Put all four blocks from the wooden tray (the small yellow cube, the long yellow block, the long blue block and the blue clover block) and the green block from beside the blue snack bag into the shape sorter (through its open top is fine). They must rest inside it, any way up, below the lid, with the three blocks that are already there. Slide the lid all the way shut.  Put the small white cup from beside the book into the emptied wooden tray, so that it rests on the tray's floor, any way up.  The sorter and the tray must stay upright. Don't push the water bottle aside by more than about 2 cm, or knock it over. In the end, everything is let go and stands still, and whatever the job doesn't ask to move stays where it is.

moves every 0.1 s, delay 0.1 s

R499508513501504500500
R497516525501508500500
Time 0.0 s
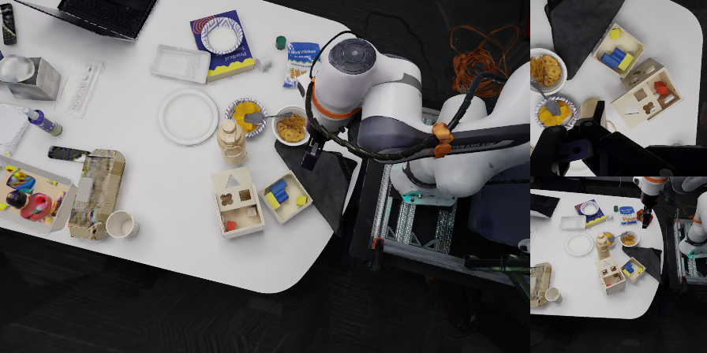C577 R528726319495599487465486407088e652657317

R496522536502511500500
R495526543503513500500
R495528546503514500500
R495527544504514500500
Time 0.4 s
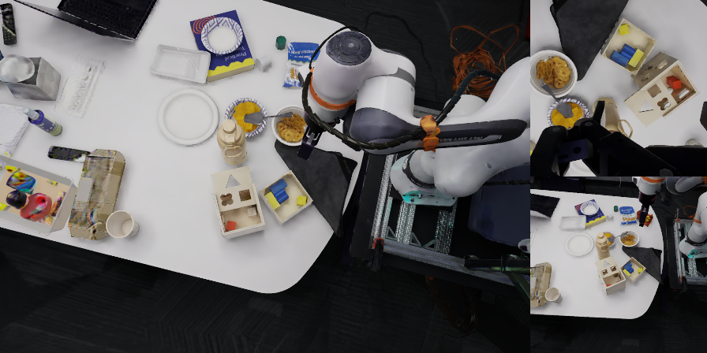C577 R527733329494599488456487411088e650657316

R495527545504514500495
R495526545504515500495
R495525544504514500495
R495526545503514499500
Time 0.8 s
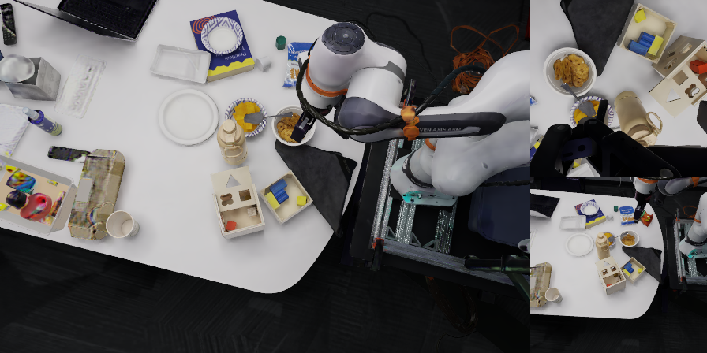C577 R526741341493599491444489418083e646655315

R495526545503515499500
R495526544504514499500
R494527545504514499500
R494527545504514500500
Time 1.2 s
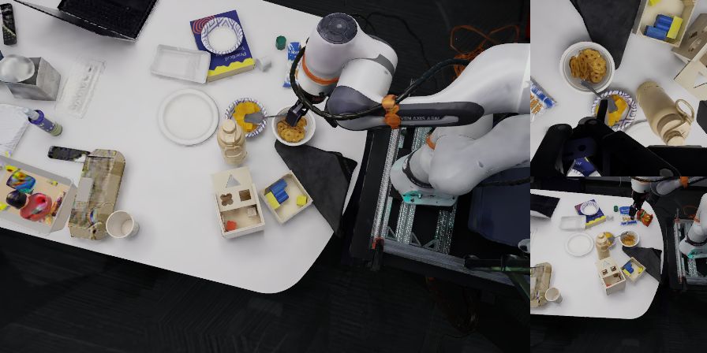C577 R525748353493600494434491425083e640653316

R495526544504514500500
R495526545504514499494
R496527546504515499494
R495526545503514499495
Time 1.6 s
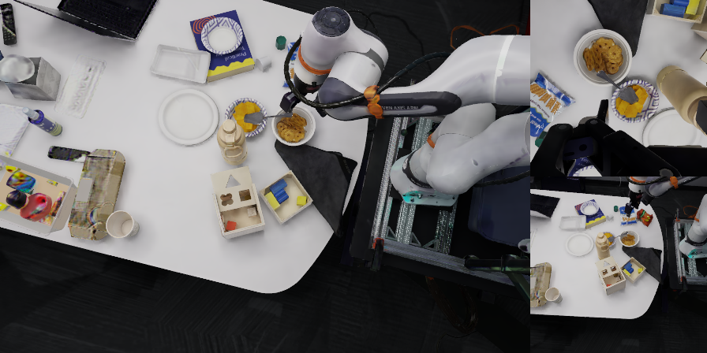C577 R524756365493600498425493435076e632651319

R495526545503514499500
R494526546503514499500
R493524546504514499500
R491524547504514499500
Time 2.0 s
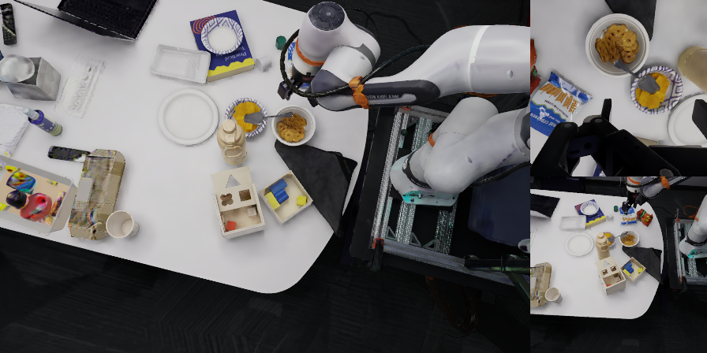C577 R523765377493600501417495445076e624650323

R491524548504514499500
R490524547503514499500
R491525548503514499495
R491525549503514499495
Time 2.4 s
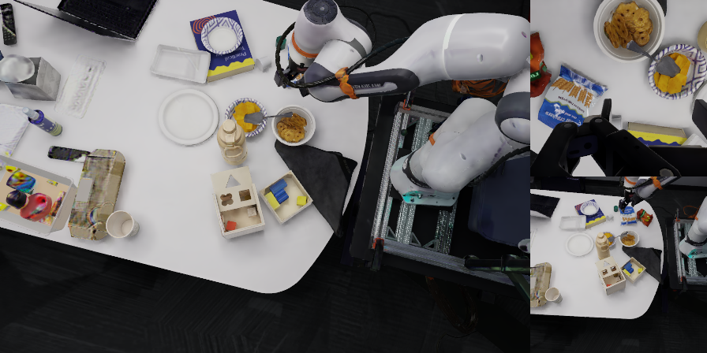C577 R522772389494600504410496457076e615651329

R491525548503514499500
R491526549503514499500
R490526549504514499500
R490526549504514499500
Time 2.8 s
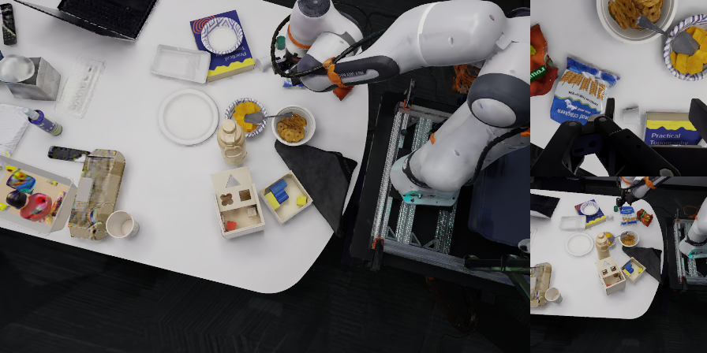C577 R521780401495600507405498469071e606652336

R490526549504514499500
R491526550503514499500
R491526549503514499500
R491526550503514499495
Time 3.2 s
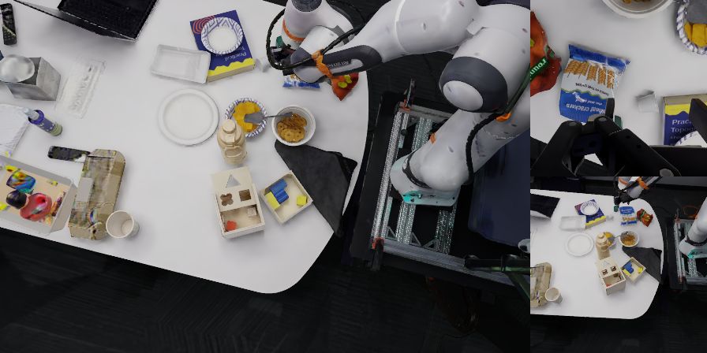C577 R520787413497600509402499482071e597656344

R491527550504514499495
R491526549504513499500
R491527550504513499494
R491527551504514499494
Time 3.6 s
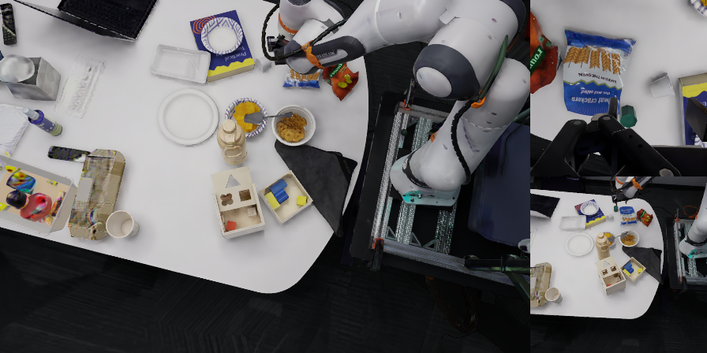C577 R519795424499599511400500495065e589661351

R491527551504513499495
R491527551504513499500
R491528551504514499500
R491527550504514499500
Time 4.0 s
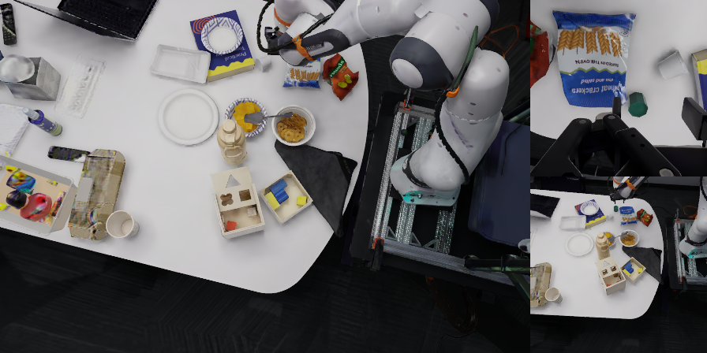C577 R517802437502599514400501508060e582668359

R491528551504514500500
R491529551504513500500
R491528549504513500500
R491532545503512500500
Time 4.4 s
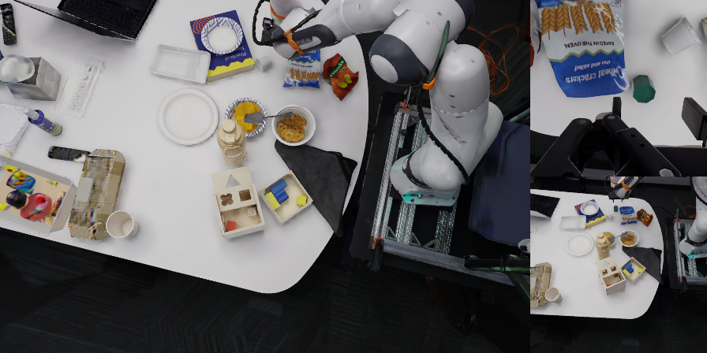C577 R517810449505599516402501520060e575677365

R491533539502510500500
R492533533502509501500
R493529528501508501500
R494519521501506501500
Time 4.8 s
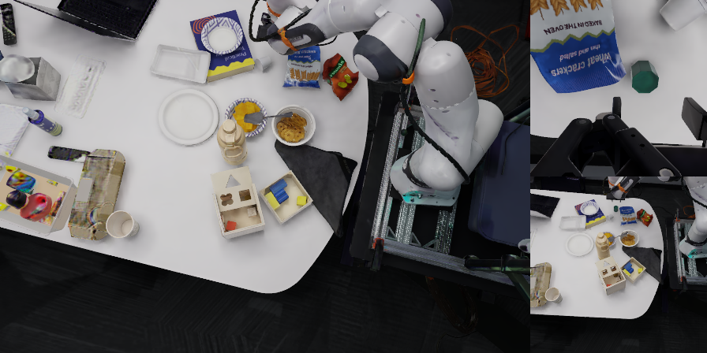C577 R516820457507598518404502528060e570685370

R494515517501504501500
R495513514501503501500
R496512512501503502500
R496512511500503502500
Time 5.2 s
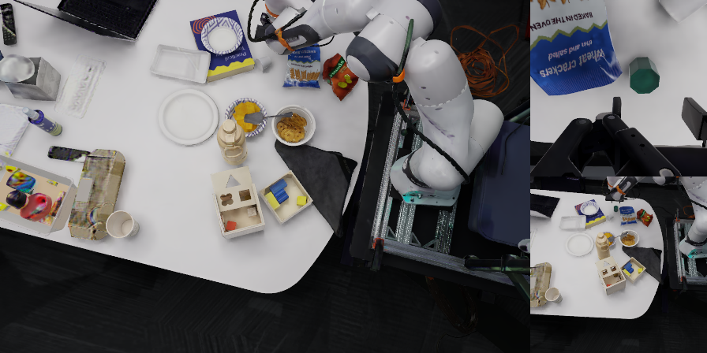C577 R515824460508598518404502529060e568690373

R497511510500503502500
R497510510
R496510510
R496510509
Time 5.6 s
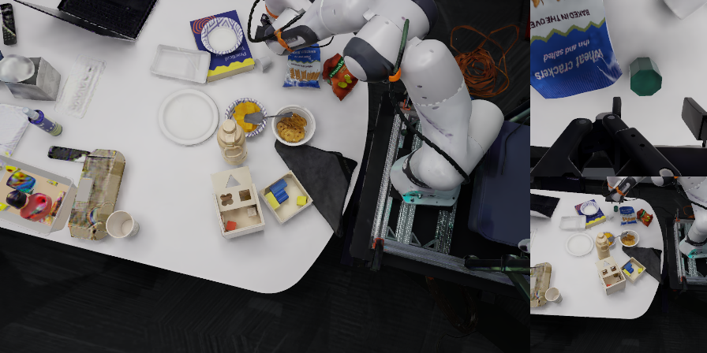C577 R516827461508598518405502530060e568693374

R496507508
R495504507
R495502506
R495500505
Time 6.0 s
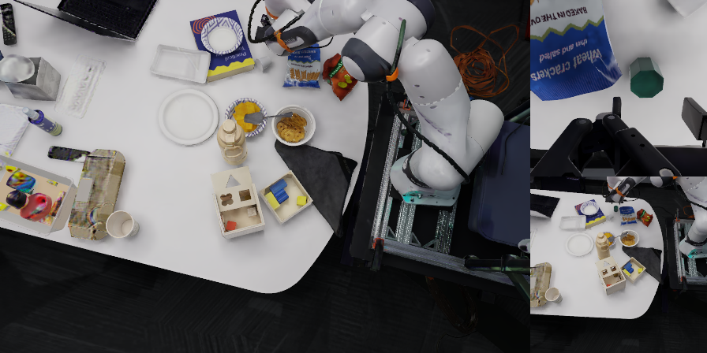C577 R516829462508598518405502530060e567694375

R496500505
R496500505
R497501504
R498501503
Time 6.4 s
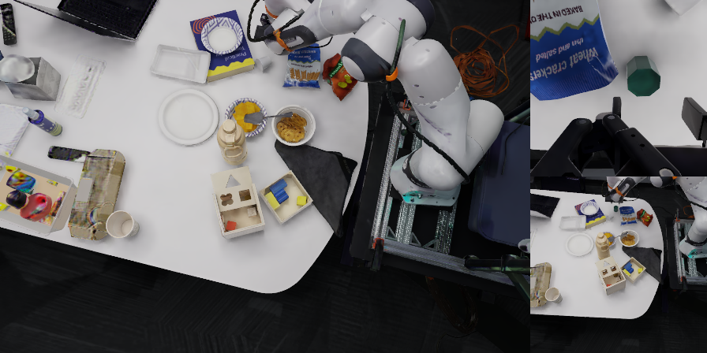C577 R515829463507598518405501532060e567694375

R499501501
hold
hold
hold
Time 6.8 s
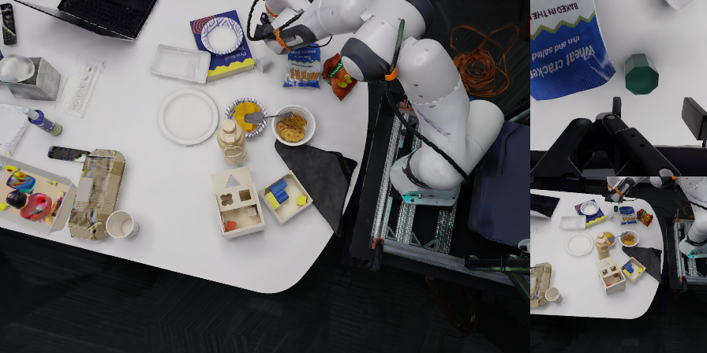C577 R515829463506598518405500532060e567696375

hold
R500508496500497500500
R501516493500494500500
R502523494500494500500
R505527495500495499500
R506526498500496499500
R505524502500497499500
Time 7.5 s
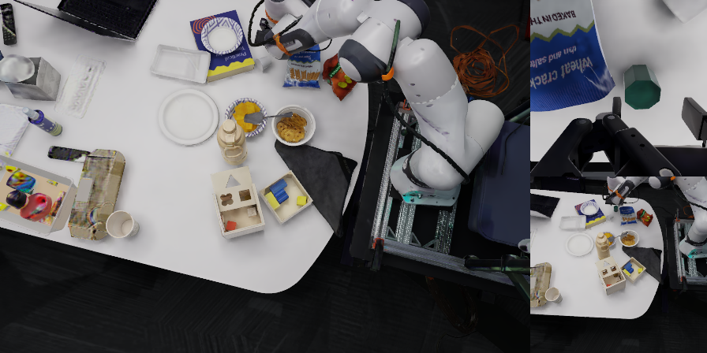C577 R515836462506598518404500529060e566699376

R503518504
R501514505
R500509504
R499504503
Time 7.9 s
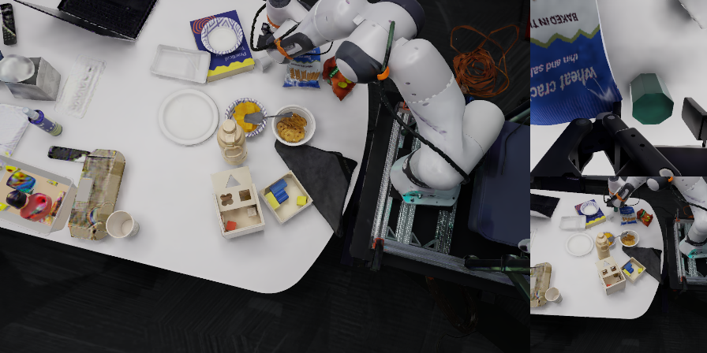C577 R516841462506598518404500528060e565702378

R499501502
hold
R500500501500498500460
R500500501500498500460
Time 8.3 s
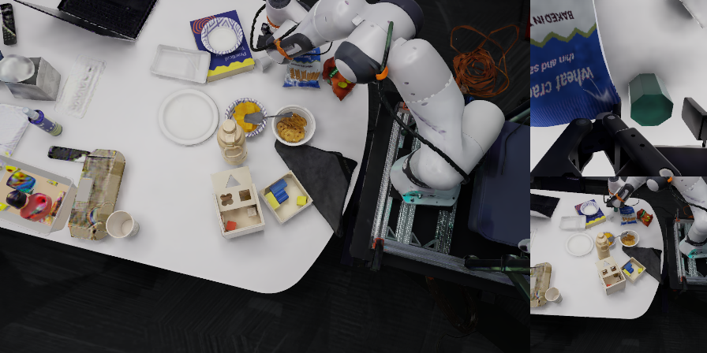C577 R516842463506598518404500528058e565703378

R501500500500499500460
R501500500500499500460
R501500500500500499462
R500500499500500499462
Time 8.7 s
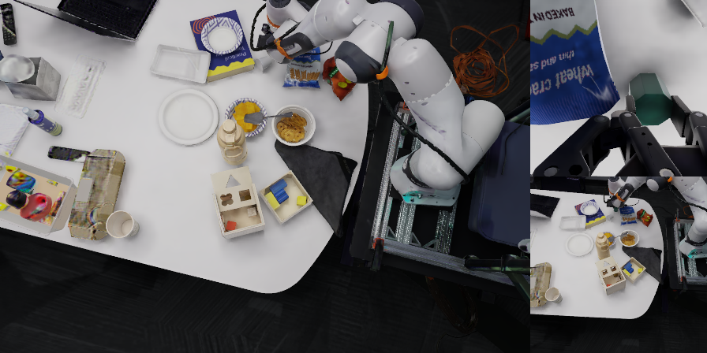C577 R516842463505598518404500527038e565703378

R500500499500500499462
hold
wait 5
R502487497
R504473494
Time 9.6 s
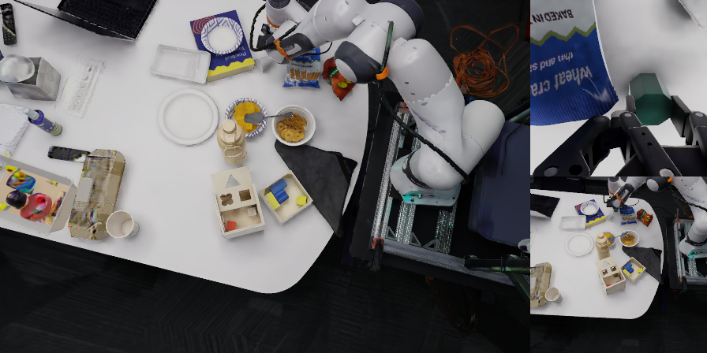C577 R515842463505598518404500526038e565702378

R503452487
R503433480
R506427464499500499490
R509428450499499499490
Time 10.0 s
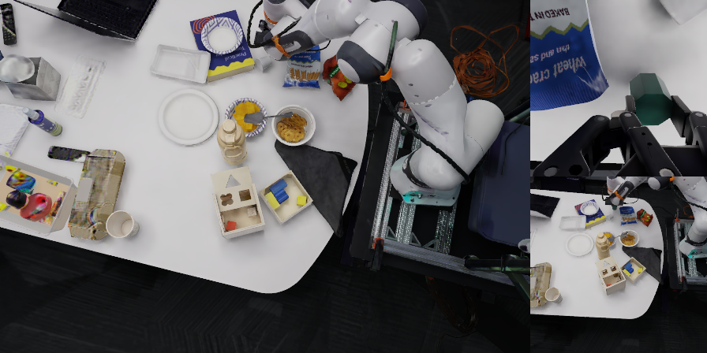C577 R512830461504598519403499525038e566695374

R514448455
R517463451499499498490
R519474450
R519479449500499498490
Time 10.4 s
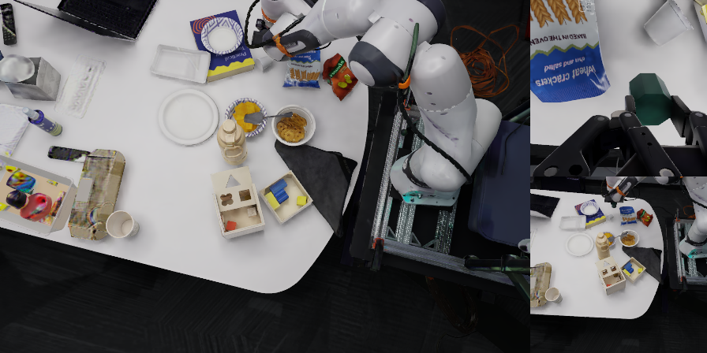C577 R511818450504598518402500522038e569683366

R517480446500499499490
R515481445501498501490
R514481446501498501490
R514482446502498502490
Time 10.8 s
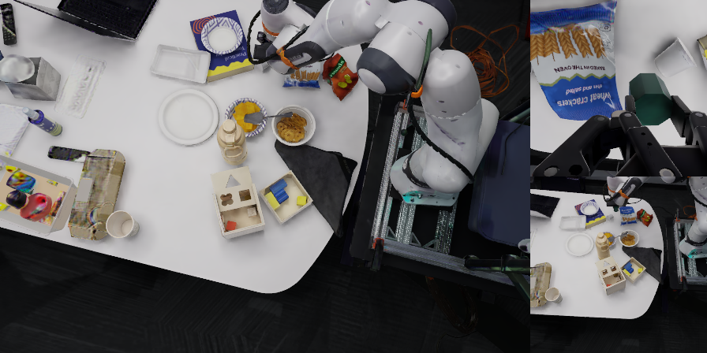C577 R512815435506598518402502519038e571676359

R514483445502498502490
R513484447501498502490
R513484446501498502490
R512484446501498502490
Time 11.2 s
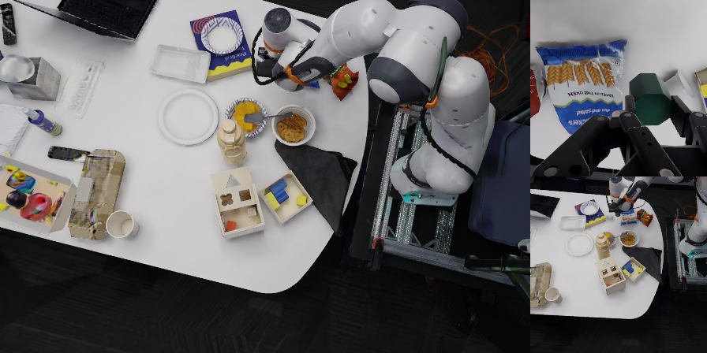C577 R513813421506598518401503515038e574670352

R512484448501498503490
R512484447501497503490
R512484447501497503490
R512484448501498503490
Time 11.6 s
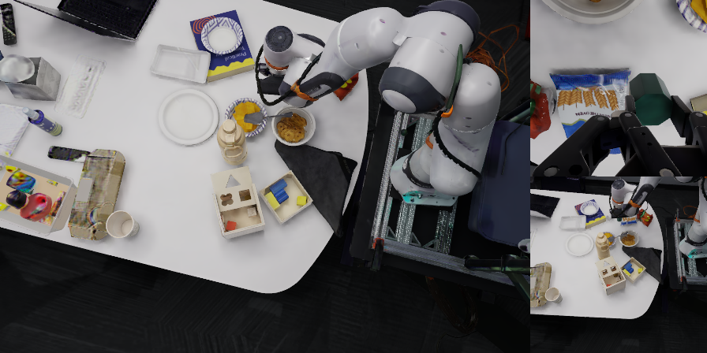C577 R514811407505598519401503510038e577666345

R512484447501498503490
R511484447500498503490
R511485448500498503490
R510485448500497503490
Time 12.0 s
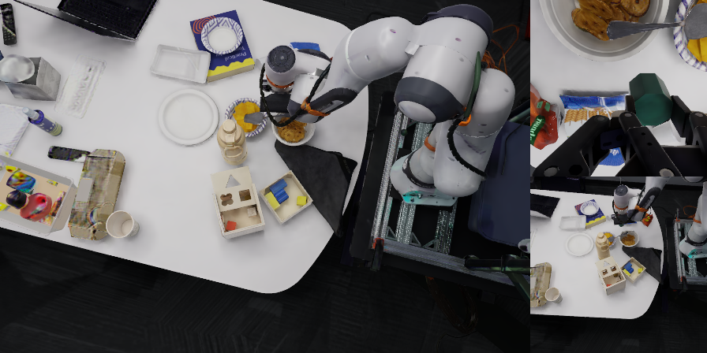C577 R514809392504598519400503506038e581661340

R511485448500497503490
R511485448500498503490
R510486448500498503490
R509486447500498503490
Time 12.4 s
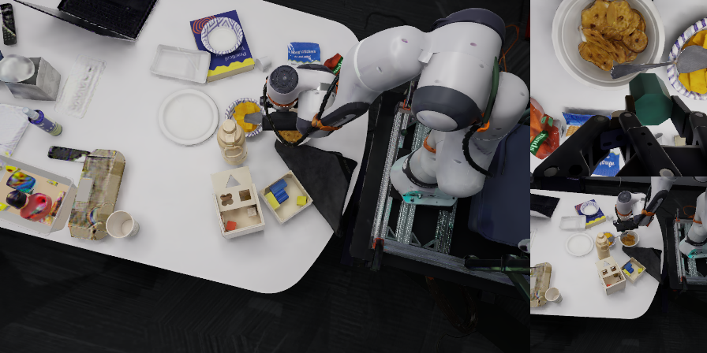C577 R514807378503598520400503501038e586658336

R508487448499498502490
R506487447499498502490
R504487447499498501490
R504488449500498501490
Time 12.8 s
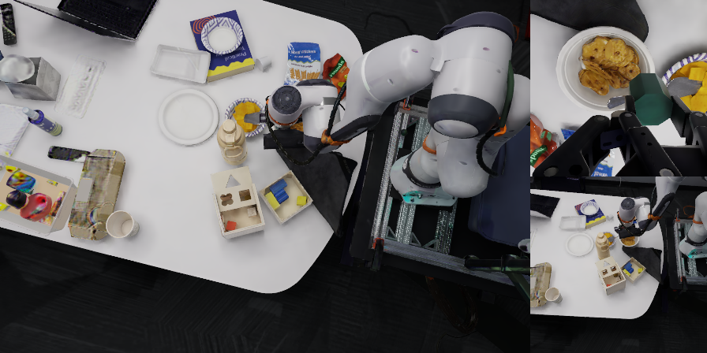C577 R513805364501598519400501497038e589657332

R502488449500498501490
R501489450500498501490
R500489452500498500490
R498490453500498500490
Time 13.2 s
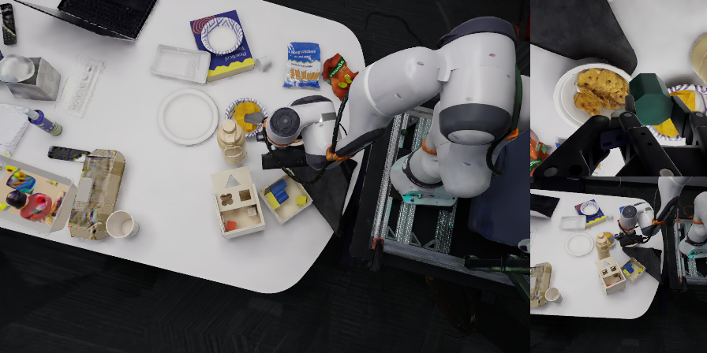C577 R511804349499598519400501493038e591656329

R495490454500498500490
R491490455500498501490
R487491455
R485492455500499500490
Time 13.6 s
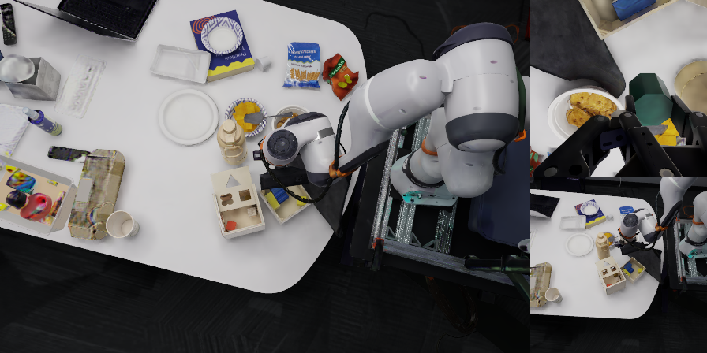C577 R507803335498598520401500487038e591656326

R484494457
R480497457500500499490
R478500457500500499490
R476502458499500499490
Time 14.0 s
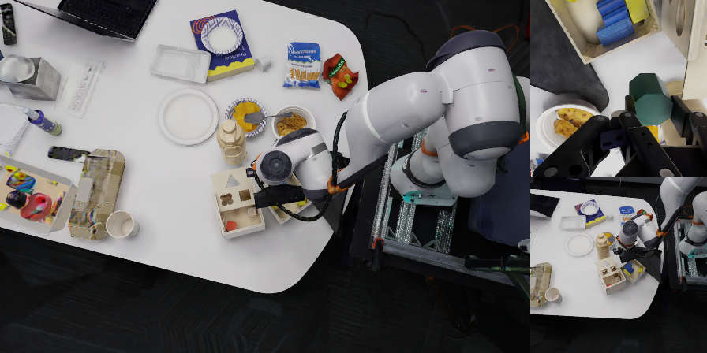C577 R502800323497598520401500483038e589657322

R475503458499500499490
R474503458499500499490
R475502460500500499490
R475502460500500499490
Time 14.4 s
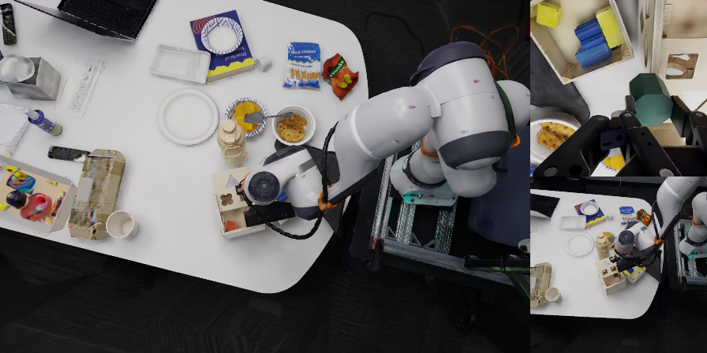C577 R494801311496598520402500480038e584659319

R477502462
R479502466499501499490
R482502471
R488502480
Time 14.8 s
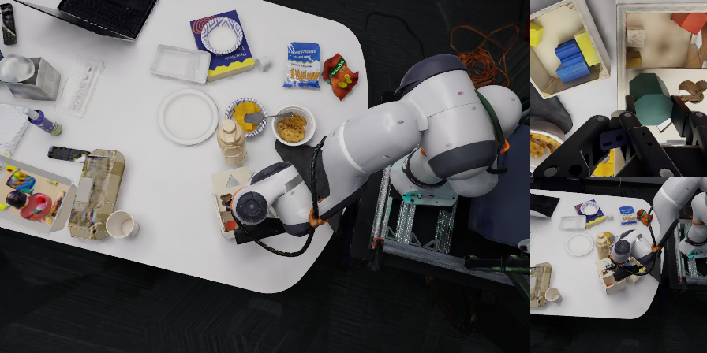C577 R487801301495598520403500477038e579662315

R491503483499502499490
R493503485499501499490
R495502486
R496502487
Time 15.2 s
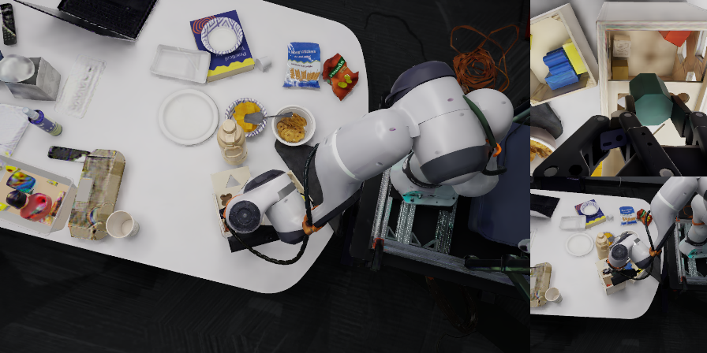C577 R484802297495598519403499476038e576664314

R497502488500501499490
R497501488
R497501488
R497501489
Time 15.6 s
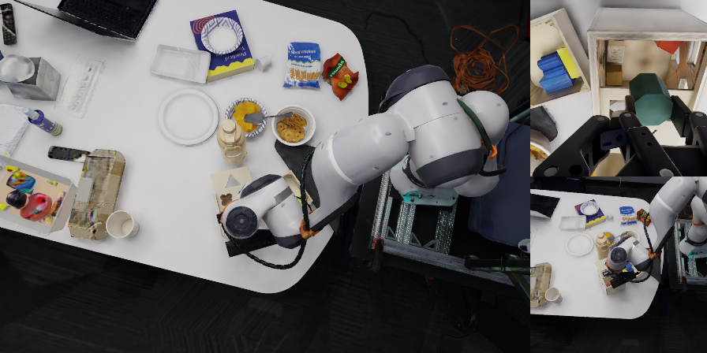C577 R482802294494598520403500474038e574665312

R499501492
R501500494
R502500496
R503499497
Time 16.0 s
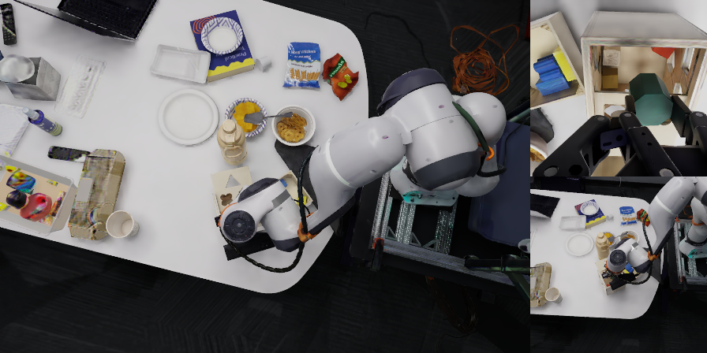C577 R481803293494598520403500474038e573666312

R503499497
R503499497
R503499497
R502499498
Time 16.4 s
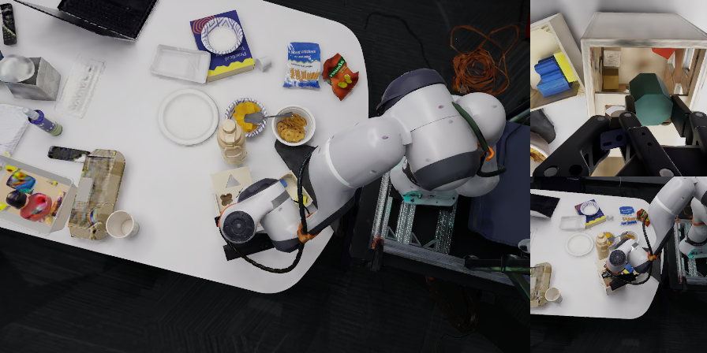C577 R482803292495598520403500476038e573666312

R501499499
hold
hold
hold
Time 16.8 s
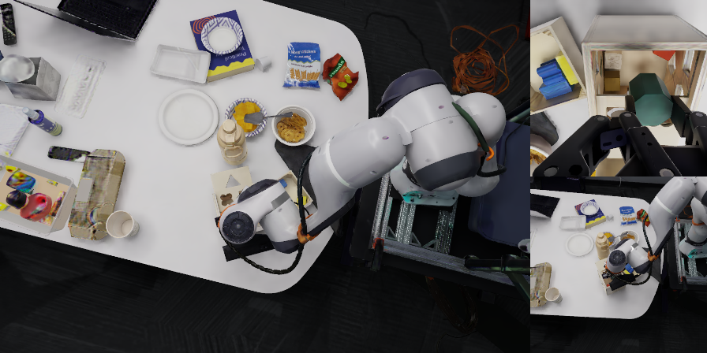C577 R482803292496598519403500477038e573667311

R500513500500499500490
R500527499
R499540499
R496548498
R491547503
R488542509500498503490
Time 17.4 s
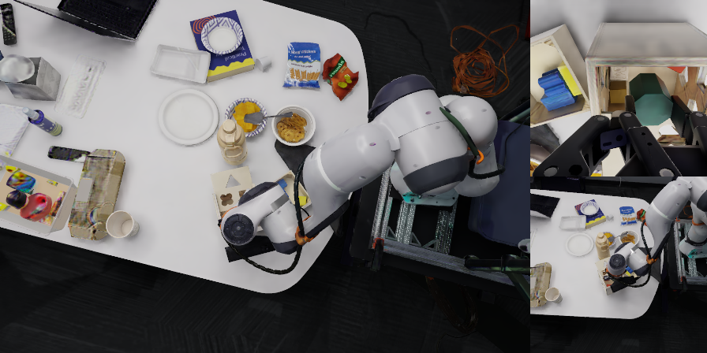C577 R484814291499598519403503477038e568671310

R485533516500498503490
R484526521501498503490
R484522523501497503490
R485519522501496504490
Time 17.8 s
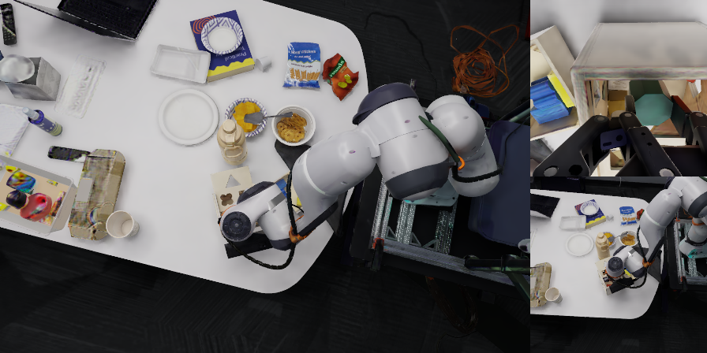C577 R483822295500598519402504479038e563676309

R487515518500496504490
R489513516500496503490
R490511514500496503490
R490510515500495503490
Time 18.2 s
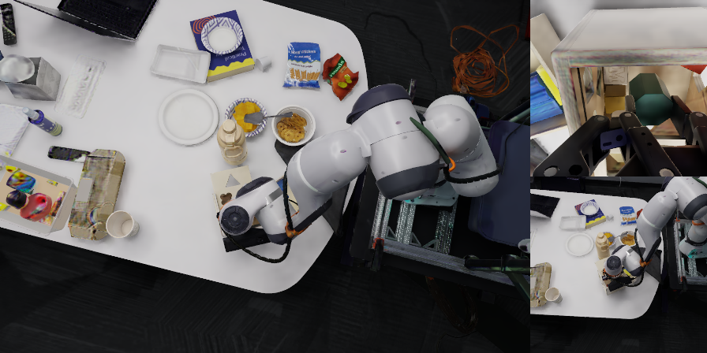C577 R481826299499598519402503480038e561678310

R490510515500495503490
R491511516500495502490
R492513516500495502490
R493514516500495502490
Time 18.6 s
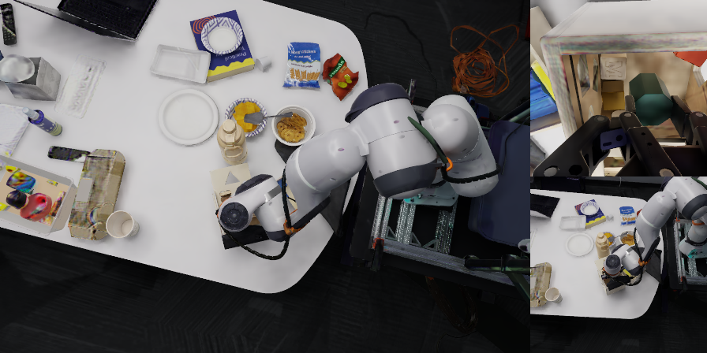C577 R480826301498598519402502480038e560679311

R494515514500495502490
R494513512501495502490
R493509510501495502490
R492505508501495502490
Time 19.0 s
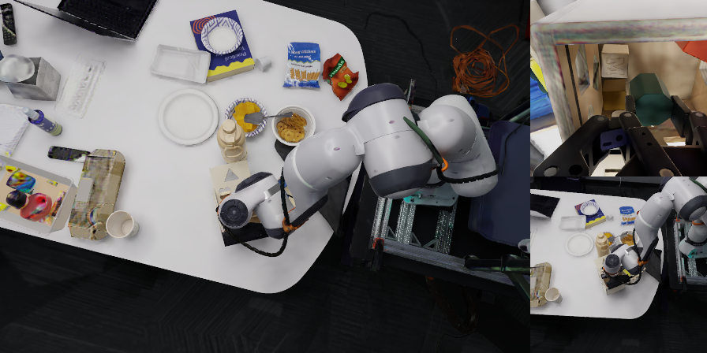C577 R480829302499598519402503480038e559680311

R493503507500495502490
R493502507500495502490
R494502507500495502490
R494502507500495502490
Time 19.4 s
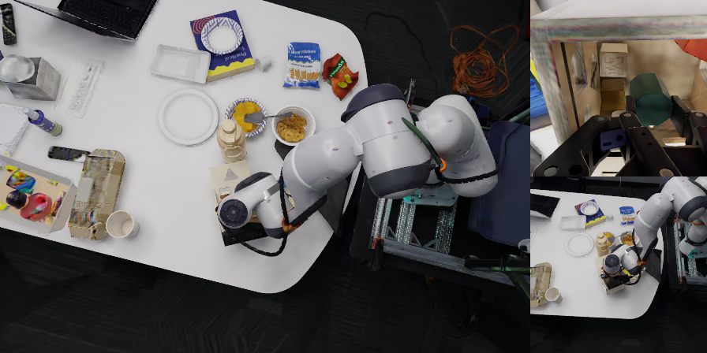C577 R479830303498598519402502478038e558680311

R496502505500497502490
R499501503
hold
R502499499
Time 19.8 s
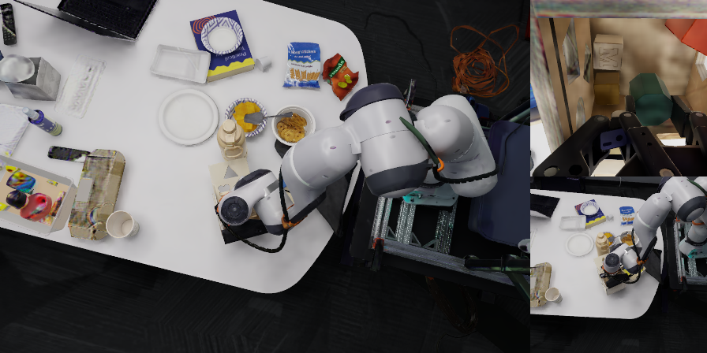C577 R478830304496598519403500476038e558681312

R502499499
R502499499
R503499499
R502499499
R502499499
R502499499
R502499499
R502499499
R501498499
R501498499500500500514
R501498499500500500505
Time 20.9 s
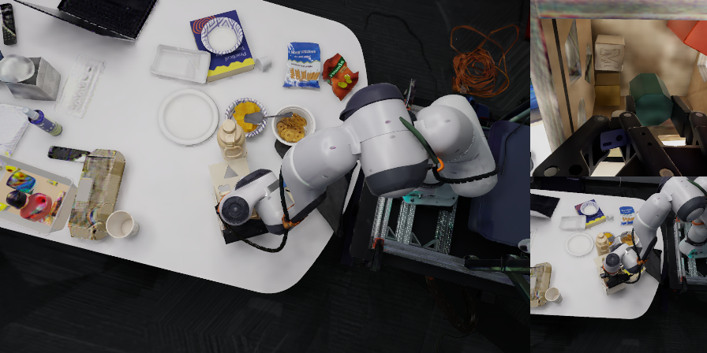C577 R478831304496598519403500475038e558681312

R501498499500500500505
R501498500
hold
hold
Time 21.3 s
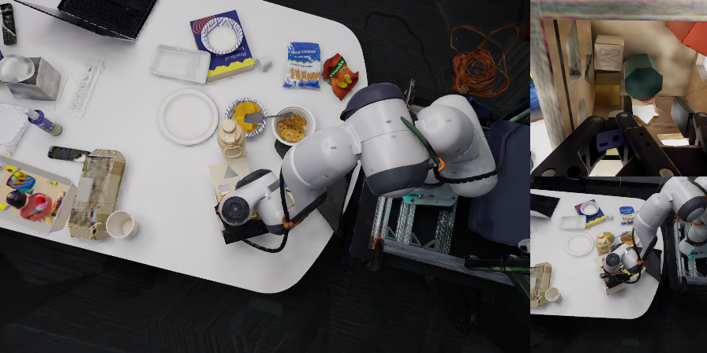C577 R478830304495598519403500475043e559680311

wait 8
R504494496
R508488493
R511474479
R514461467
R518447467498496498500
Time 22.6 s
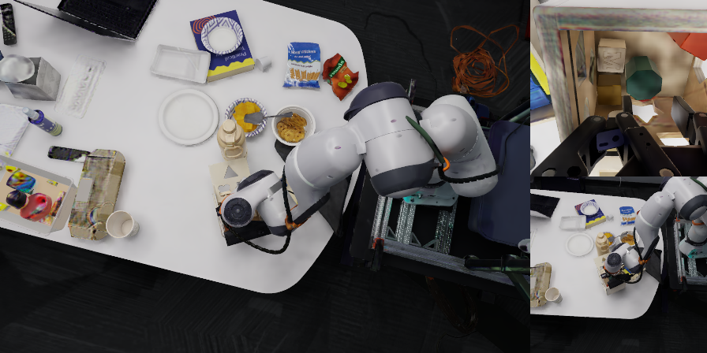C577 R479825301494598518404499474043e562677311

R521438470495491496500
R531451491493489495500
R539467510493488494500
R543483523493489494500
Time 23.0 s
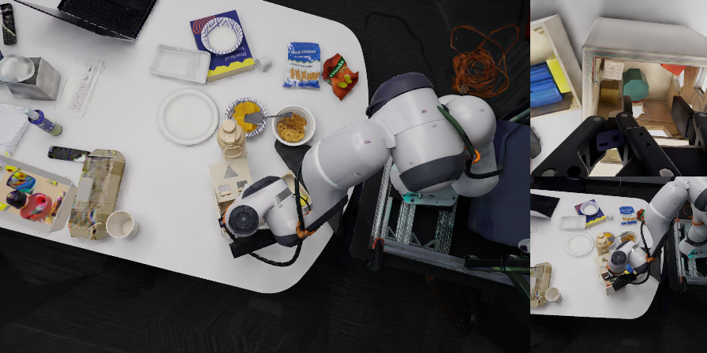C577 R485811294494599514407500464043e571668313

R546493526494491495513
R545497523493491497513
R542498519493492498511
R541497517493492498500
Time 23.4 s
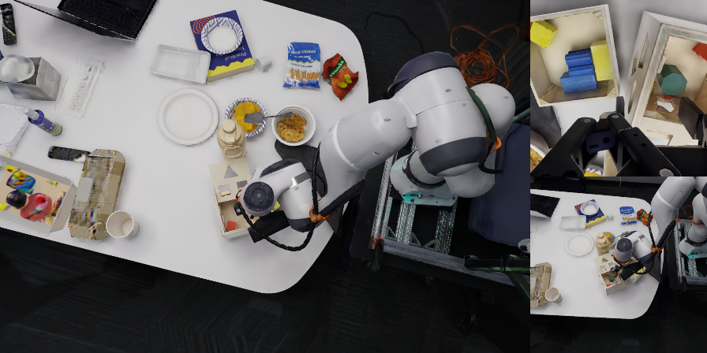C577 R498810303499600509410503456056e579662319

R539496518493492499500
R537501518494492499500
R536505519494492499500
R529517515494493500500
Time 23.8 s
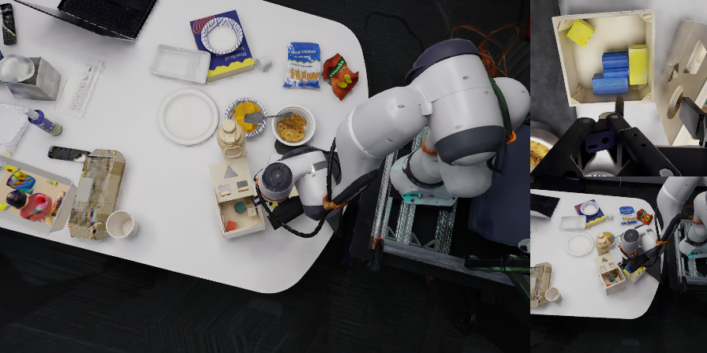C577 R510811310501600505414503449056e584659322

R522526510495494500500
R512532504496496500500
R503535499497497500500
R496535498497498500500
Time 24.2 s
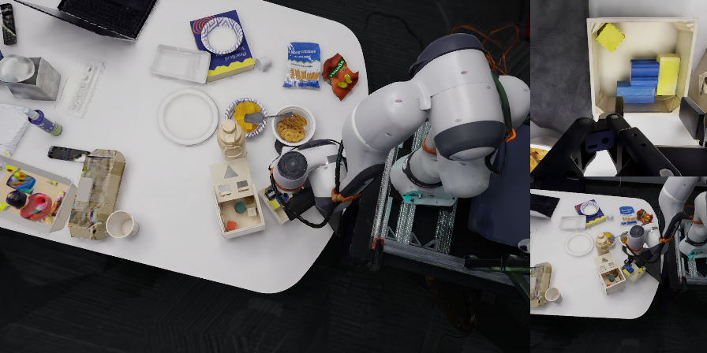C577 R518818313501600501417502444056e583659324

R491527499
R489524500
R487521500
R486519500
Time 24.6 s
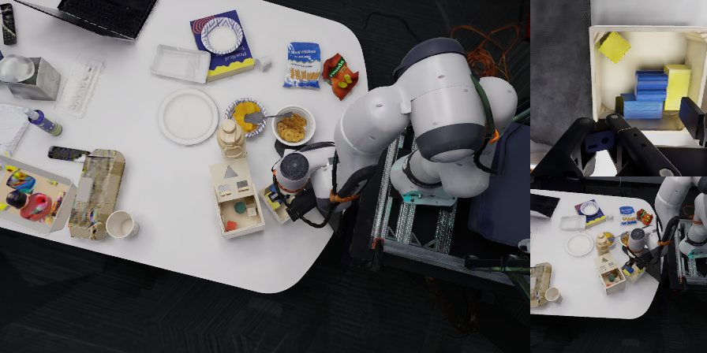C577 R519824313502600500417501444056e577663324

R486519500
R486518499
R486518499500498501500
R486517499
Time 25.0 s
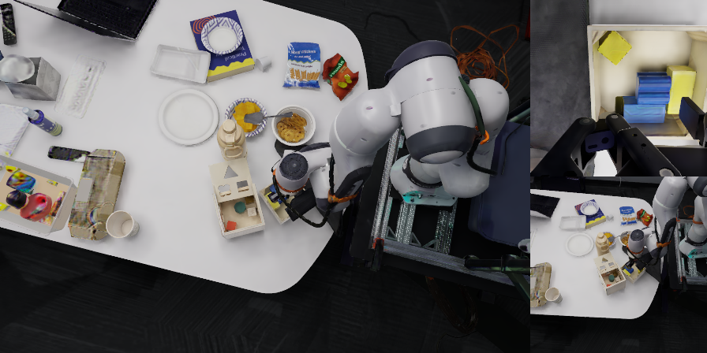C577 R519827313502600499417501444056e574665324

R487517499
R487514499
R487511499
R487508499
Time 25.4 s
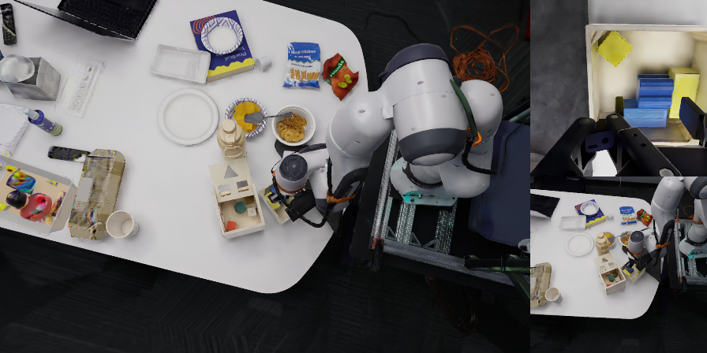C577 R519830313502600499418501443056e571666323

R487507499
R489506499
R493505499
R496504499
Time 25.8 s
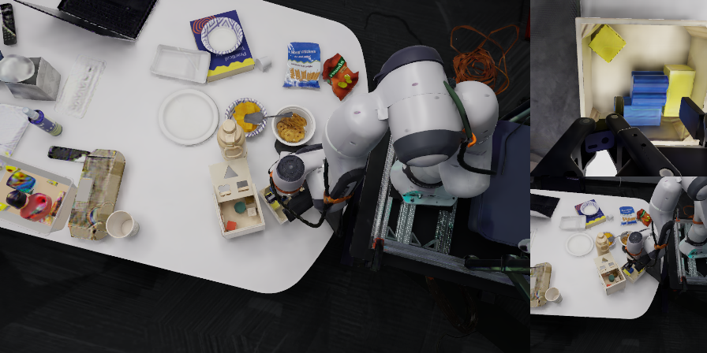C577 R516831313501600500418501443056e569668323

hold
hold
R501498500
R501497500
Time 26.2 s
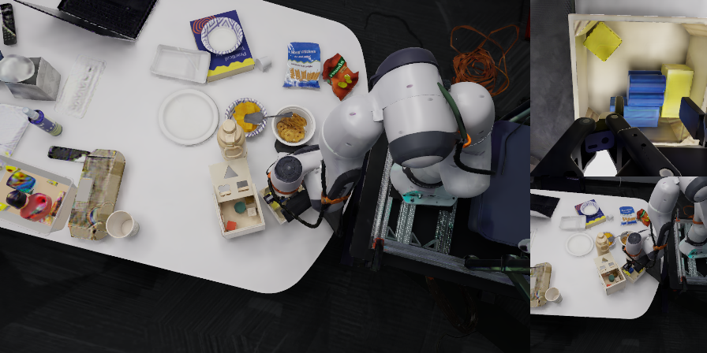C577 R516832313501600500418501443056e568669323

R501497500
R501497500
R501497500
R501497500
R501497500
R501497500
R501505499
R500512499500501500500
R500513499
R500518499
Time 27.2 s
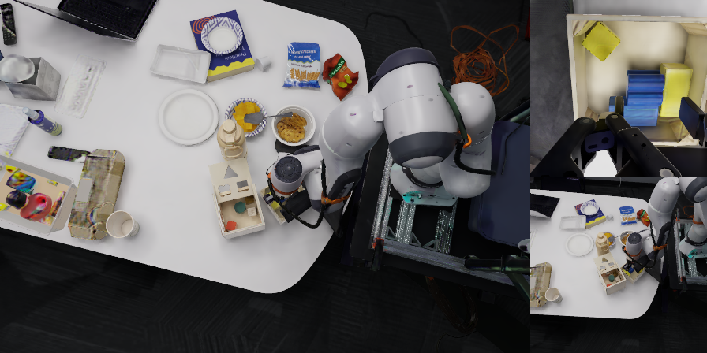C577 R515833313501600500418500443056e568669323

R500520499
R499520500
R498519500
R497519500
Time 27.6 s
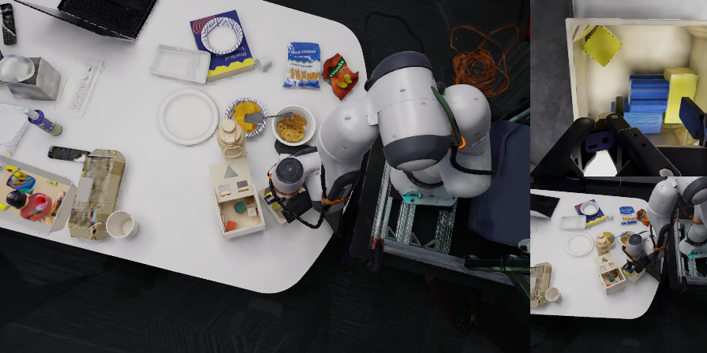C577 R516836313501600500417500444056e566671322

R497517500
R497518500
R497518500
R497516500
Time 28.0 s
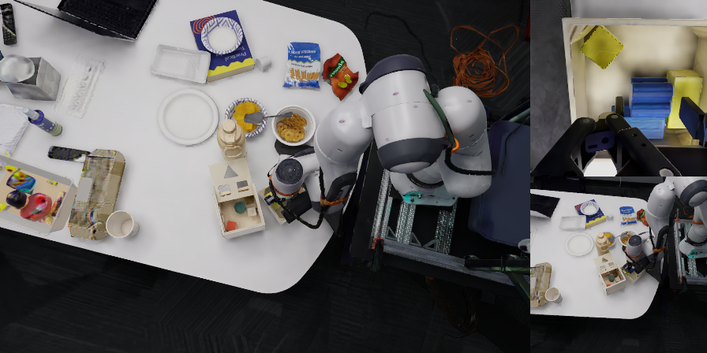C577 R516838313501600499417500444056e564673321

R497514500
R497511500
R497510500
R497509500
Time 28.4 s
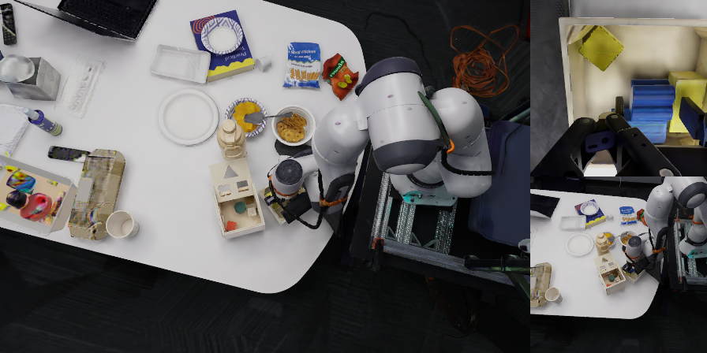C577 R516840313501600499417500444056e562674321

R497508500500500499460
R498508500500500499460
R499506500500500499460
R500504500500500500460
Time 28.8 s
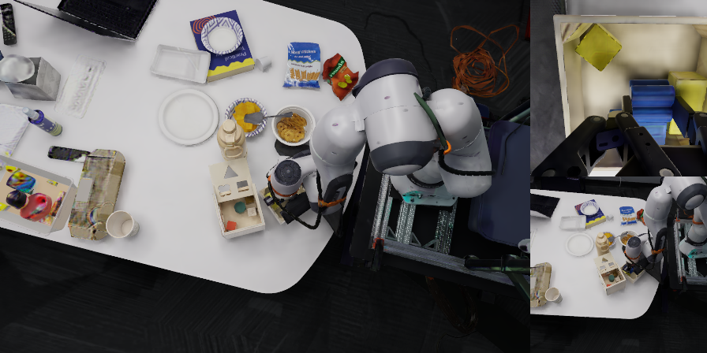C577 R516841313501600500417501444040e561675321

R500502500500500500461
R500502500500500500461
R500502500500500500461
hold
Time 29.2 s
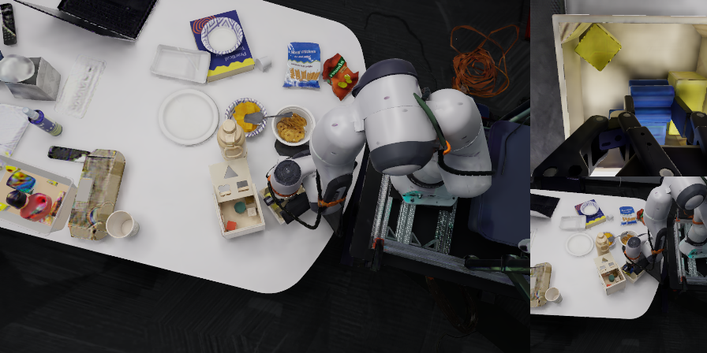C577 R516841313501600500417501444040e561675321

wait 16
R504499501
R508496502
R512493503
R515490504
R518475503
R520460502
R520442502500501499490
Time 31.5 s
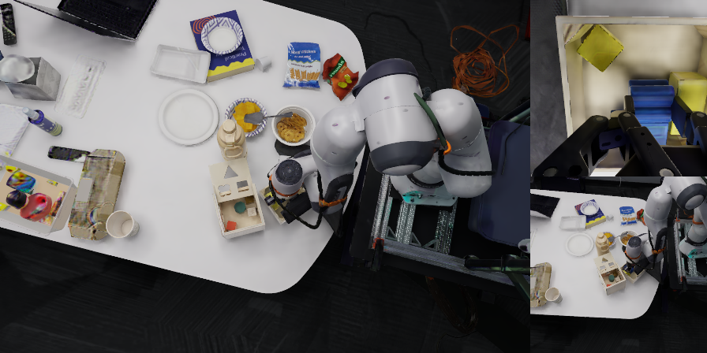C577 R517840313500600499417500444040e564673322

R519427501500502499490
R518414502500505498490
R518430503500505498490
R518426503500506499490
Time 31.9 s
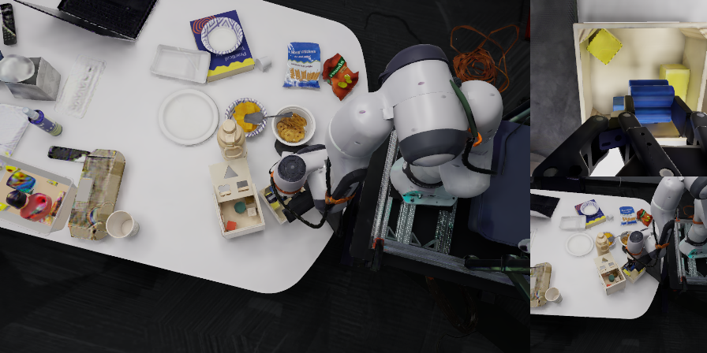C577 R517823312500600499415500447040e576664323

R513432500500506498490
R506433496500507498490
R493445490500507498490
R482459484499507498490
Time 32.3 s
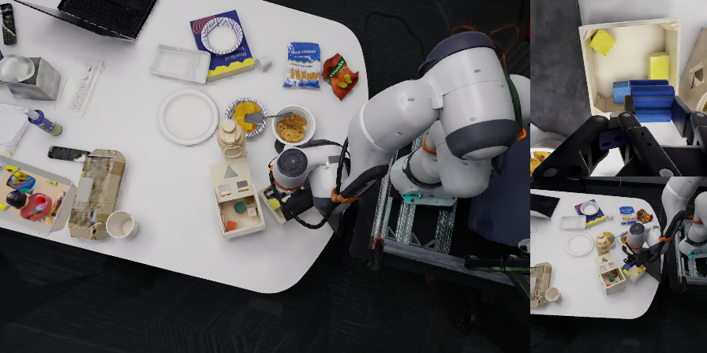C577 R515808311500600500412500453040e589656323

R476472481499508498490
R471484477499508497490
R468491475499508497490
R467496474499507496490
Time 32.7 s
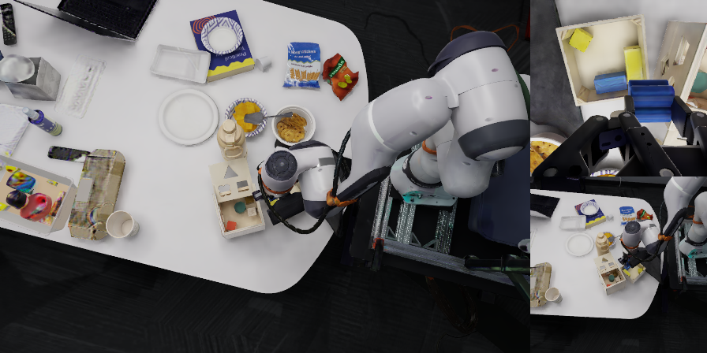C577 R505801307499600500409499459040e590656322

R465498474499507496490
R464498475499507496490
R475498482500505496490
R477497484500504497490
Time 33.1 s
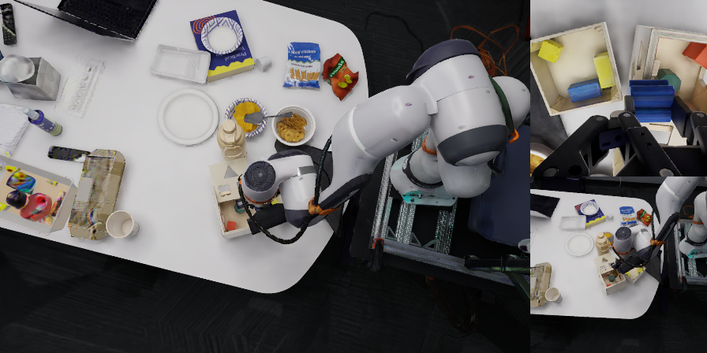C577 R494802300500600499406499466040e582660321

R480496486500504497490
R481494486501503497490
R487493489501502497490
R489495490501503497490
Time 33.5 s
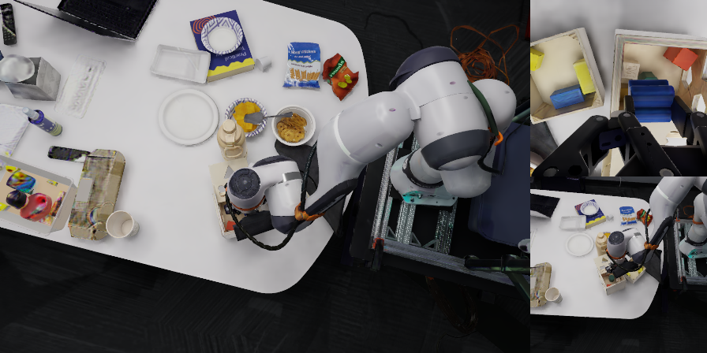C577 R487803296500600499405500470040e577663320

R492496492500503497490
R494497494501503497490
R495496495501502497490
R496496495501502497490
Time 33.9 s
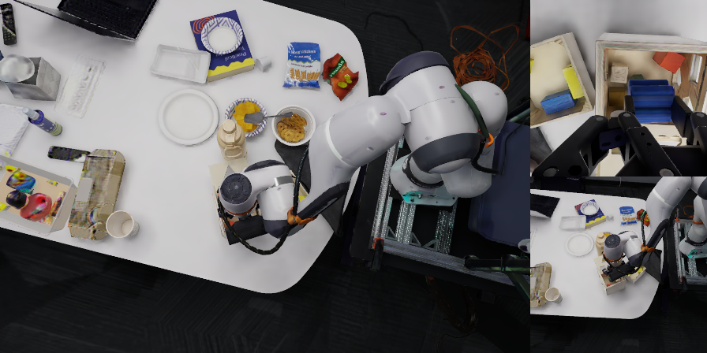C577 R484804294500600499404500473040e573665319

R496495495501502498490
R496495496501502498490
R498494497501502498490
R500493499
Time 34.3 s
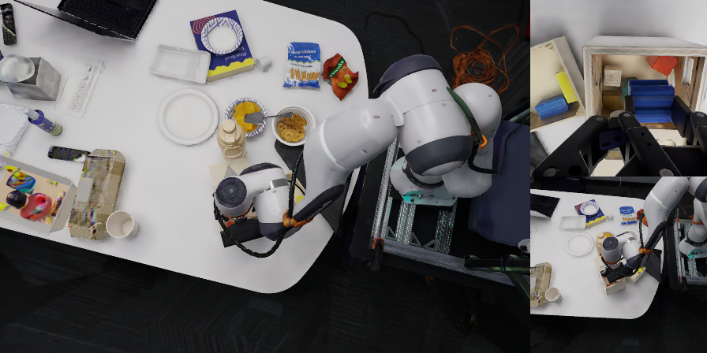C577 R481805292500600499403500475040e571667319

R502492500
R504491501
R505491501
R505491501
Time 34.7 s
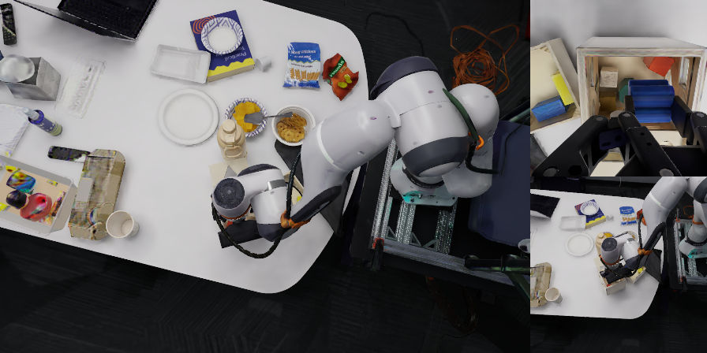C577 R480806292500600499403500476039e570667318

R506491501
R505491500
R504492500
R504493501
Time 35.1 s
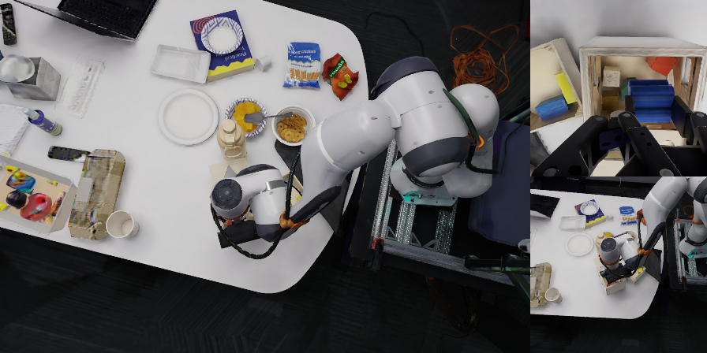C577 R481805292502600500403502475039e571667318

R503494501
R503496501
R503499500
R503501500
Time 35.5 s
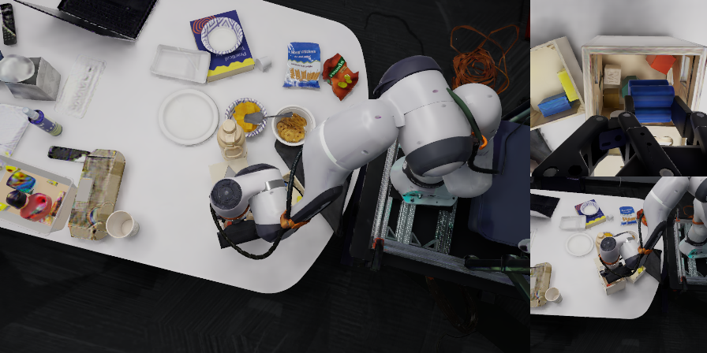C577 R481803292502600500403502475039e572667318

R503502500
R503502500
hold
hold
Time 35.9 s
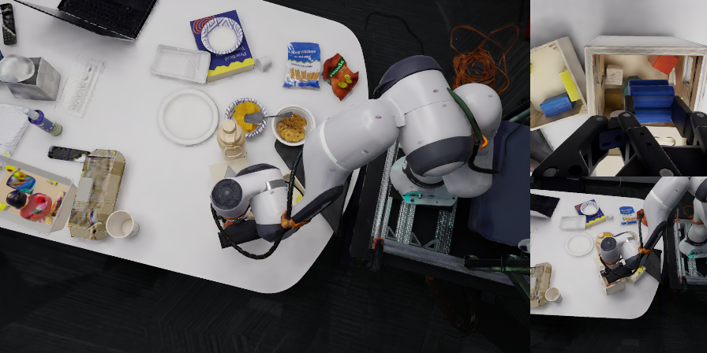C577 R482803292503600500403503475039e572666318

hold
hold
hold
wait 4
R499513499
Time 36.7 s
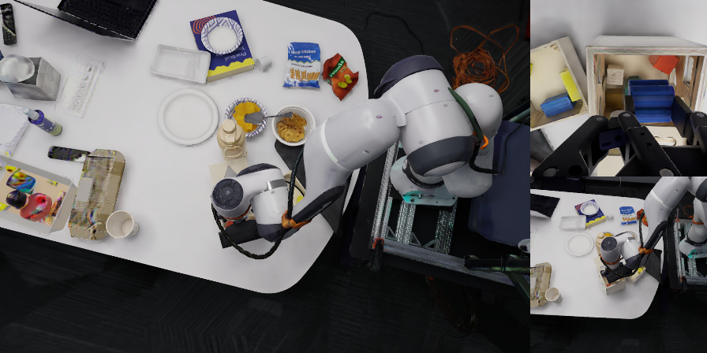C577 R482803292502600500403502475039e572666318

R499525499
R499536500
R497545500
R495547500
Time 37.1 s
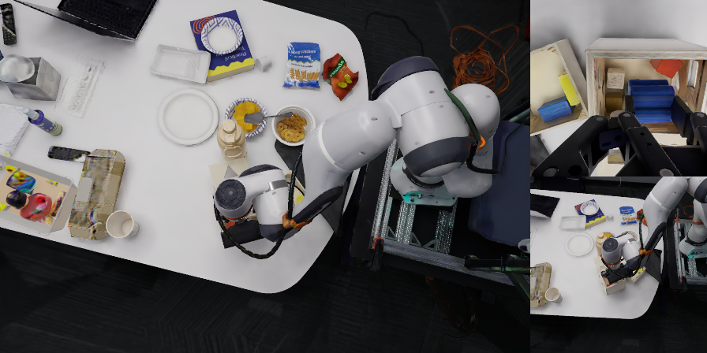C577 R483809292502600499403502475039e569668318

R494546500
R493533500
R492528500
R490525500
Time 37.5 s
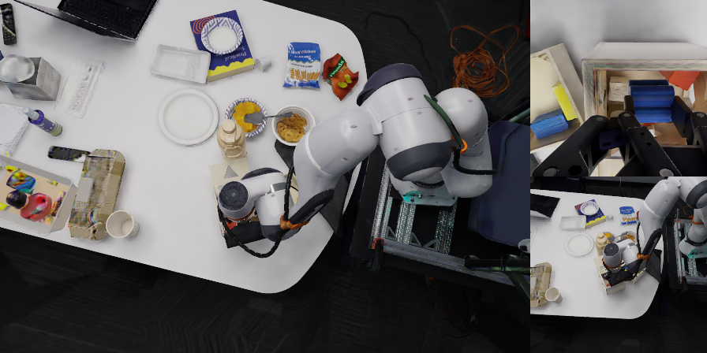C577 R484819292503600498403502476039e564673317

R489520500
R489521500
R490521500
R490520500
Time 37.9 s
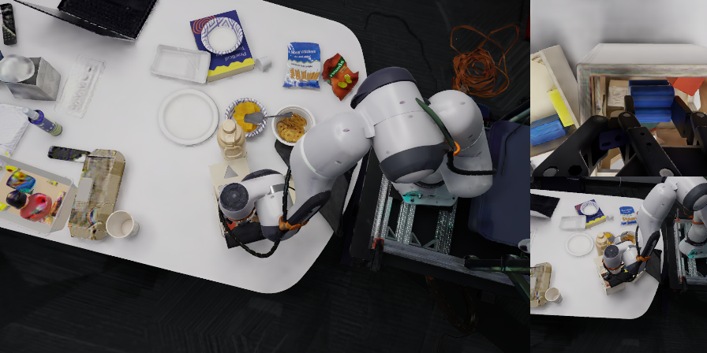C577 R484823292502600498403502476039e562675317

R490519500
R490519500
R491518500
R491518500
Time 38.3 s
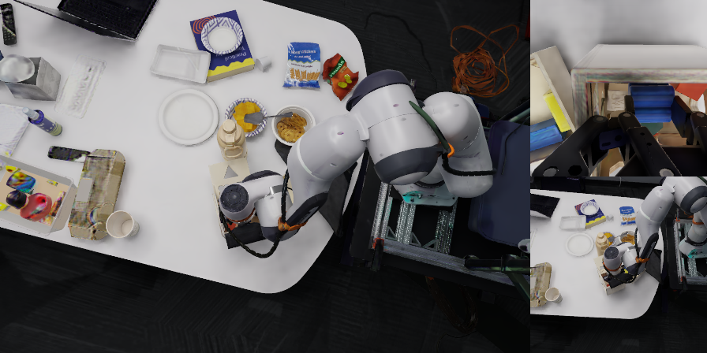C577 R484826292502600498403502476039e560677316

R492516501
R492514501
R493512501
R494511501
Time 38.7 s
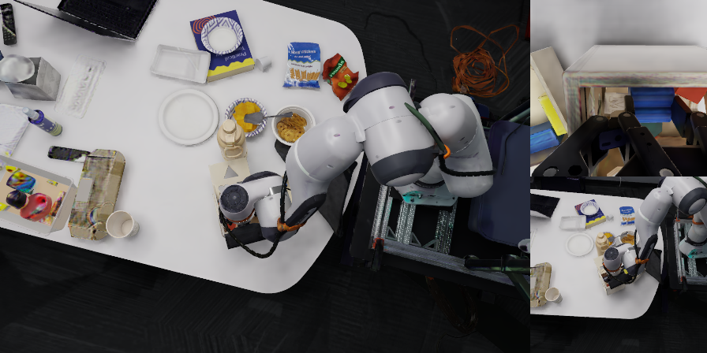C577 R483828292502600498403501476039e559678316

R494510501
R494510501
R494509500
R495507500
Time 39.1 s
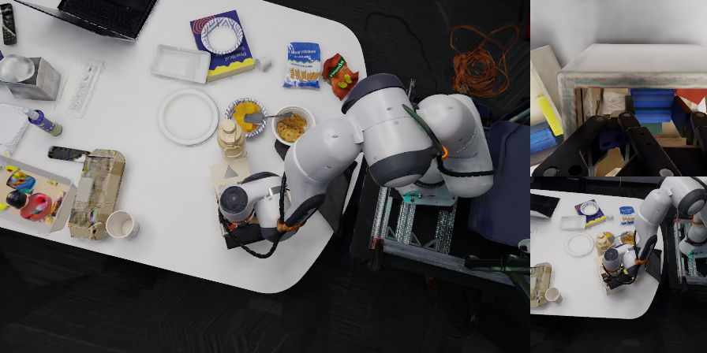C577 R483830292502600499403502476039e558679316

R496503500
R498500500
hold
R502499501
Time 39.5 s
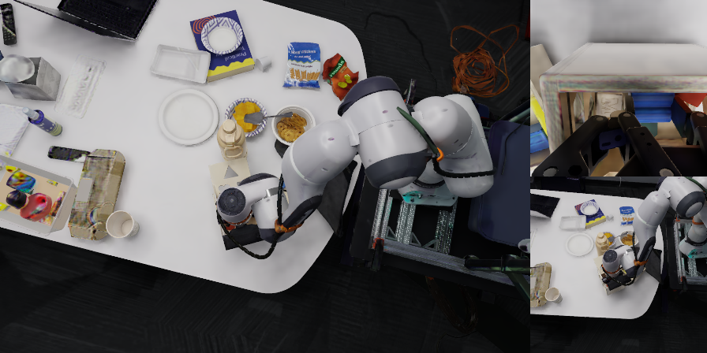C577 R481831292502600499403501475039e557681315

R502499501
R502499501
R502499501
R502499501
R502499501
R502499501
R502499500
R502499500500501499514
R502499500500501499505
R502499500500501499505
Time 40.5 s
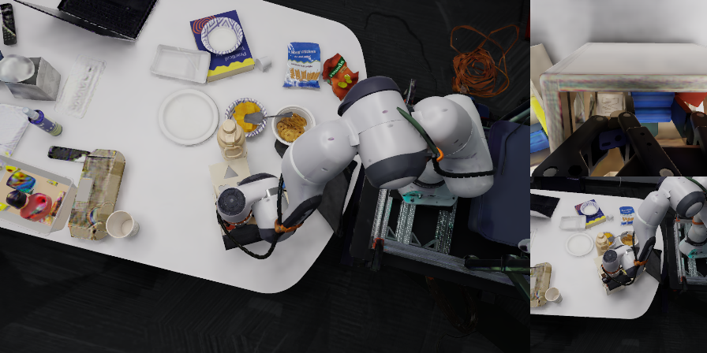C577 R482831292502600500403502476045e557681315

hold
hold
hold
hold
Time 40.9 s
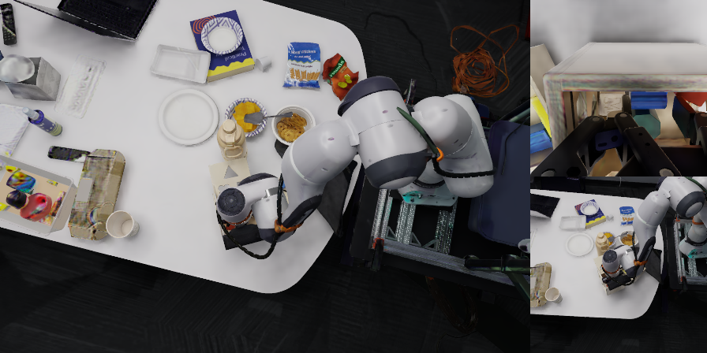C577 R482831293503600500403503476044e558680315

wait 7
R502490501
R505481502
R505466502
R506455502
R507446501499493501500
R508442501499486502500
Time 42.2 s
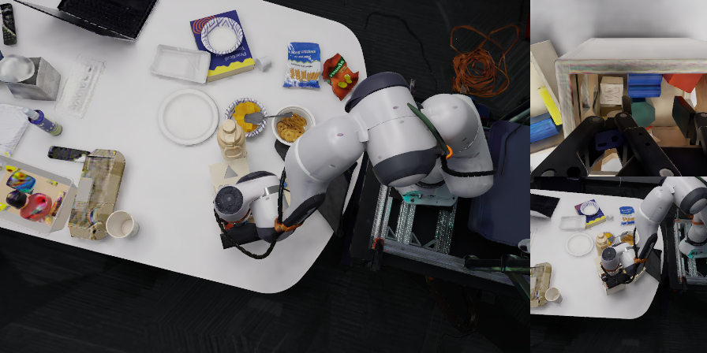C577 R481821293503600501403503477044e563675316

R512450504499479502500
R515461509500474503500
R518475514500472503500
R520485518501470503500
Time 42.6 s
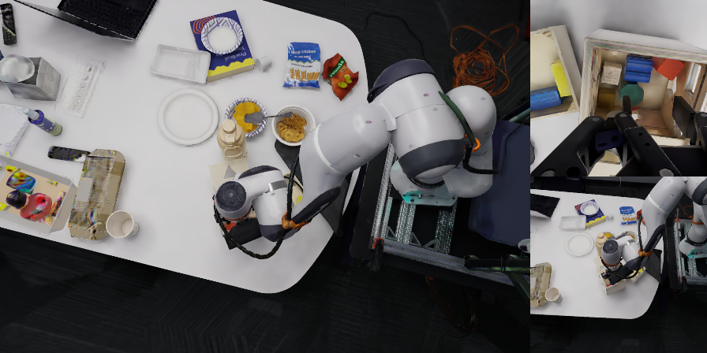C577 R482807293500600501410500457044e571667318

R520492521501470504500
R519495522501469506500
R518497523501469507500
R518498523501468507500
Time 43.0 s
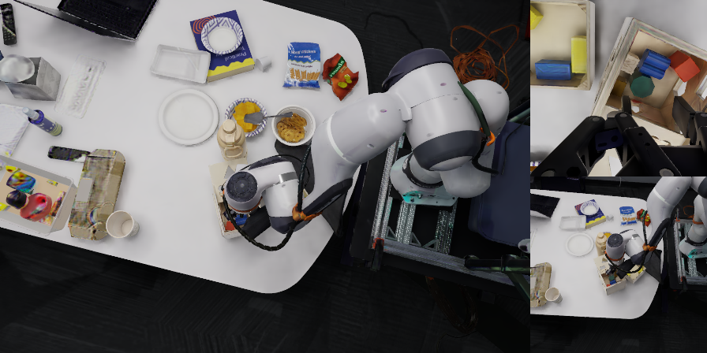C577 R488805299498600501424500435044e576663321

R518498522501468507491
R517497522501468507491
R517497521501468507493
R517496521501468507500
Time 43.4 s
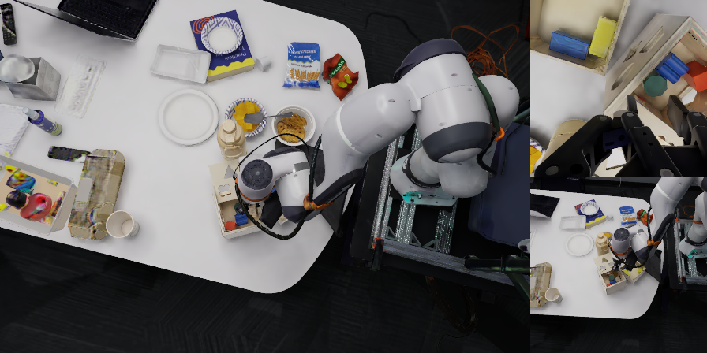C577 R493805306495600501446498416035e580661324

R517496521501468507500
R517496521501468507500
R516497521501469508500
R516498519500469508500
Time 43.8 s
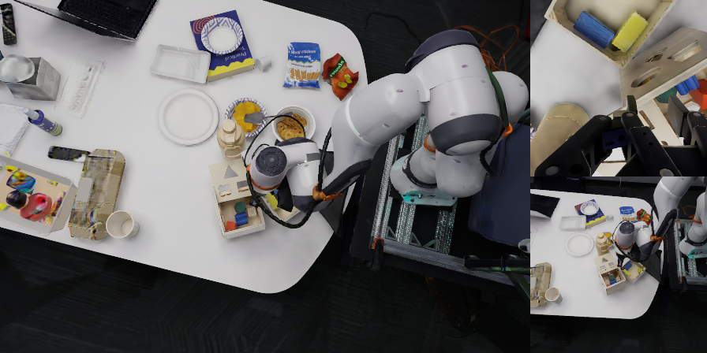C577 R497805312491600500472497404035e583659327

R515501517500470507500
R514503516500470507500
R511506514501470507500
R509509512501470508500
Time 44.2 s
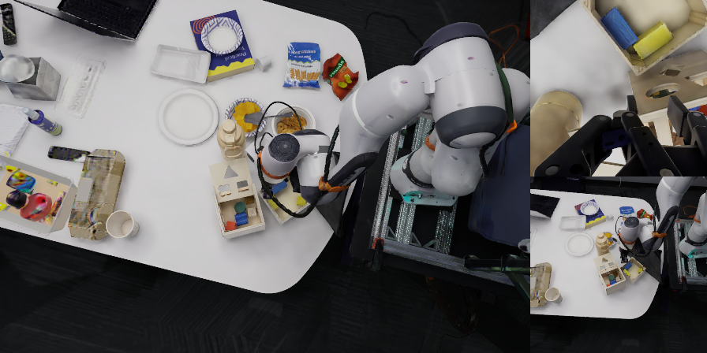C577 R502807317488599497500497400035e585658330

R506514509501470508500
R504519507500470508500
R500528503500470507500
R497534501499469507500
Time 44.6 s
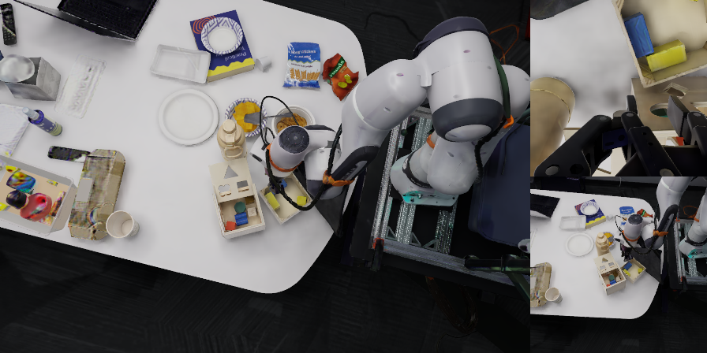C577 R506811321486599495528499404035e583659333

R495536498499470507500
R493535498499473507500
R491531499499477507500
R488521499499484506500
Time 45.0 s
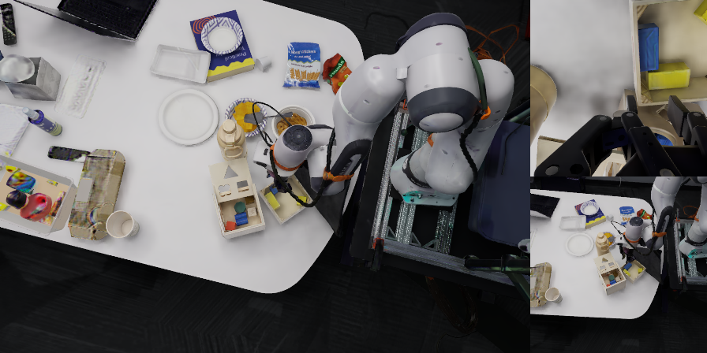C577 R508821321485598491551500414035e577664338

R487517498499486506500
R487514498500487506500
R488513498500488506500
R489513498500488506500
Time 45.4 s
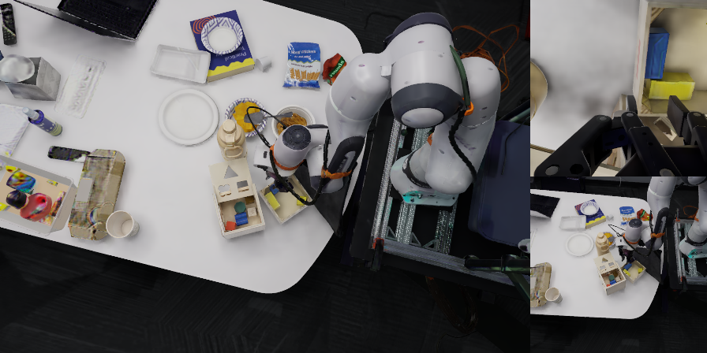C577 R507825321485598489559501419035e572668341

R489513497499489506500
R489513497499489506500
R489512498499489505500
R490509498499491505500
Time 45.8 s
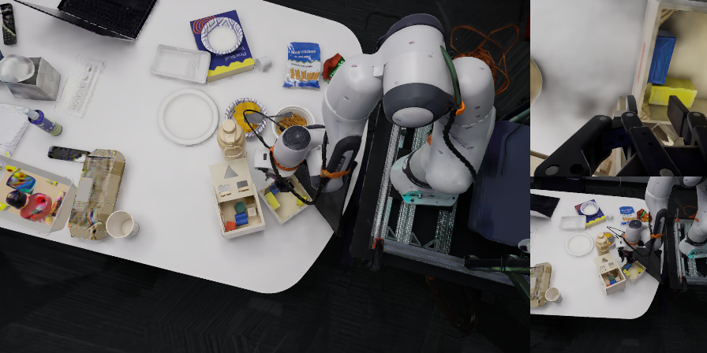C577 R507828321485598488565501424035e570670342

R489506498499493505500
R490504499499495505500
R490502499499496505500
R491502499499496505500
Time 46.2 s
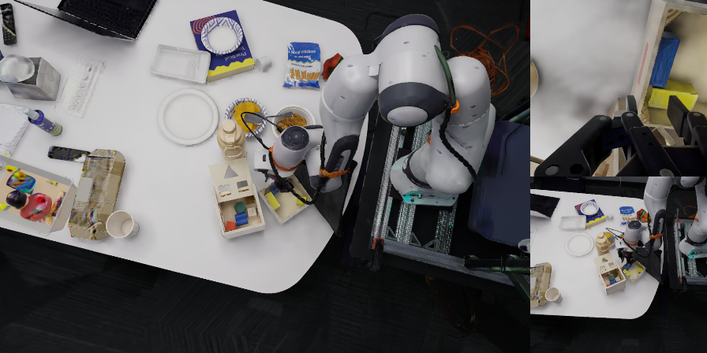C577 R507829321485598488567501426035e568671343

R491502499499496505500
R493502499499497504500
R495502499499498502500
R497501499
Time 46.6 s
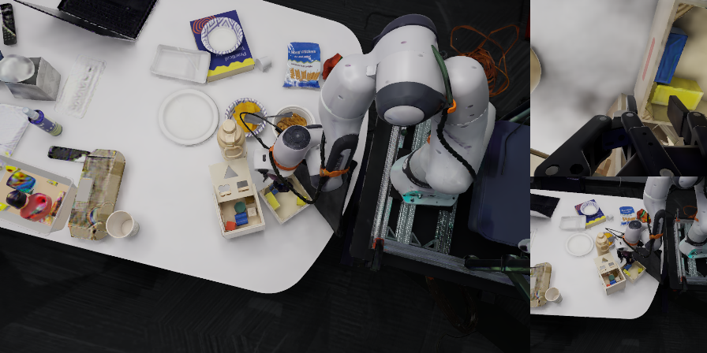C577 R505830320482597487569503428035e568672344

R498500500
hold
hold
hold
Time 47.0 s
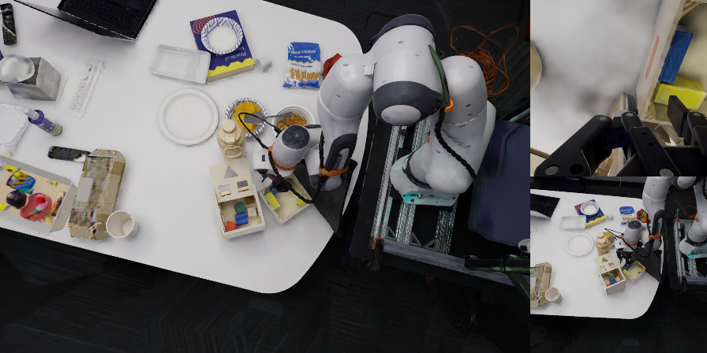C577 R504830321481597486569503428035e567673344

R501499499
R501499498
R501499498
R501499498
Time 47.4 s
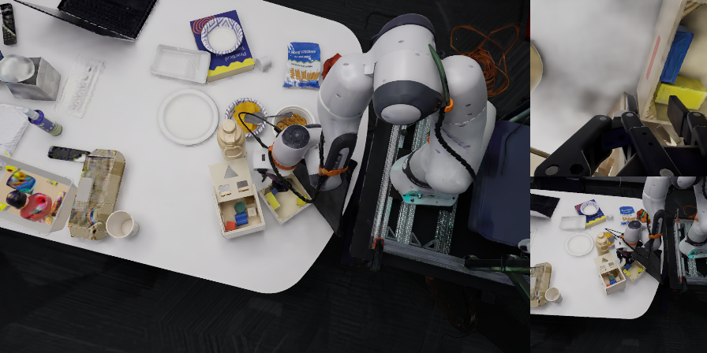C577 R504830321481597486569503428035e567673344

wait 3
R502500501
R498508500
R495516500
R491521500
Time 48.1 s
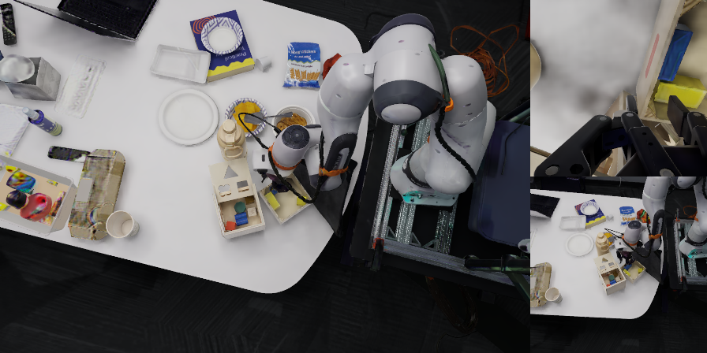C577 R505830320482597486569503428035e566674345

R486523500
R486519500
R486518501
R487516502
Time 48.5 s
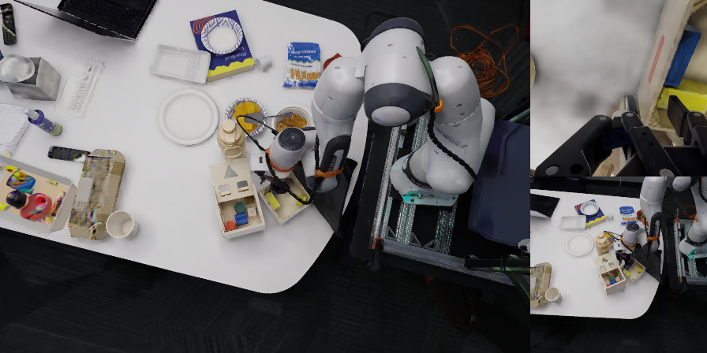C577 R503835320483597485570502428035e563677345

R489514502
R491514502
R492514502
R494512502
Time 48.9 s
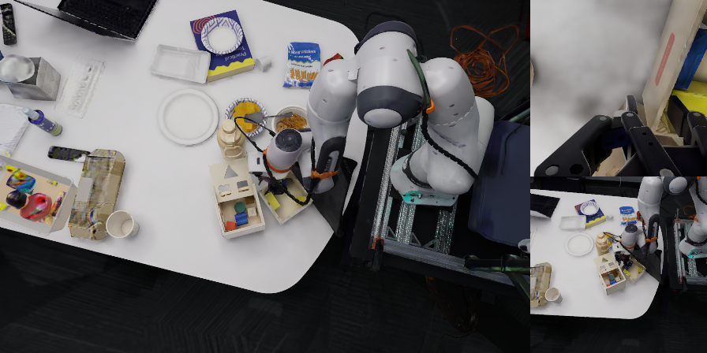C577 R501838320483597485569501428035e560680345

R494512502
R494513502
R494511502
R495509502
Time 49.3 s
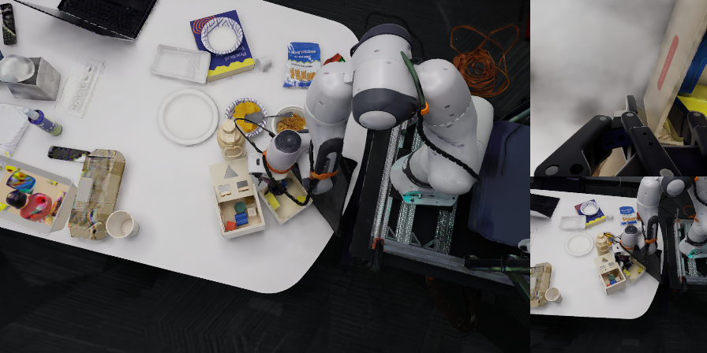C577 R501840319483597485569501428035e559682345

R495507503
R495505503
R495504503
R495504503
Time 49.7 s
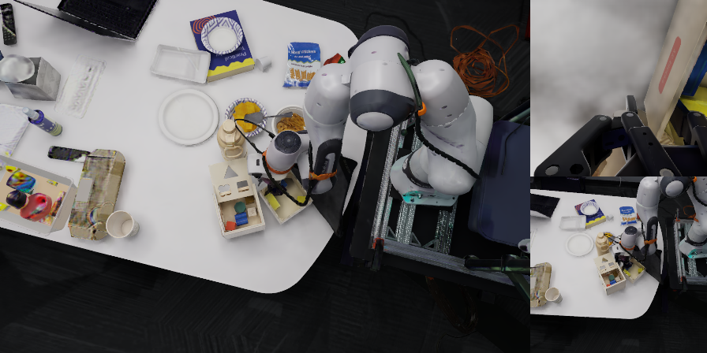C577 R501841320482597485569502428035e558683344

R496504502
R497503501
R499502501
R499500501
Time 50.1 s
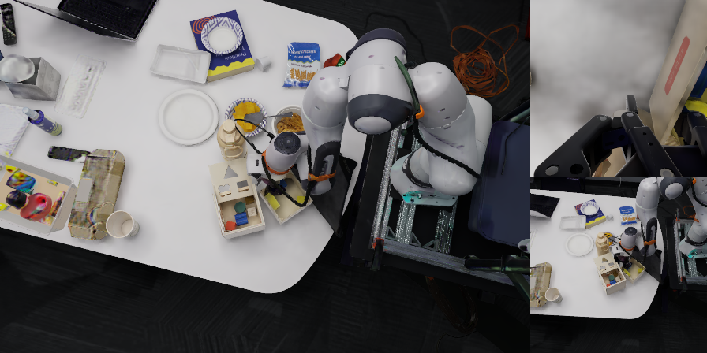C577 R500842320482597486570503428035e557683343

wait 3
R502499497
R505499494
R507499490
R509499487
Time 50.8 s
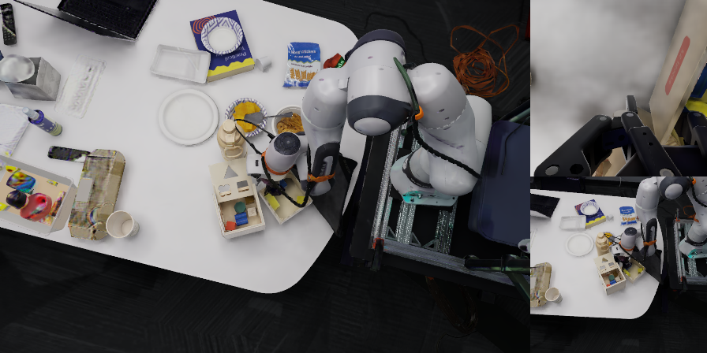C577 R500842319481597486569503428035e556684342

R510499489
R510499493
R511483499
R512468504
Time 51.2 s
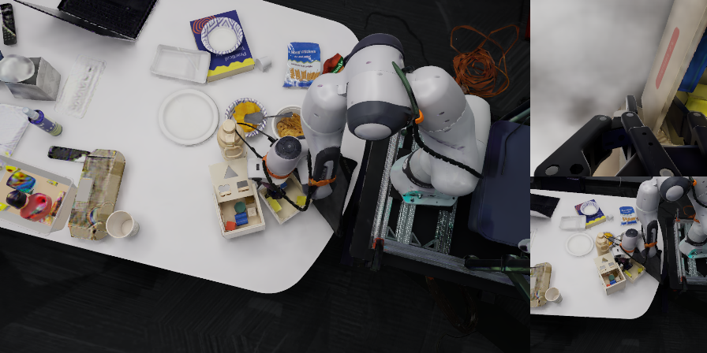C577 R500842317481597486570504429035e557682341

R515447504
R518430503501502498500
R528441491502506494519
R536457481504509491519
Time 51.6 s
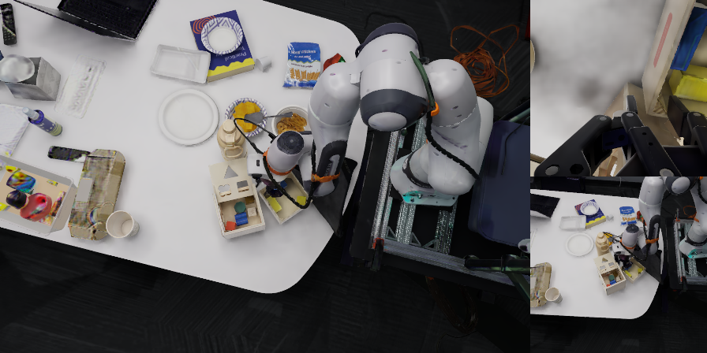C577 R500830317479597485568504427038e563676341

R540480472505512490535
R538494467504512490525
R532501472504511491516
R523501485504509493506
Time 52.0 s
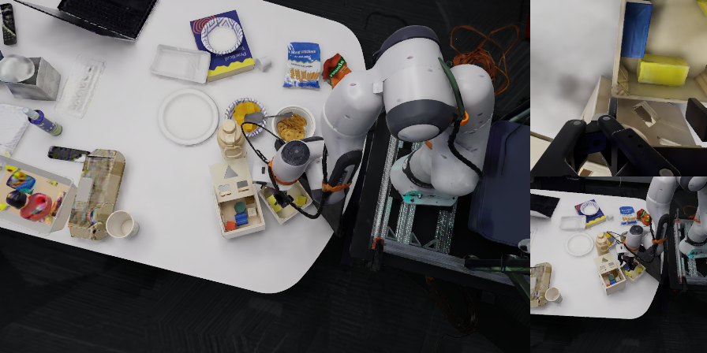C577 R507826307485598489562501421073e569669333

R517504497503507495500
R513506503503505496500
R511508505502504496500
R511510502501504496500
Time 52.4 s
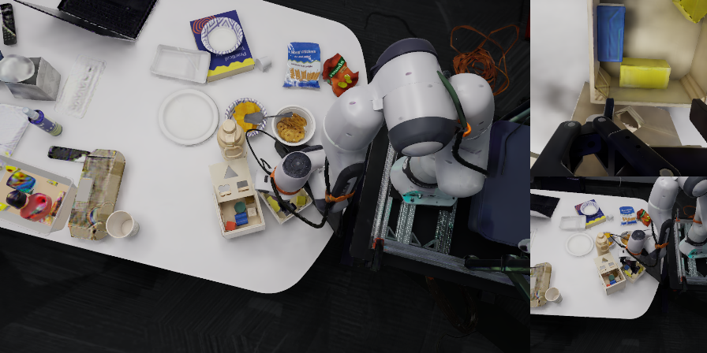C577 R509828306487599492559501419073e568669328

R510511500501503497500
R508511498501503497500
R506511497500503498500
R503510496500503499500
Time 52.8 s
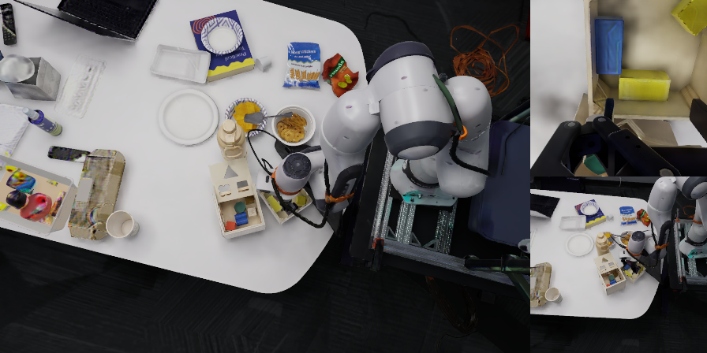C577 R512831307489599493559501419073e567670327

R502508497500503499500
R501506498500503499500
R501503498500503499500
R501502498499503499500
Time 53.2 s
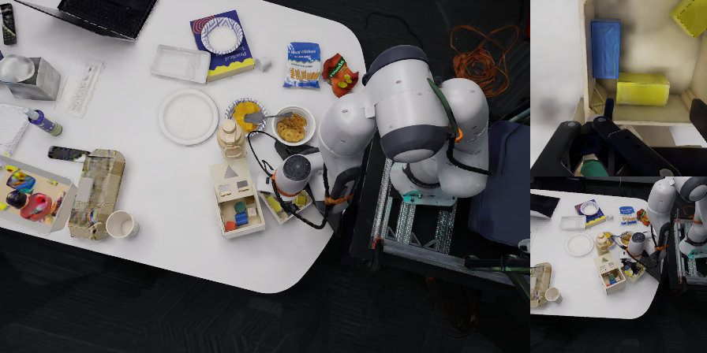C577 R512833306489599493559501419073e565671326

R502501498499503499500
R502501498499503499500
R502501498
R502500498
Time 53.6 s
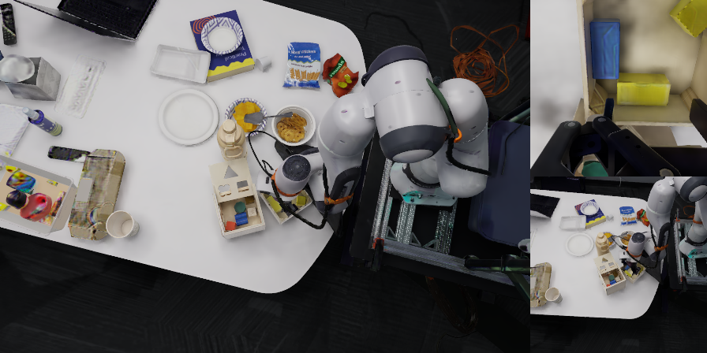C577 R512833306489599493557501418073e565672326

R501500498
R501500498
hold
hold
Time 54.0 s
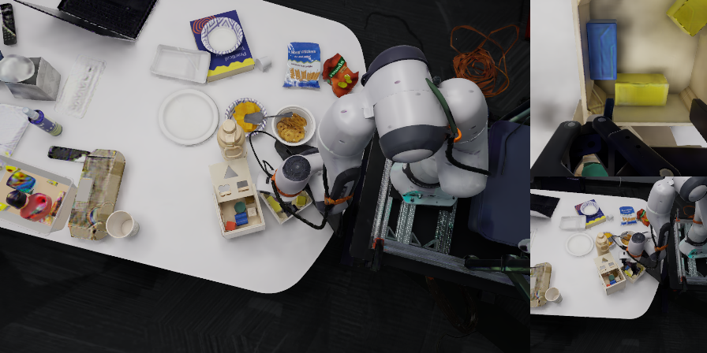C577 R512833306490599493556500417073e565672326

hold
hold
hold
hold
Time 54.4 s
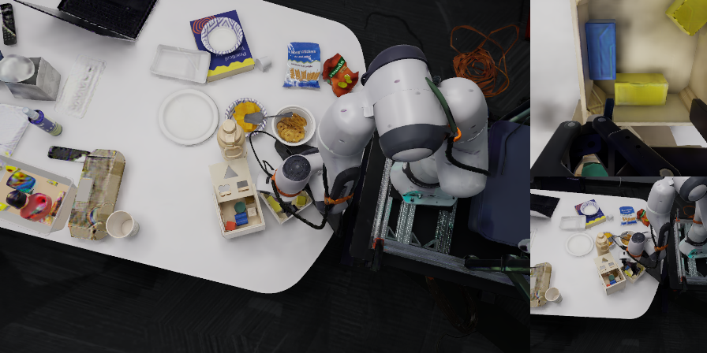C577 R512833306490599493556500417073e565672326

R497507500
R494515501501501500500
R493521500
R492525500
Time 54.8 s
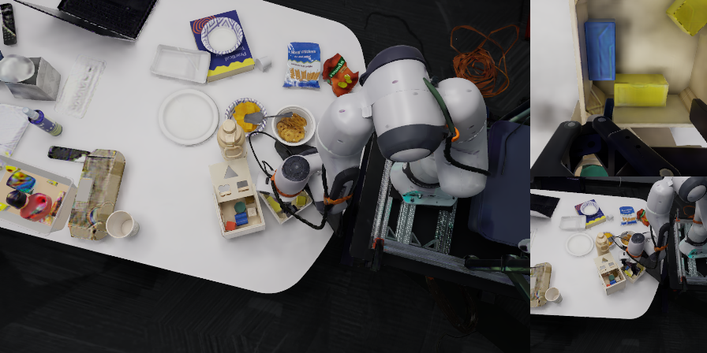C577 R512835306491599493556499417073e563674326

R492524500
R493522500
R494519501
R494516501
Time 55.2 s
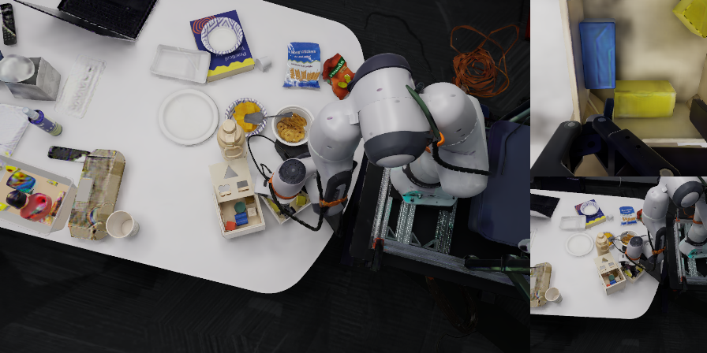C577 R511841305491599492556499417073e559678325

R495511502
R495507502
R495503502
R495501502
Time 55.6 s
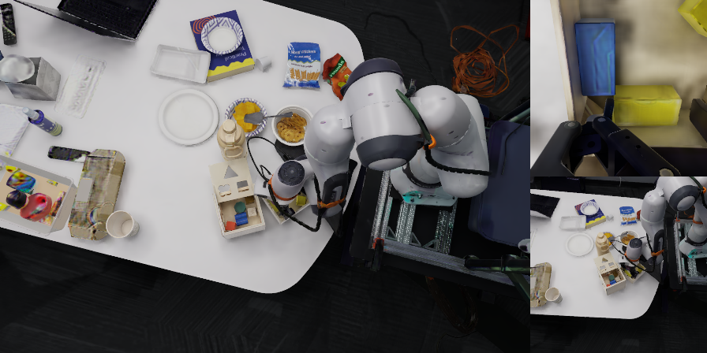C577 R511844305491599492556498417073e556681324

R496500503501501502460
R497500503501501502460
R498500502501501501460
R499501501501501501460
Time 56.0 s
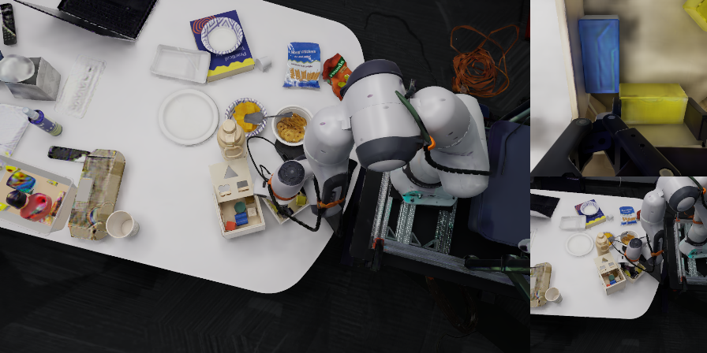C577 R510844305490599493556500417060e556681324

R500501501500501500460
R500501501500500500460
hold
hold
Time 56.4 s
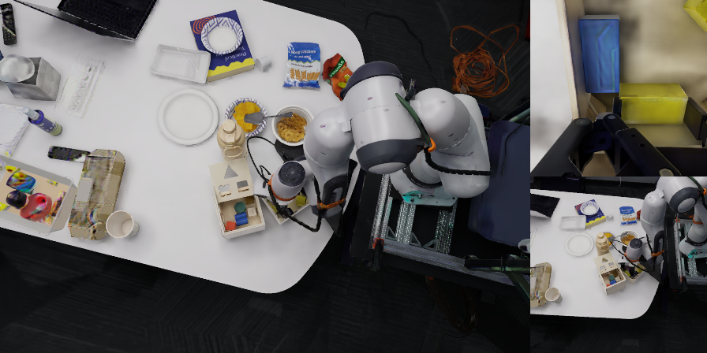C577 R509844305489599493555500417060e556681323

hold
hold
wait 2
R506495503
R511489506
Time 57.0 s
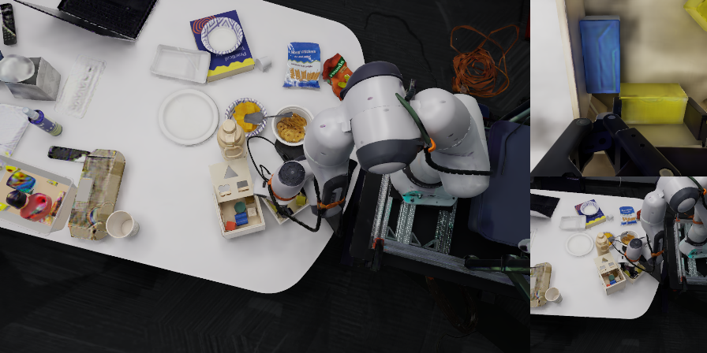C577 R509844305489599493555500416060e557681323

R514474506
R518459505
R518443502500502500490
R519433501501504500490
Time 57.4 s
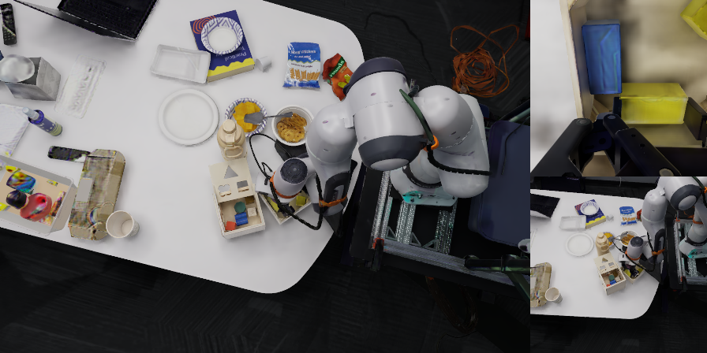C577 R511840306488599492554500416060e560677325

R518433501501511499490
R517437501501519498490
R515442501501524498490
R514447501501527498490
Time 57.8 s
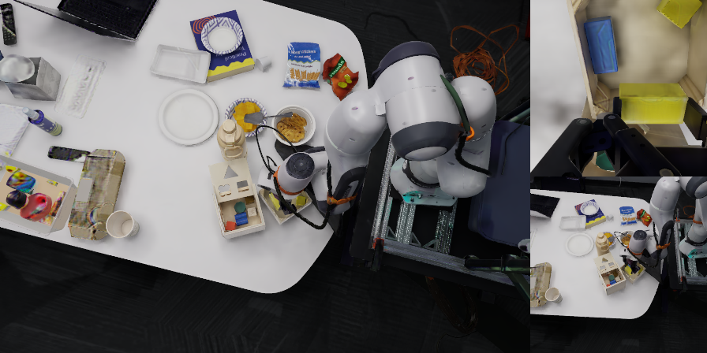C577 R512825307487599494541499409060e572666325

R512451500502528498490
R509455499502528498490
R505460498501528498490
R501464498501528499490
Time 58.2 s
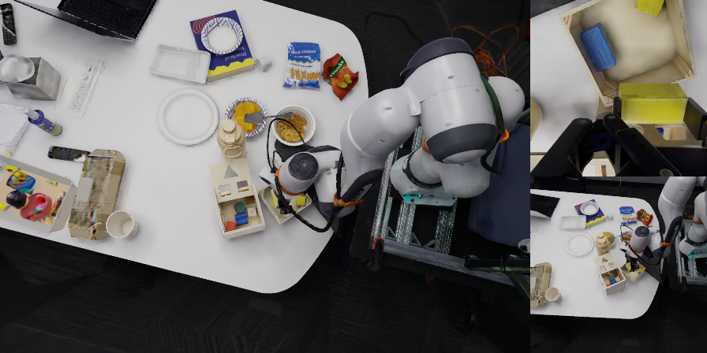C577 R511814306487599498514500401060e583659322

R497470498501529499490
R493475498501529498490
R487480498502528498490
R481483498502528498490
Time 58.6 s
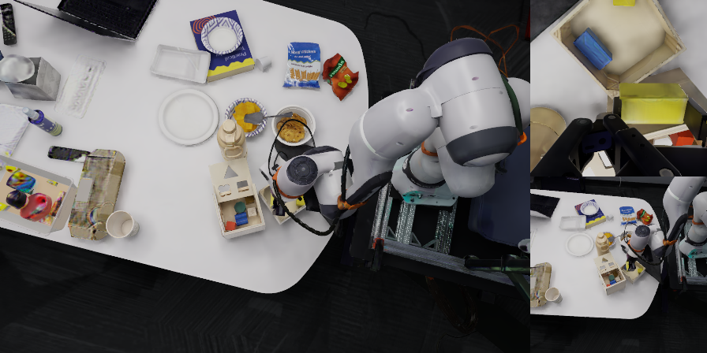C577 R508809305487599500485498401060e587657320

R477487498502528499490
R475490498502528499490
R474495497503528498490
R473498497503528498490
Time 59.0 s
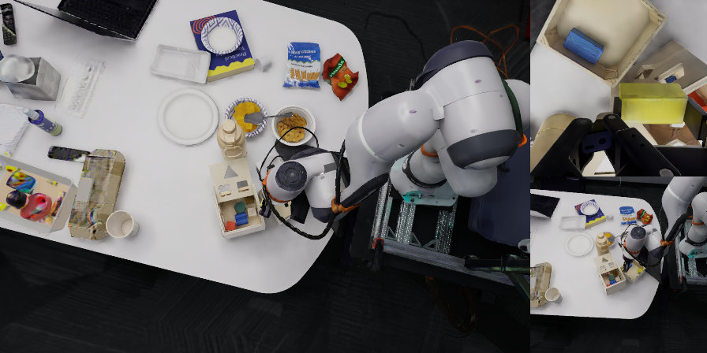C577 R501806303487599503457497410060e586658319

R471499497503528498490
R470499497503528498490
R470499498503528498490
R470498498503528498490
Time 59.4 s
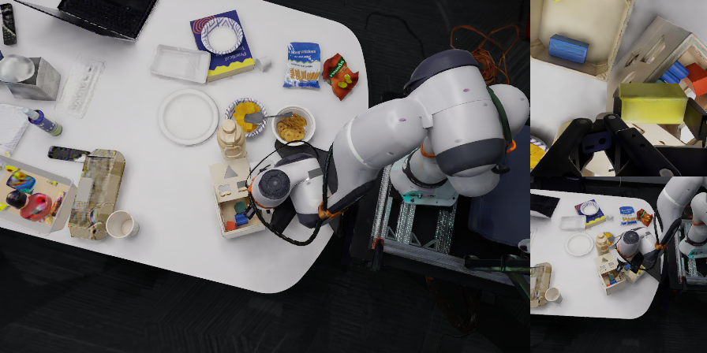C577 R493806302489599506434497425060e582660316

R479498499503520498490
R481498498503520498490
R483498498502520498490
R485497498502518498490
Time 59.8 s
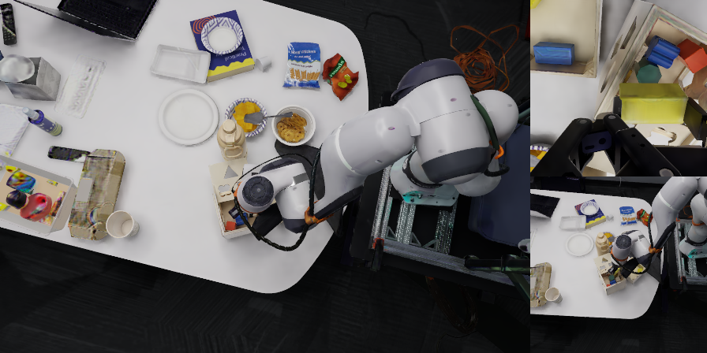C577 R487806301491599509420498440060e577663314

R486496498502518498490
R488496498502517498490
R490496498502516498490
R491496498502515498490
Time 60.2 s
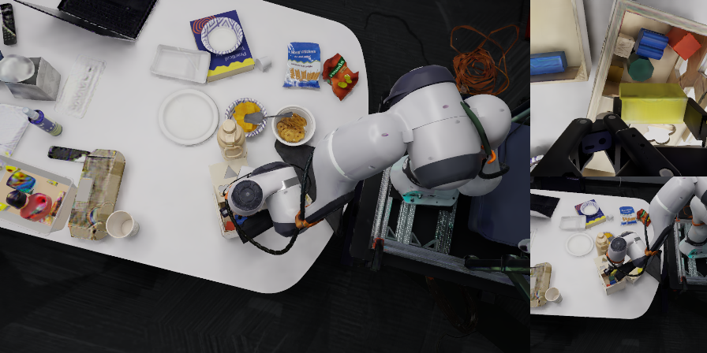C577 R482807300493599510411498454060e575665312

R492497499502519497490
R492498499502523497490
R494497500502519498490
R496496500502512498490
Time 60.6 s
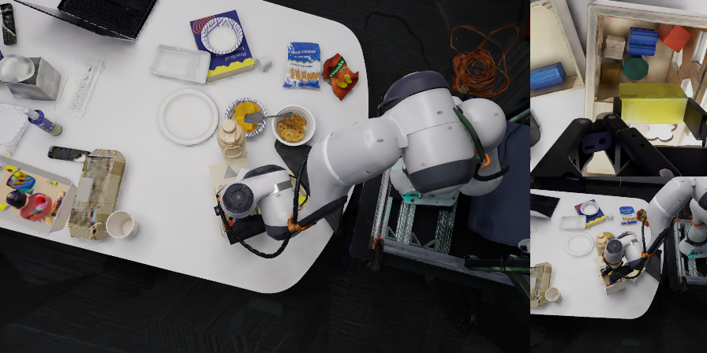C577 R480807300495599511405499470060e573667310

R499496500502507498490
R501495501502504498490
R502494501502503498490
R502494501501503498490
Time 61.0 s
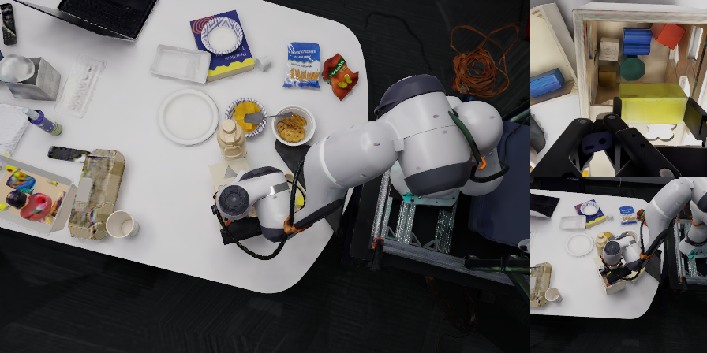C577 R479808300496599511403499474060e572668309

R502494501
R501495500
R502496501
R502497500
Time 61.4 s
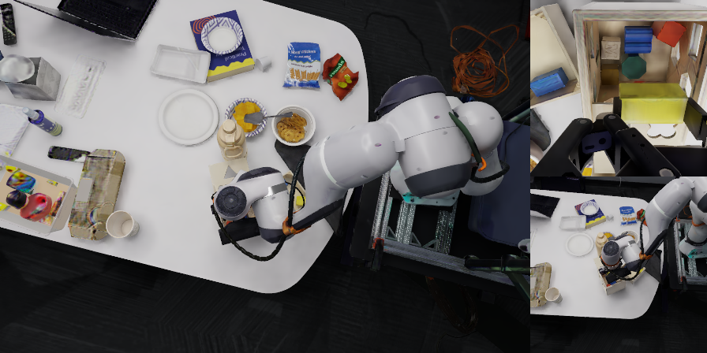C577 R479807300498599512403501476060e572668309

R502498500
R502498500
R502498500
R502498500
R502499500
R502499500
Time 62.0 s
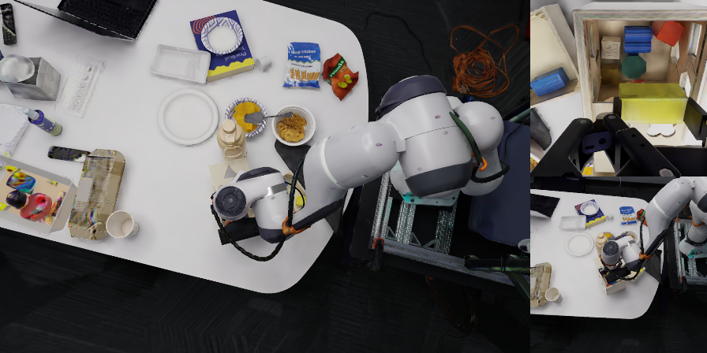C577 R479806300498599512403501476060e572668309

R502500500
R503501500
R503501500
R502501500
hold
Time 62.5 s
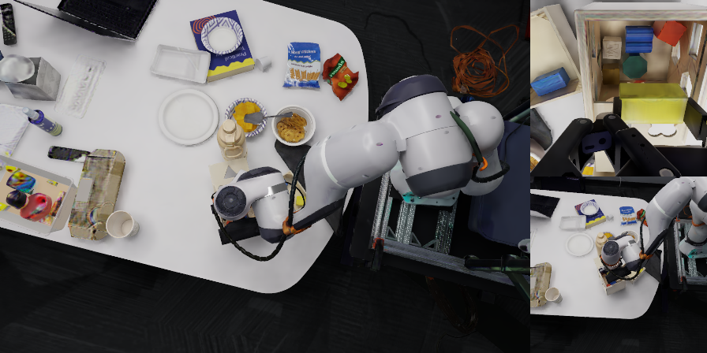C577 R480806300498599512403501476060e572668309

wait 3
R499513500
R499526499
R498526499
R496533499
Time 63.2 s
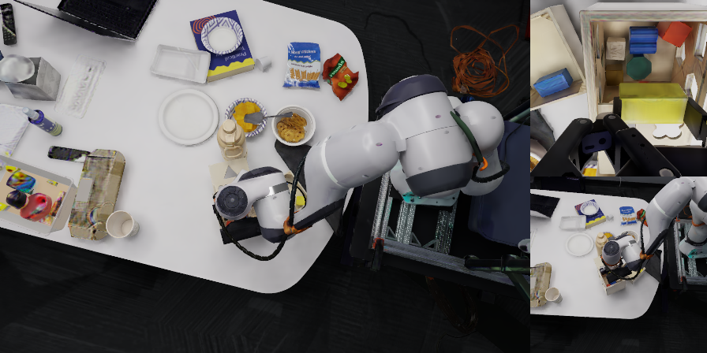C577 R481809300499599512403502477060e571668309

R494534499500499501490
R493534499
R491530502
R490526504
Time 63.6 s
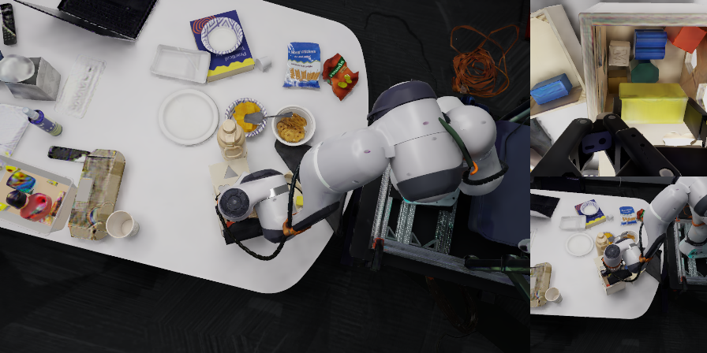C577 R482816301499599513403502476060e568671307

R488521506
R487518507
R487515505
R487515504
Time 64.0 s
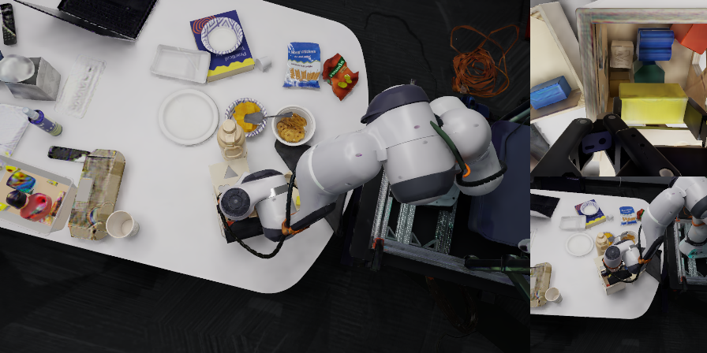C577 R482820303499599513403502477060e566673307

R487515503
R487516504
R487516504
R487514503
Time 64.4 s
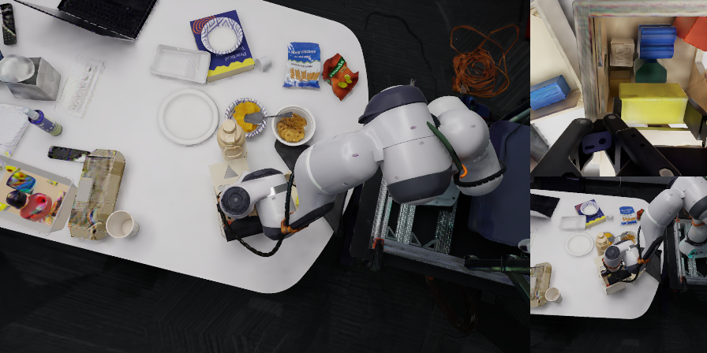C577 R482821304499599513403502477060e565674307

R487512501
R487510500499497501490
R488509499499497501490
R490509500
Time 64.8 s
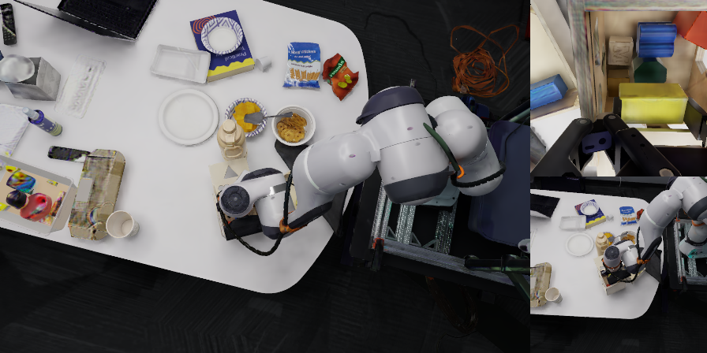C577 R480823304498599513403501476060e564675307

R493507499
R496504499
R499501499
hold
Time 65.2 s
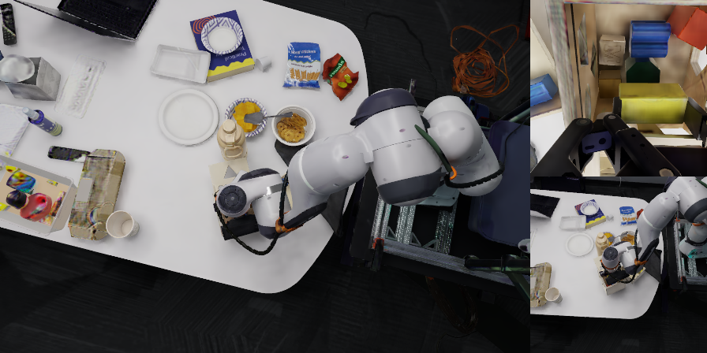C577 R478825304498599512403501475060e562677307

R502498499
R502498500
R502498500
R502498500
R502498500
R502498500
R502498500
R502498500
R502498500500501500514
R502498500500501500505
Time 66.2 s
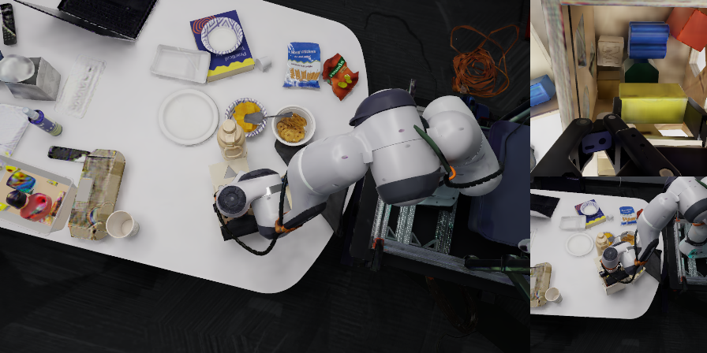C577 R478825304498599512403501475060e562678307

R502498500500500500505
R502498501
R503499501
R503500501
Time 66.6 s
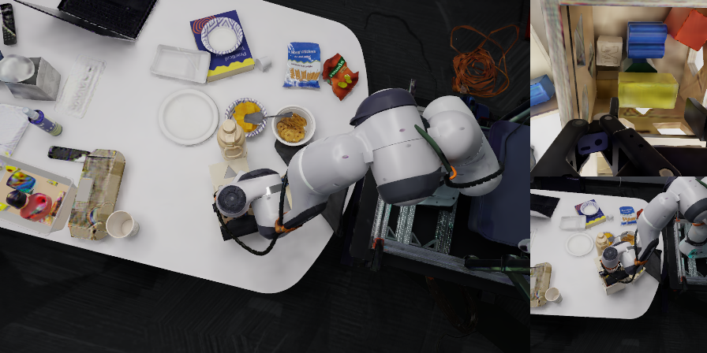C577 R478824304498599512403501475064e562677307

R502500501
hold
hold
hold
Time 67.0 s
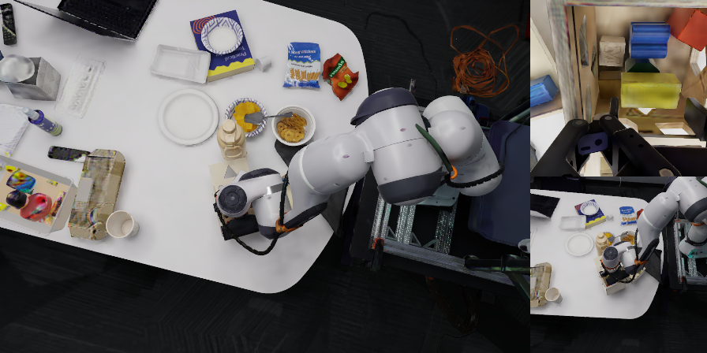C577 R479824304498599512403501475064e563676307

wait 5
R503492497
R506484494
R508469489500498500500
R509456486499496499500
R523450497498490497500
R535448511496485496500
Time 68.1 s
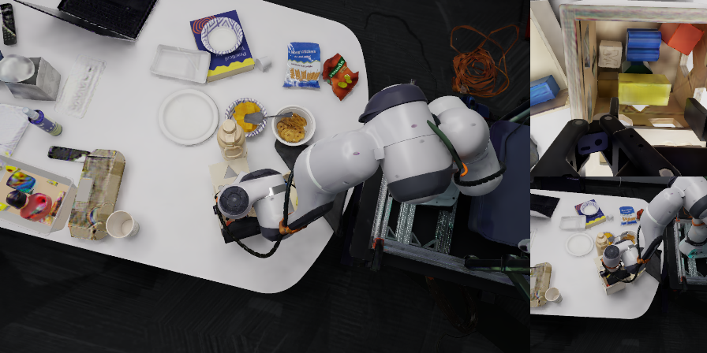C577 R479815300496599510404500471064e568671309

R546463522495485496507
R552478528495487496507
R552490527496490497506
R549496523496491498500
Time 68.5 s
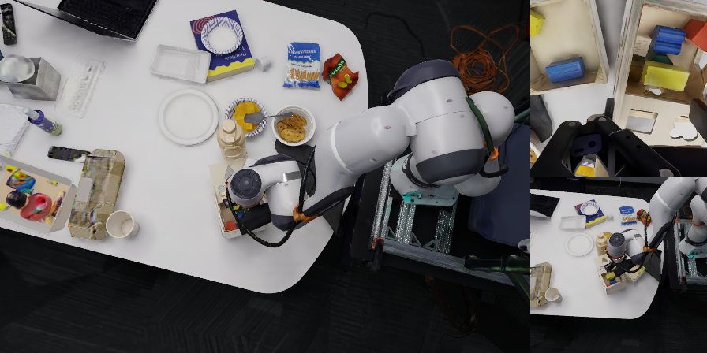C577 R492806308499600507409502458072e578663315

R546499521496492499500
R542499519495493500500
R539506519495493500500
R537512519496493500500
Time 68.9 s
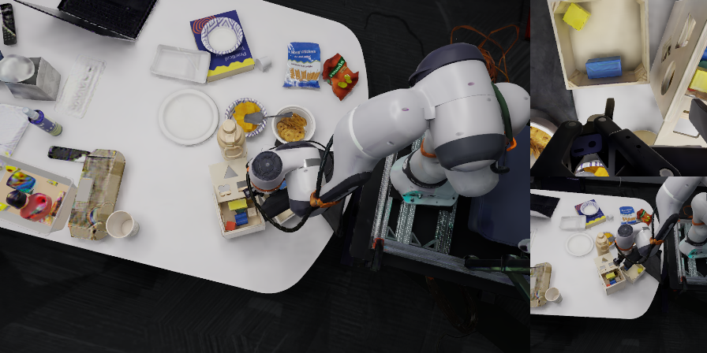C577 R505807315501600503413503451072e585659320

R533516517496493500500
R523526512497495501500
R513533507497496501500
R504538503498497501500
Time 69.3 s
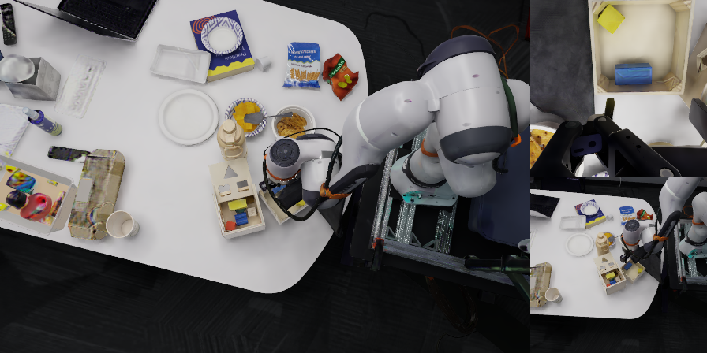C577 R515813320502600500416502445072e585658322

R498541500
R494540500
R492530500
R490526500
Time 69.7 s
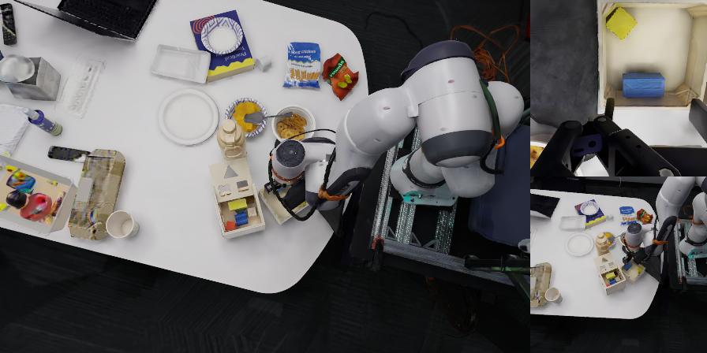C577 R517822320502600500417501444072e579661321

R487521500
R487520499
R487519499
R488519499
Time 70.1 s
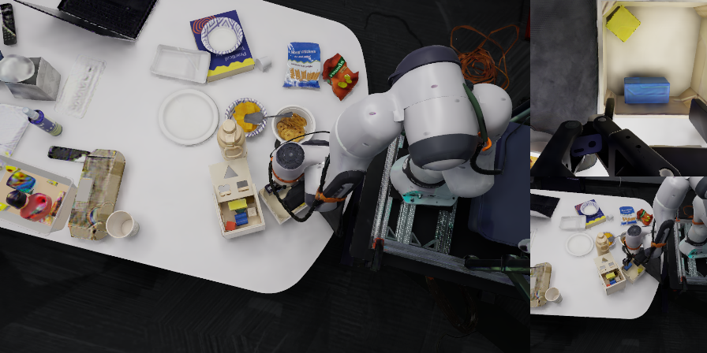C577 R517826320502600500417501444072e575664321

R488518499499500501500
R489518500
R489517500
R489515500
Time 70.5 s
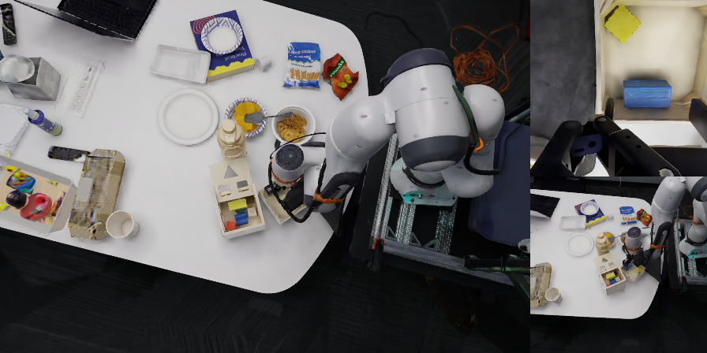C577 R517829320502600500418501443072e572666321

R489512499
R489509499
R489508499
R489507499
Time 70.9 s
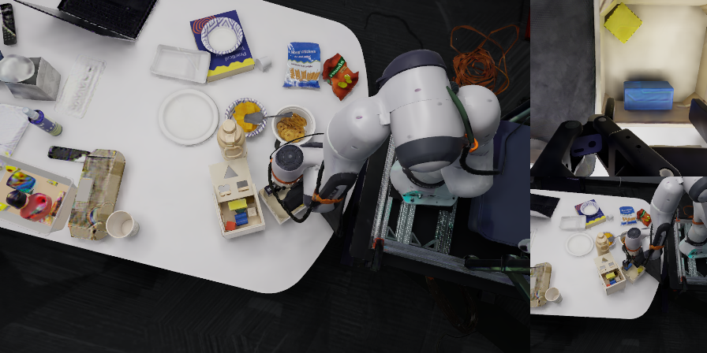C577 R516830320501600499418501443072e570667321

R491507499
R494506500
R497504500
hold
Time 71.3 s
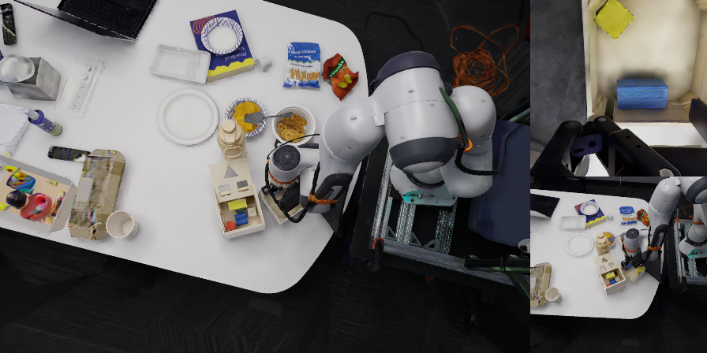C577 R514832320501600499417500444072e568669321

hold
R501498500
R501497500
R501497500
R501497500
R501497500
R501497500
R501497500
R501497500
R502506501500498500500
R503515501500497499500
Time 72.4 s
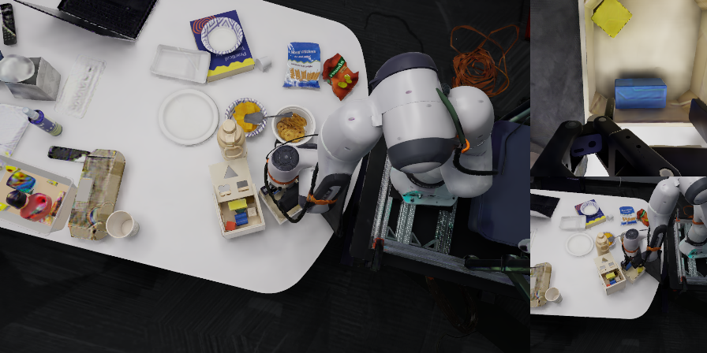C577 R513833320501600499418500443072e567670321

R504516502
R503521502
R502524502500498500500
R500523501
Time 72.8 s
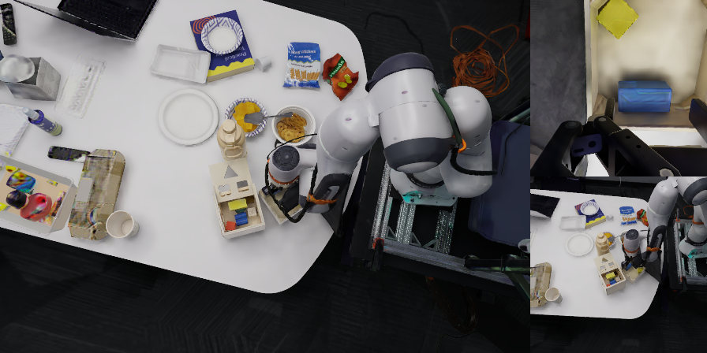C577 R515835320501600499419500441072e566671321

R499522500
R498521500
R497520500
R497516500
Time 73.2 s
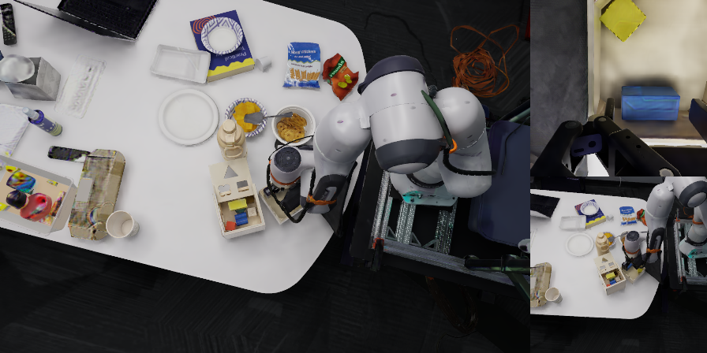C577 R515839320501600499419500441072e563674321

R497516500
R497516500
R497516500
R498515500
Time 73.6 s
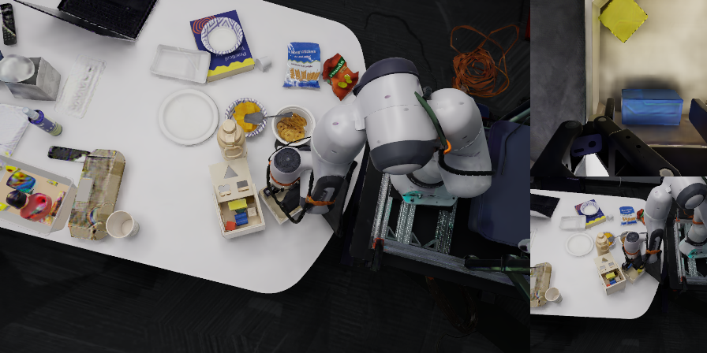C577 R515841320501600499419500441072e561675321

R498513500
R498511500
R497509500
R497508500500500500460
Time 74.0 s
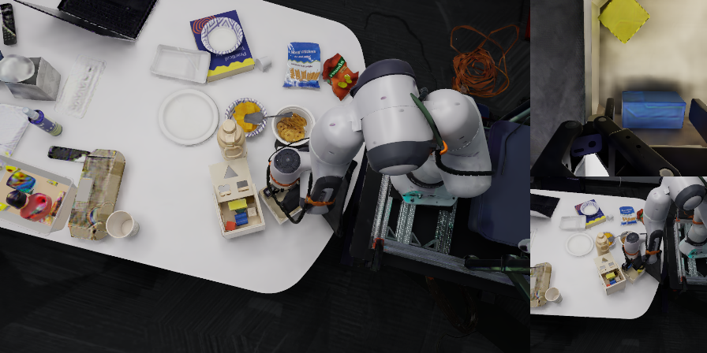C577 R515842320501600499419500441072e560677321

R498508500500500500460
R499506500500500500460
R500504500500500500460
R500504500500500500460
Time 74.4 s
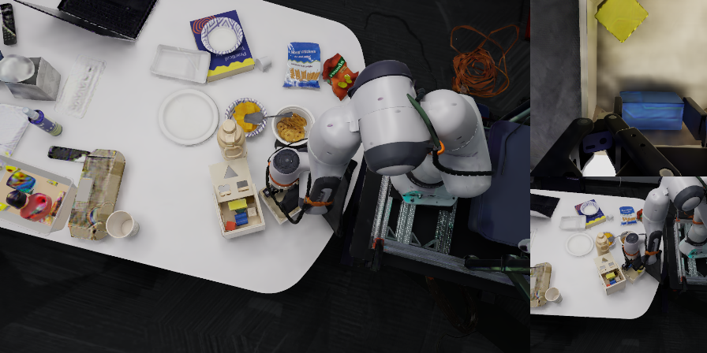C577 R515843320501600499419500441059e559677321

R500504500500500500460
R500504500
R500504500
R500504500
R500504500
R500504500
R500504500
R500504500
R500504500
R500504500
R500504500
R500504500
R500504500
R500504500
R500504500
R500504500
R500504500
R500504500
R505498496
R510492493
R510476491
R510461489
R511445489
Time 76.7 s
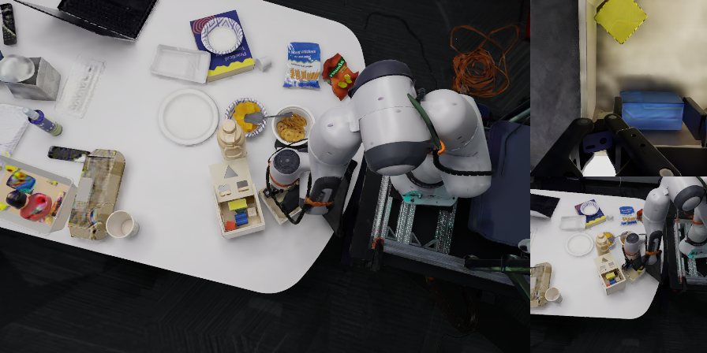C577 R515842319500600499420499440059e562675321

R512432491
R517419496501503498490
R521411499501505498490
R523429500501505498490
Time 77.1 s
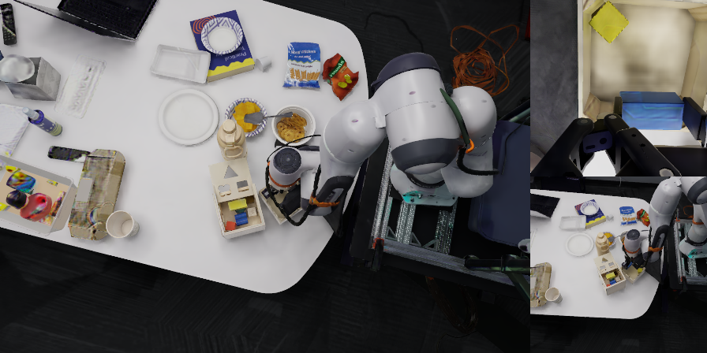C577 R513826317500600499420499440059e573666320

R511434491500507498490
R498440483501509498490
R484455477501510498490
R474469475501510498490
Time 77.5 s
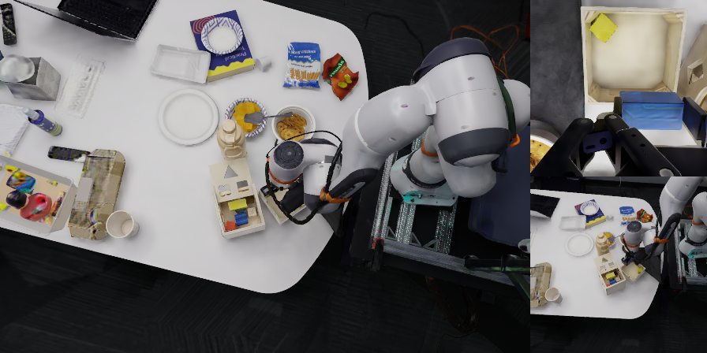C577 R511809313499600498417498445059e586658321

R470483476502510497490
R467492477502510497490
R464498477502510497490
R463500477502509496490
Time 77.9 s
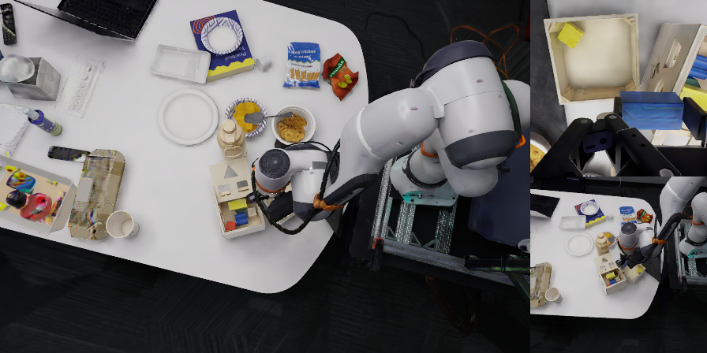C577 R501805306498600497413497451059e585658319

R464501477502510496490
R467501478502509496490
R472500480502509497490
R478499483502508497490
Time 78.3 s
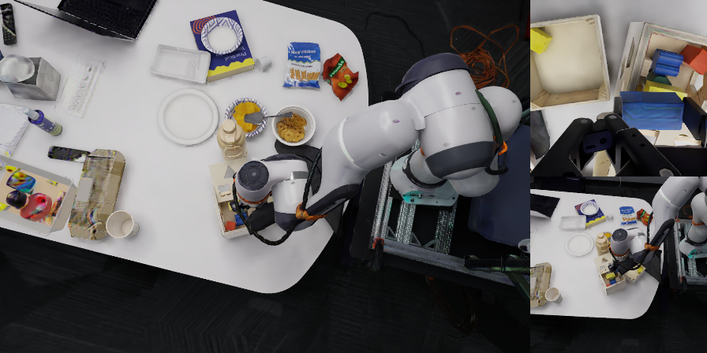C577 R490806299499600498410498457059e578662316

R483498486501507497490
R489496490501506497490
R492496492501508497490
R495496492501510497490
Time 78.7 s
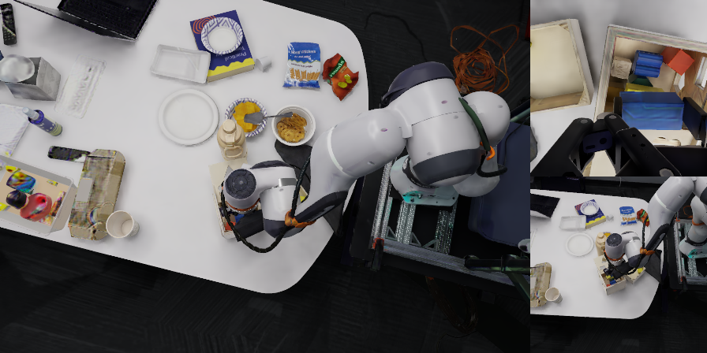C577 R484807296499600498408498461059e574665314

R496495492501511497490
R496495492501511497490
R496495492501511497490
R496495493501511497490
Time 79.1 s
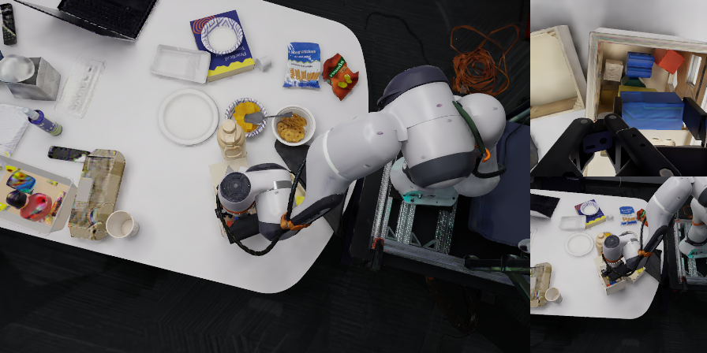C577 R482807294499600498405498468059e573667313

R499495495501509497490
R501495497501507497490
R503495499501505497490
R504494500502504497490
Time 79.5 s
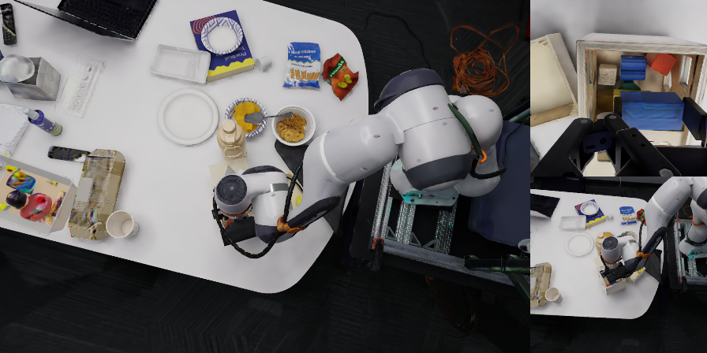C577 R480807293499600497404498472059e572668312

R505494500502504497490
R505494501502504497490
R504494500501503498490
R503495501
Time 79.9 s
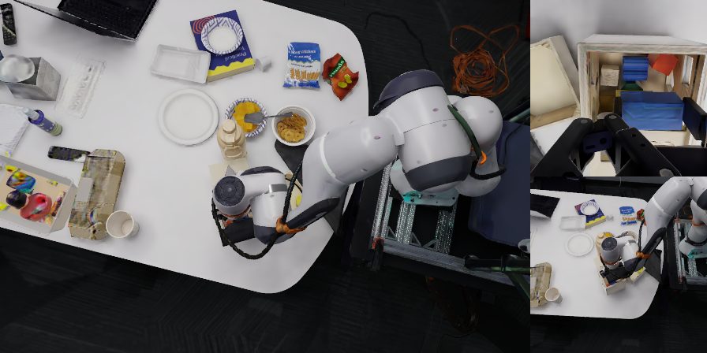C577 R481807293501600498403500475059e572668311

R503496501
R503497501
R502497501
R502497500
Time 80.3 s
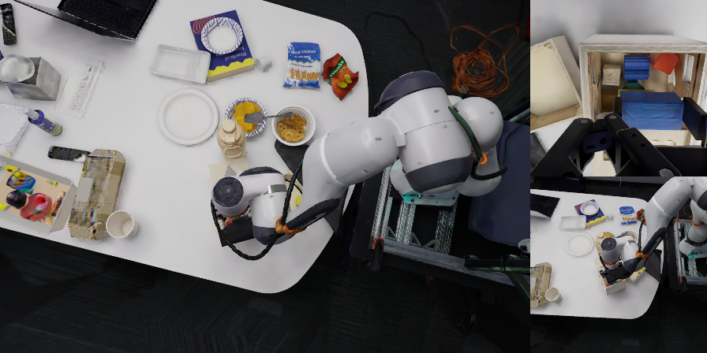C577 R481806293501600499403501476059e572668311

R502498500
R502499500
R503500500
R503501500
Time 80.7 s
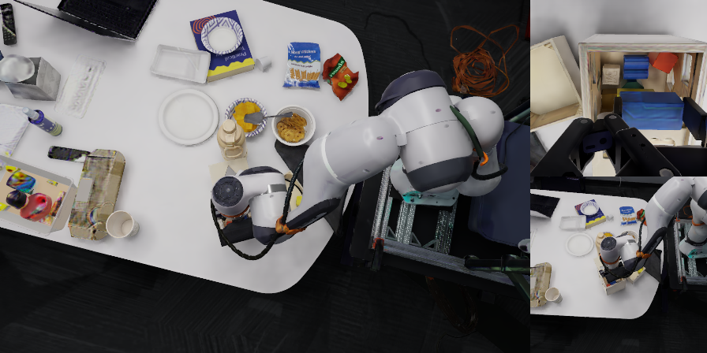C577 R481805293501600499403501476059e572667311

R503501500
R502500500
hold
hold
hold
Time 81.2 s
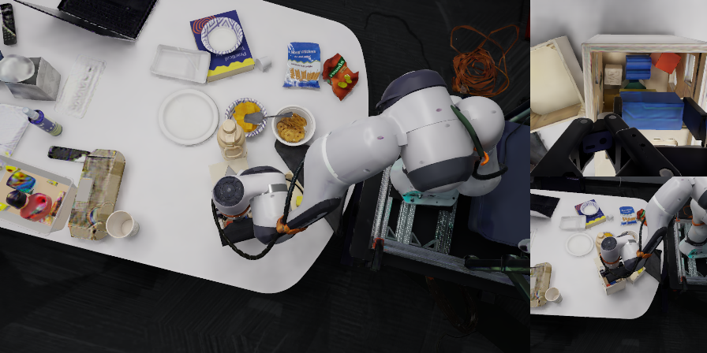C577 R481805293502600499403501476059e572667311

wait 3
R499514500
R499526500
R498536499
R495541499
R493539498
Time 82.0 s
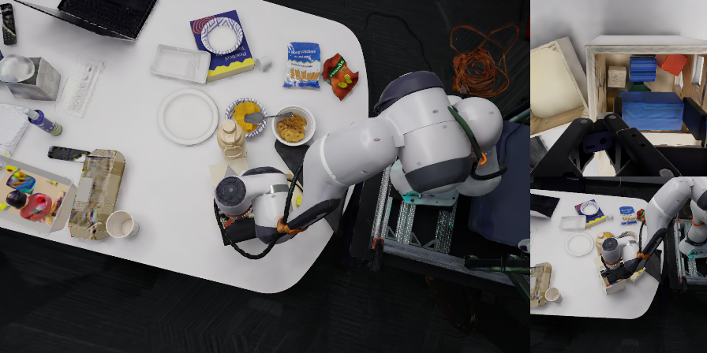C577 R483811294502600499403502477059e571669311

R492534498
R491528498
R490523498
R489520498
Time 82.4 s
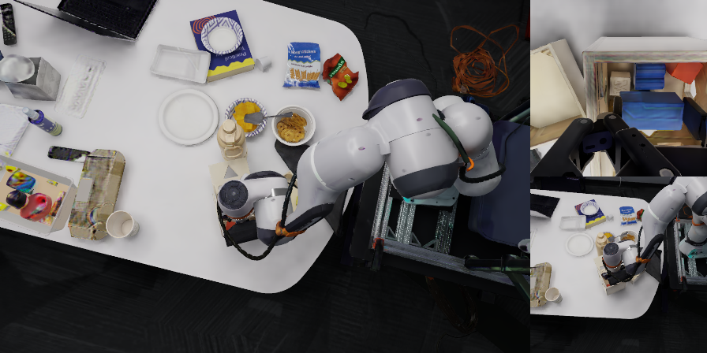C577 R484818294502600499403502477059e567672309

R488516497
R488516497
R488516497
R489518498
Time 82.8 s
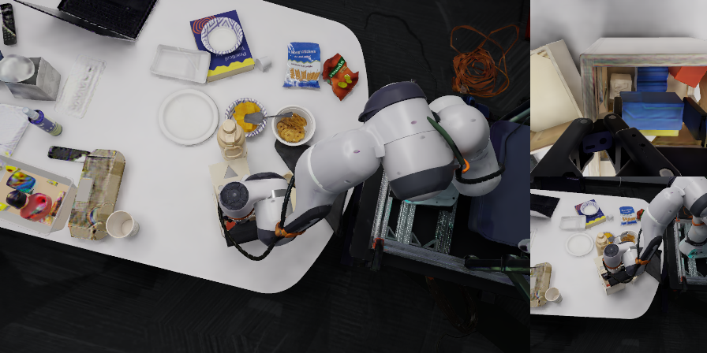C577 R484821294502600499403502477059e566674309

R489517498
R489515498
R489512498
R488509498
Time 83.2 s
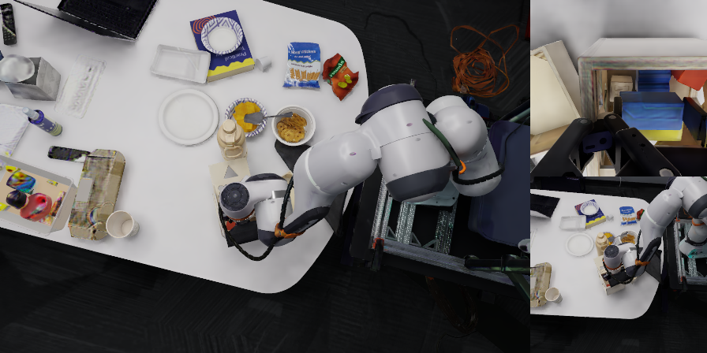C577 R484823294502600500403502477059e564675308

R488508498
R490508498
R493507499
R497504499
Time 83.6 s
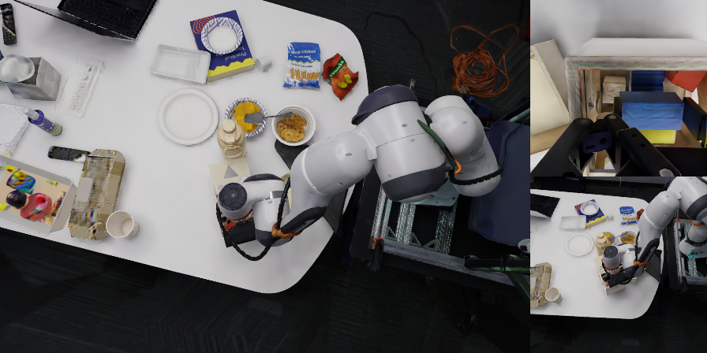C577 R482825293501600499403501476059e563676308

hold
hold
R501498500
R502498500
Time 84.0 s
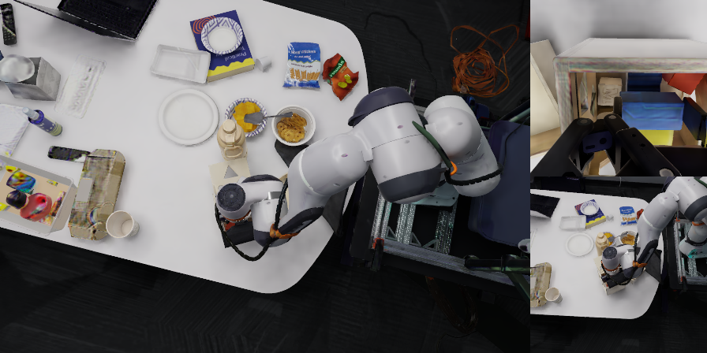C577 R481826293501600499403501475059e562677308

R502498501
R502498501
R502498501
R502498501
R502498501
R502498501
R502498501500500500514
R502498501500500500505
R502498501500500500505
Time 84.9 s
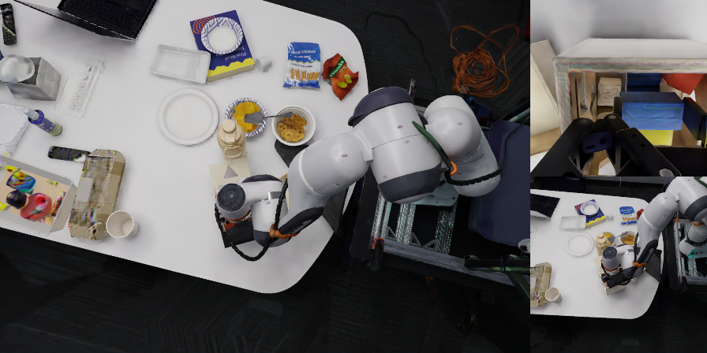C577 R481826293501600498403501475064e562677308

R502498501
R503499501
R503500501
R502500501
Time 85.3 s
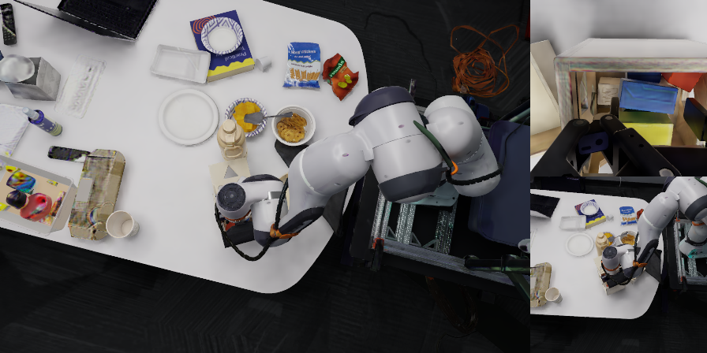C577 R481825293501600498403501475064e562677308

hold
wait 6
R502491500
R504481499
R505465500500495500500
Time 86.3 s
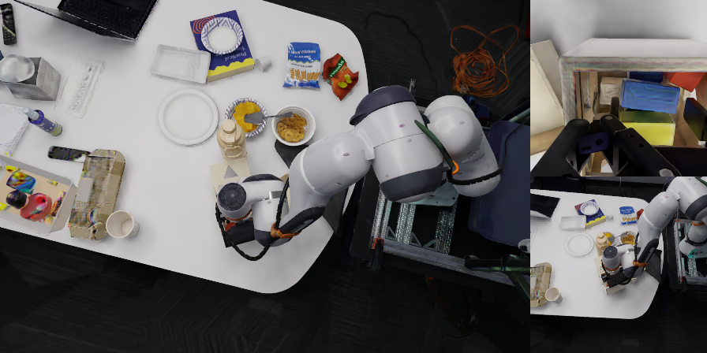C577 R481824293501600498403500475064e564675309

R507452500500490499500
R519455505500483498500
R531463511501478497500
R543477517501476497493
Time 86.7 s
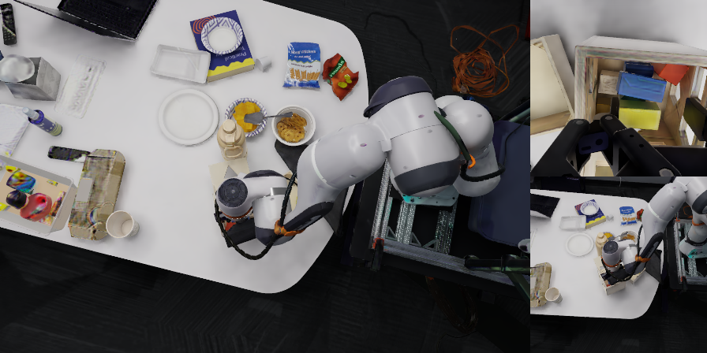C577 R483812293500600497407499463064e570669311

R550488520501475496493
R553494520501475497490
R552496520501476498500
R550495519501476499492
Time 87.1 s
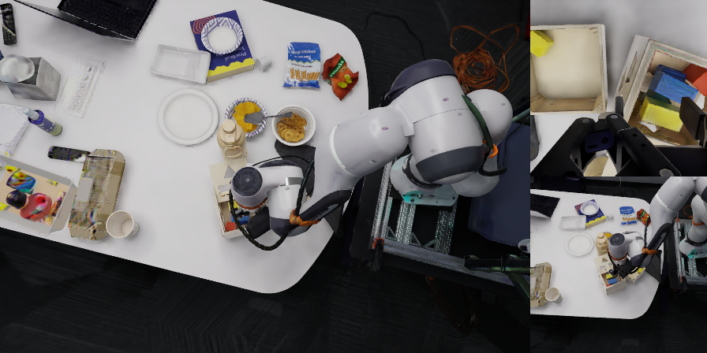C577 R497810299505600496418502442052e578663316

R548495519500476500500
R547494519500475500487
R546494519500475501490
R544498518500475501492
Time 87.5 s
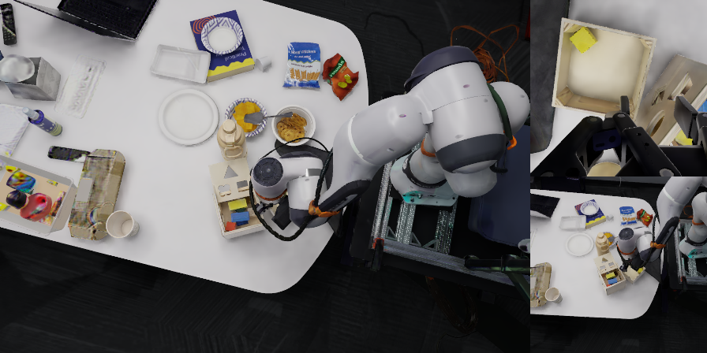C577 R511810304507600496435502424039e585659319

R542502517500474501500
R535513514500472500500
R527522511500471500500
R515530506500474500500
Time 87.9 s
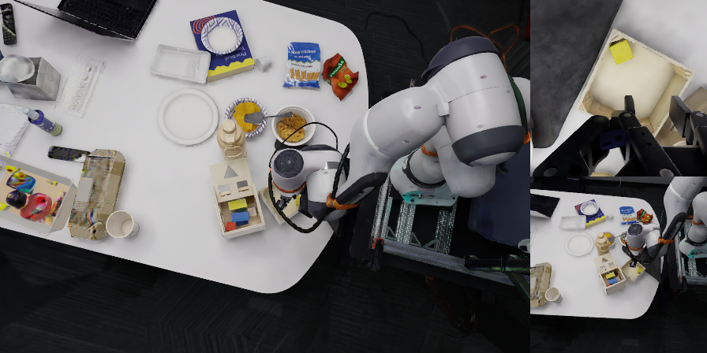C577 R523812309509600497457501410039e588657321

R505534503500477500500
R499535501500481500500
R495528500500487500500
R493525499500489500500
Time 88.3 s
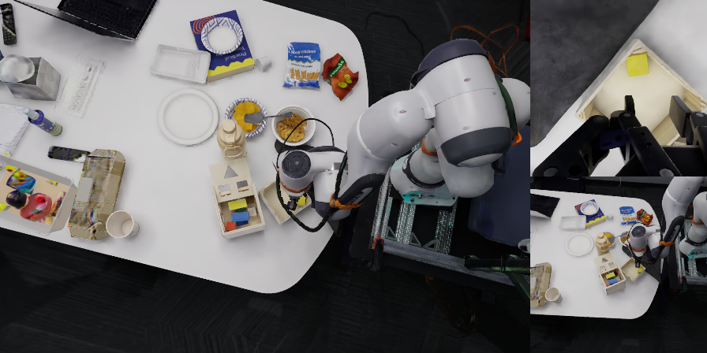C577 R527820310510600498475501403039e584659321

R490522498500490500500
R488520498500491500500
R488519497500492500500
R488518497500493500500
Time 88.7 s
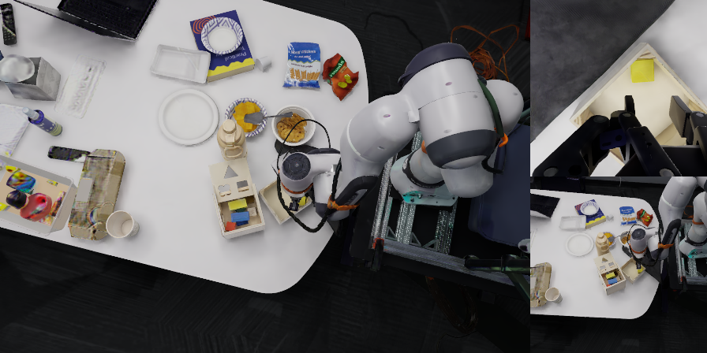C577 R528824310510599498482500402039e579661320

R489517497501493500500
R489517497501493500500
R489517497500494500500
R489514498500495501500
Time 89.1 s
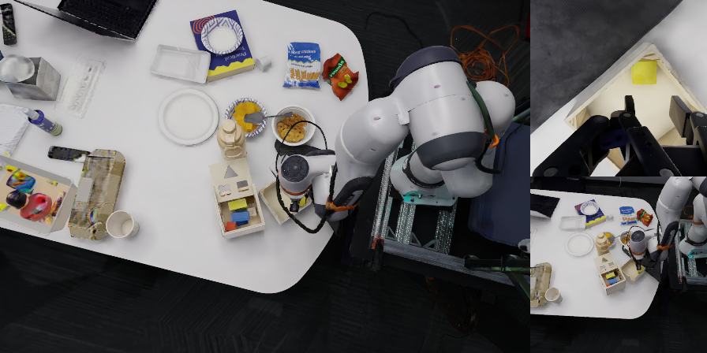C577 R528827310511599499487500401039e576663320

R489511498500497501500
R489509498
R489507497
R489506497
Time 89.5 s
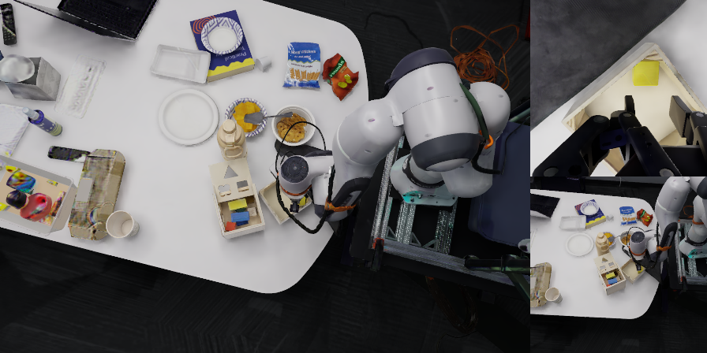C577 R528829310511599499489500401039e575664320

R489506497
R491506498
R494505498
R497503499
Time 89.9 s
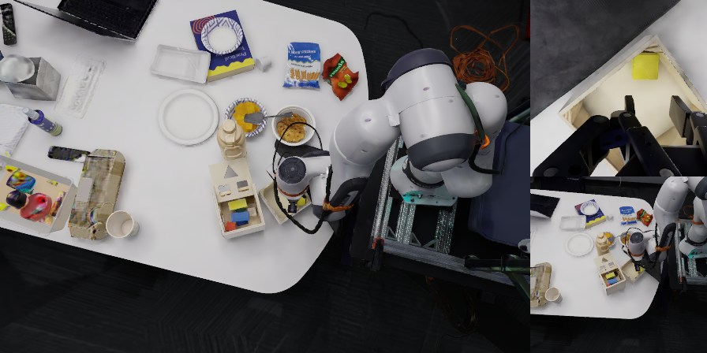C577 R525830310510600499491500400039e573665320

hold
hold
R501498499
R501498500
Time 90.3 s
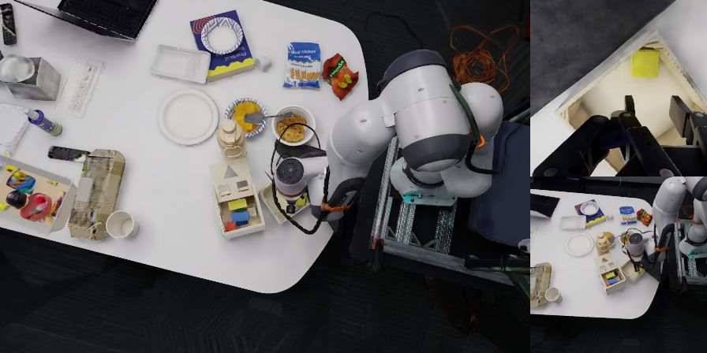C577 R525831310510599499490500400039e572666320

R501498500
R501498500
R501498500
R501498500
R501498500
R501498500
R503506500
R505514500
R507521500500499500500
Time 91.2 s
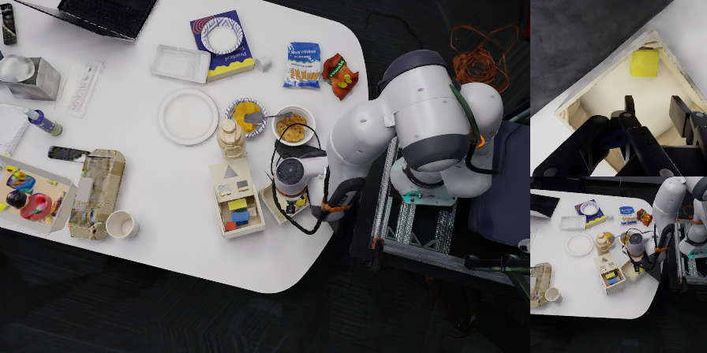C577 R525831309510600499490500401039e571667320

R508527499
R507524500
R505523500
R503520500
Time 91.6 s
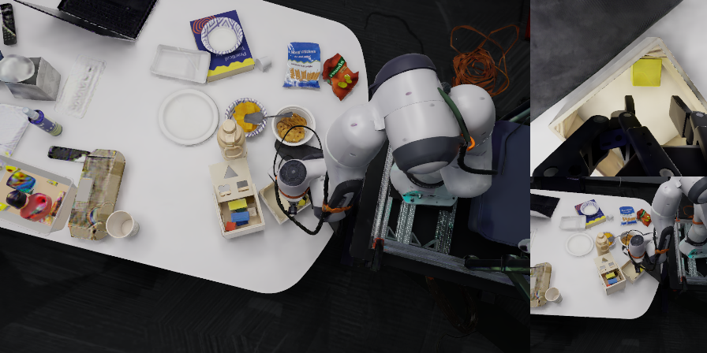C577 R527836309510600499490500400039e568669320

R501517500
R501516500
R501515500
R501514500
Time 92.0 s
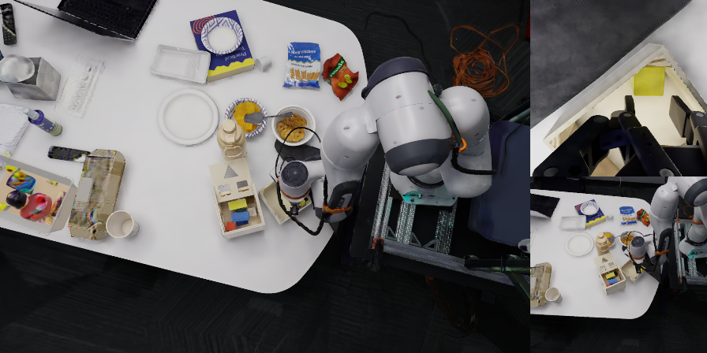C577 R528839309510600499490500400039e565672320

R502514500
R502514500
R502513500
R501511501
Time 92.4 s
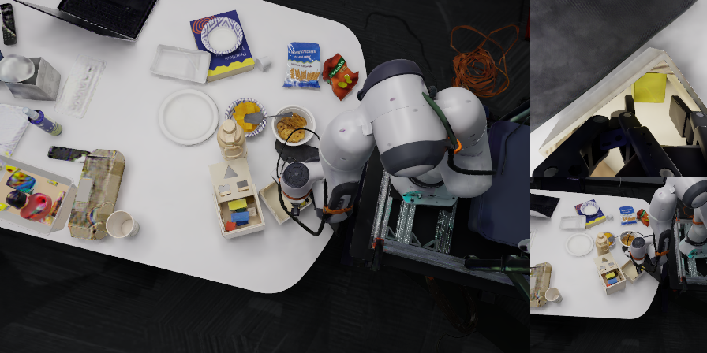C577 R529841309510600499491499400039e564673320

R500509501
R499507502
R499507502
R499507502501500499461
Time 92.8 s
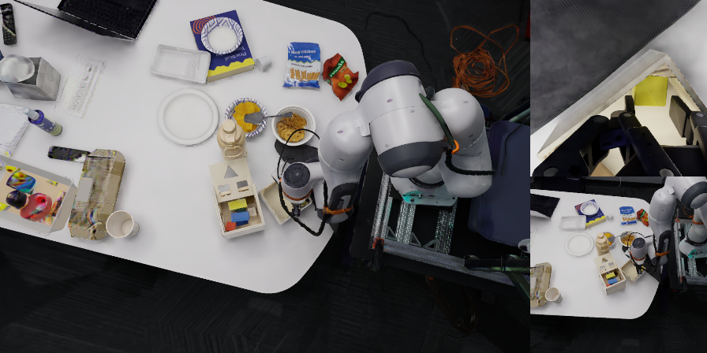C577 R529842309510600498491499400039e563674319

R499506502501500499461
R499505502501500500463
R499503502501500500471
R499503502501500500471
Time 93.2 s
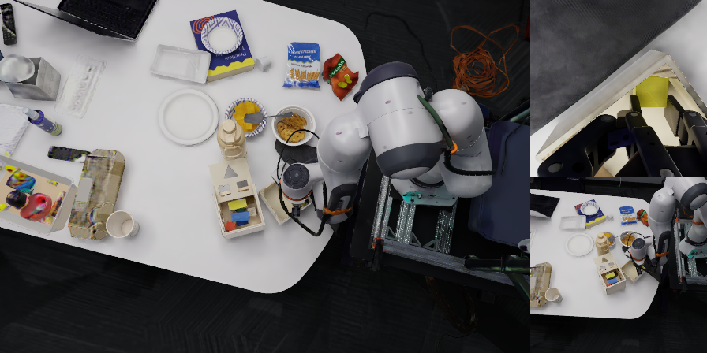C577 R529843309510599499491500400029e563674319

R499503502501500500471
R499503502
R499503502
R499503502
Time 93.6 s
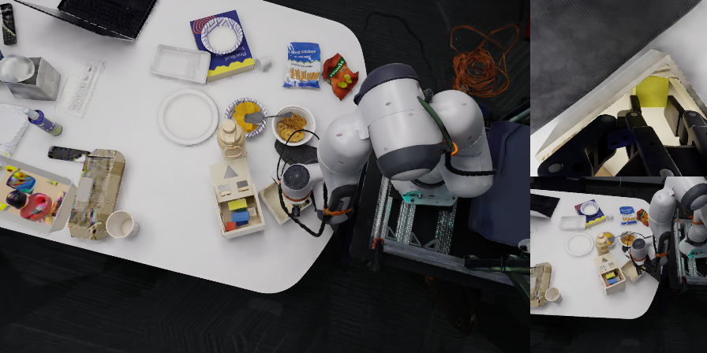C577 R529843309510600499491500400029e563674318

R499503502
R499503502
R499503502
R499503502
R499503502
R499503502
R499503502
R499503502
R499503502
R499503502
R499503502
R499503502
R499503502
R499503502
R499497504
R498491505
R496475506
R494459506
R495443505500501499490
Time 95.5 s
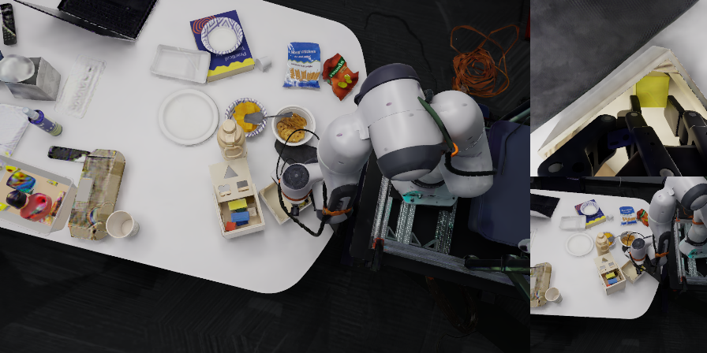C577 R528841309509600500490501400029e565672319

R497431504500503499490
R502424503500511499490
R509422502500519500490
R512426500500525500490
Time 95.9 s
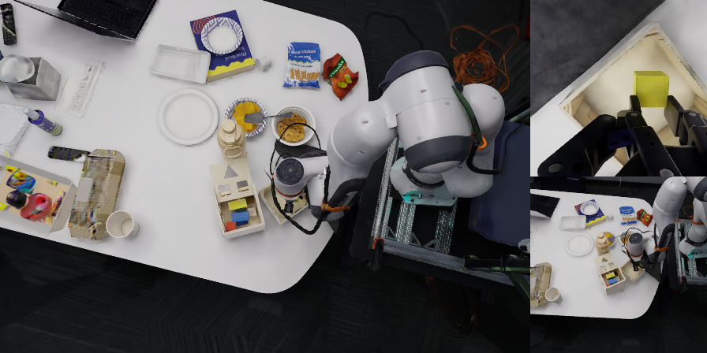C577 R522825310508600500482502402029e577663320

R512431499500528500490
R503443495500529500490
R494453491500529500490
R483468487499528500490
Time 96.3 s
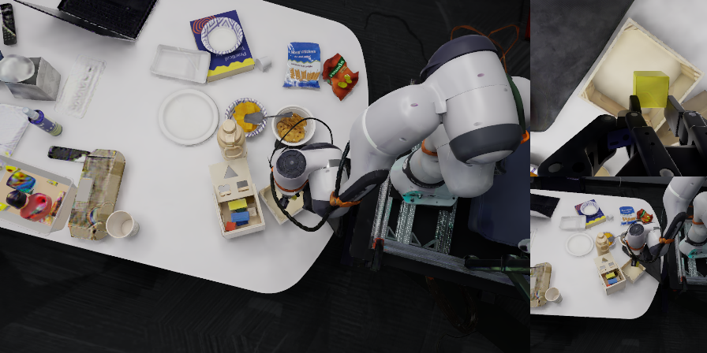C577 R519809310505600500456502410029e590656322

R473478484499526499490
R466487483499525498490
R461493482499524498490
R459498482499524498490
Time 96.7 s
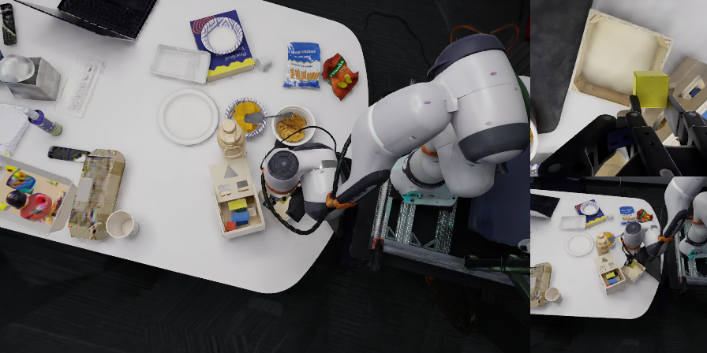C577 R509804306502600499434500425029e590656321

R458501482500524497490
R457501482500523497490
R459500482500522497490
R470499486500516497490
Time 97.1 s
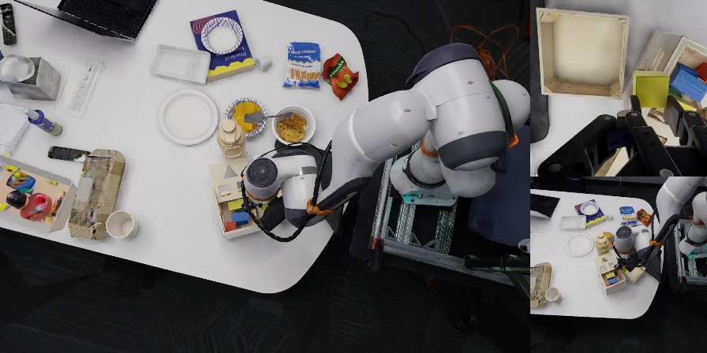C577 R495804301501600498418500443029e582660319

R475499488500514497490
R480498490500513497490
R482497491500512498490
R485496492500510498490
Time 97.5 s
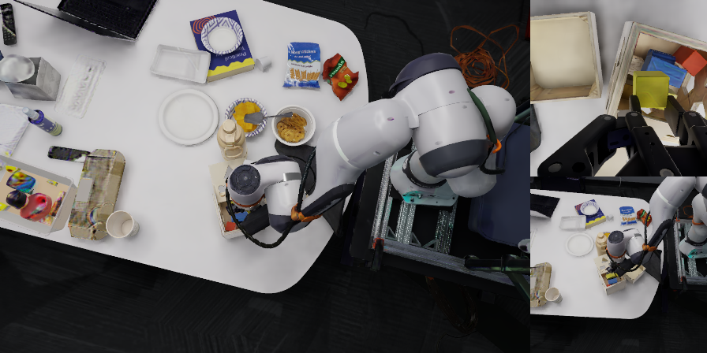C577 R487805299500600499411499455029e576663317

R489496493500508497490
R492495494500509497490
R494495494500509497490
R495495494500510497490
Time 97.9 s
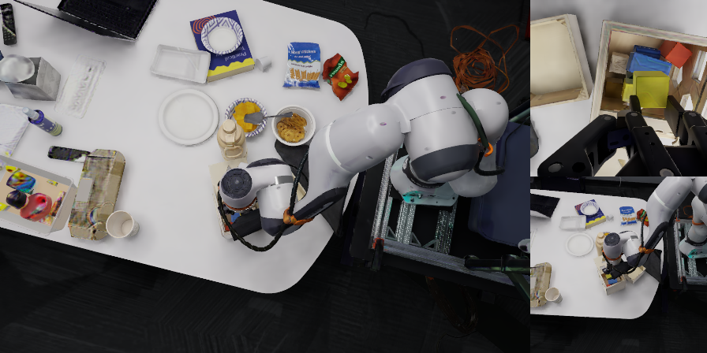C577 R482805297499600499407499463029e574665315

R496495494500510497490
R496495494500511497490
R498495495499508497490
R501495496499505497490
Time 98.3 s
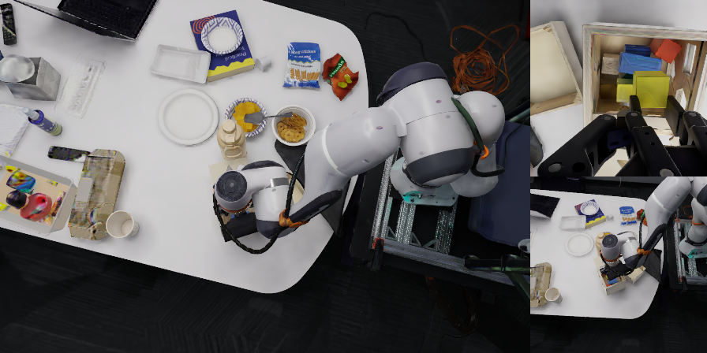C577 R480805297499600500404499473029e572667314

R504495497499503497490
R505495497499502497490
R506494496499501497490
R506494496499500497490
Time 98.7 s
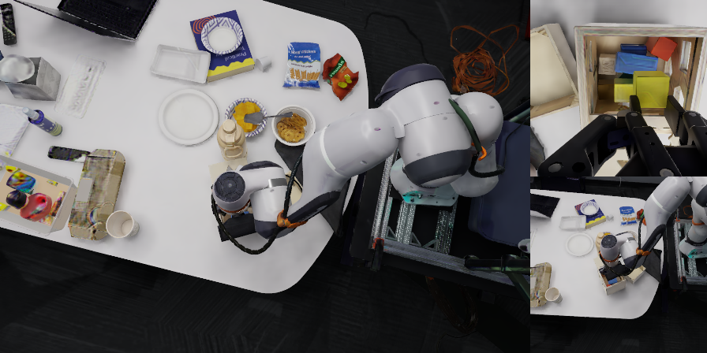C577 R479805297499600500403499475029e572667314

R505494496
R504495497
R504496498
R503496499
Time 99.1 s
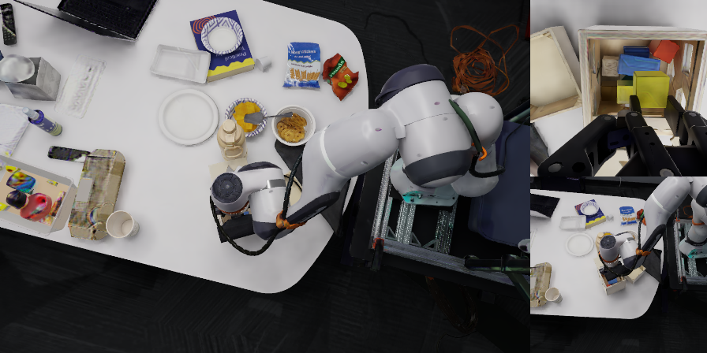C577 R480805296501600500403501475029e572667314

R503497499
R502497500
R502498500
R503500500
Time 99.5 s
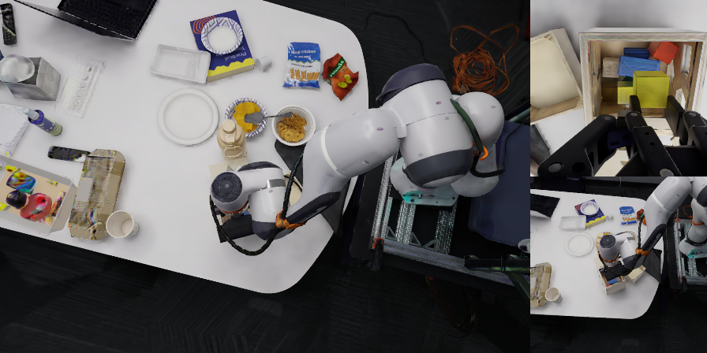C577 R480804296501600499403501476029e572667314

R503501500
R503501501
R502501500
hold
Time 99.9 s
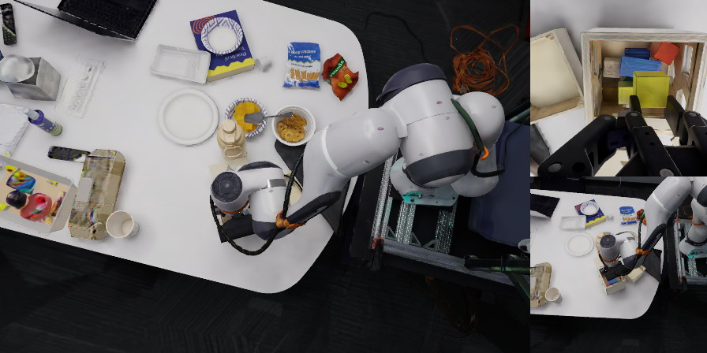C577 R480804296501600499403501475029e573666314

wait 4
R499512500
R498523500
R497532501
R495537500500500502490
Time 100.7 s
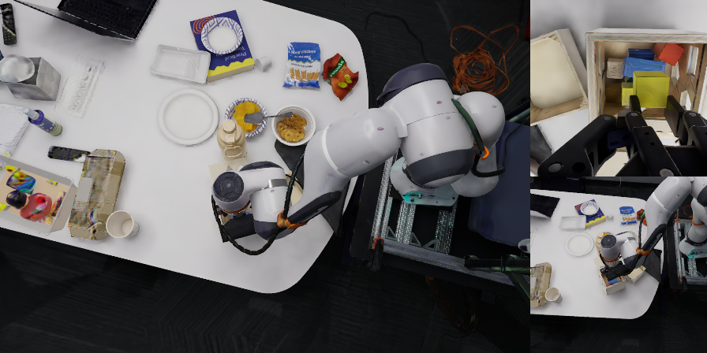C577 R482806296502600499403502475029e572667314

R493536500
R492532500
R492527499
R491522499
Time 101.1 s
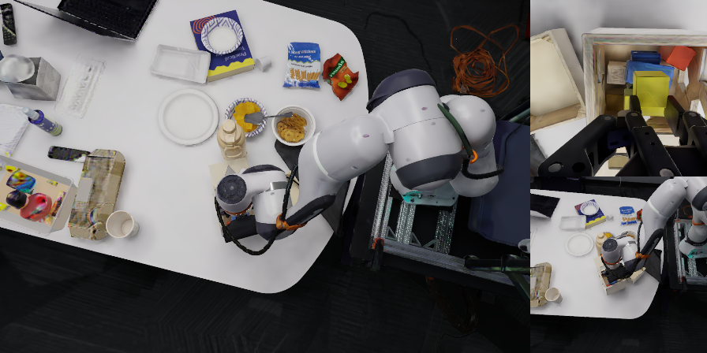C577 R482814296501600499403501475029e568670313

R491519499
R491516499
R491516499
R491516499
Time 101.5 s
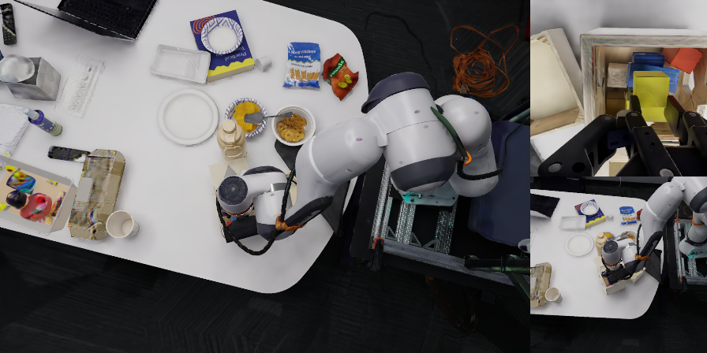C577 R483817297501600499403501475029e566672312

R491517498
R491515498
R490513498
R490510498
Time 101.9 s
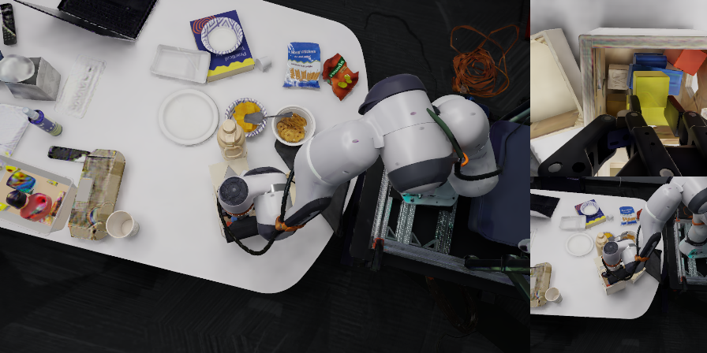C577 R483820297501600500403501475029e565673312

R490509498
R490508498499500502514
R490508498499500502505
R491508498499500501505
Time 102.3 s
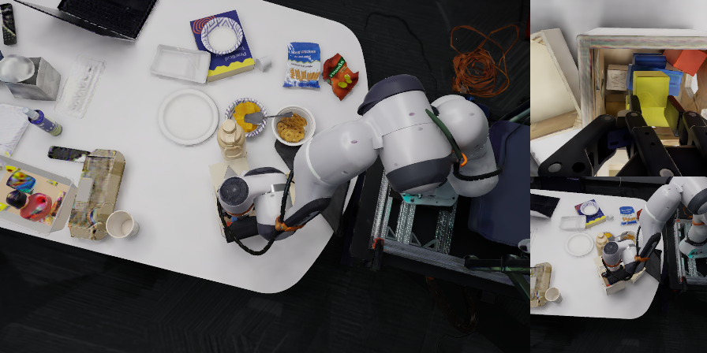C577 R482820297500600499403500475035e565673312

R493506499
R495504499
R497501500
hold
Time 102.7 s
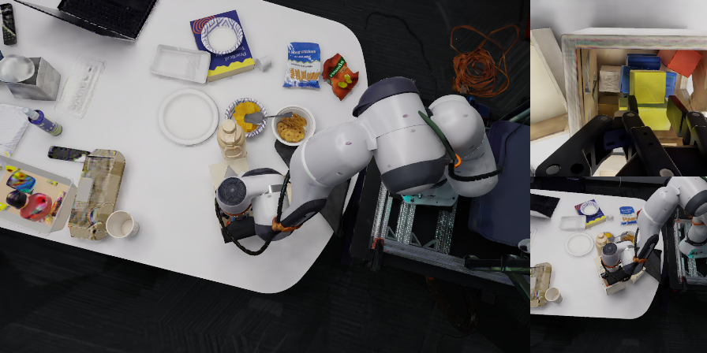C577 R480822296500600499403500475034e563675312

hold
R502498500
R502499500
R502499500
R502499500
R502499500
R502499500
R502499500
R502499500
R502499500
R502499500
R502499500
R502499500
R502499501
R502499501
R502499501
R502498500
R501498500
R501498500
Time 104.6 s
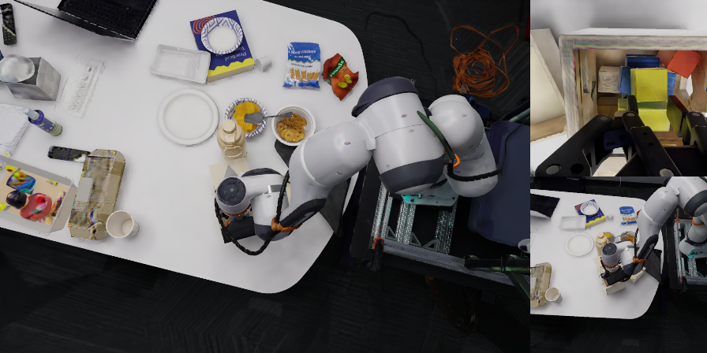C577 R480822296500600498403500475034e563675312

hold
hold
R502491500
R504482500
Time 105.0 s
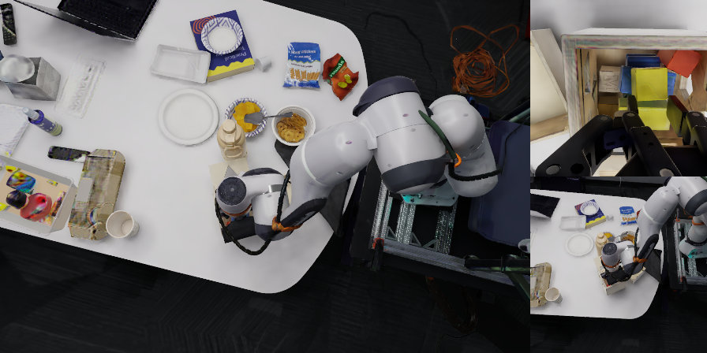C577 R480821296500600498403499475034e564674312

R505465511507500501500
R506450521513500502500
R507458536516501502475
R509471545517501503475
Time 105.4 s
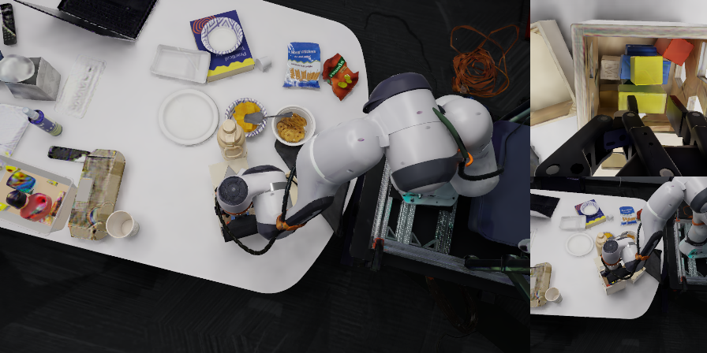C577 R480811300497600505404499474031e569670312

R509487549515502502478
R508497538511502501488
R505505532510502501490
R501508526510501502491
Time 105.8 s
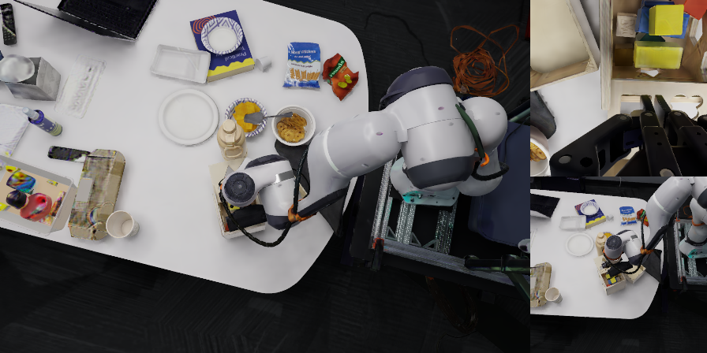C577 R483808311497599515403501474008e573666312

R499509524510501502493
R497509519508501503500
R494512512506501503500
R492514508505500503500
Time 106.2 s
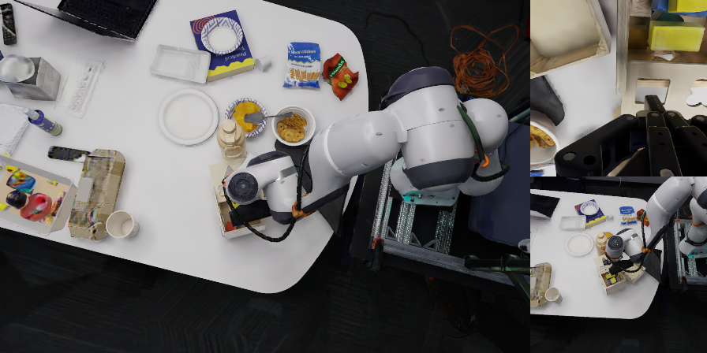C577 R485810316497598521403502475000e573666312

R492514505504500503500
R491514503504500503500
R491514502503500502500
R491512503503500502500
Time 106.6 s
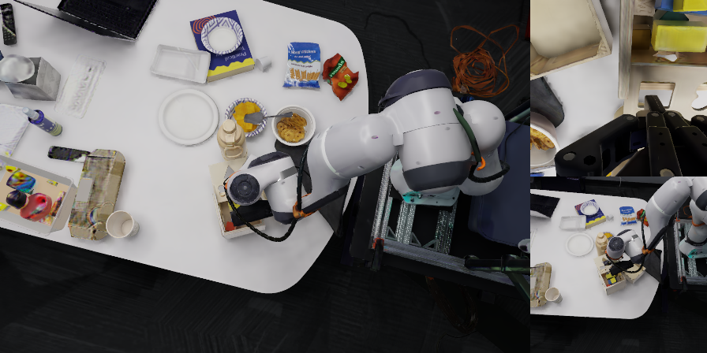C577 R485812316496598521403502475000e572667311

R491512502503500502500
R491513500503500503500
R490511500503500503500
R490509501503500503500
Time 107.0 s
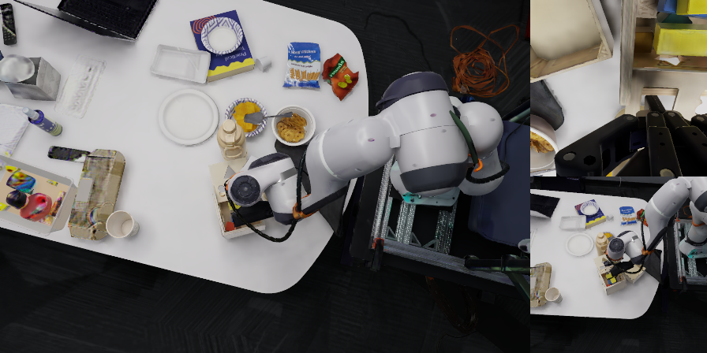C577 R486814316496598521403502475000e571668310

R490507502503500502500
R490506503503501502500
R490505504503501502500
R490505504503501502500
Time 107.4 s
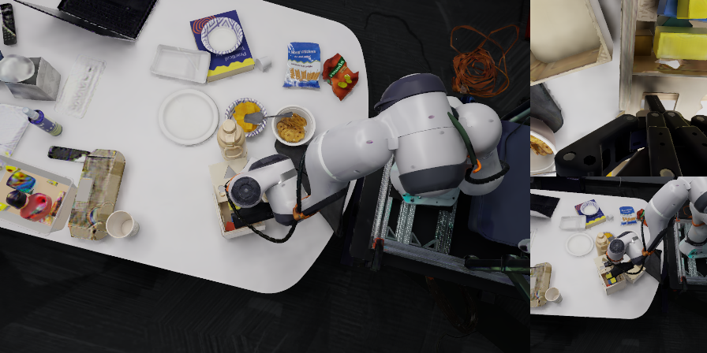C577 R486815315496598521403502475000e571669310

R490505503503500502500
R491504502503500502500
R493503501
R496501501
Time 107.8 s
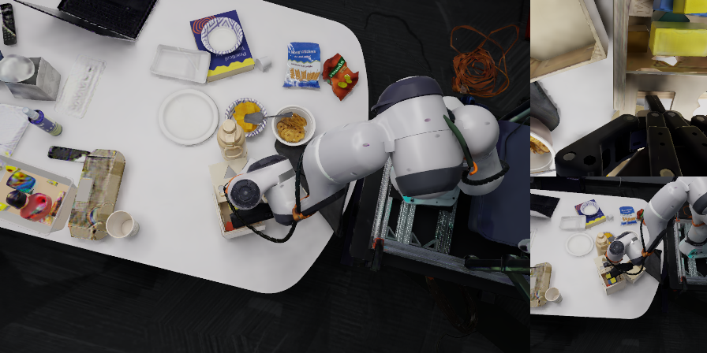C577 R484816316495597524403501475000e570670309

hold
hold
R501498501
R502498500
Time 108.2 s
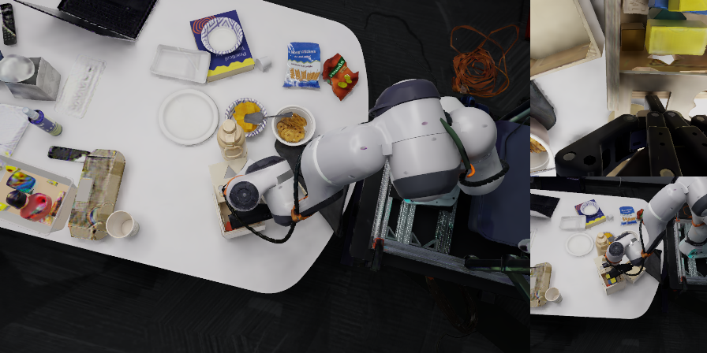C577 R483816316494597525403500475000e569671308

R502499499
R502499499
R502499499
R502499499
R502499499
R502499500
R504500495
R505501490
R507502483
R509503478
R510503473
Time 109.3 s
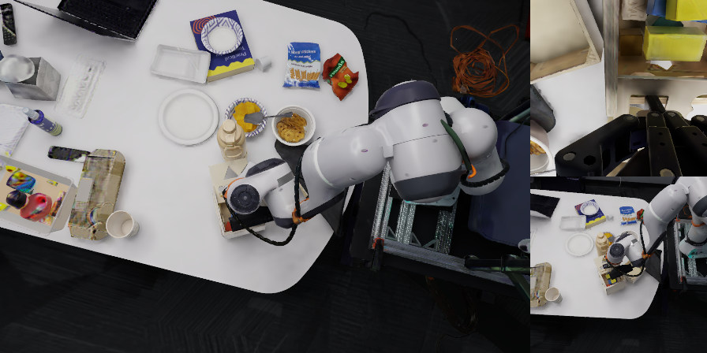C577 R483817313494597525403500475000e569671307

R512503470
R513503467
R514502467
R512502475
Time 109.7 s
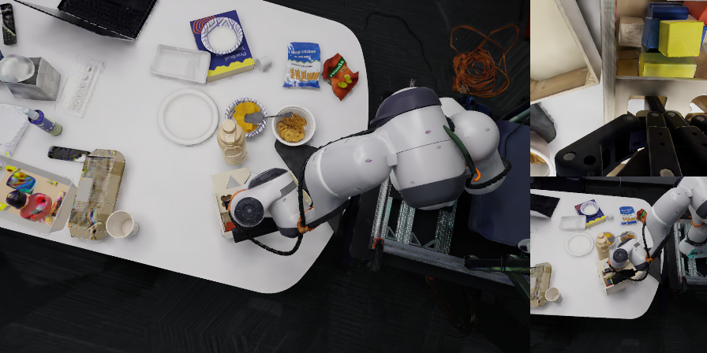C577 R485817304492597524403499475000e571671304

R512501478
R511501482
R511501483
R510500485
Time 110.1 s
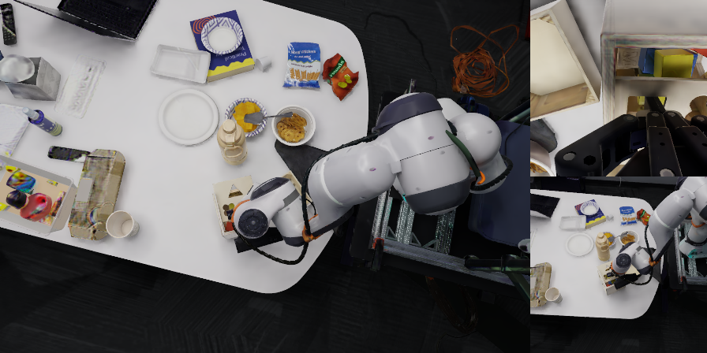C577 R486817298492597524403498474000e572671302

R510500486
R509500488
R508499489
R508499489
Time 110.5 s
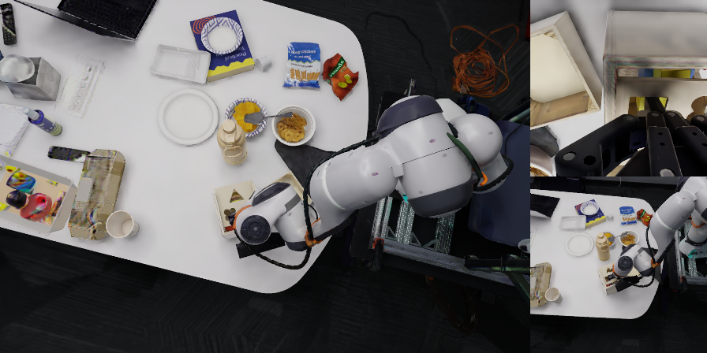C577 R488817295492597524403498474000e572671301

R508499489
R507499489
R506498492
R505498494
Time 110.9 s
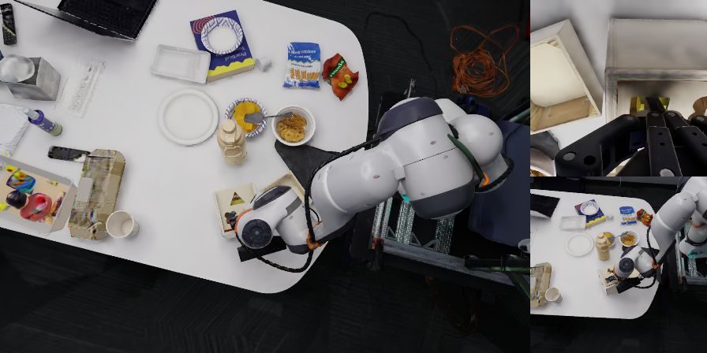C577 R489818293492597524403498474000e572671300

R505498496
R505498497
R505498497
R503498497
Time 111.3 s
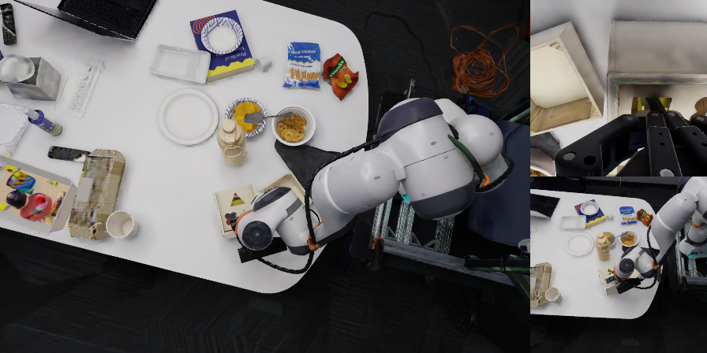C577 R489818293493597524403499475000e573671300

R502498498
R501499498
hold
hold
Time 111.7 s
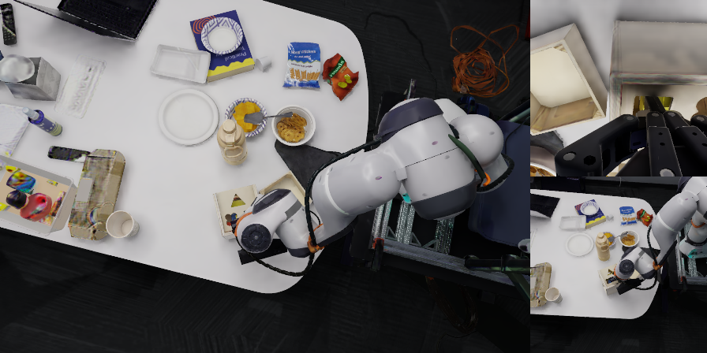C577 R490817292494597525403501475000e573670300

hold
hold
hold
hold
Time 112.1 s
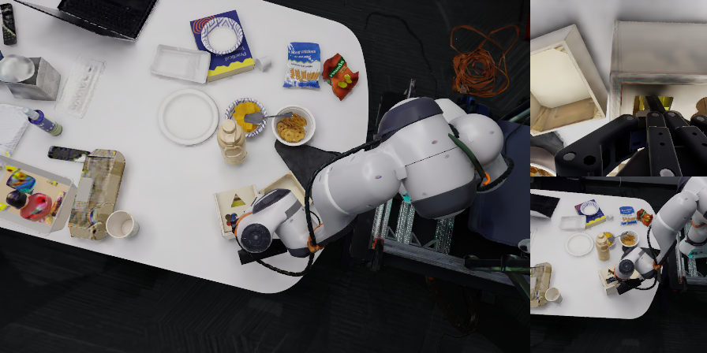C577 R490817292494597525403500475000e573670300

R501493501
R502485501
R503472501
R504462502
R510463513499495499500
R516469524499491498500
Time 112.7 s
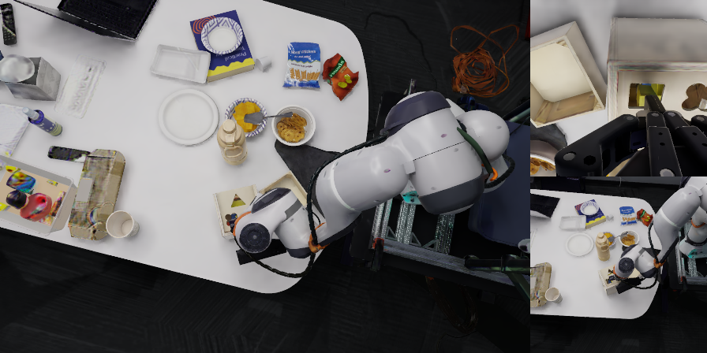C577 R489809292494597524403500476000e577667303

R524482537499486497517
R528492547499483497517
R528498550499482497515
R526500549498481499516
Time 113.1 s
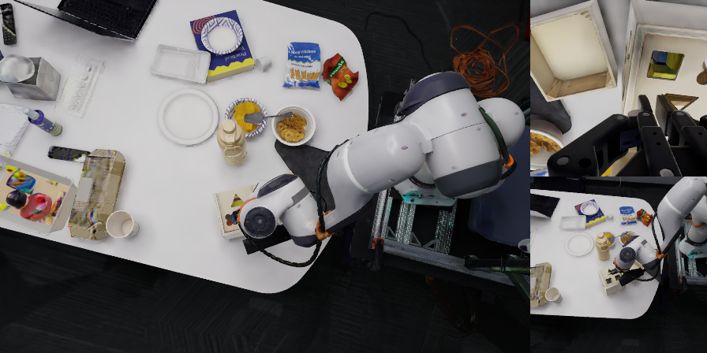C577 R495804302495597523406504465018e582662310

R526501548498480499511
R525500546498480500509
R525500545498480499511
R525499545498480499511
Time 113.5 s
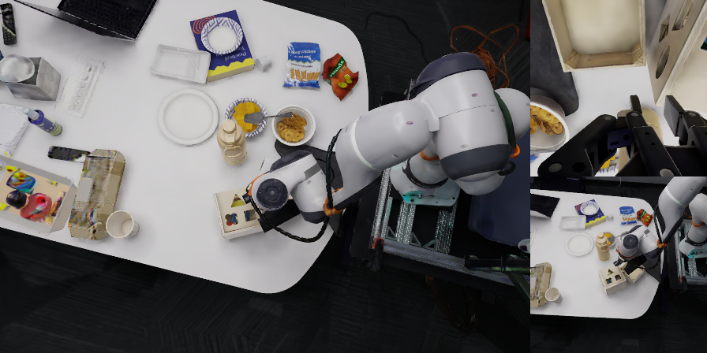C577 R501805316495598521413506451031e586658316

R524499544498480500509
R522499545497479500510
R522500546497479500510
R520500545497479500508
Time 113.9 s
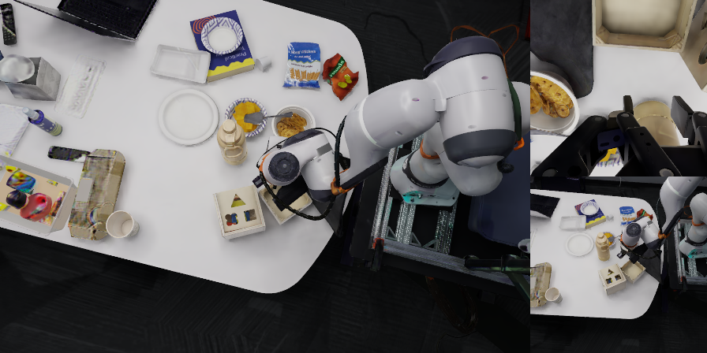C577 R507805329494598519423508437050e589656322

R518500546498479500507
R516501546498479500508
R514501545498479499507
R511502546498479499506
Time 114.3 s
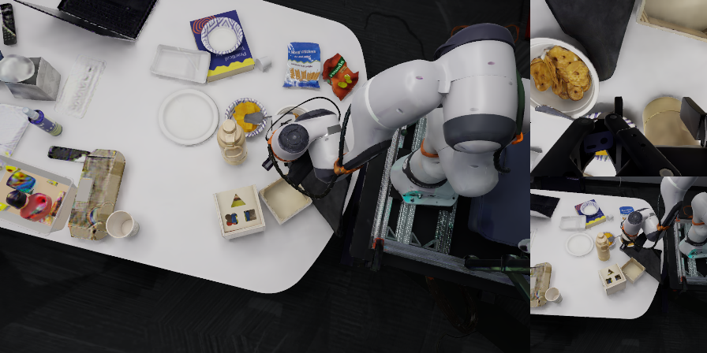C577 R511806344494598517436509423058e591656327

R508502546497480499506
R506502546497480500500
R503504546498480500506
R501506547498479500506
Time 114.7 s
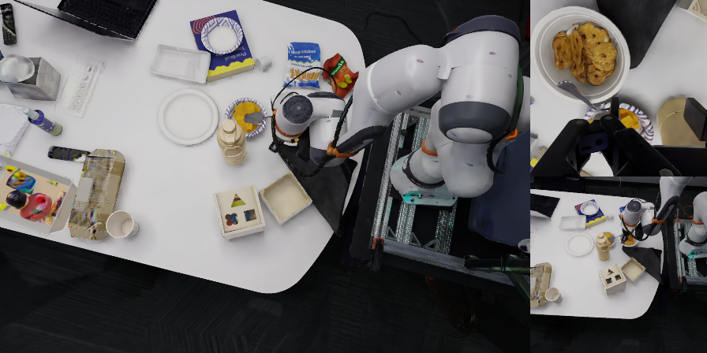C577 R514806358494599513451508413065e591656331

R499508547499480500505
R494509549500480500500
R490511551500480500500
R488512552500480499500
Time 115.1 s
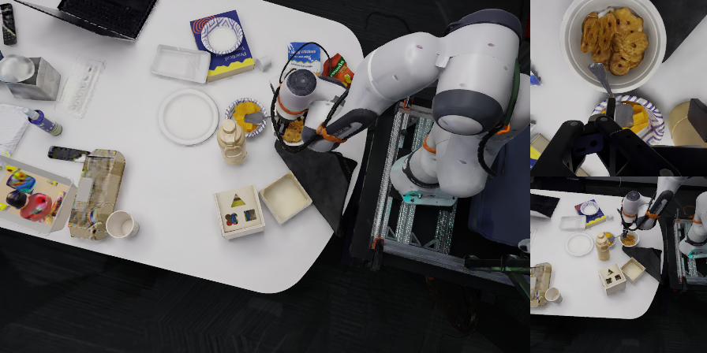C577 R515806371493599509468506406070e590657335

R486513553500480498500
R486513553500480498500
R485513552500480497500
R485514552500480497500
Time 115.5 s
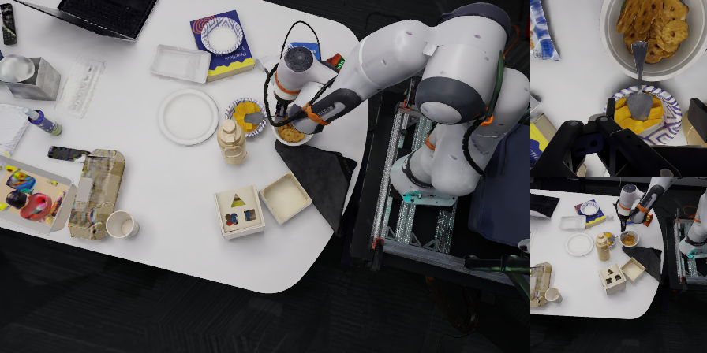C577 R513808385493599507486506401070e586659341

R484514552499480497500
R484515551499481497500
R483515552499481497500
R483515553499481497500
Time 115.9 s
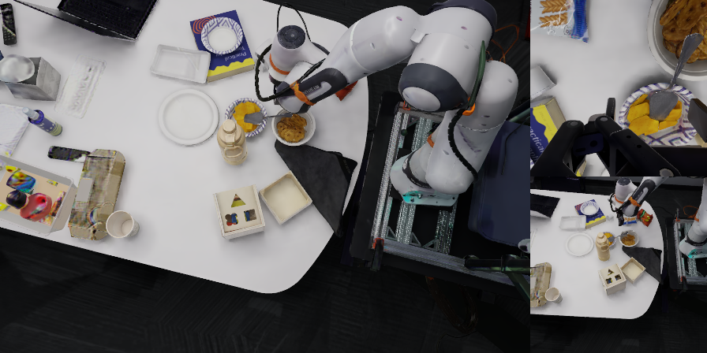C577 R510809399495600506504506400070e582663348

R483516552499481497500
R483517553499481497500
R484517554499481497500
R484518554499481497500
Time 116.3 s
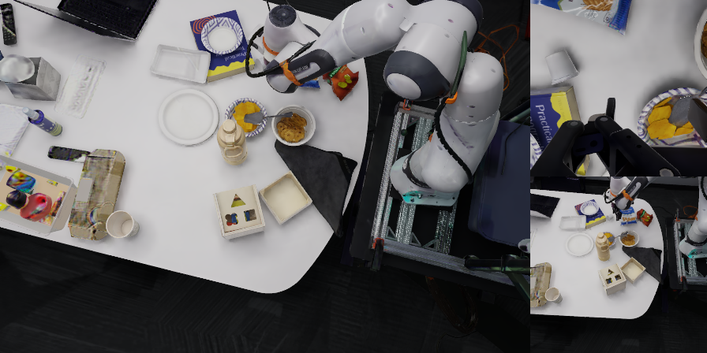C577 R506810412497600504521504402070e578669355

R485522554499481497500
R486525555499481497500
R487528554500482497500
R489534552500483497500
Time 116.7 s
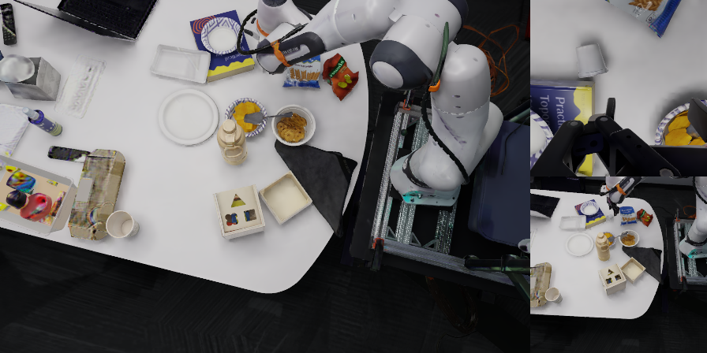C577 R503813425498600501537502407070e574676363

R491538547501485497500
R492539541501487497500
R494536535501489498500
R495528526501491498500
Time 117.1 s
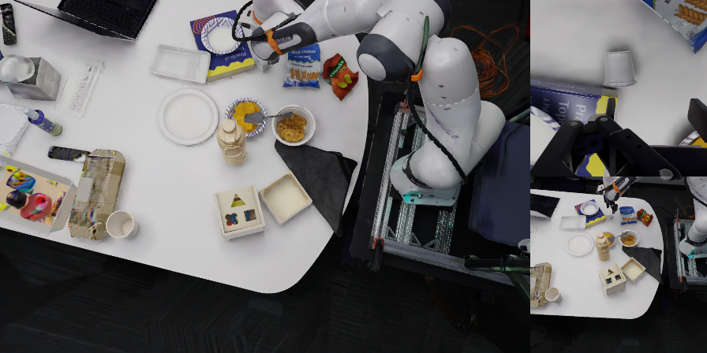C577 R501821436499600500547500412070e571684370

R497524521501493498500
R498522518501494498500
R499521516502494498500
R500521515502494499500
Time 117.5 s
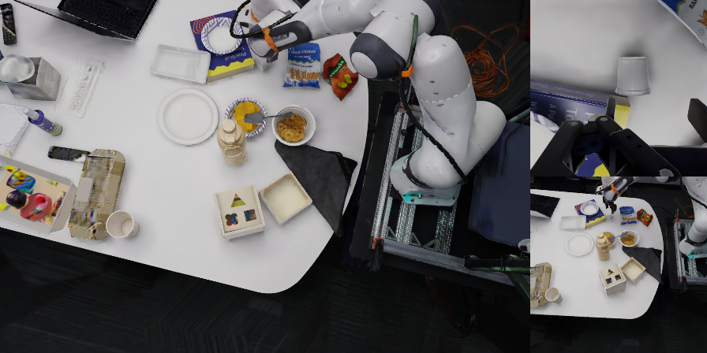C577 R500825439500600499550500413070e570690374

R501521514502495499500
R502521514502495499500
R501520515502495499500
R501520515502495499500
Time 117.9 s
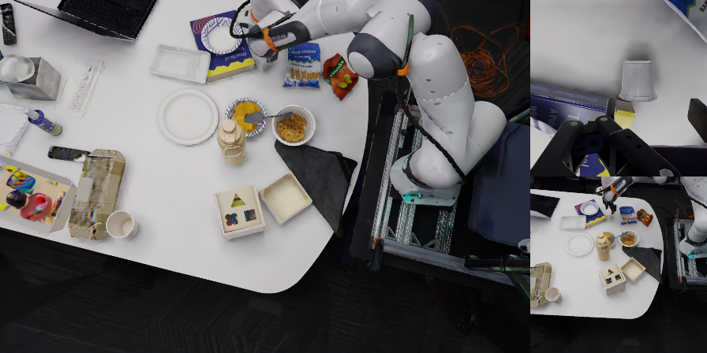C577 R500828440500600499551499414070e569692375

R501517513502496499500
R501515511502496499500
R501513509502496499500
R501511508502496499500
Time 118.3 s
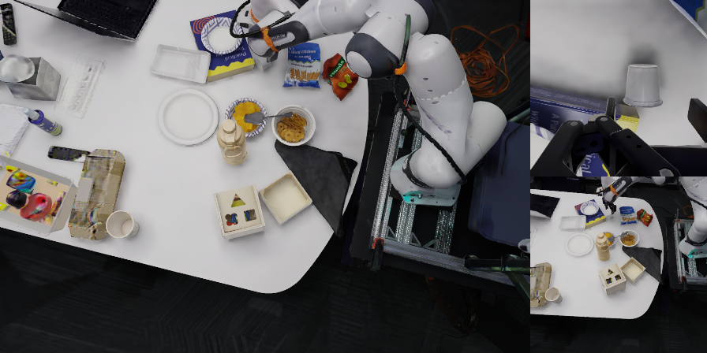C577 R500829442500600499551499414070e568694376

R502511508502496498500
R502510508502496498500
R502510507502497499500
R502508506
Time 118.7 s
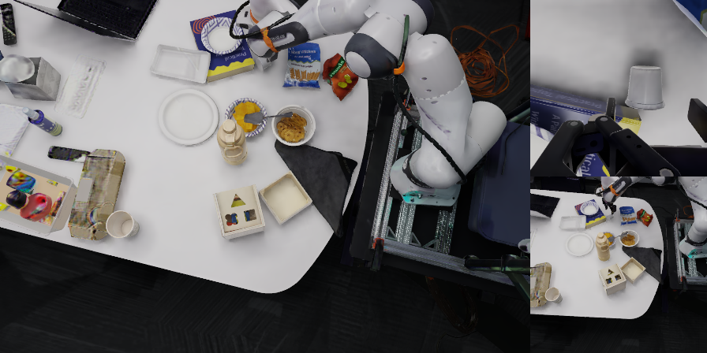C577 R500831443501600500554499416070e568695377

R501504505
R500501504
R499498503
R499498501
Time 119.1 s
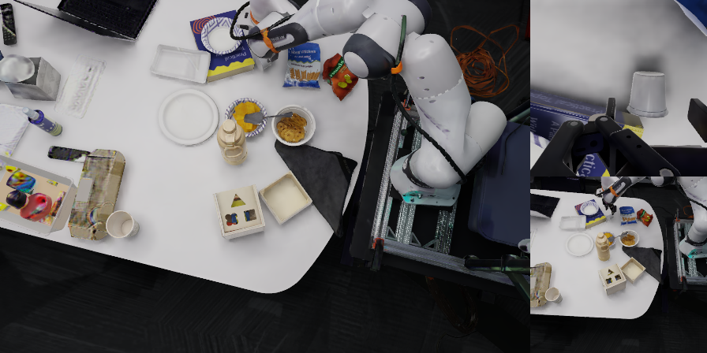C577 R500832444501600500554500416070e568697377

hold
hold
hold
R502500499
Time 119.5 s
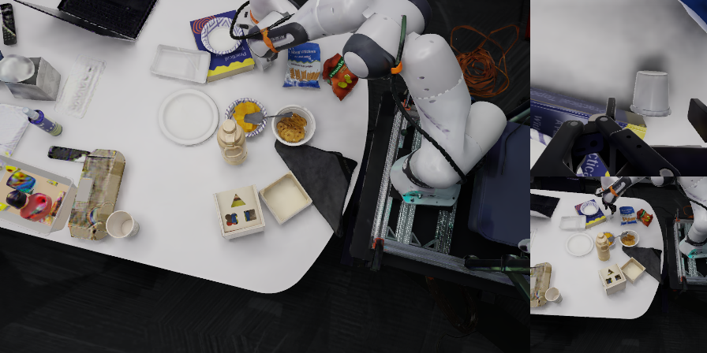C577 R500832444501600501554500416070e568697377

R502500498
R502500498
R501500497
R501500497
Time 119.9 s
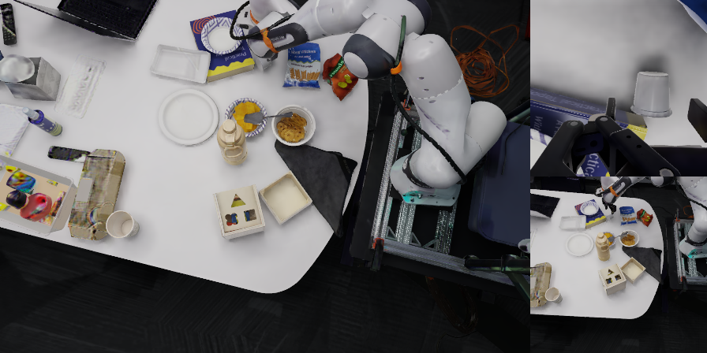C577 R500832444501600501555501416070e568697377

R501499498
R501499499
R501498499
R501498499
R501498499
R501498499
R501505495
R501512491499499500500
R501520491
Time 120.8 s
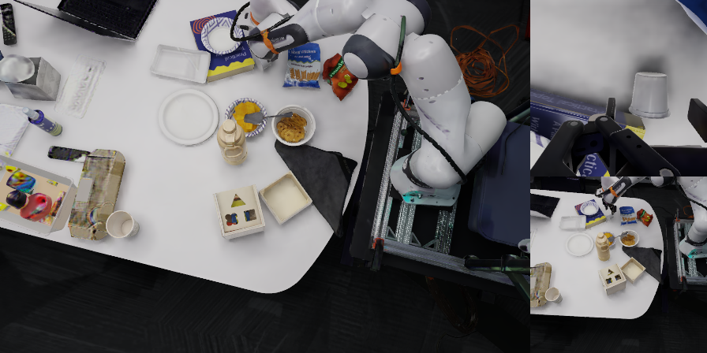C577 R501833443501600501555500416070e567697377

R499526492
R497530496
R496532499
R495530501
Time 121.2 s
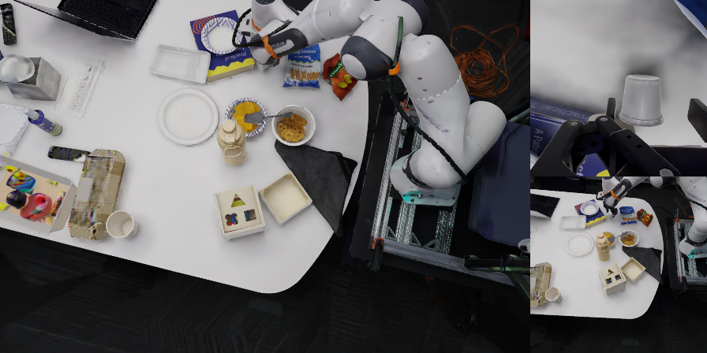C577 R502839441502600501555500417070e566699377

R494526503
R492518504
R491512505
R491508506
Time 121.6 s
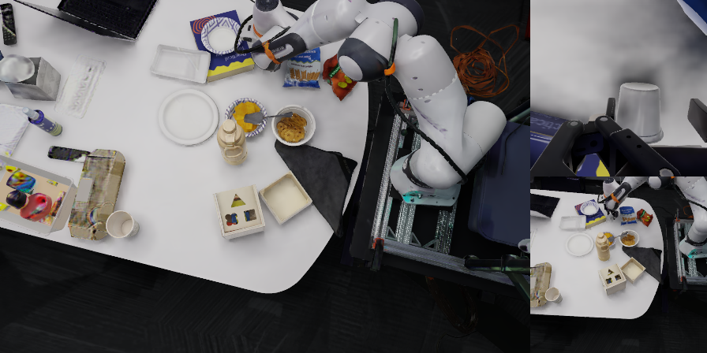C577 R503844440502600501555499417070e566702378

R491507506
R491507505500500501460
R493507504500500501460
R494506502500500500460
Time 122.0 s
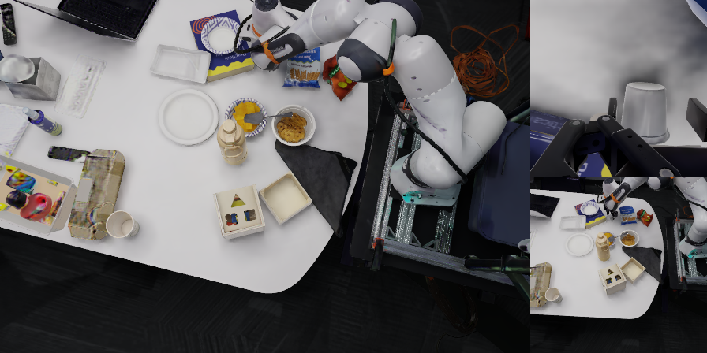C577 R502845441501600501555500417057e565703378

R496504501500500500460
R498501500500500500460
R500501498499500500460
R502500498499500499460
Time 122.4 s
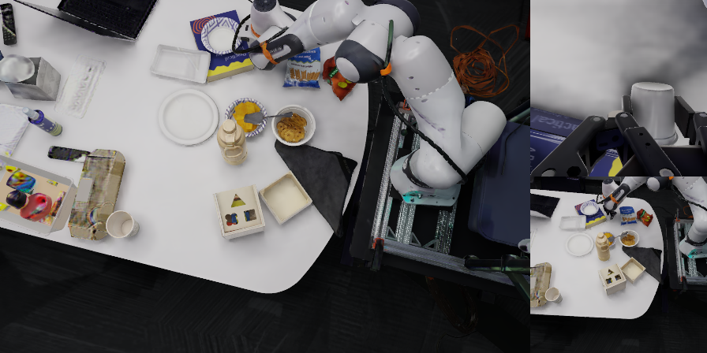C577 R500846442501600502555501417043e565705379

R502500498499500499460
R502500498
R502500498
R502500498
R502500498
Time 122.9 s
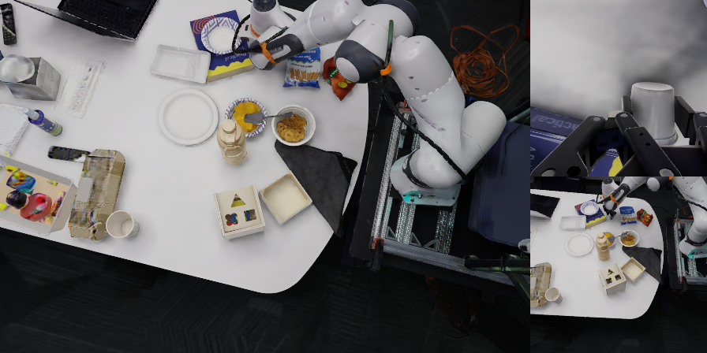C577 R500846442501600501555501417043e565705379

R502500499
R502500499
R504486497
R505472494
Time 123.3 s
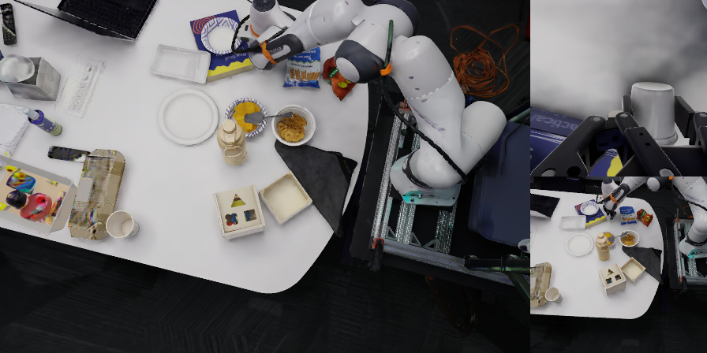C577 R500846441501600501556500417043e565704379

R506450488
R507429482
R509423474
R513425467
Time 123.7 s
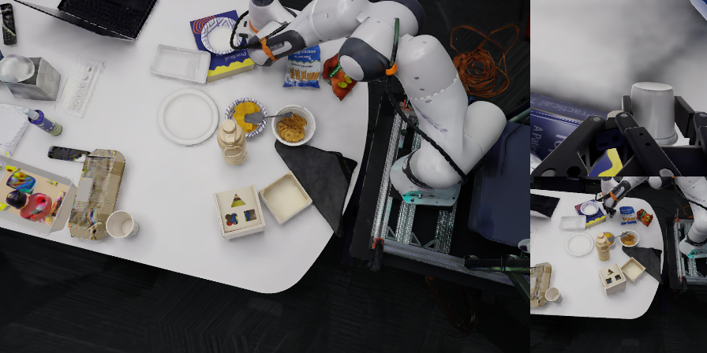C577 R499834440501600500556500417043e567697376

R517441457
R520457449
R522468446
R522479445
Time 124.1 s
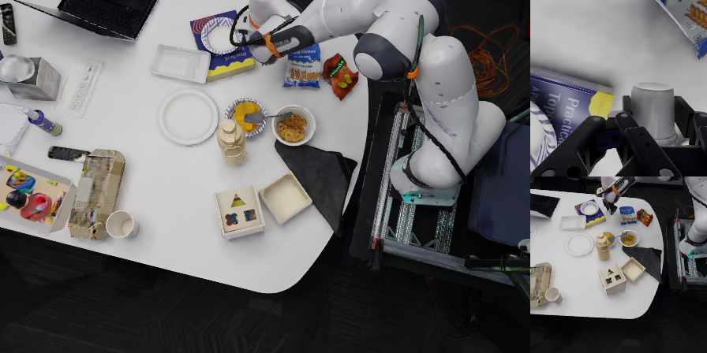C577 R501821429502600499556498417043e571684370

R521485446
R520489448503501502490
R519492448503501503490
R519493449503501503490
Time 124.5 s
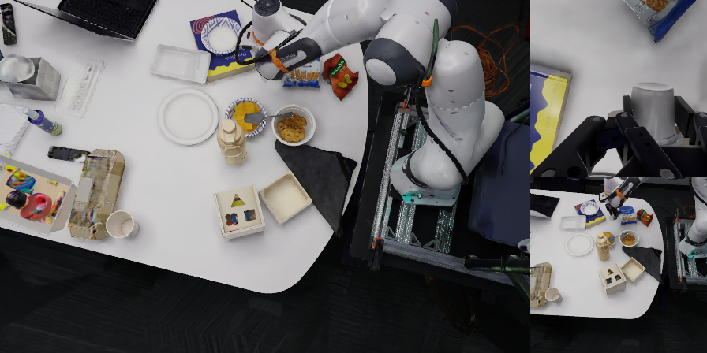C577 R505821414503600498556496418043e573677363

R519493450503501503490
R518493451503501503490
R518492451504501503490
R517492452504501503490
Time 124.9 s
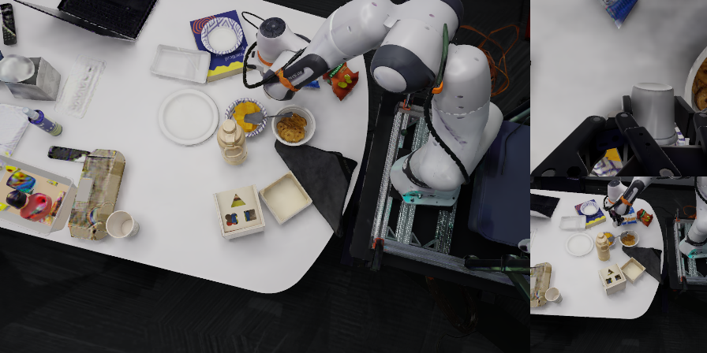C577 R509823399503600498557497418043e574673358

R517492452503501503490
R517492451503502503490
R516492453503502503490
R516492453503502503490
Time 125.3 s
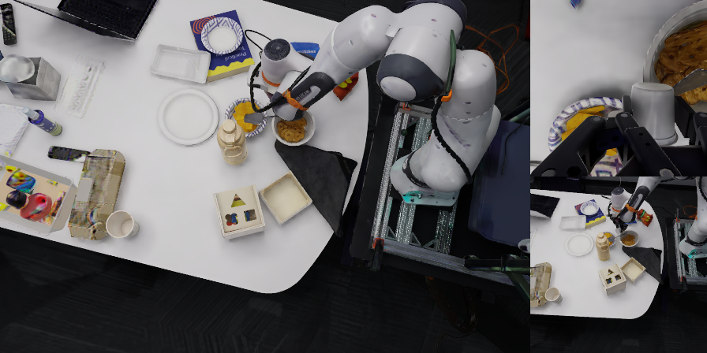C577 R512824385504600499557497418043e575670353

R515492453503501503490
R514492454503501503490
R513491453503501504490
R513491453502502504490
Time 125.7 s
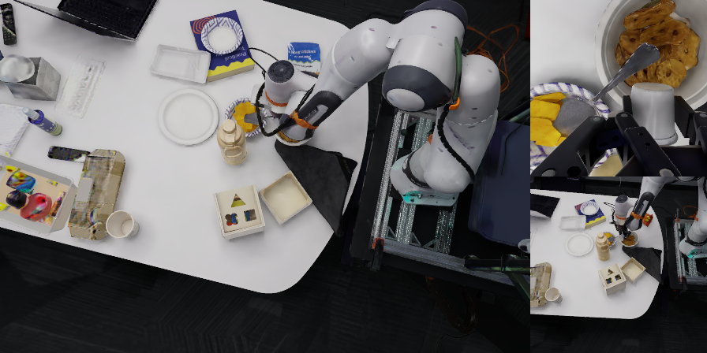C577 R515826370504600499557497418043e575667347

R512491454502502504490
R511490454502502504490
R510490454503502504490
R509490454503502504490
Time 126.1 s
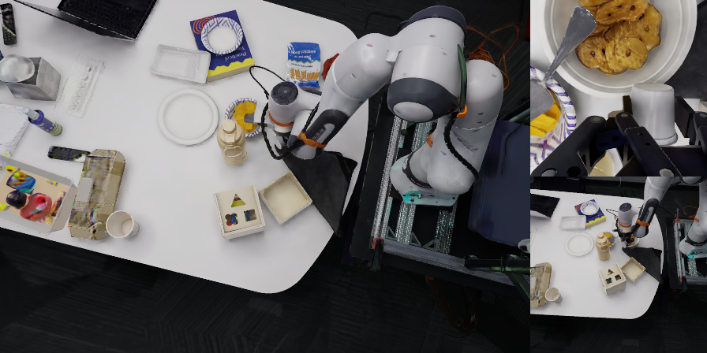C577 R517827356504600499557497418043e575666342

R509489454502502504490
R508489455502502504490
R507488457502502504490
R506488456502502504490
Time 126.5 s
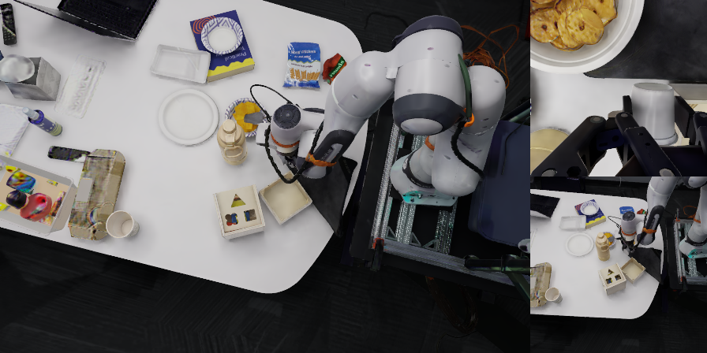C577 R519827340504600500557497418043e574665335

R505488456502501504490
R504488457501501504490
R503488461501502504490
R503489466501502504490
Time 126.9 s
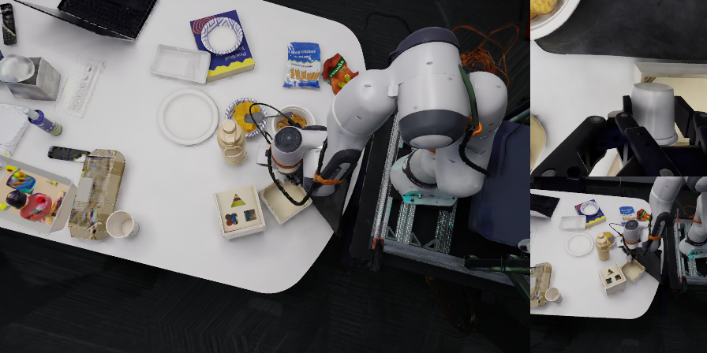C577 R520827326505600500558497419043e574664329

R503489472501502504490
R503489482501502504490
R503490487501502504490
R502490490501502504490
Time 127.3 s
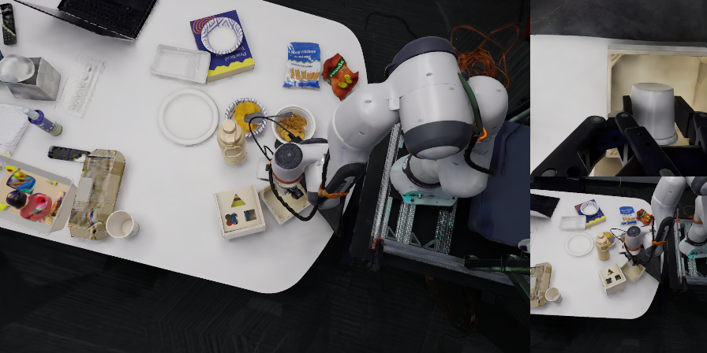C577 R520827317505600501558498418043e574664325

R502490491501502504490
R502490492501502504490
R502491493501502504490
R501491494501502504490
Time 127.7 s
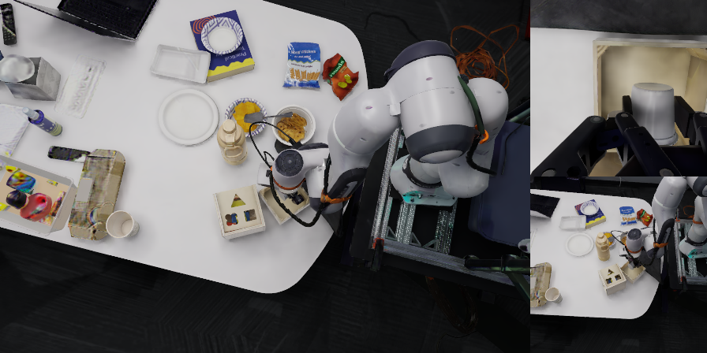C577 R520827313505600501558498418043e574664324

R501491495501502504490
R501491495500502504490
R500491498500502504490
R500491501500502504490
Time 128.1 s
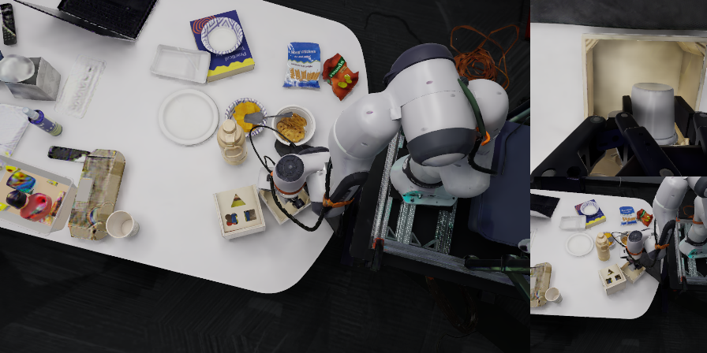C577 R521827311505600501558498418043e574664323

R500491502500502504490
R500491502500502504490
R500491502500502504490
R501492502501501504490
R502493502
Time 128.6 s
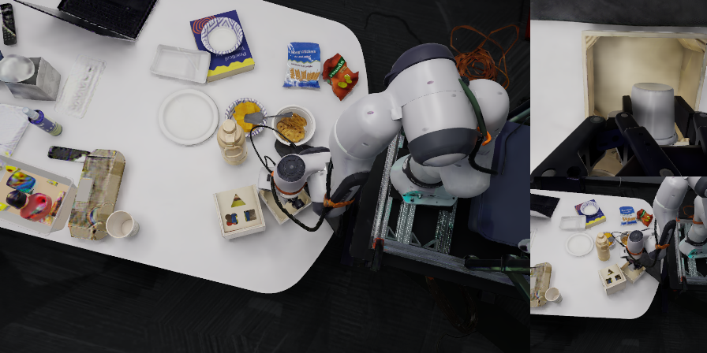C577 R520826311502600501557499418043e575664322

R502495502
R502497501
hold
R499501502
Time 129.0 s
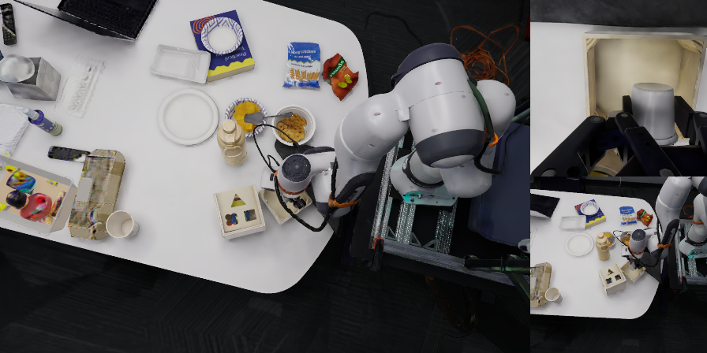C577 R521824311501600501557501418043e577663321

R499502501
R499502500
R499502500
R499502500
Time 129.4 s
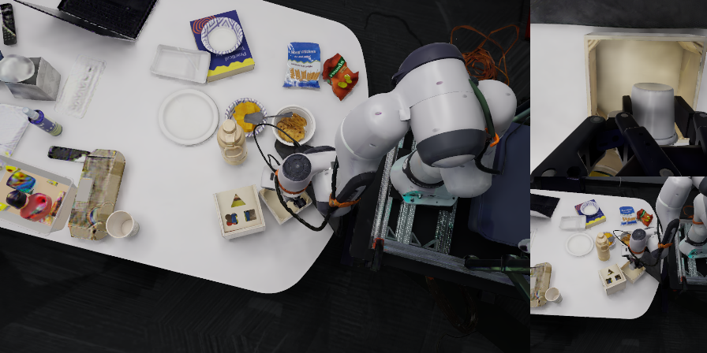C577 R521824312501600502557501418043e577662322

R499502500
R499502500
R499502500
R498515500
R498528501
R498528501
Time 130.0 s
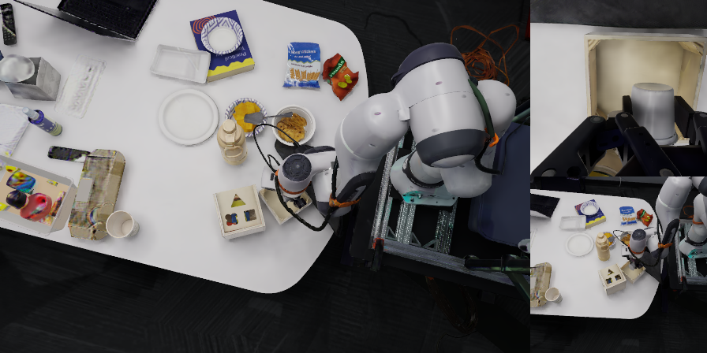C577 R521826312500600502557501418043e576664321

R498532500
R496532499
R494528499
R494526499
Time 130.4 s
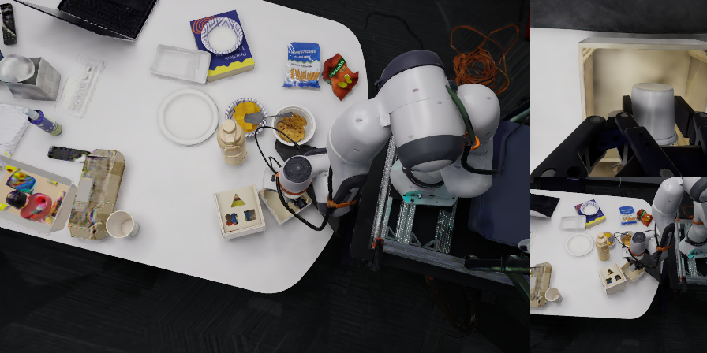C577 R522834312501600501557501418043e569668321

R494523499
R494520499
R495517499
R495515499
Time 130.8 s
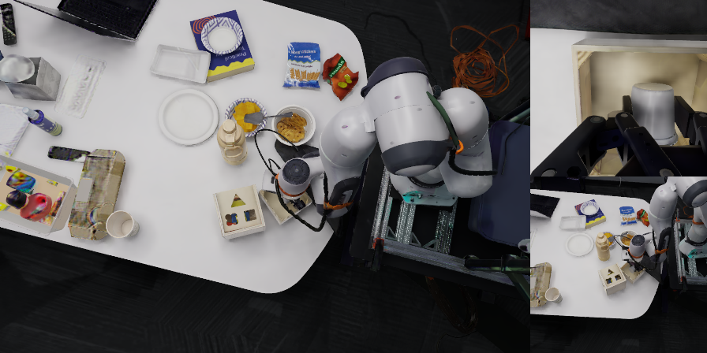C577 R522839312501600501557501418043e564672320

R495514499
R495514499
R496513499
R496511499
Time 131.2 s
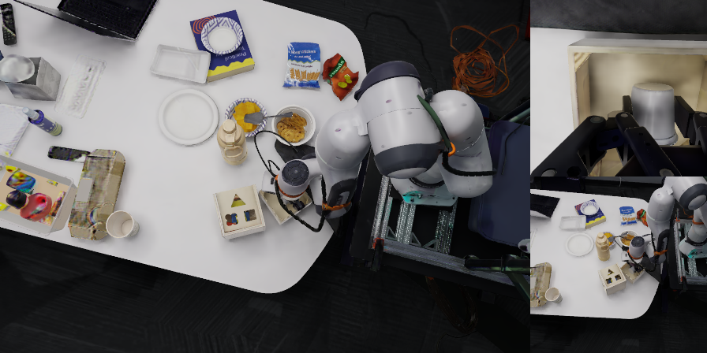C577 R521842312501600501557501418043e562675319

R496508499
R496506499
R496504499
R496503500500501500514
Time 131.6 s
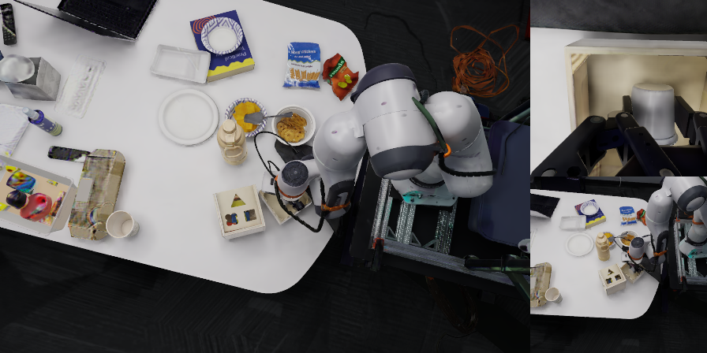C577 R521843312501600501557501418043e561676319

R497503500500501500512
R498503500500500500512
R499502500500500500506
hold
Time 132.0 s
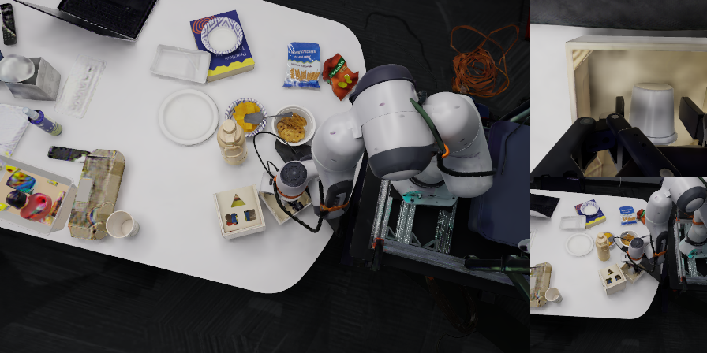C577 R520844312501600501556501417055e560677319

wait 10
R502494501
R504489501
R506484502
R507480502
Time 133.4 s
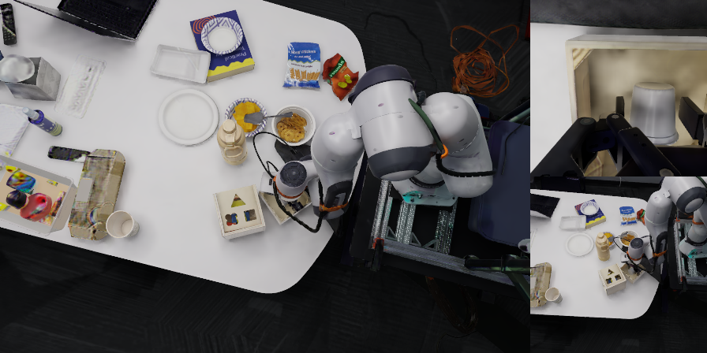C577 R520843312500600501556501417055e561676319

R508462503
R508446503
R511431503500500498507
R513420502500500498507
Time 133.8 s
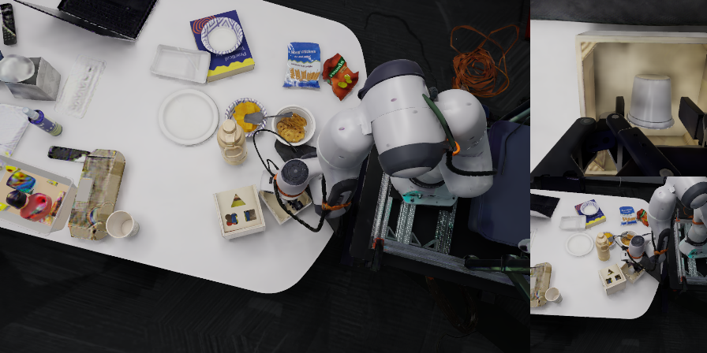C577 R519834312499600502556502417055e569669320

R518414502499500498519
R521412503500500498515
R524412503500499498526
R525412503500499498518
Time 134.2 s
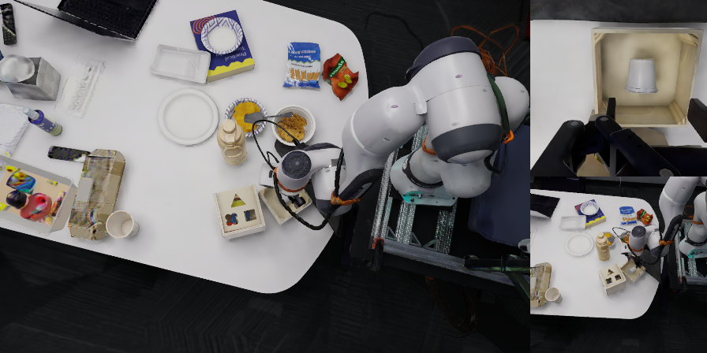C577 R520812312500600502555502417077e589657323

R523436502499499498511
R520460502
R518482502
R515495501499498498500
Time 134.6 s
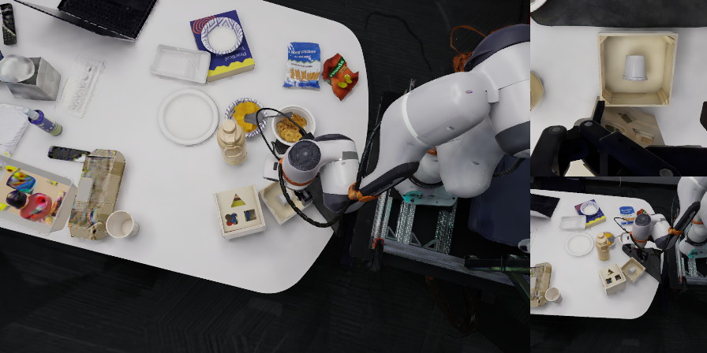C577 R522796312499600502555503417088e607651323

R513499500499498497500
R508498500
R504497500
R501496500
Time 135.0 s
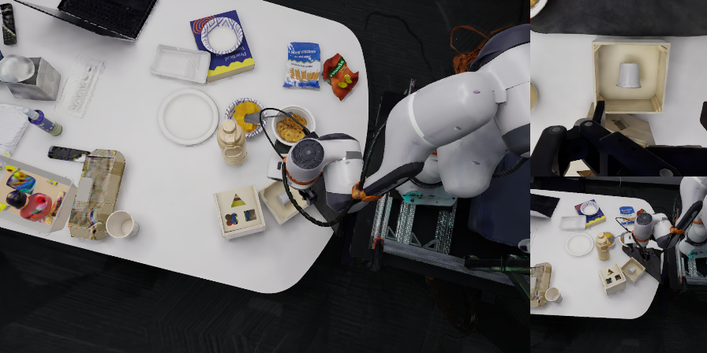C577 R525797312502600502556500417088e609651323

R500497500
hold
hold
hold
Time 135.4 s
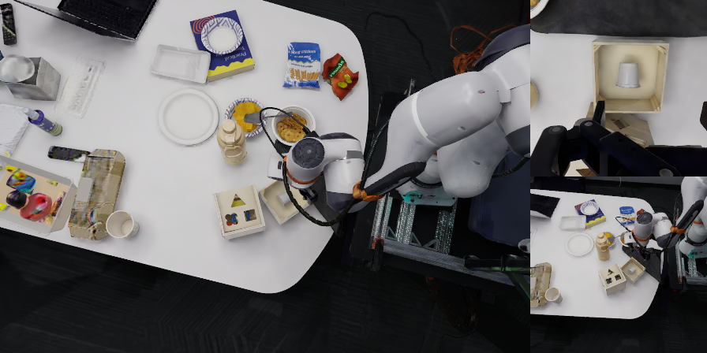C577 R525796312501600501557500418088e610651323

hold
hold
hold
hold
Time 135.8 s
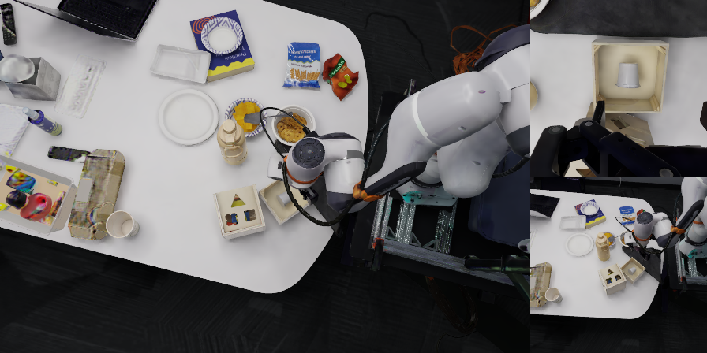C577 R525796312501600502557500418088e610651323

hold
hold
hold
hold
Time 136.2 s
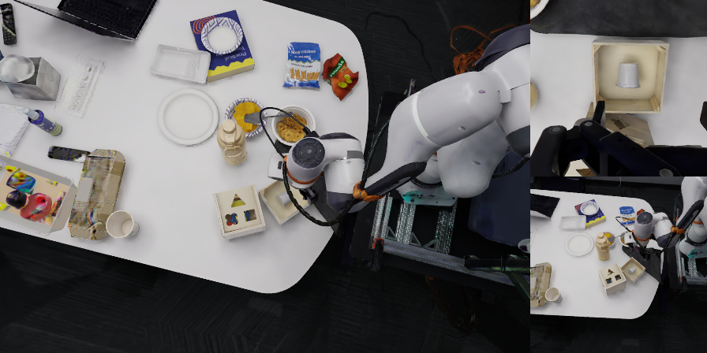C577 R525796312501600502557500418088e610651323

hold
hold
hold
hold
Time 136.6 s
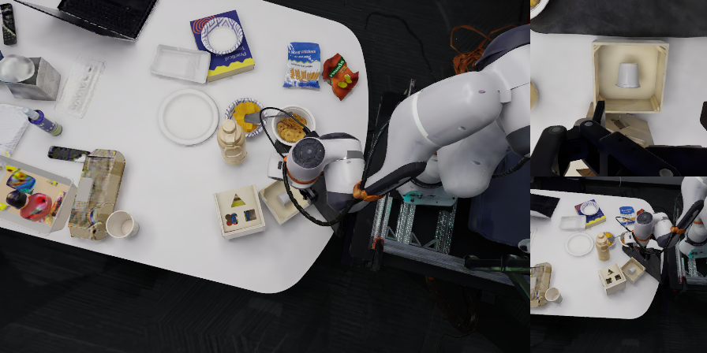C577 R525796312501600502557500418088e610651323

done
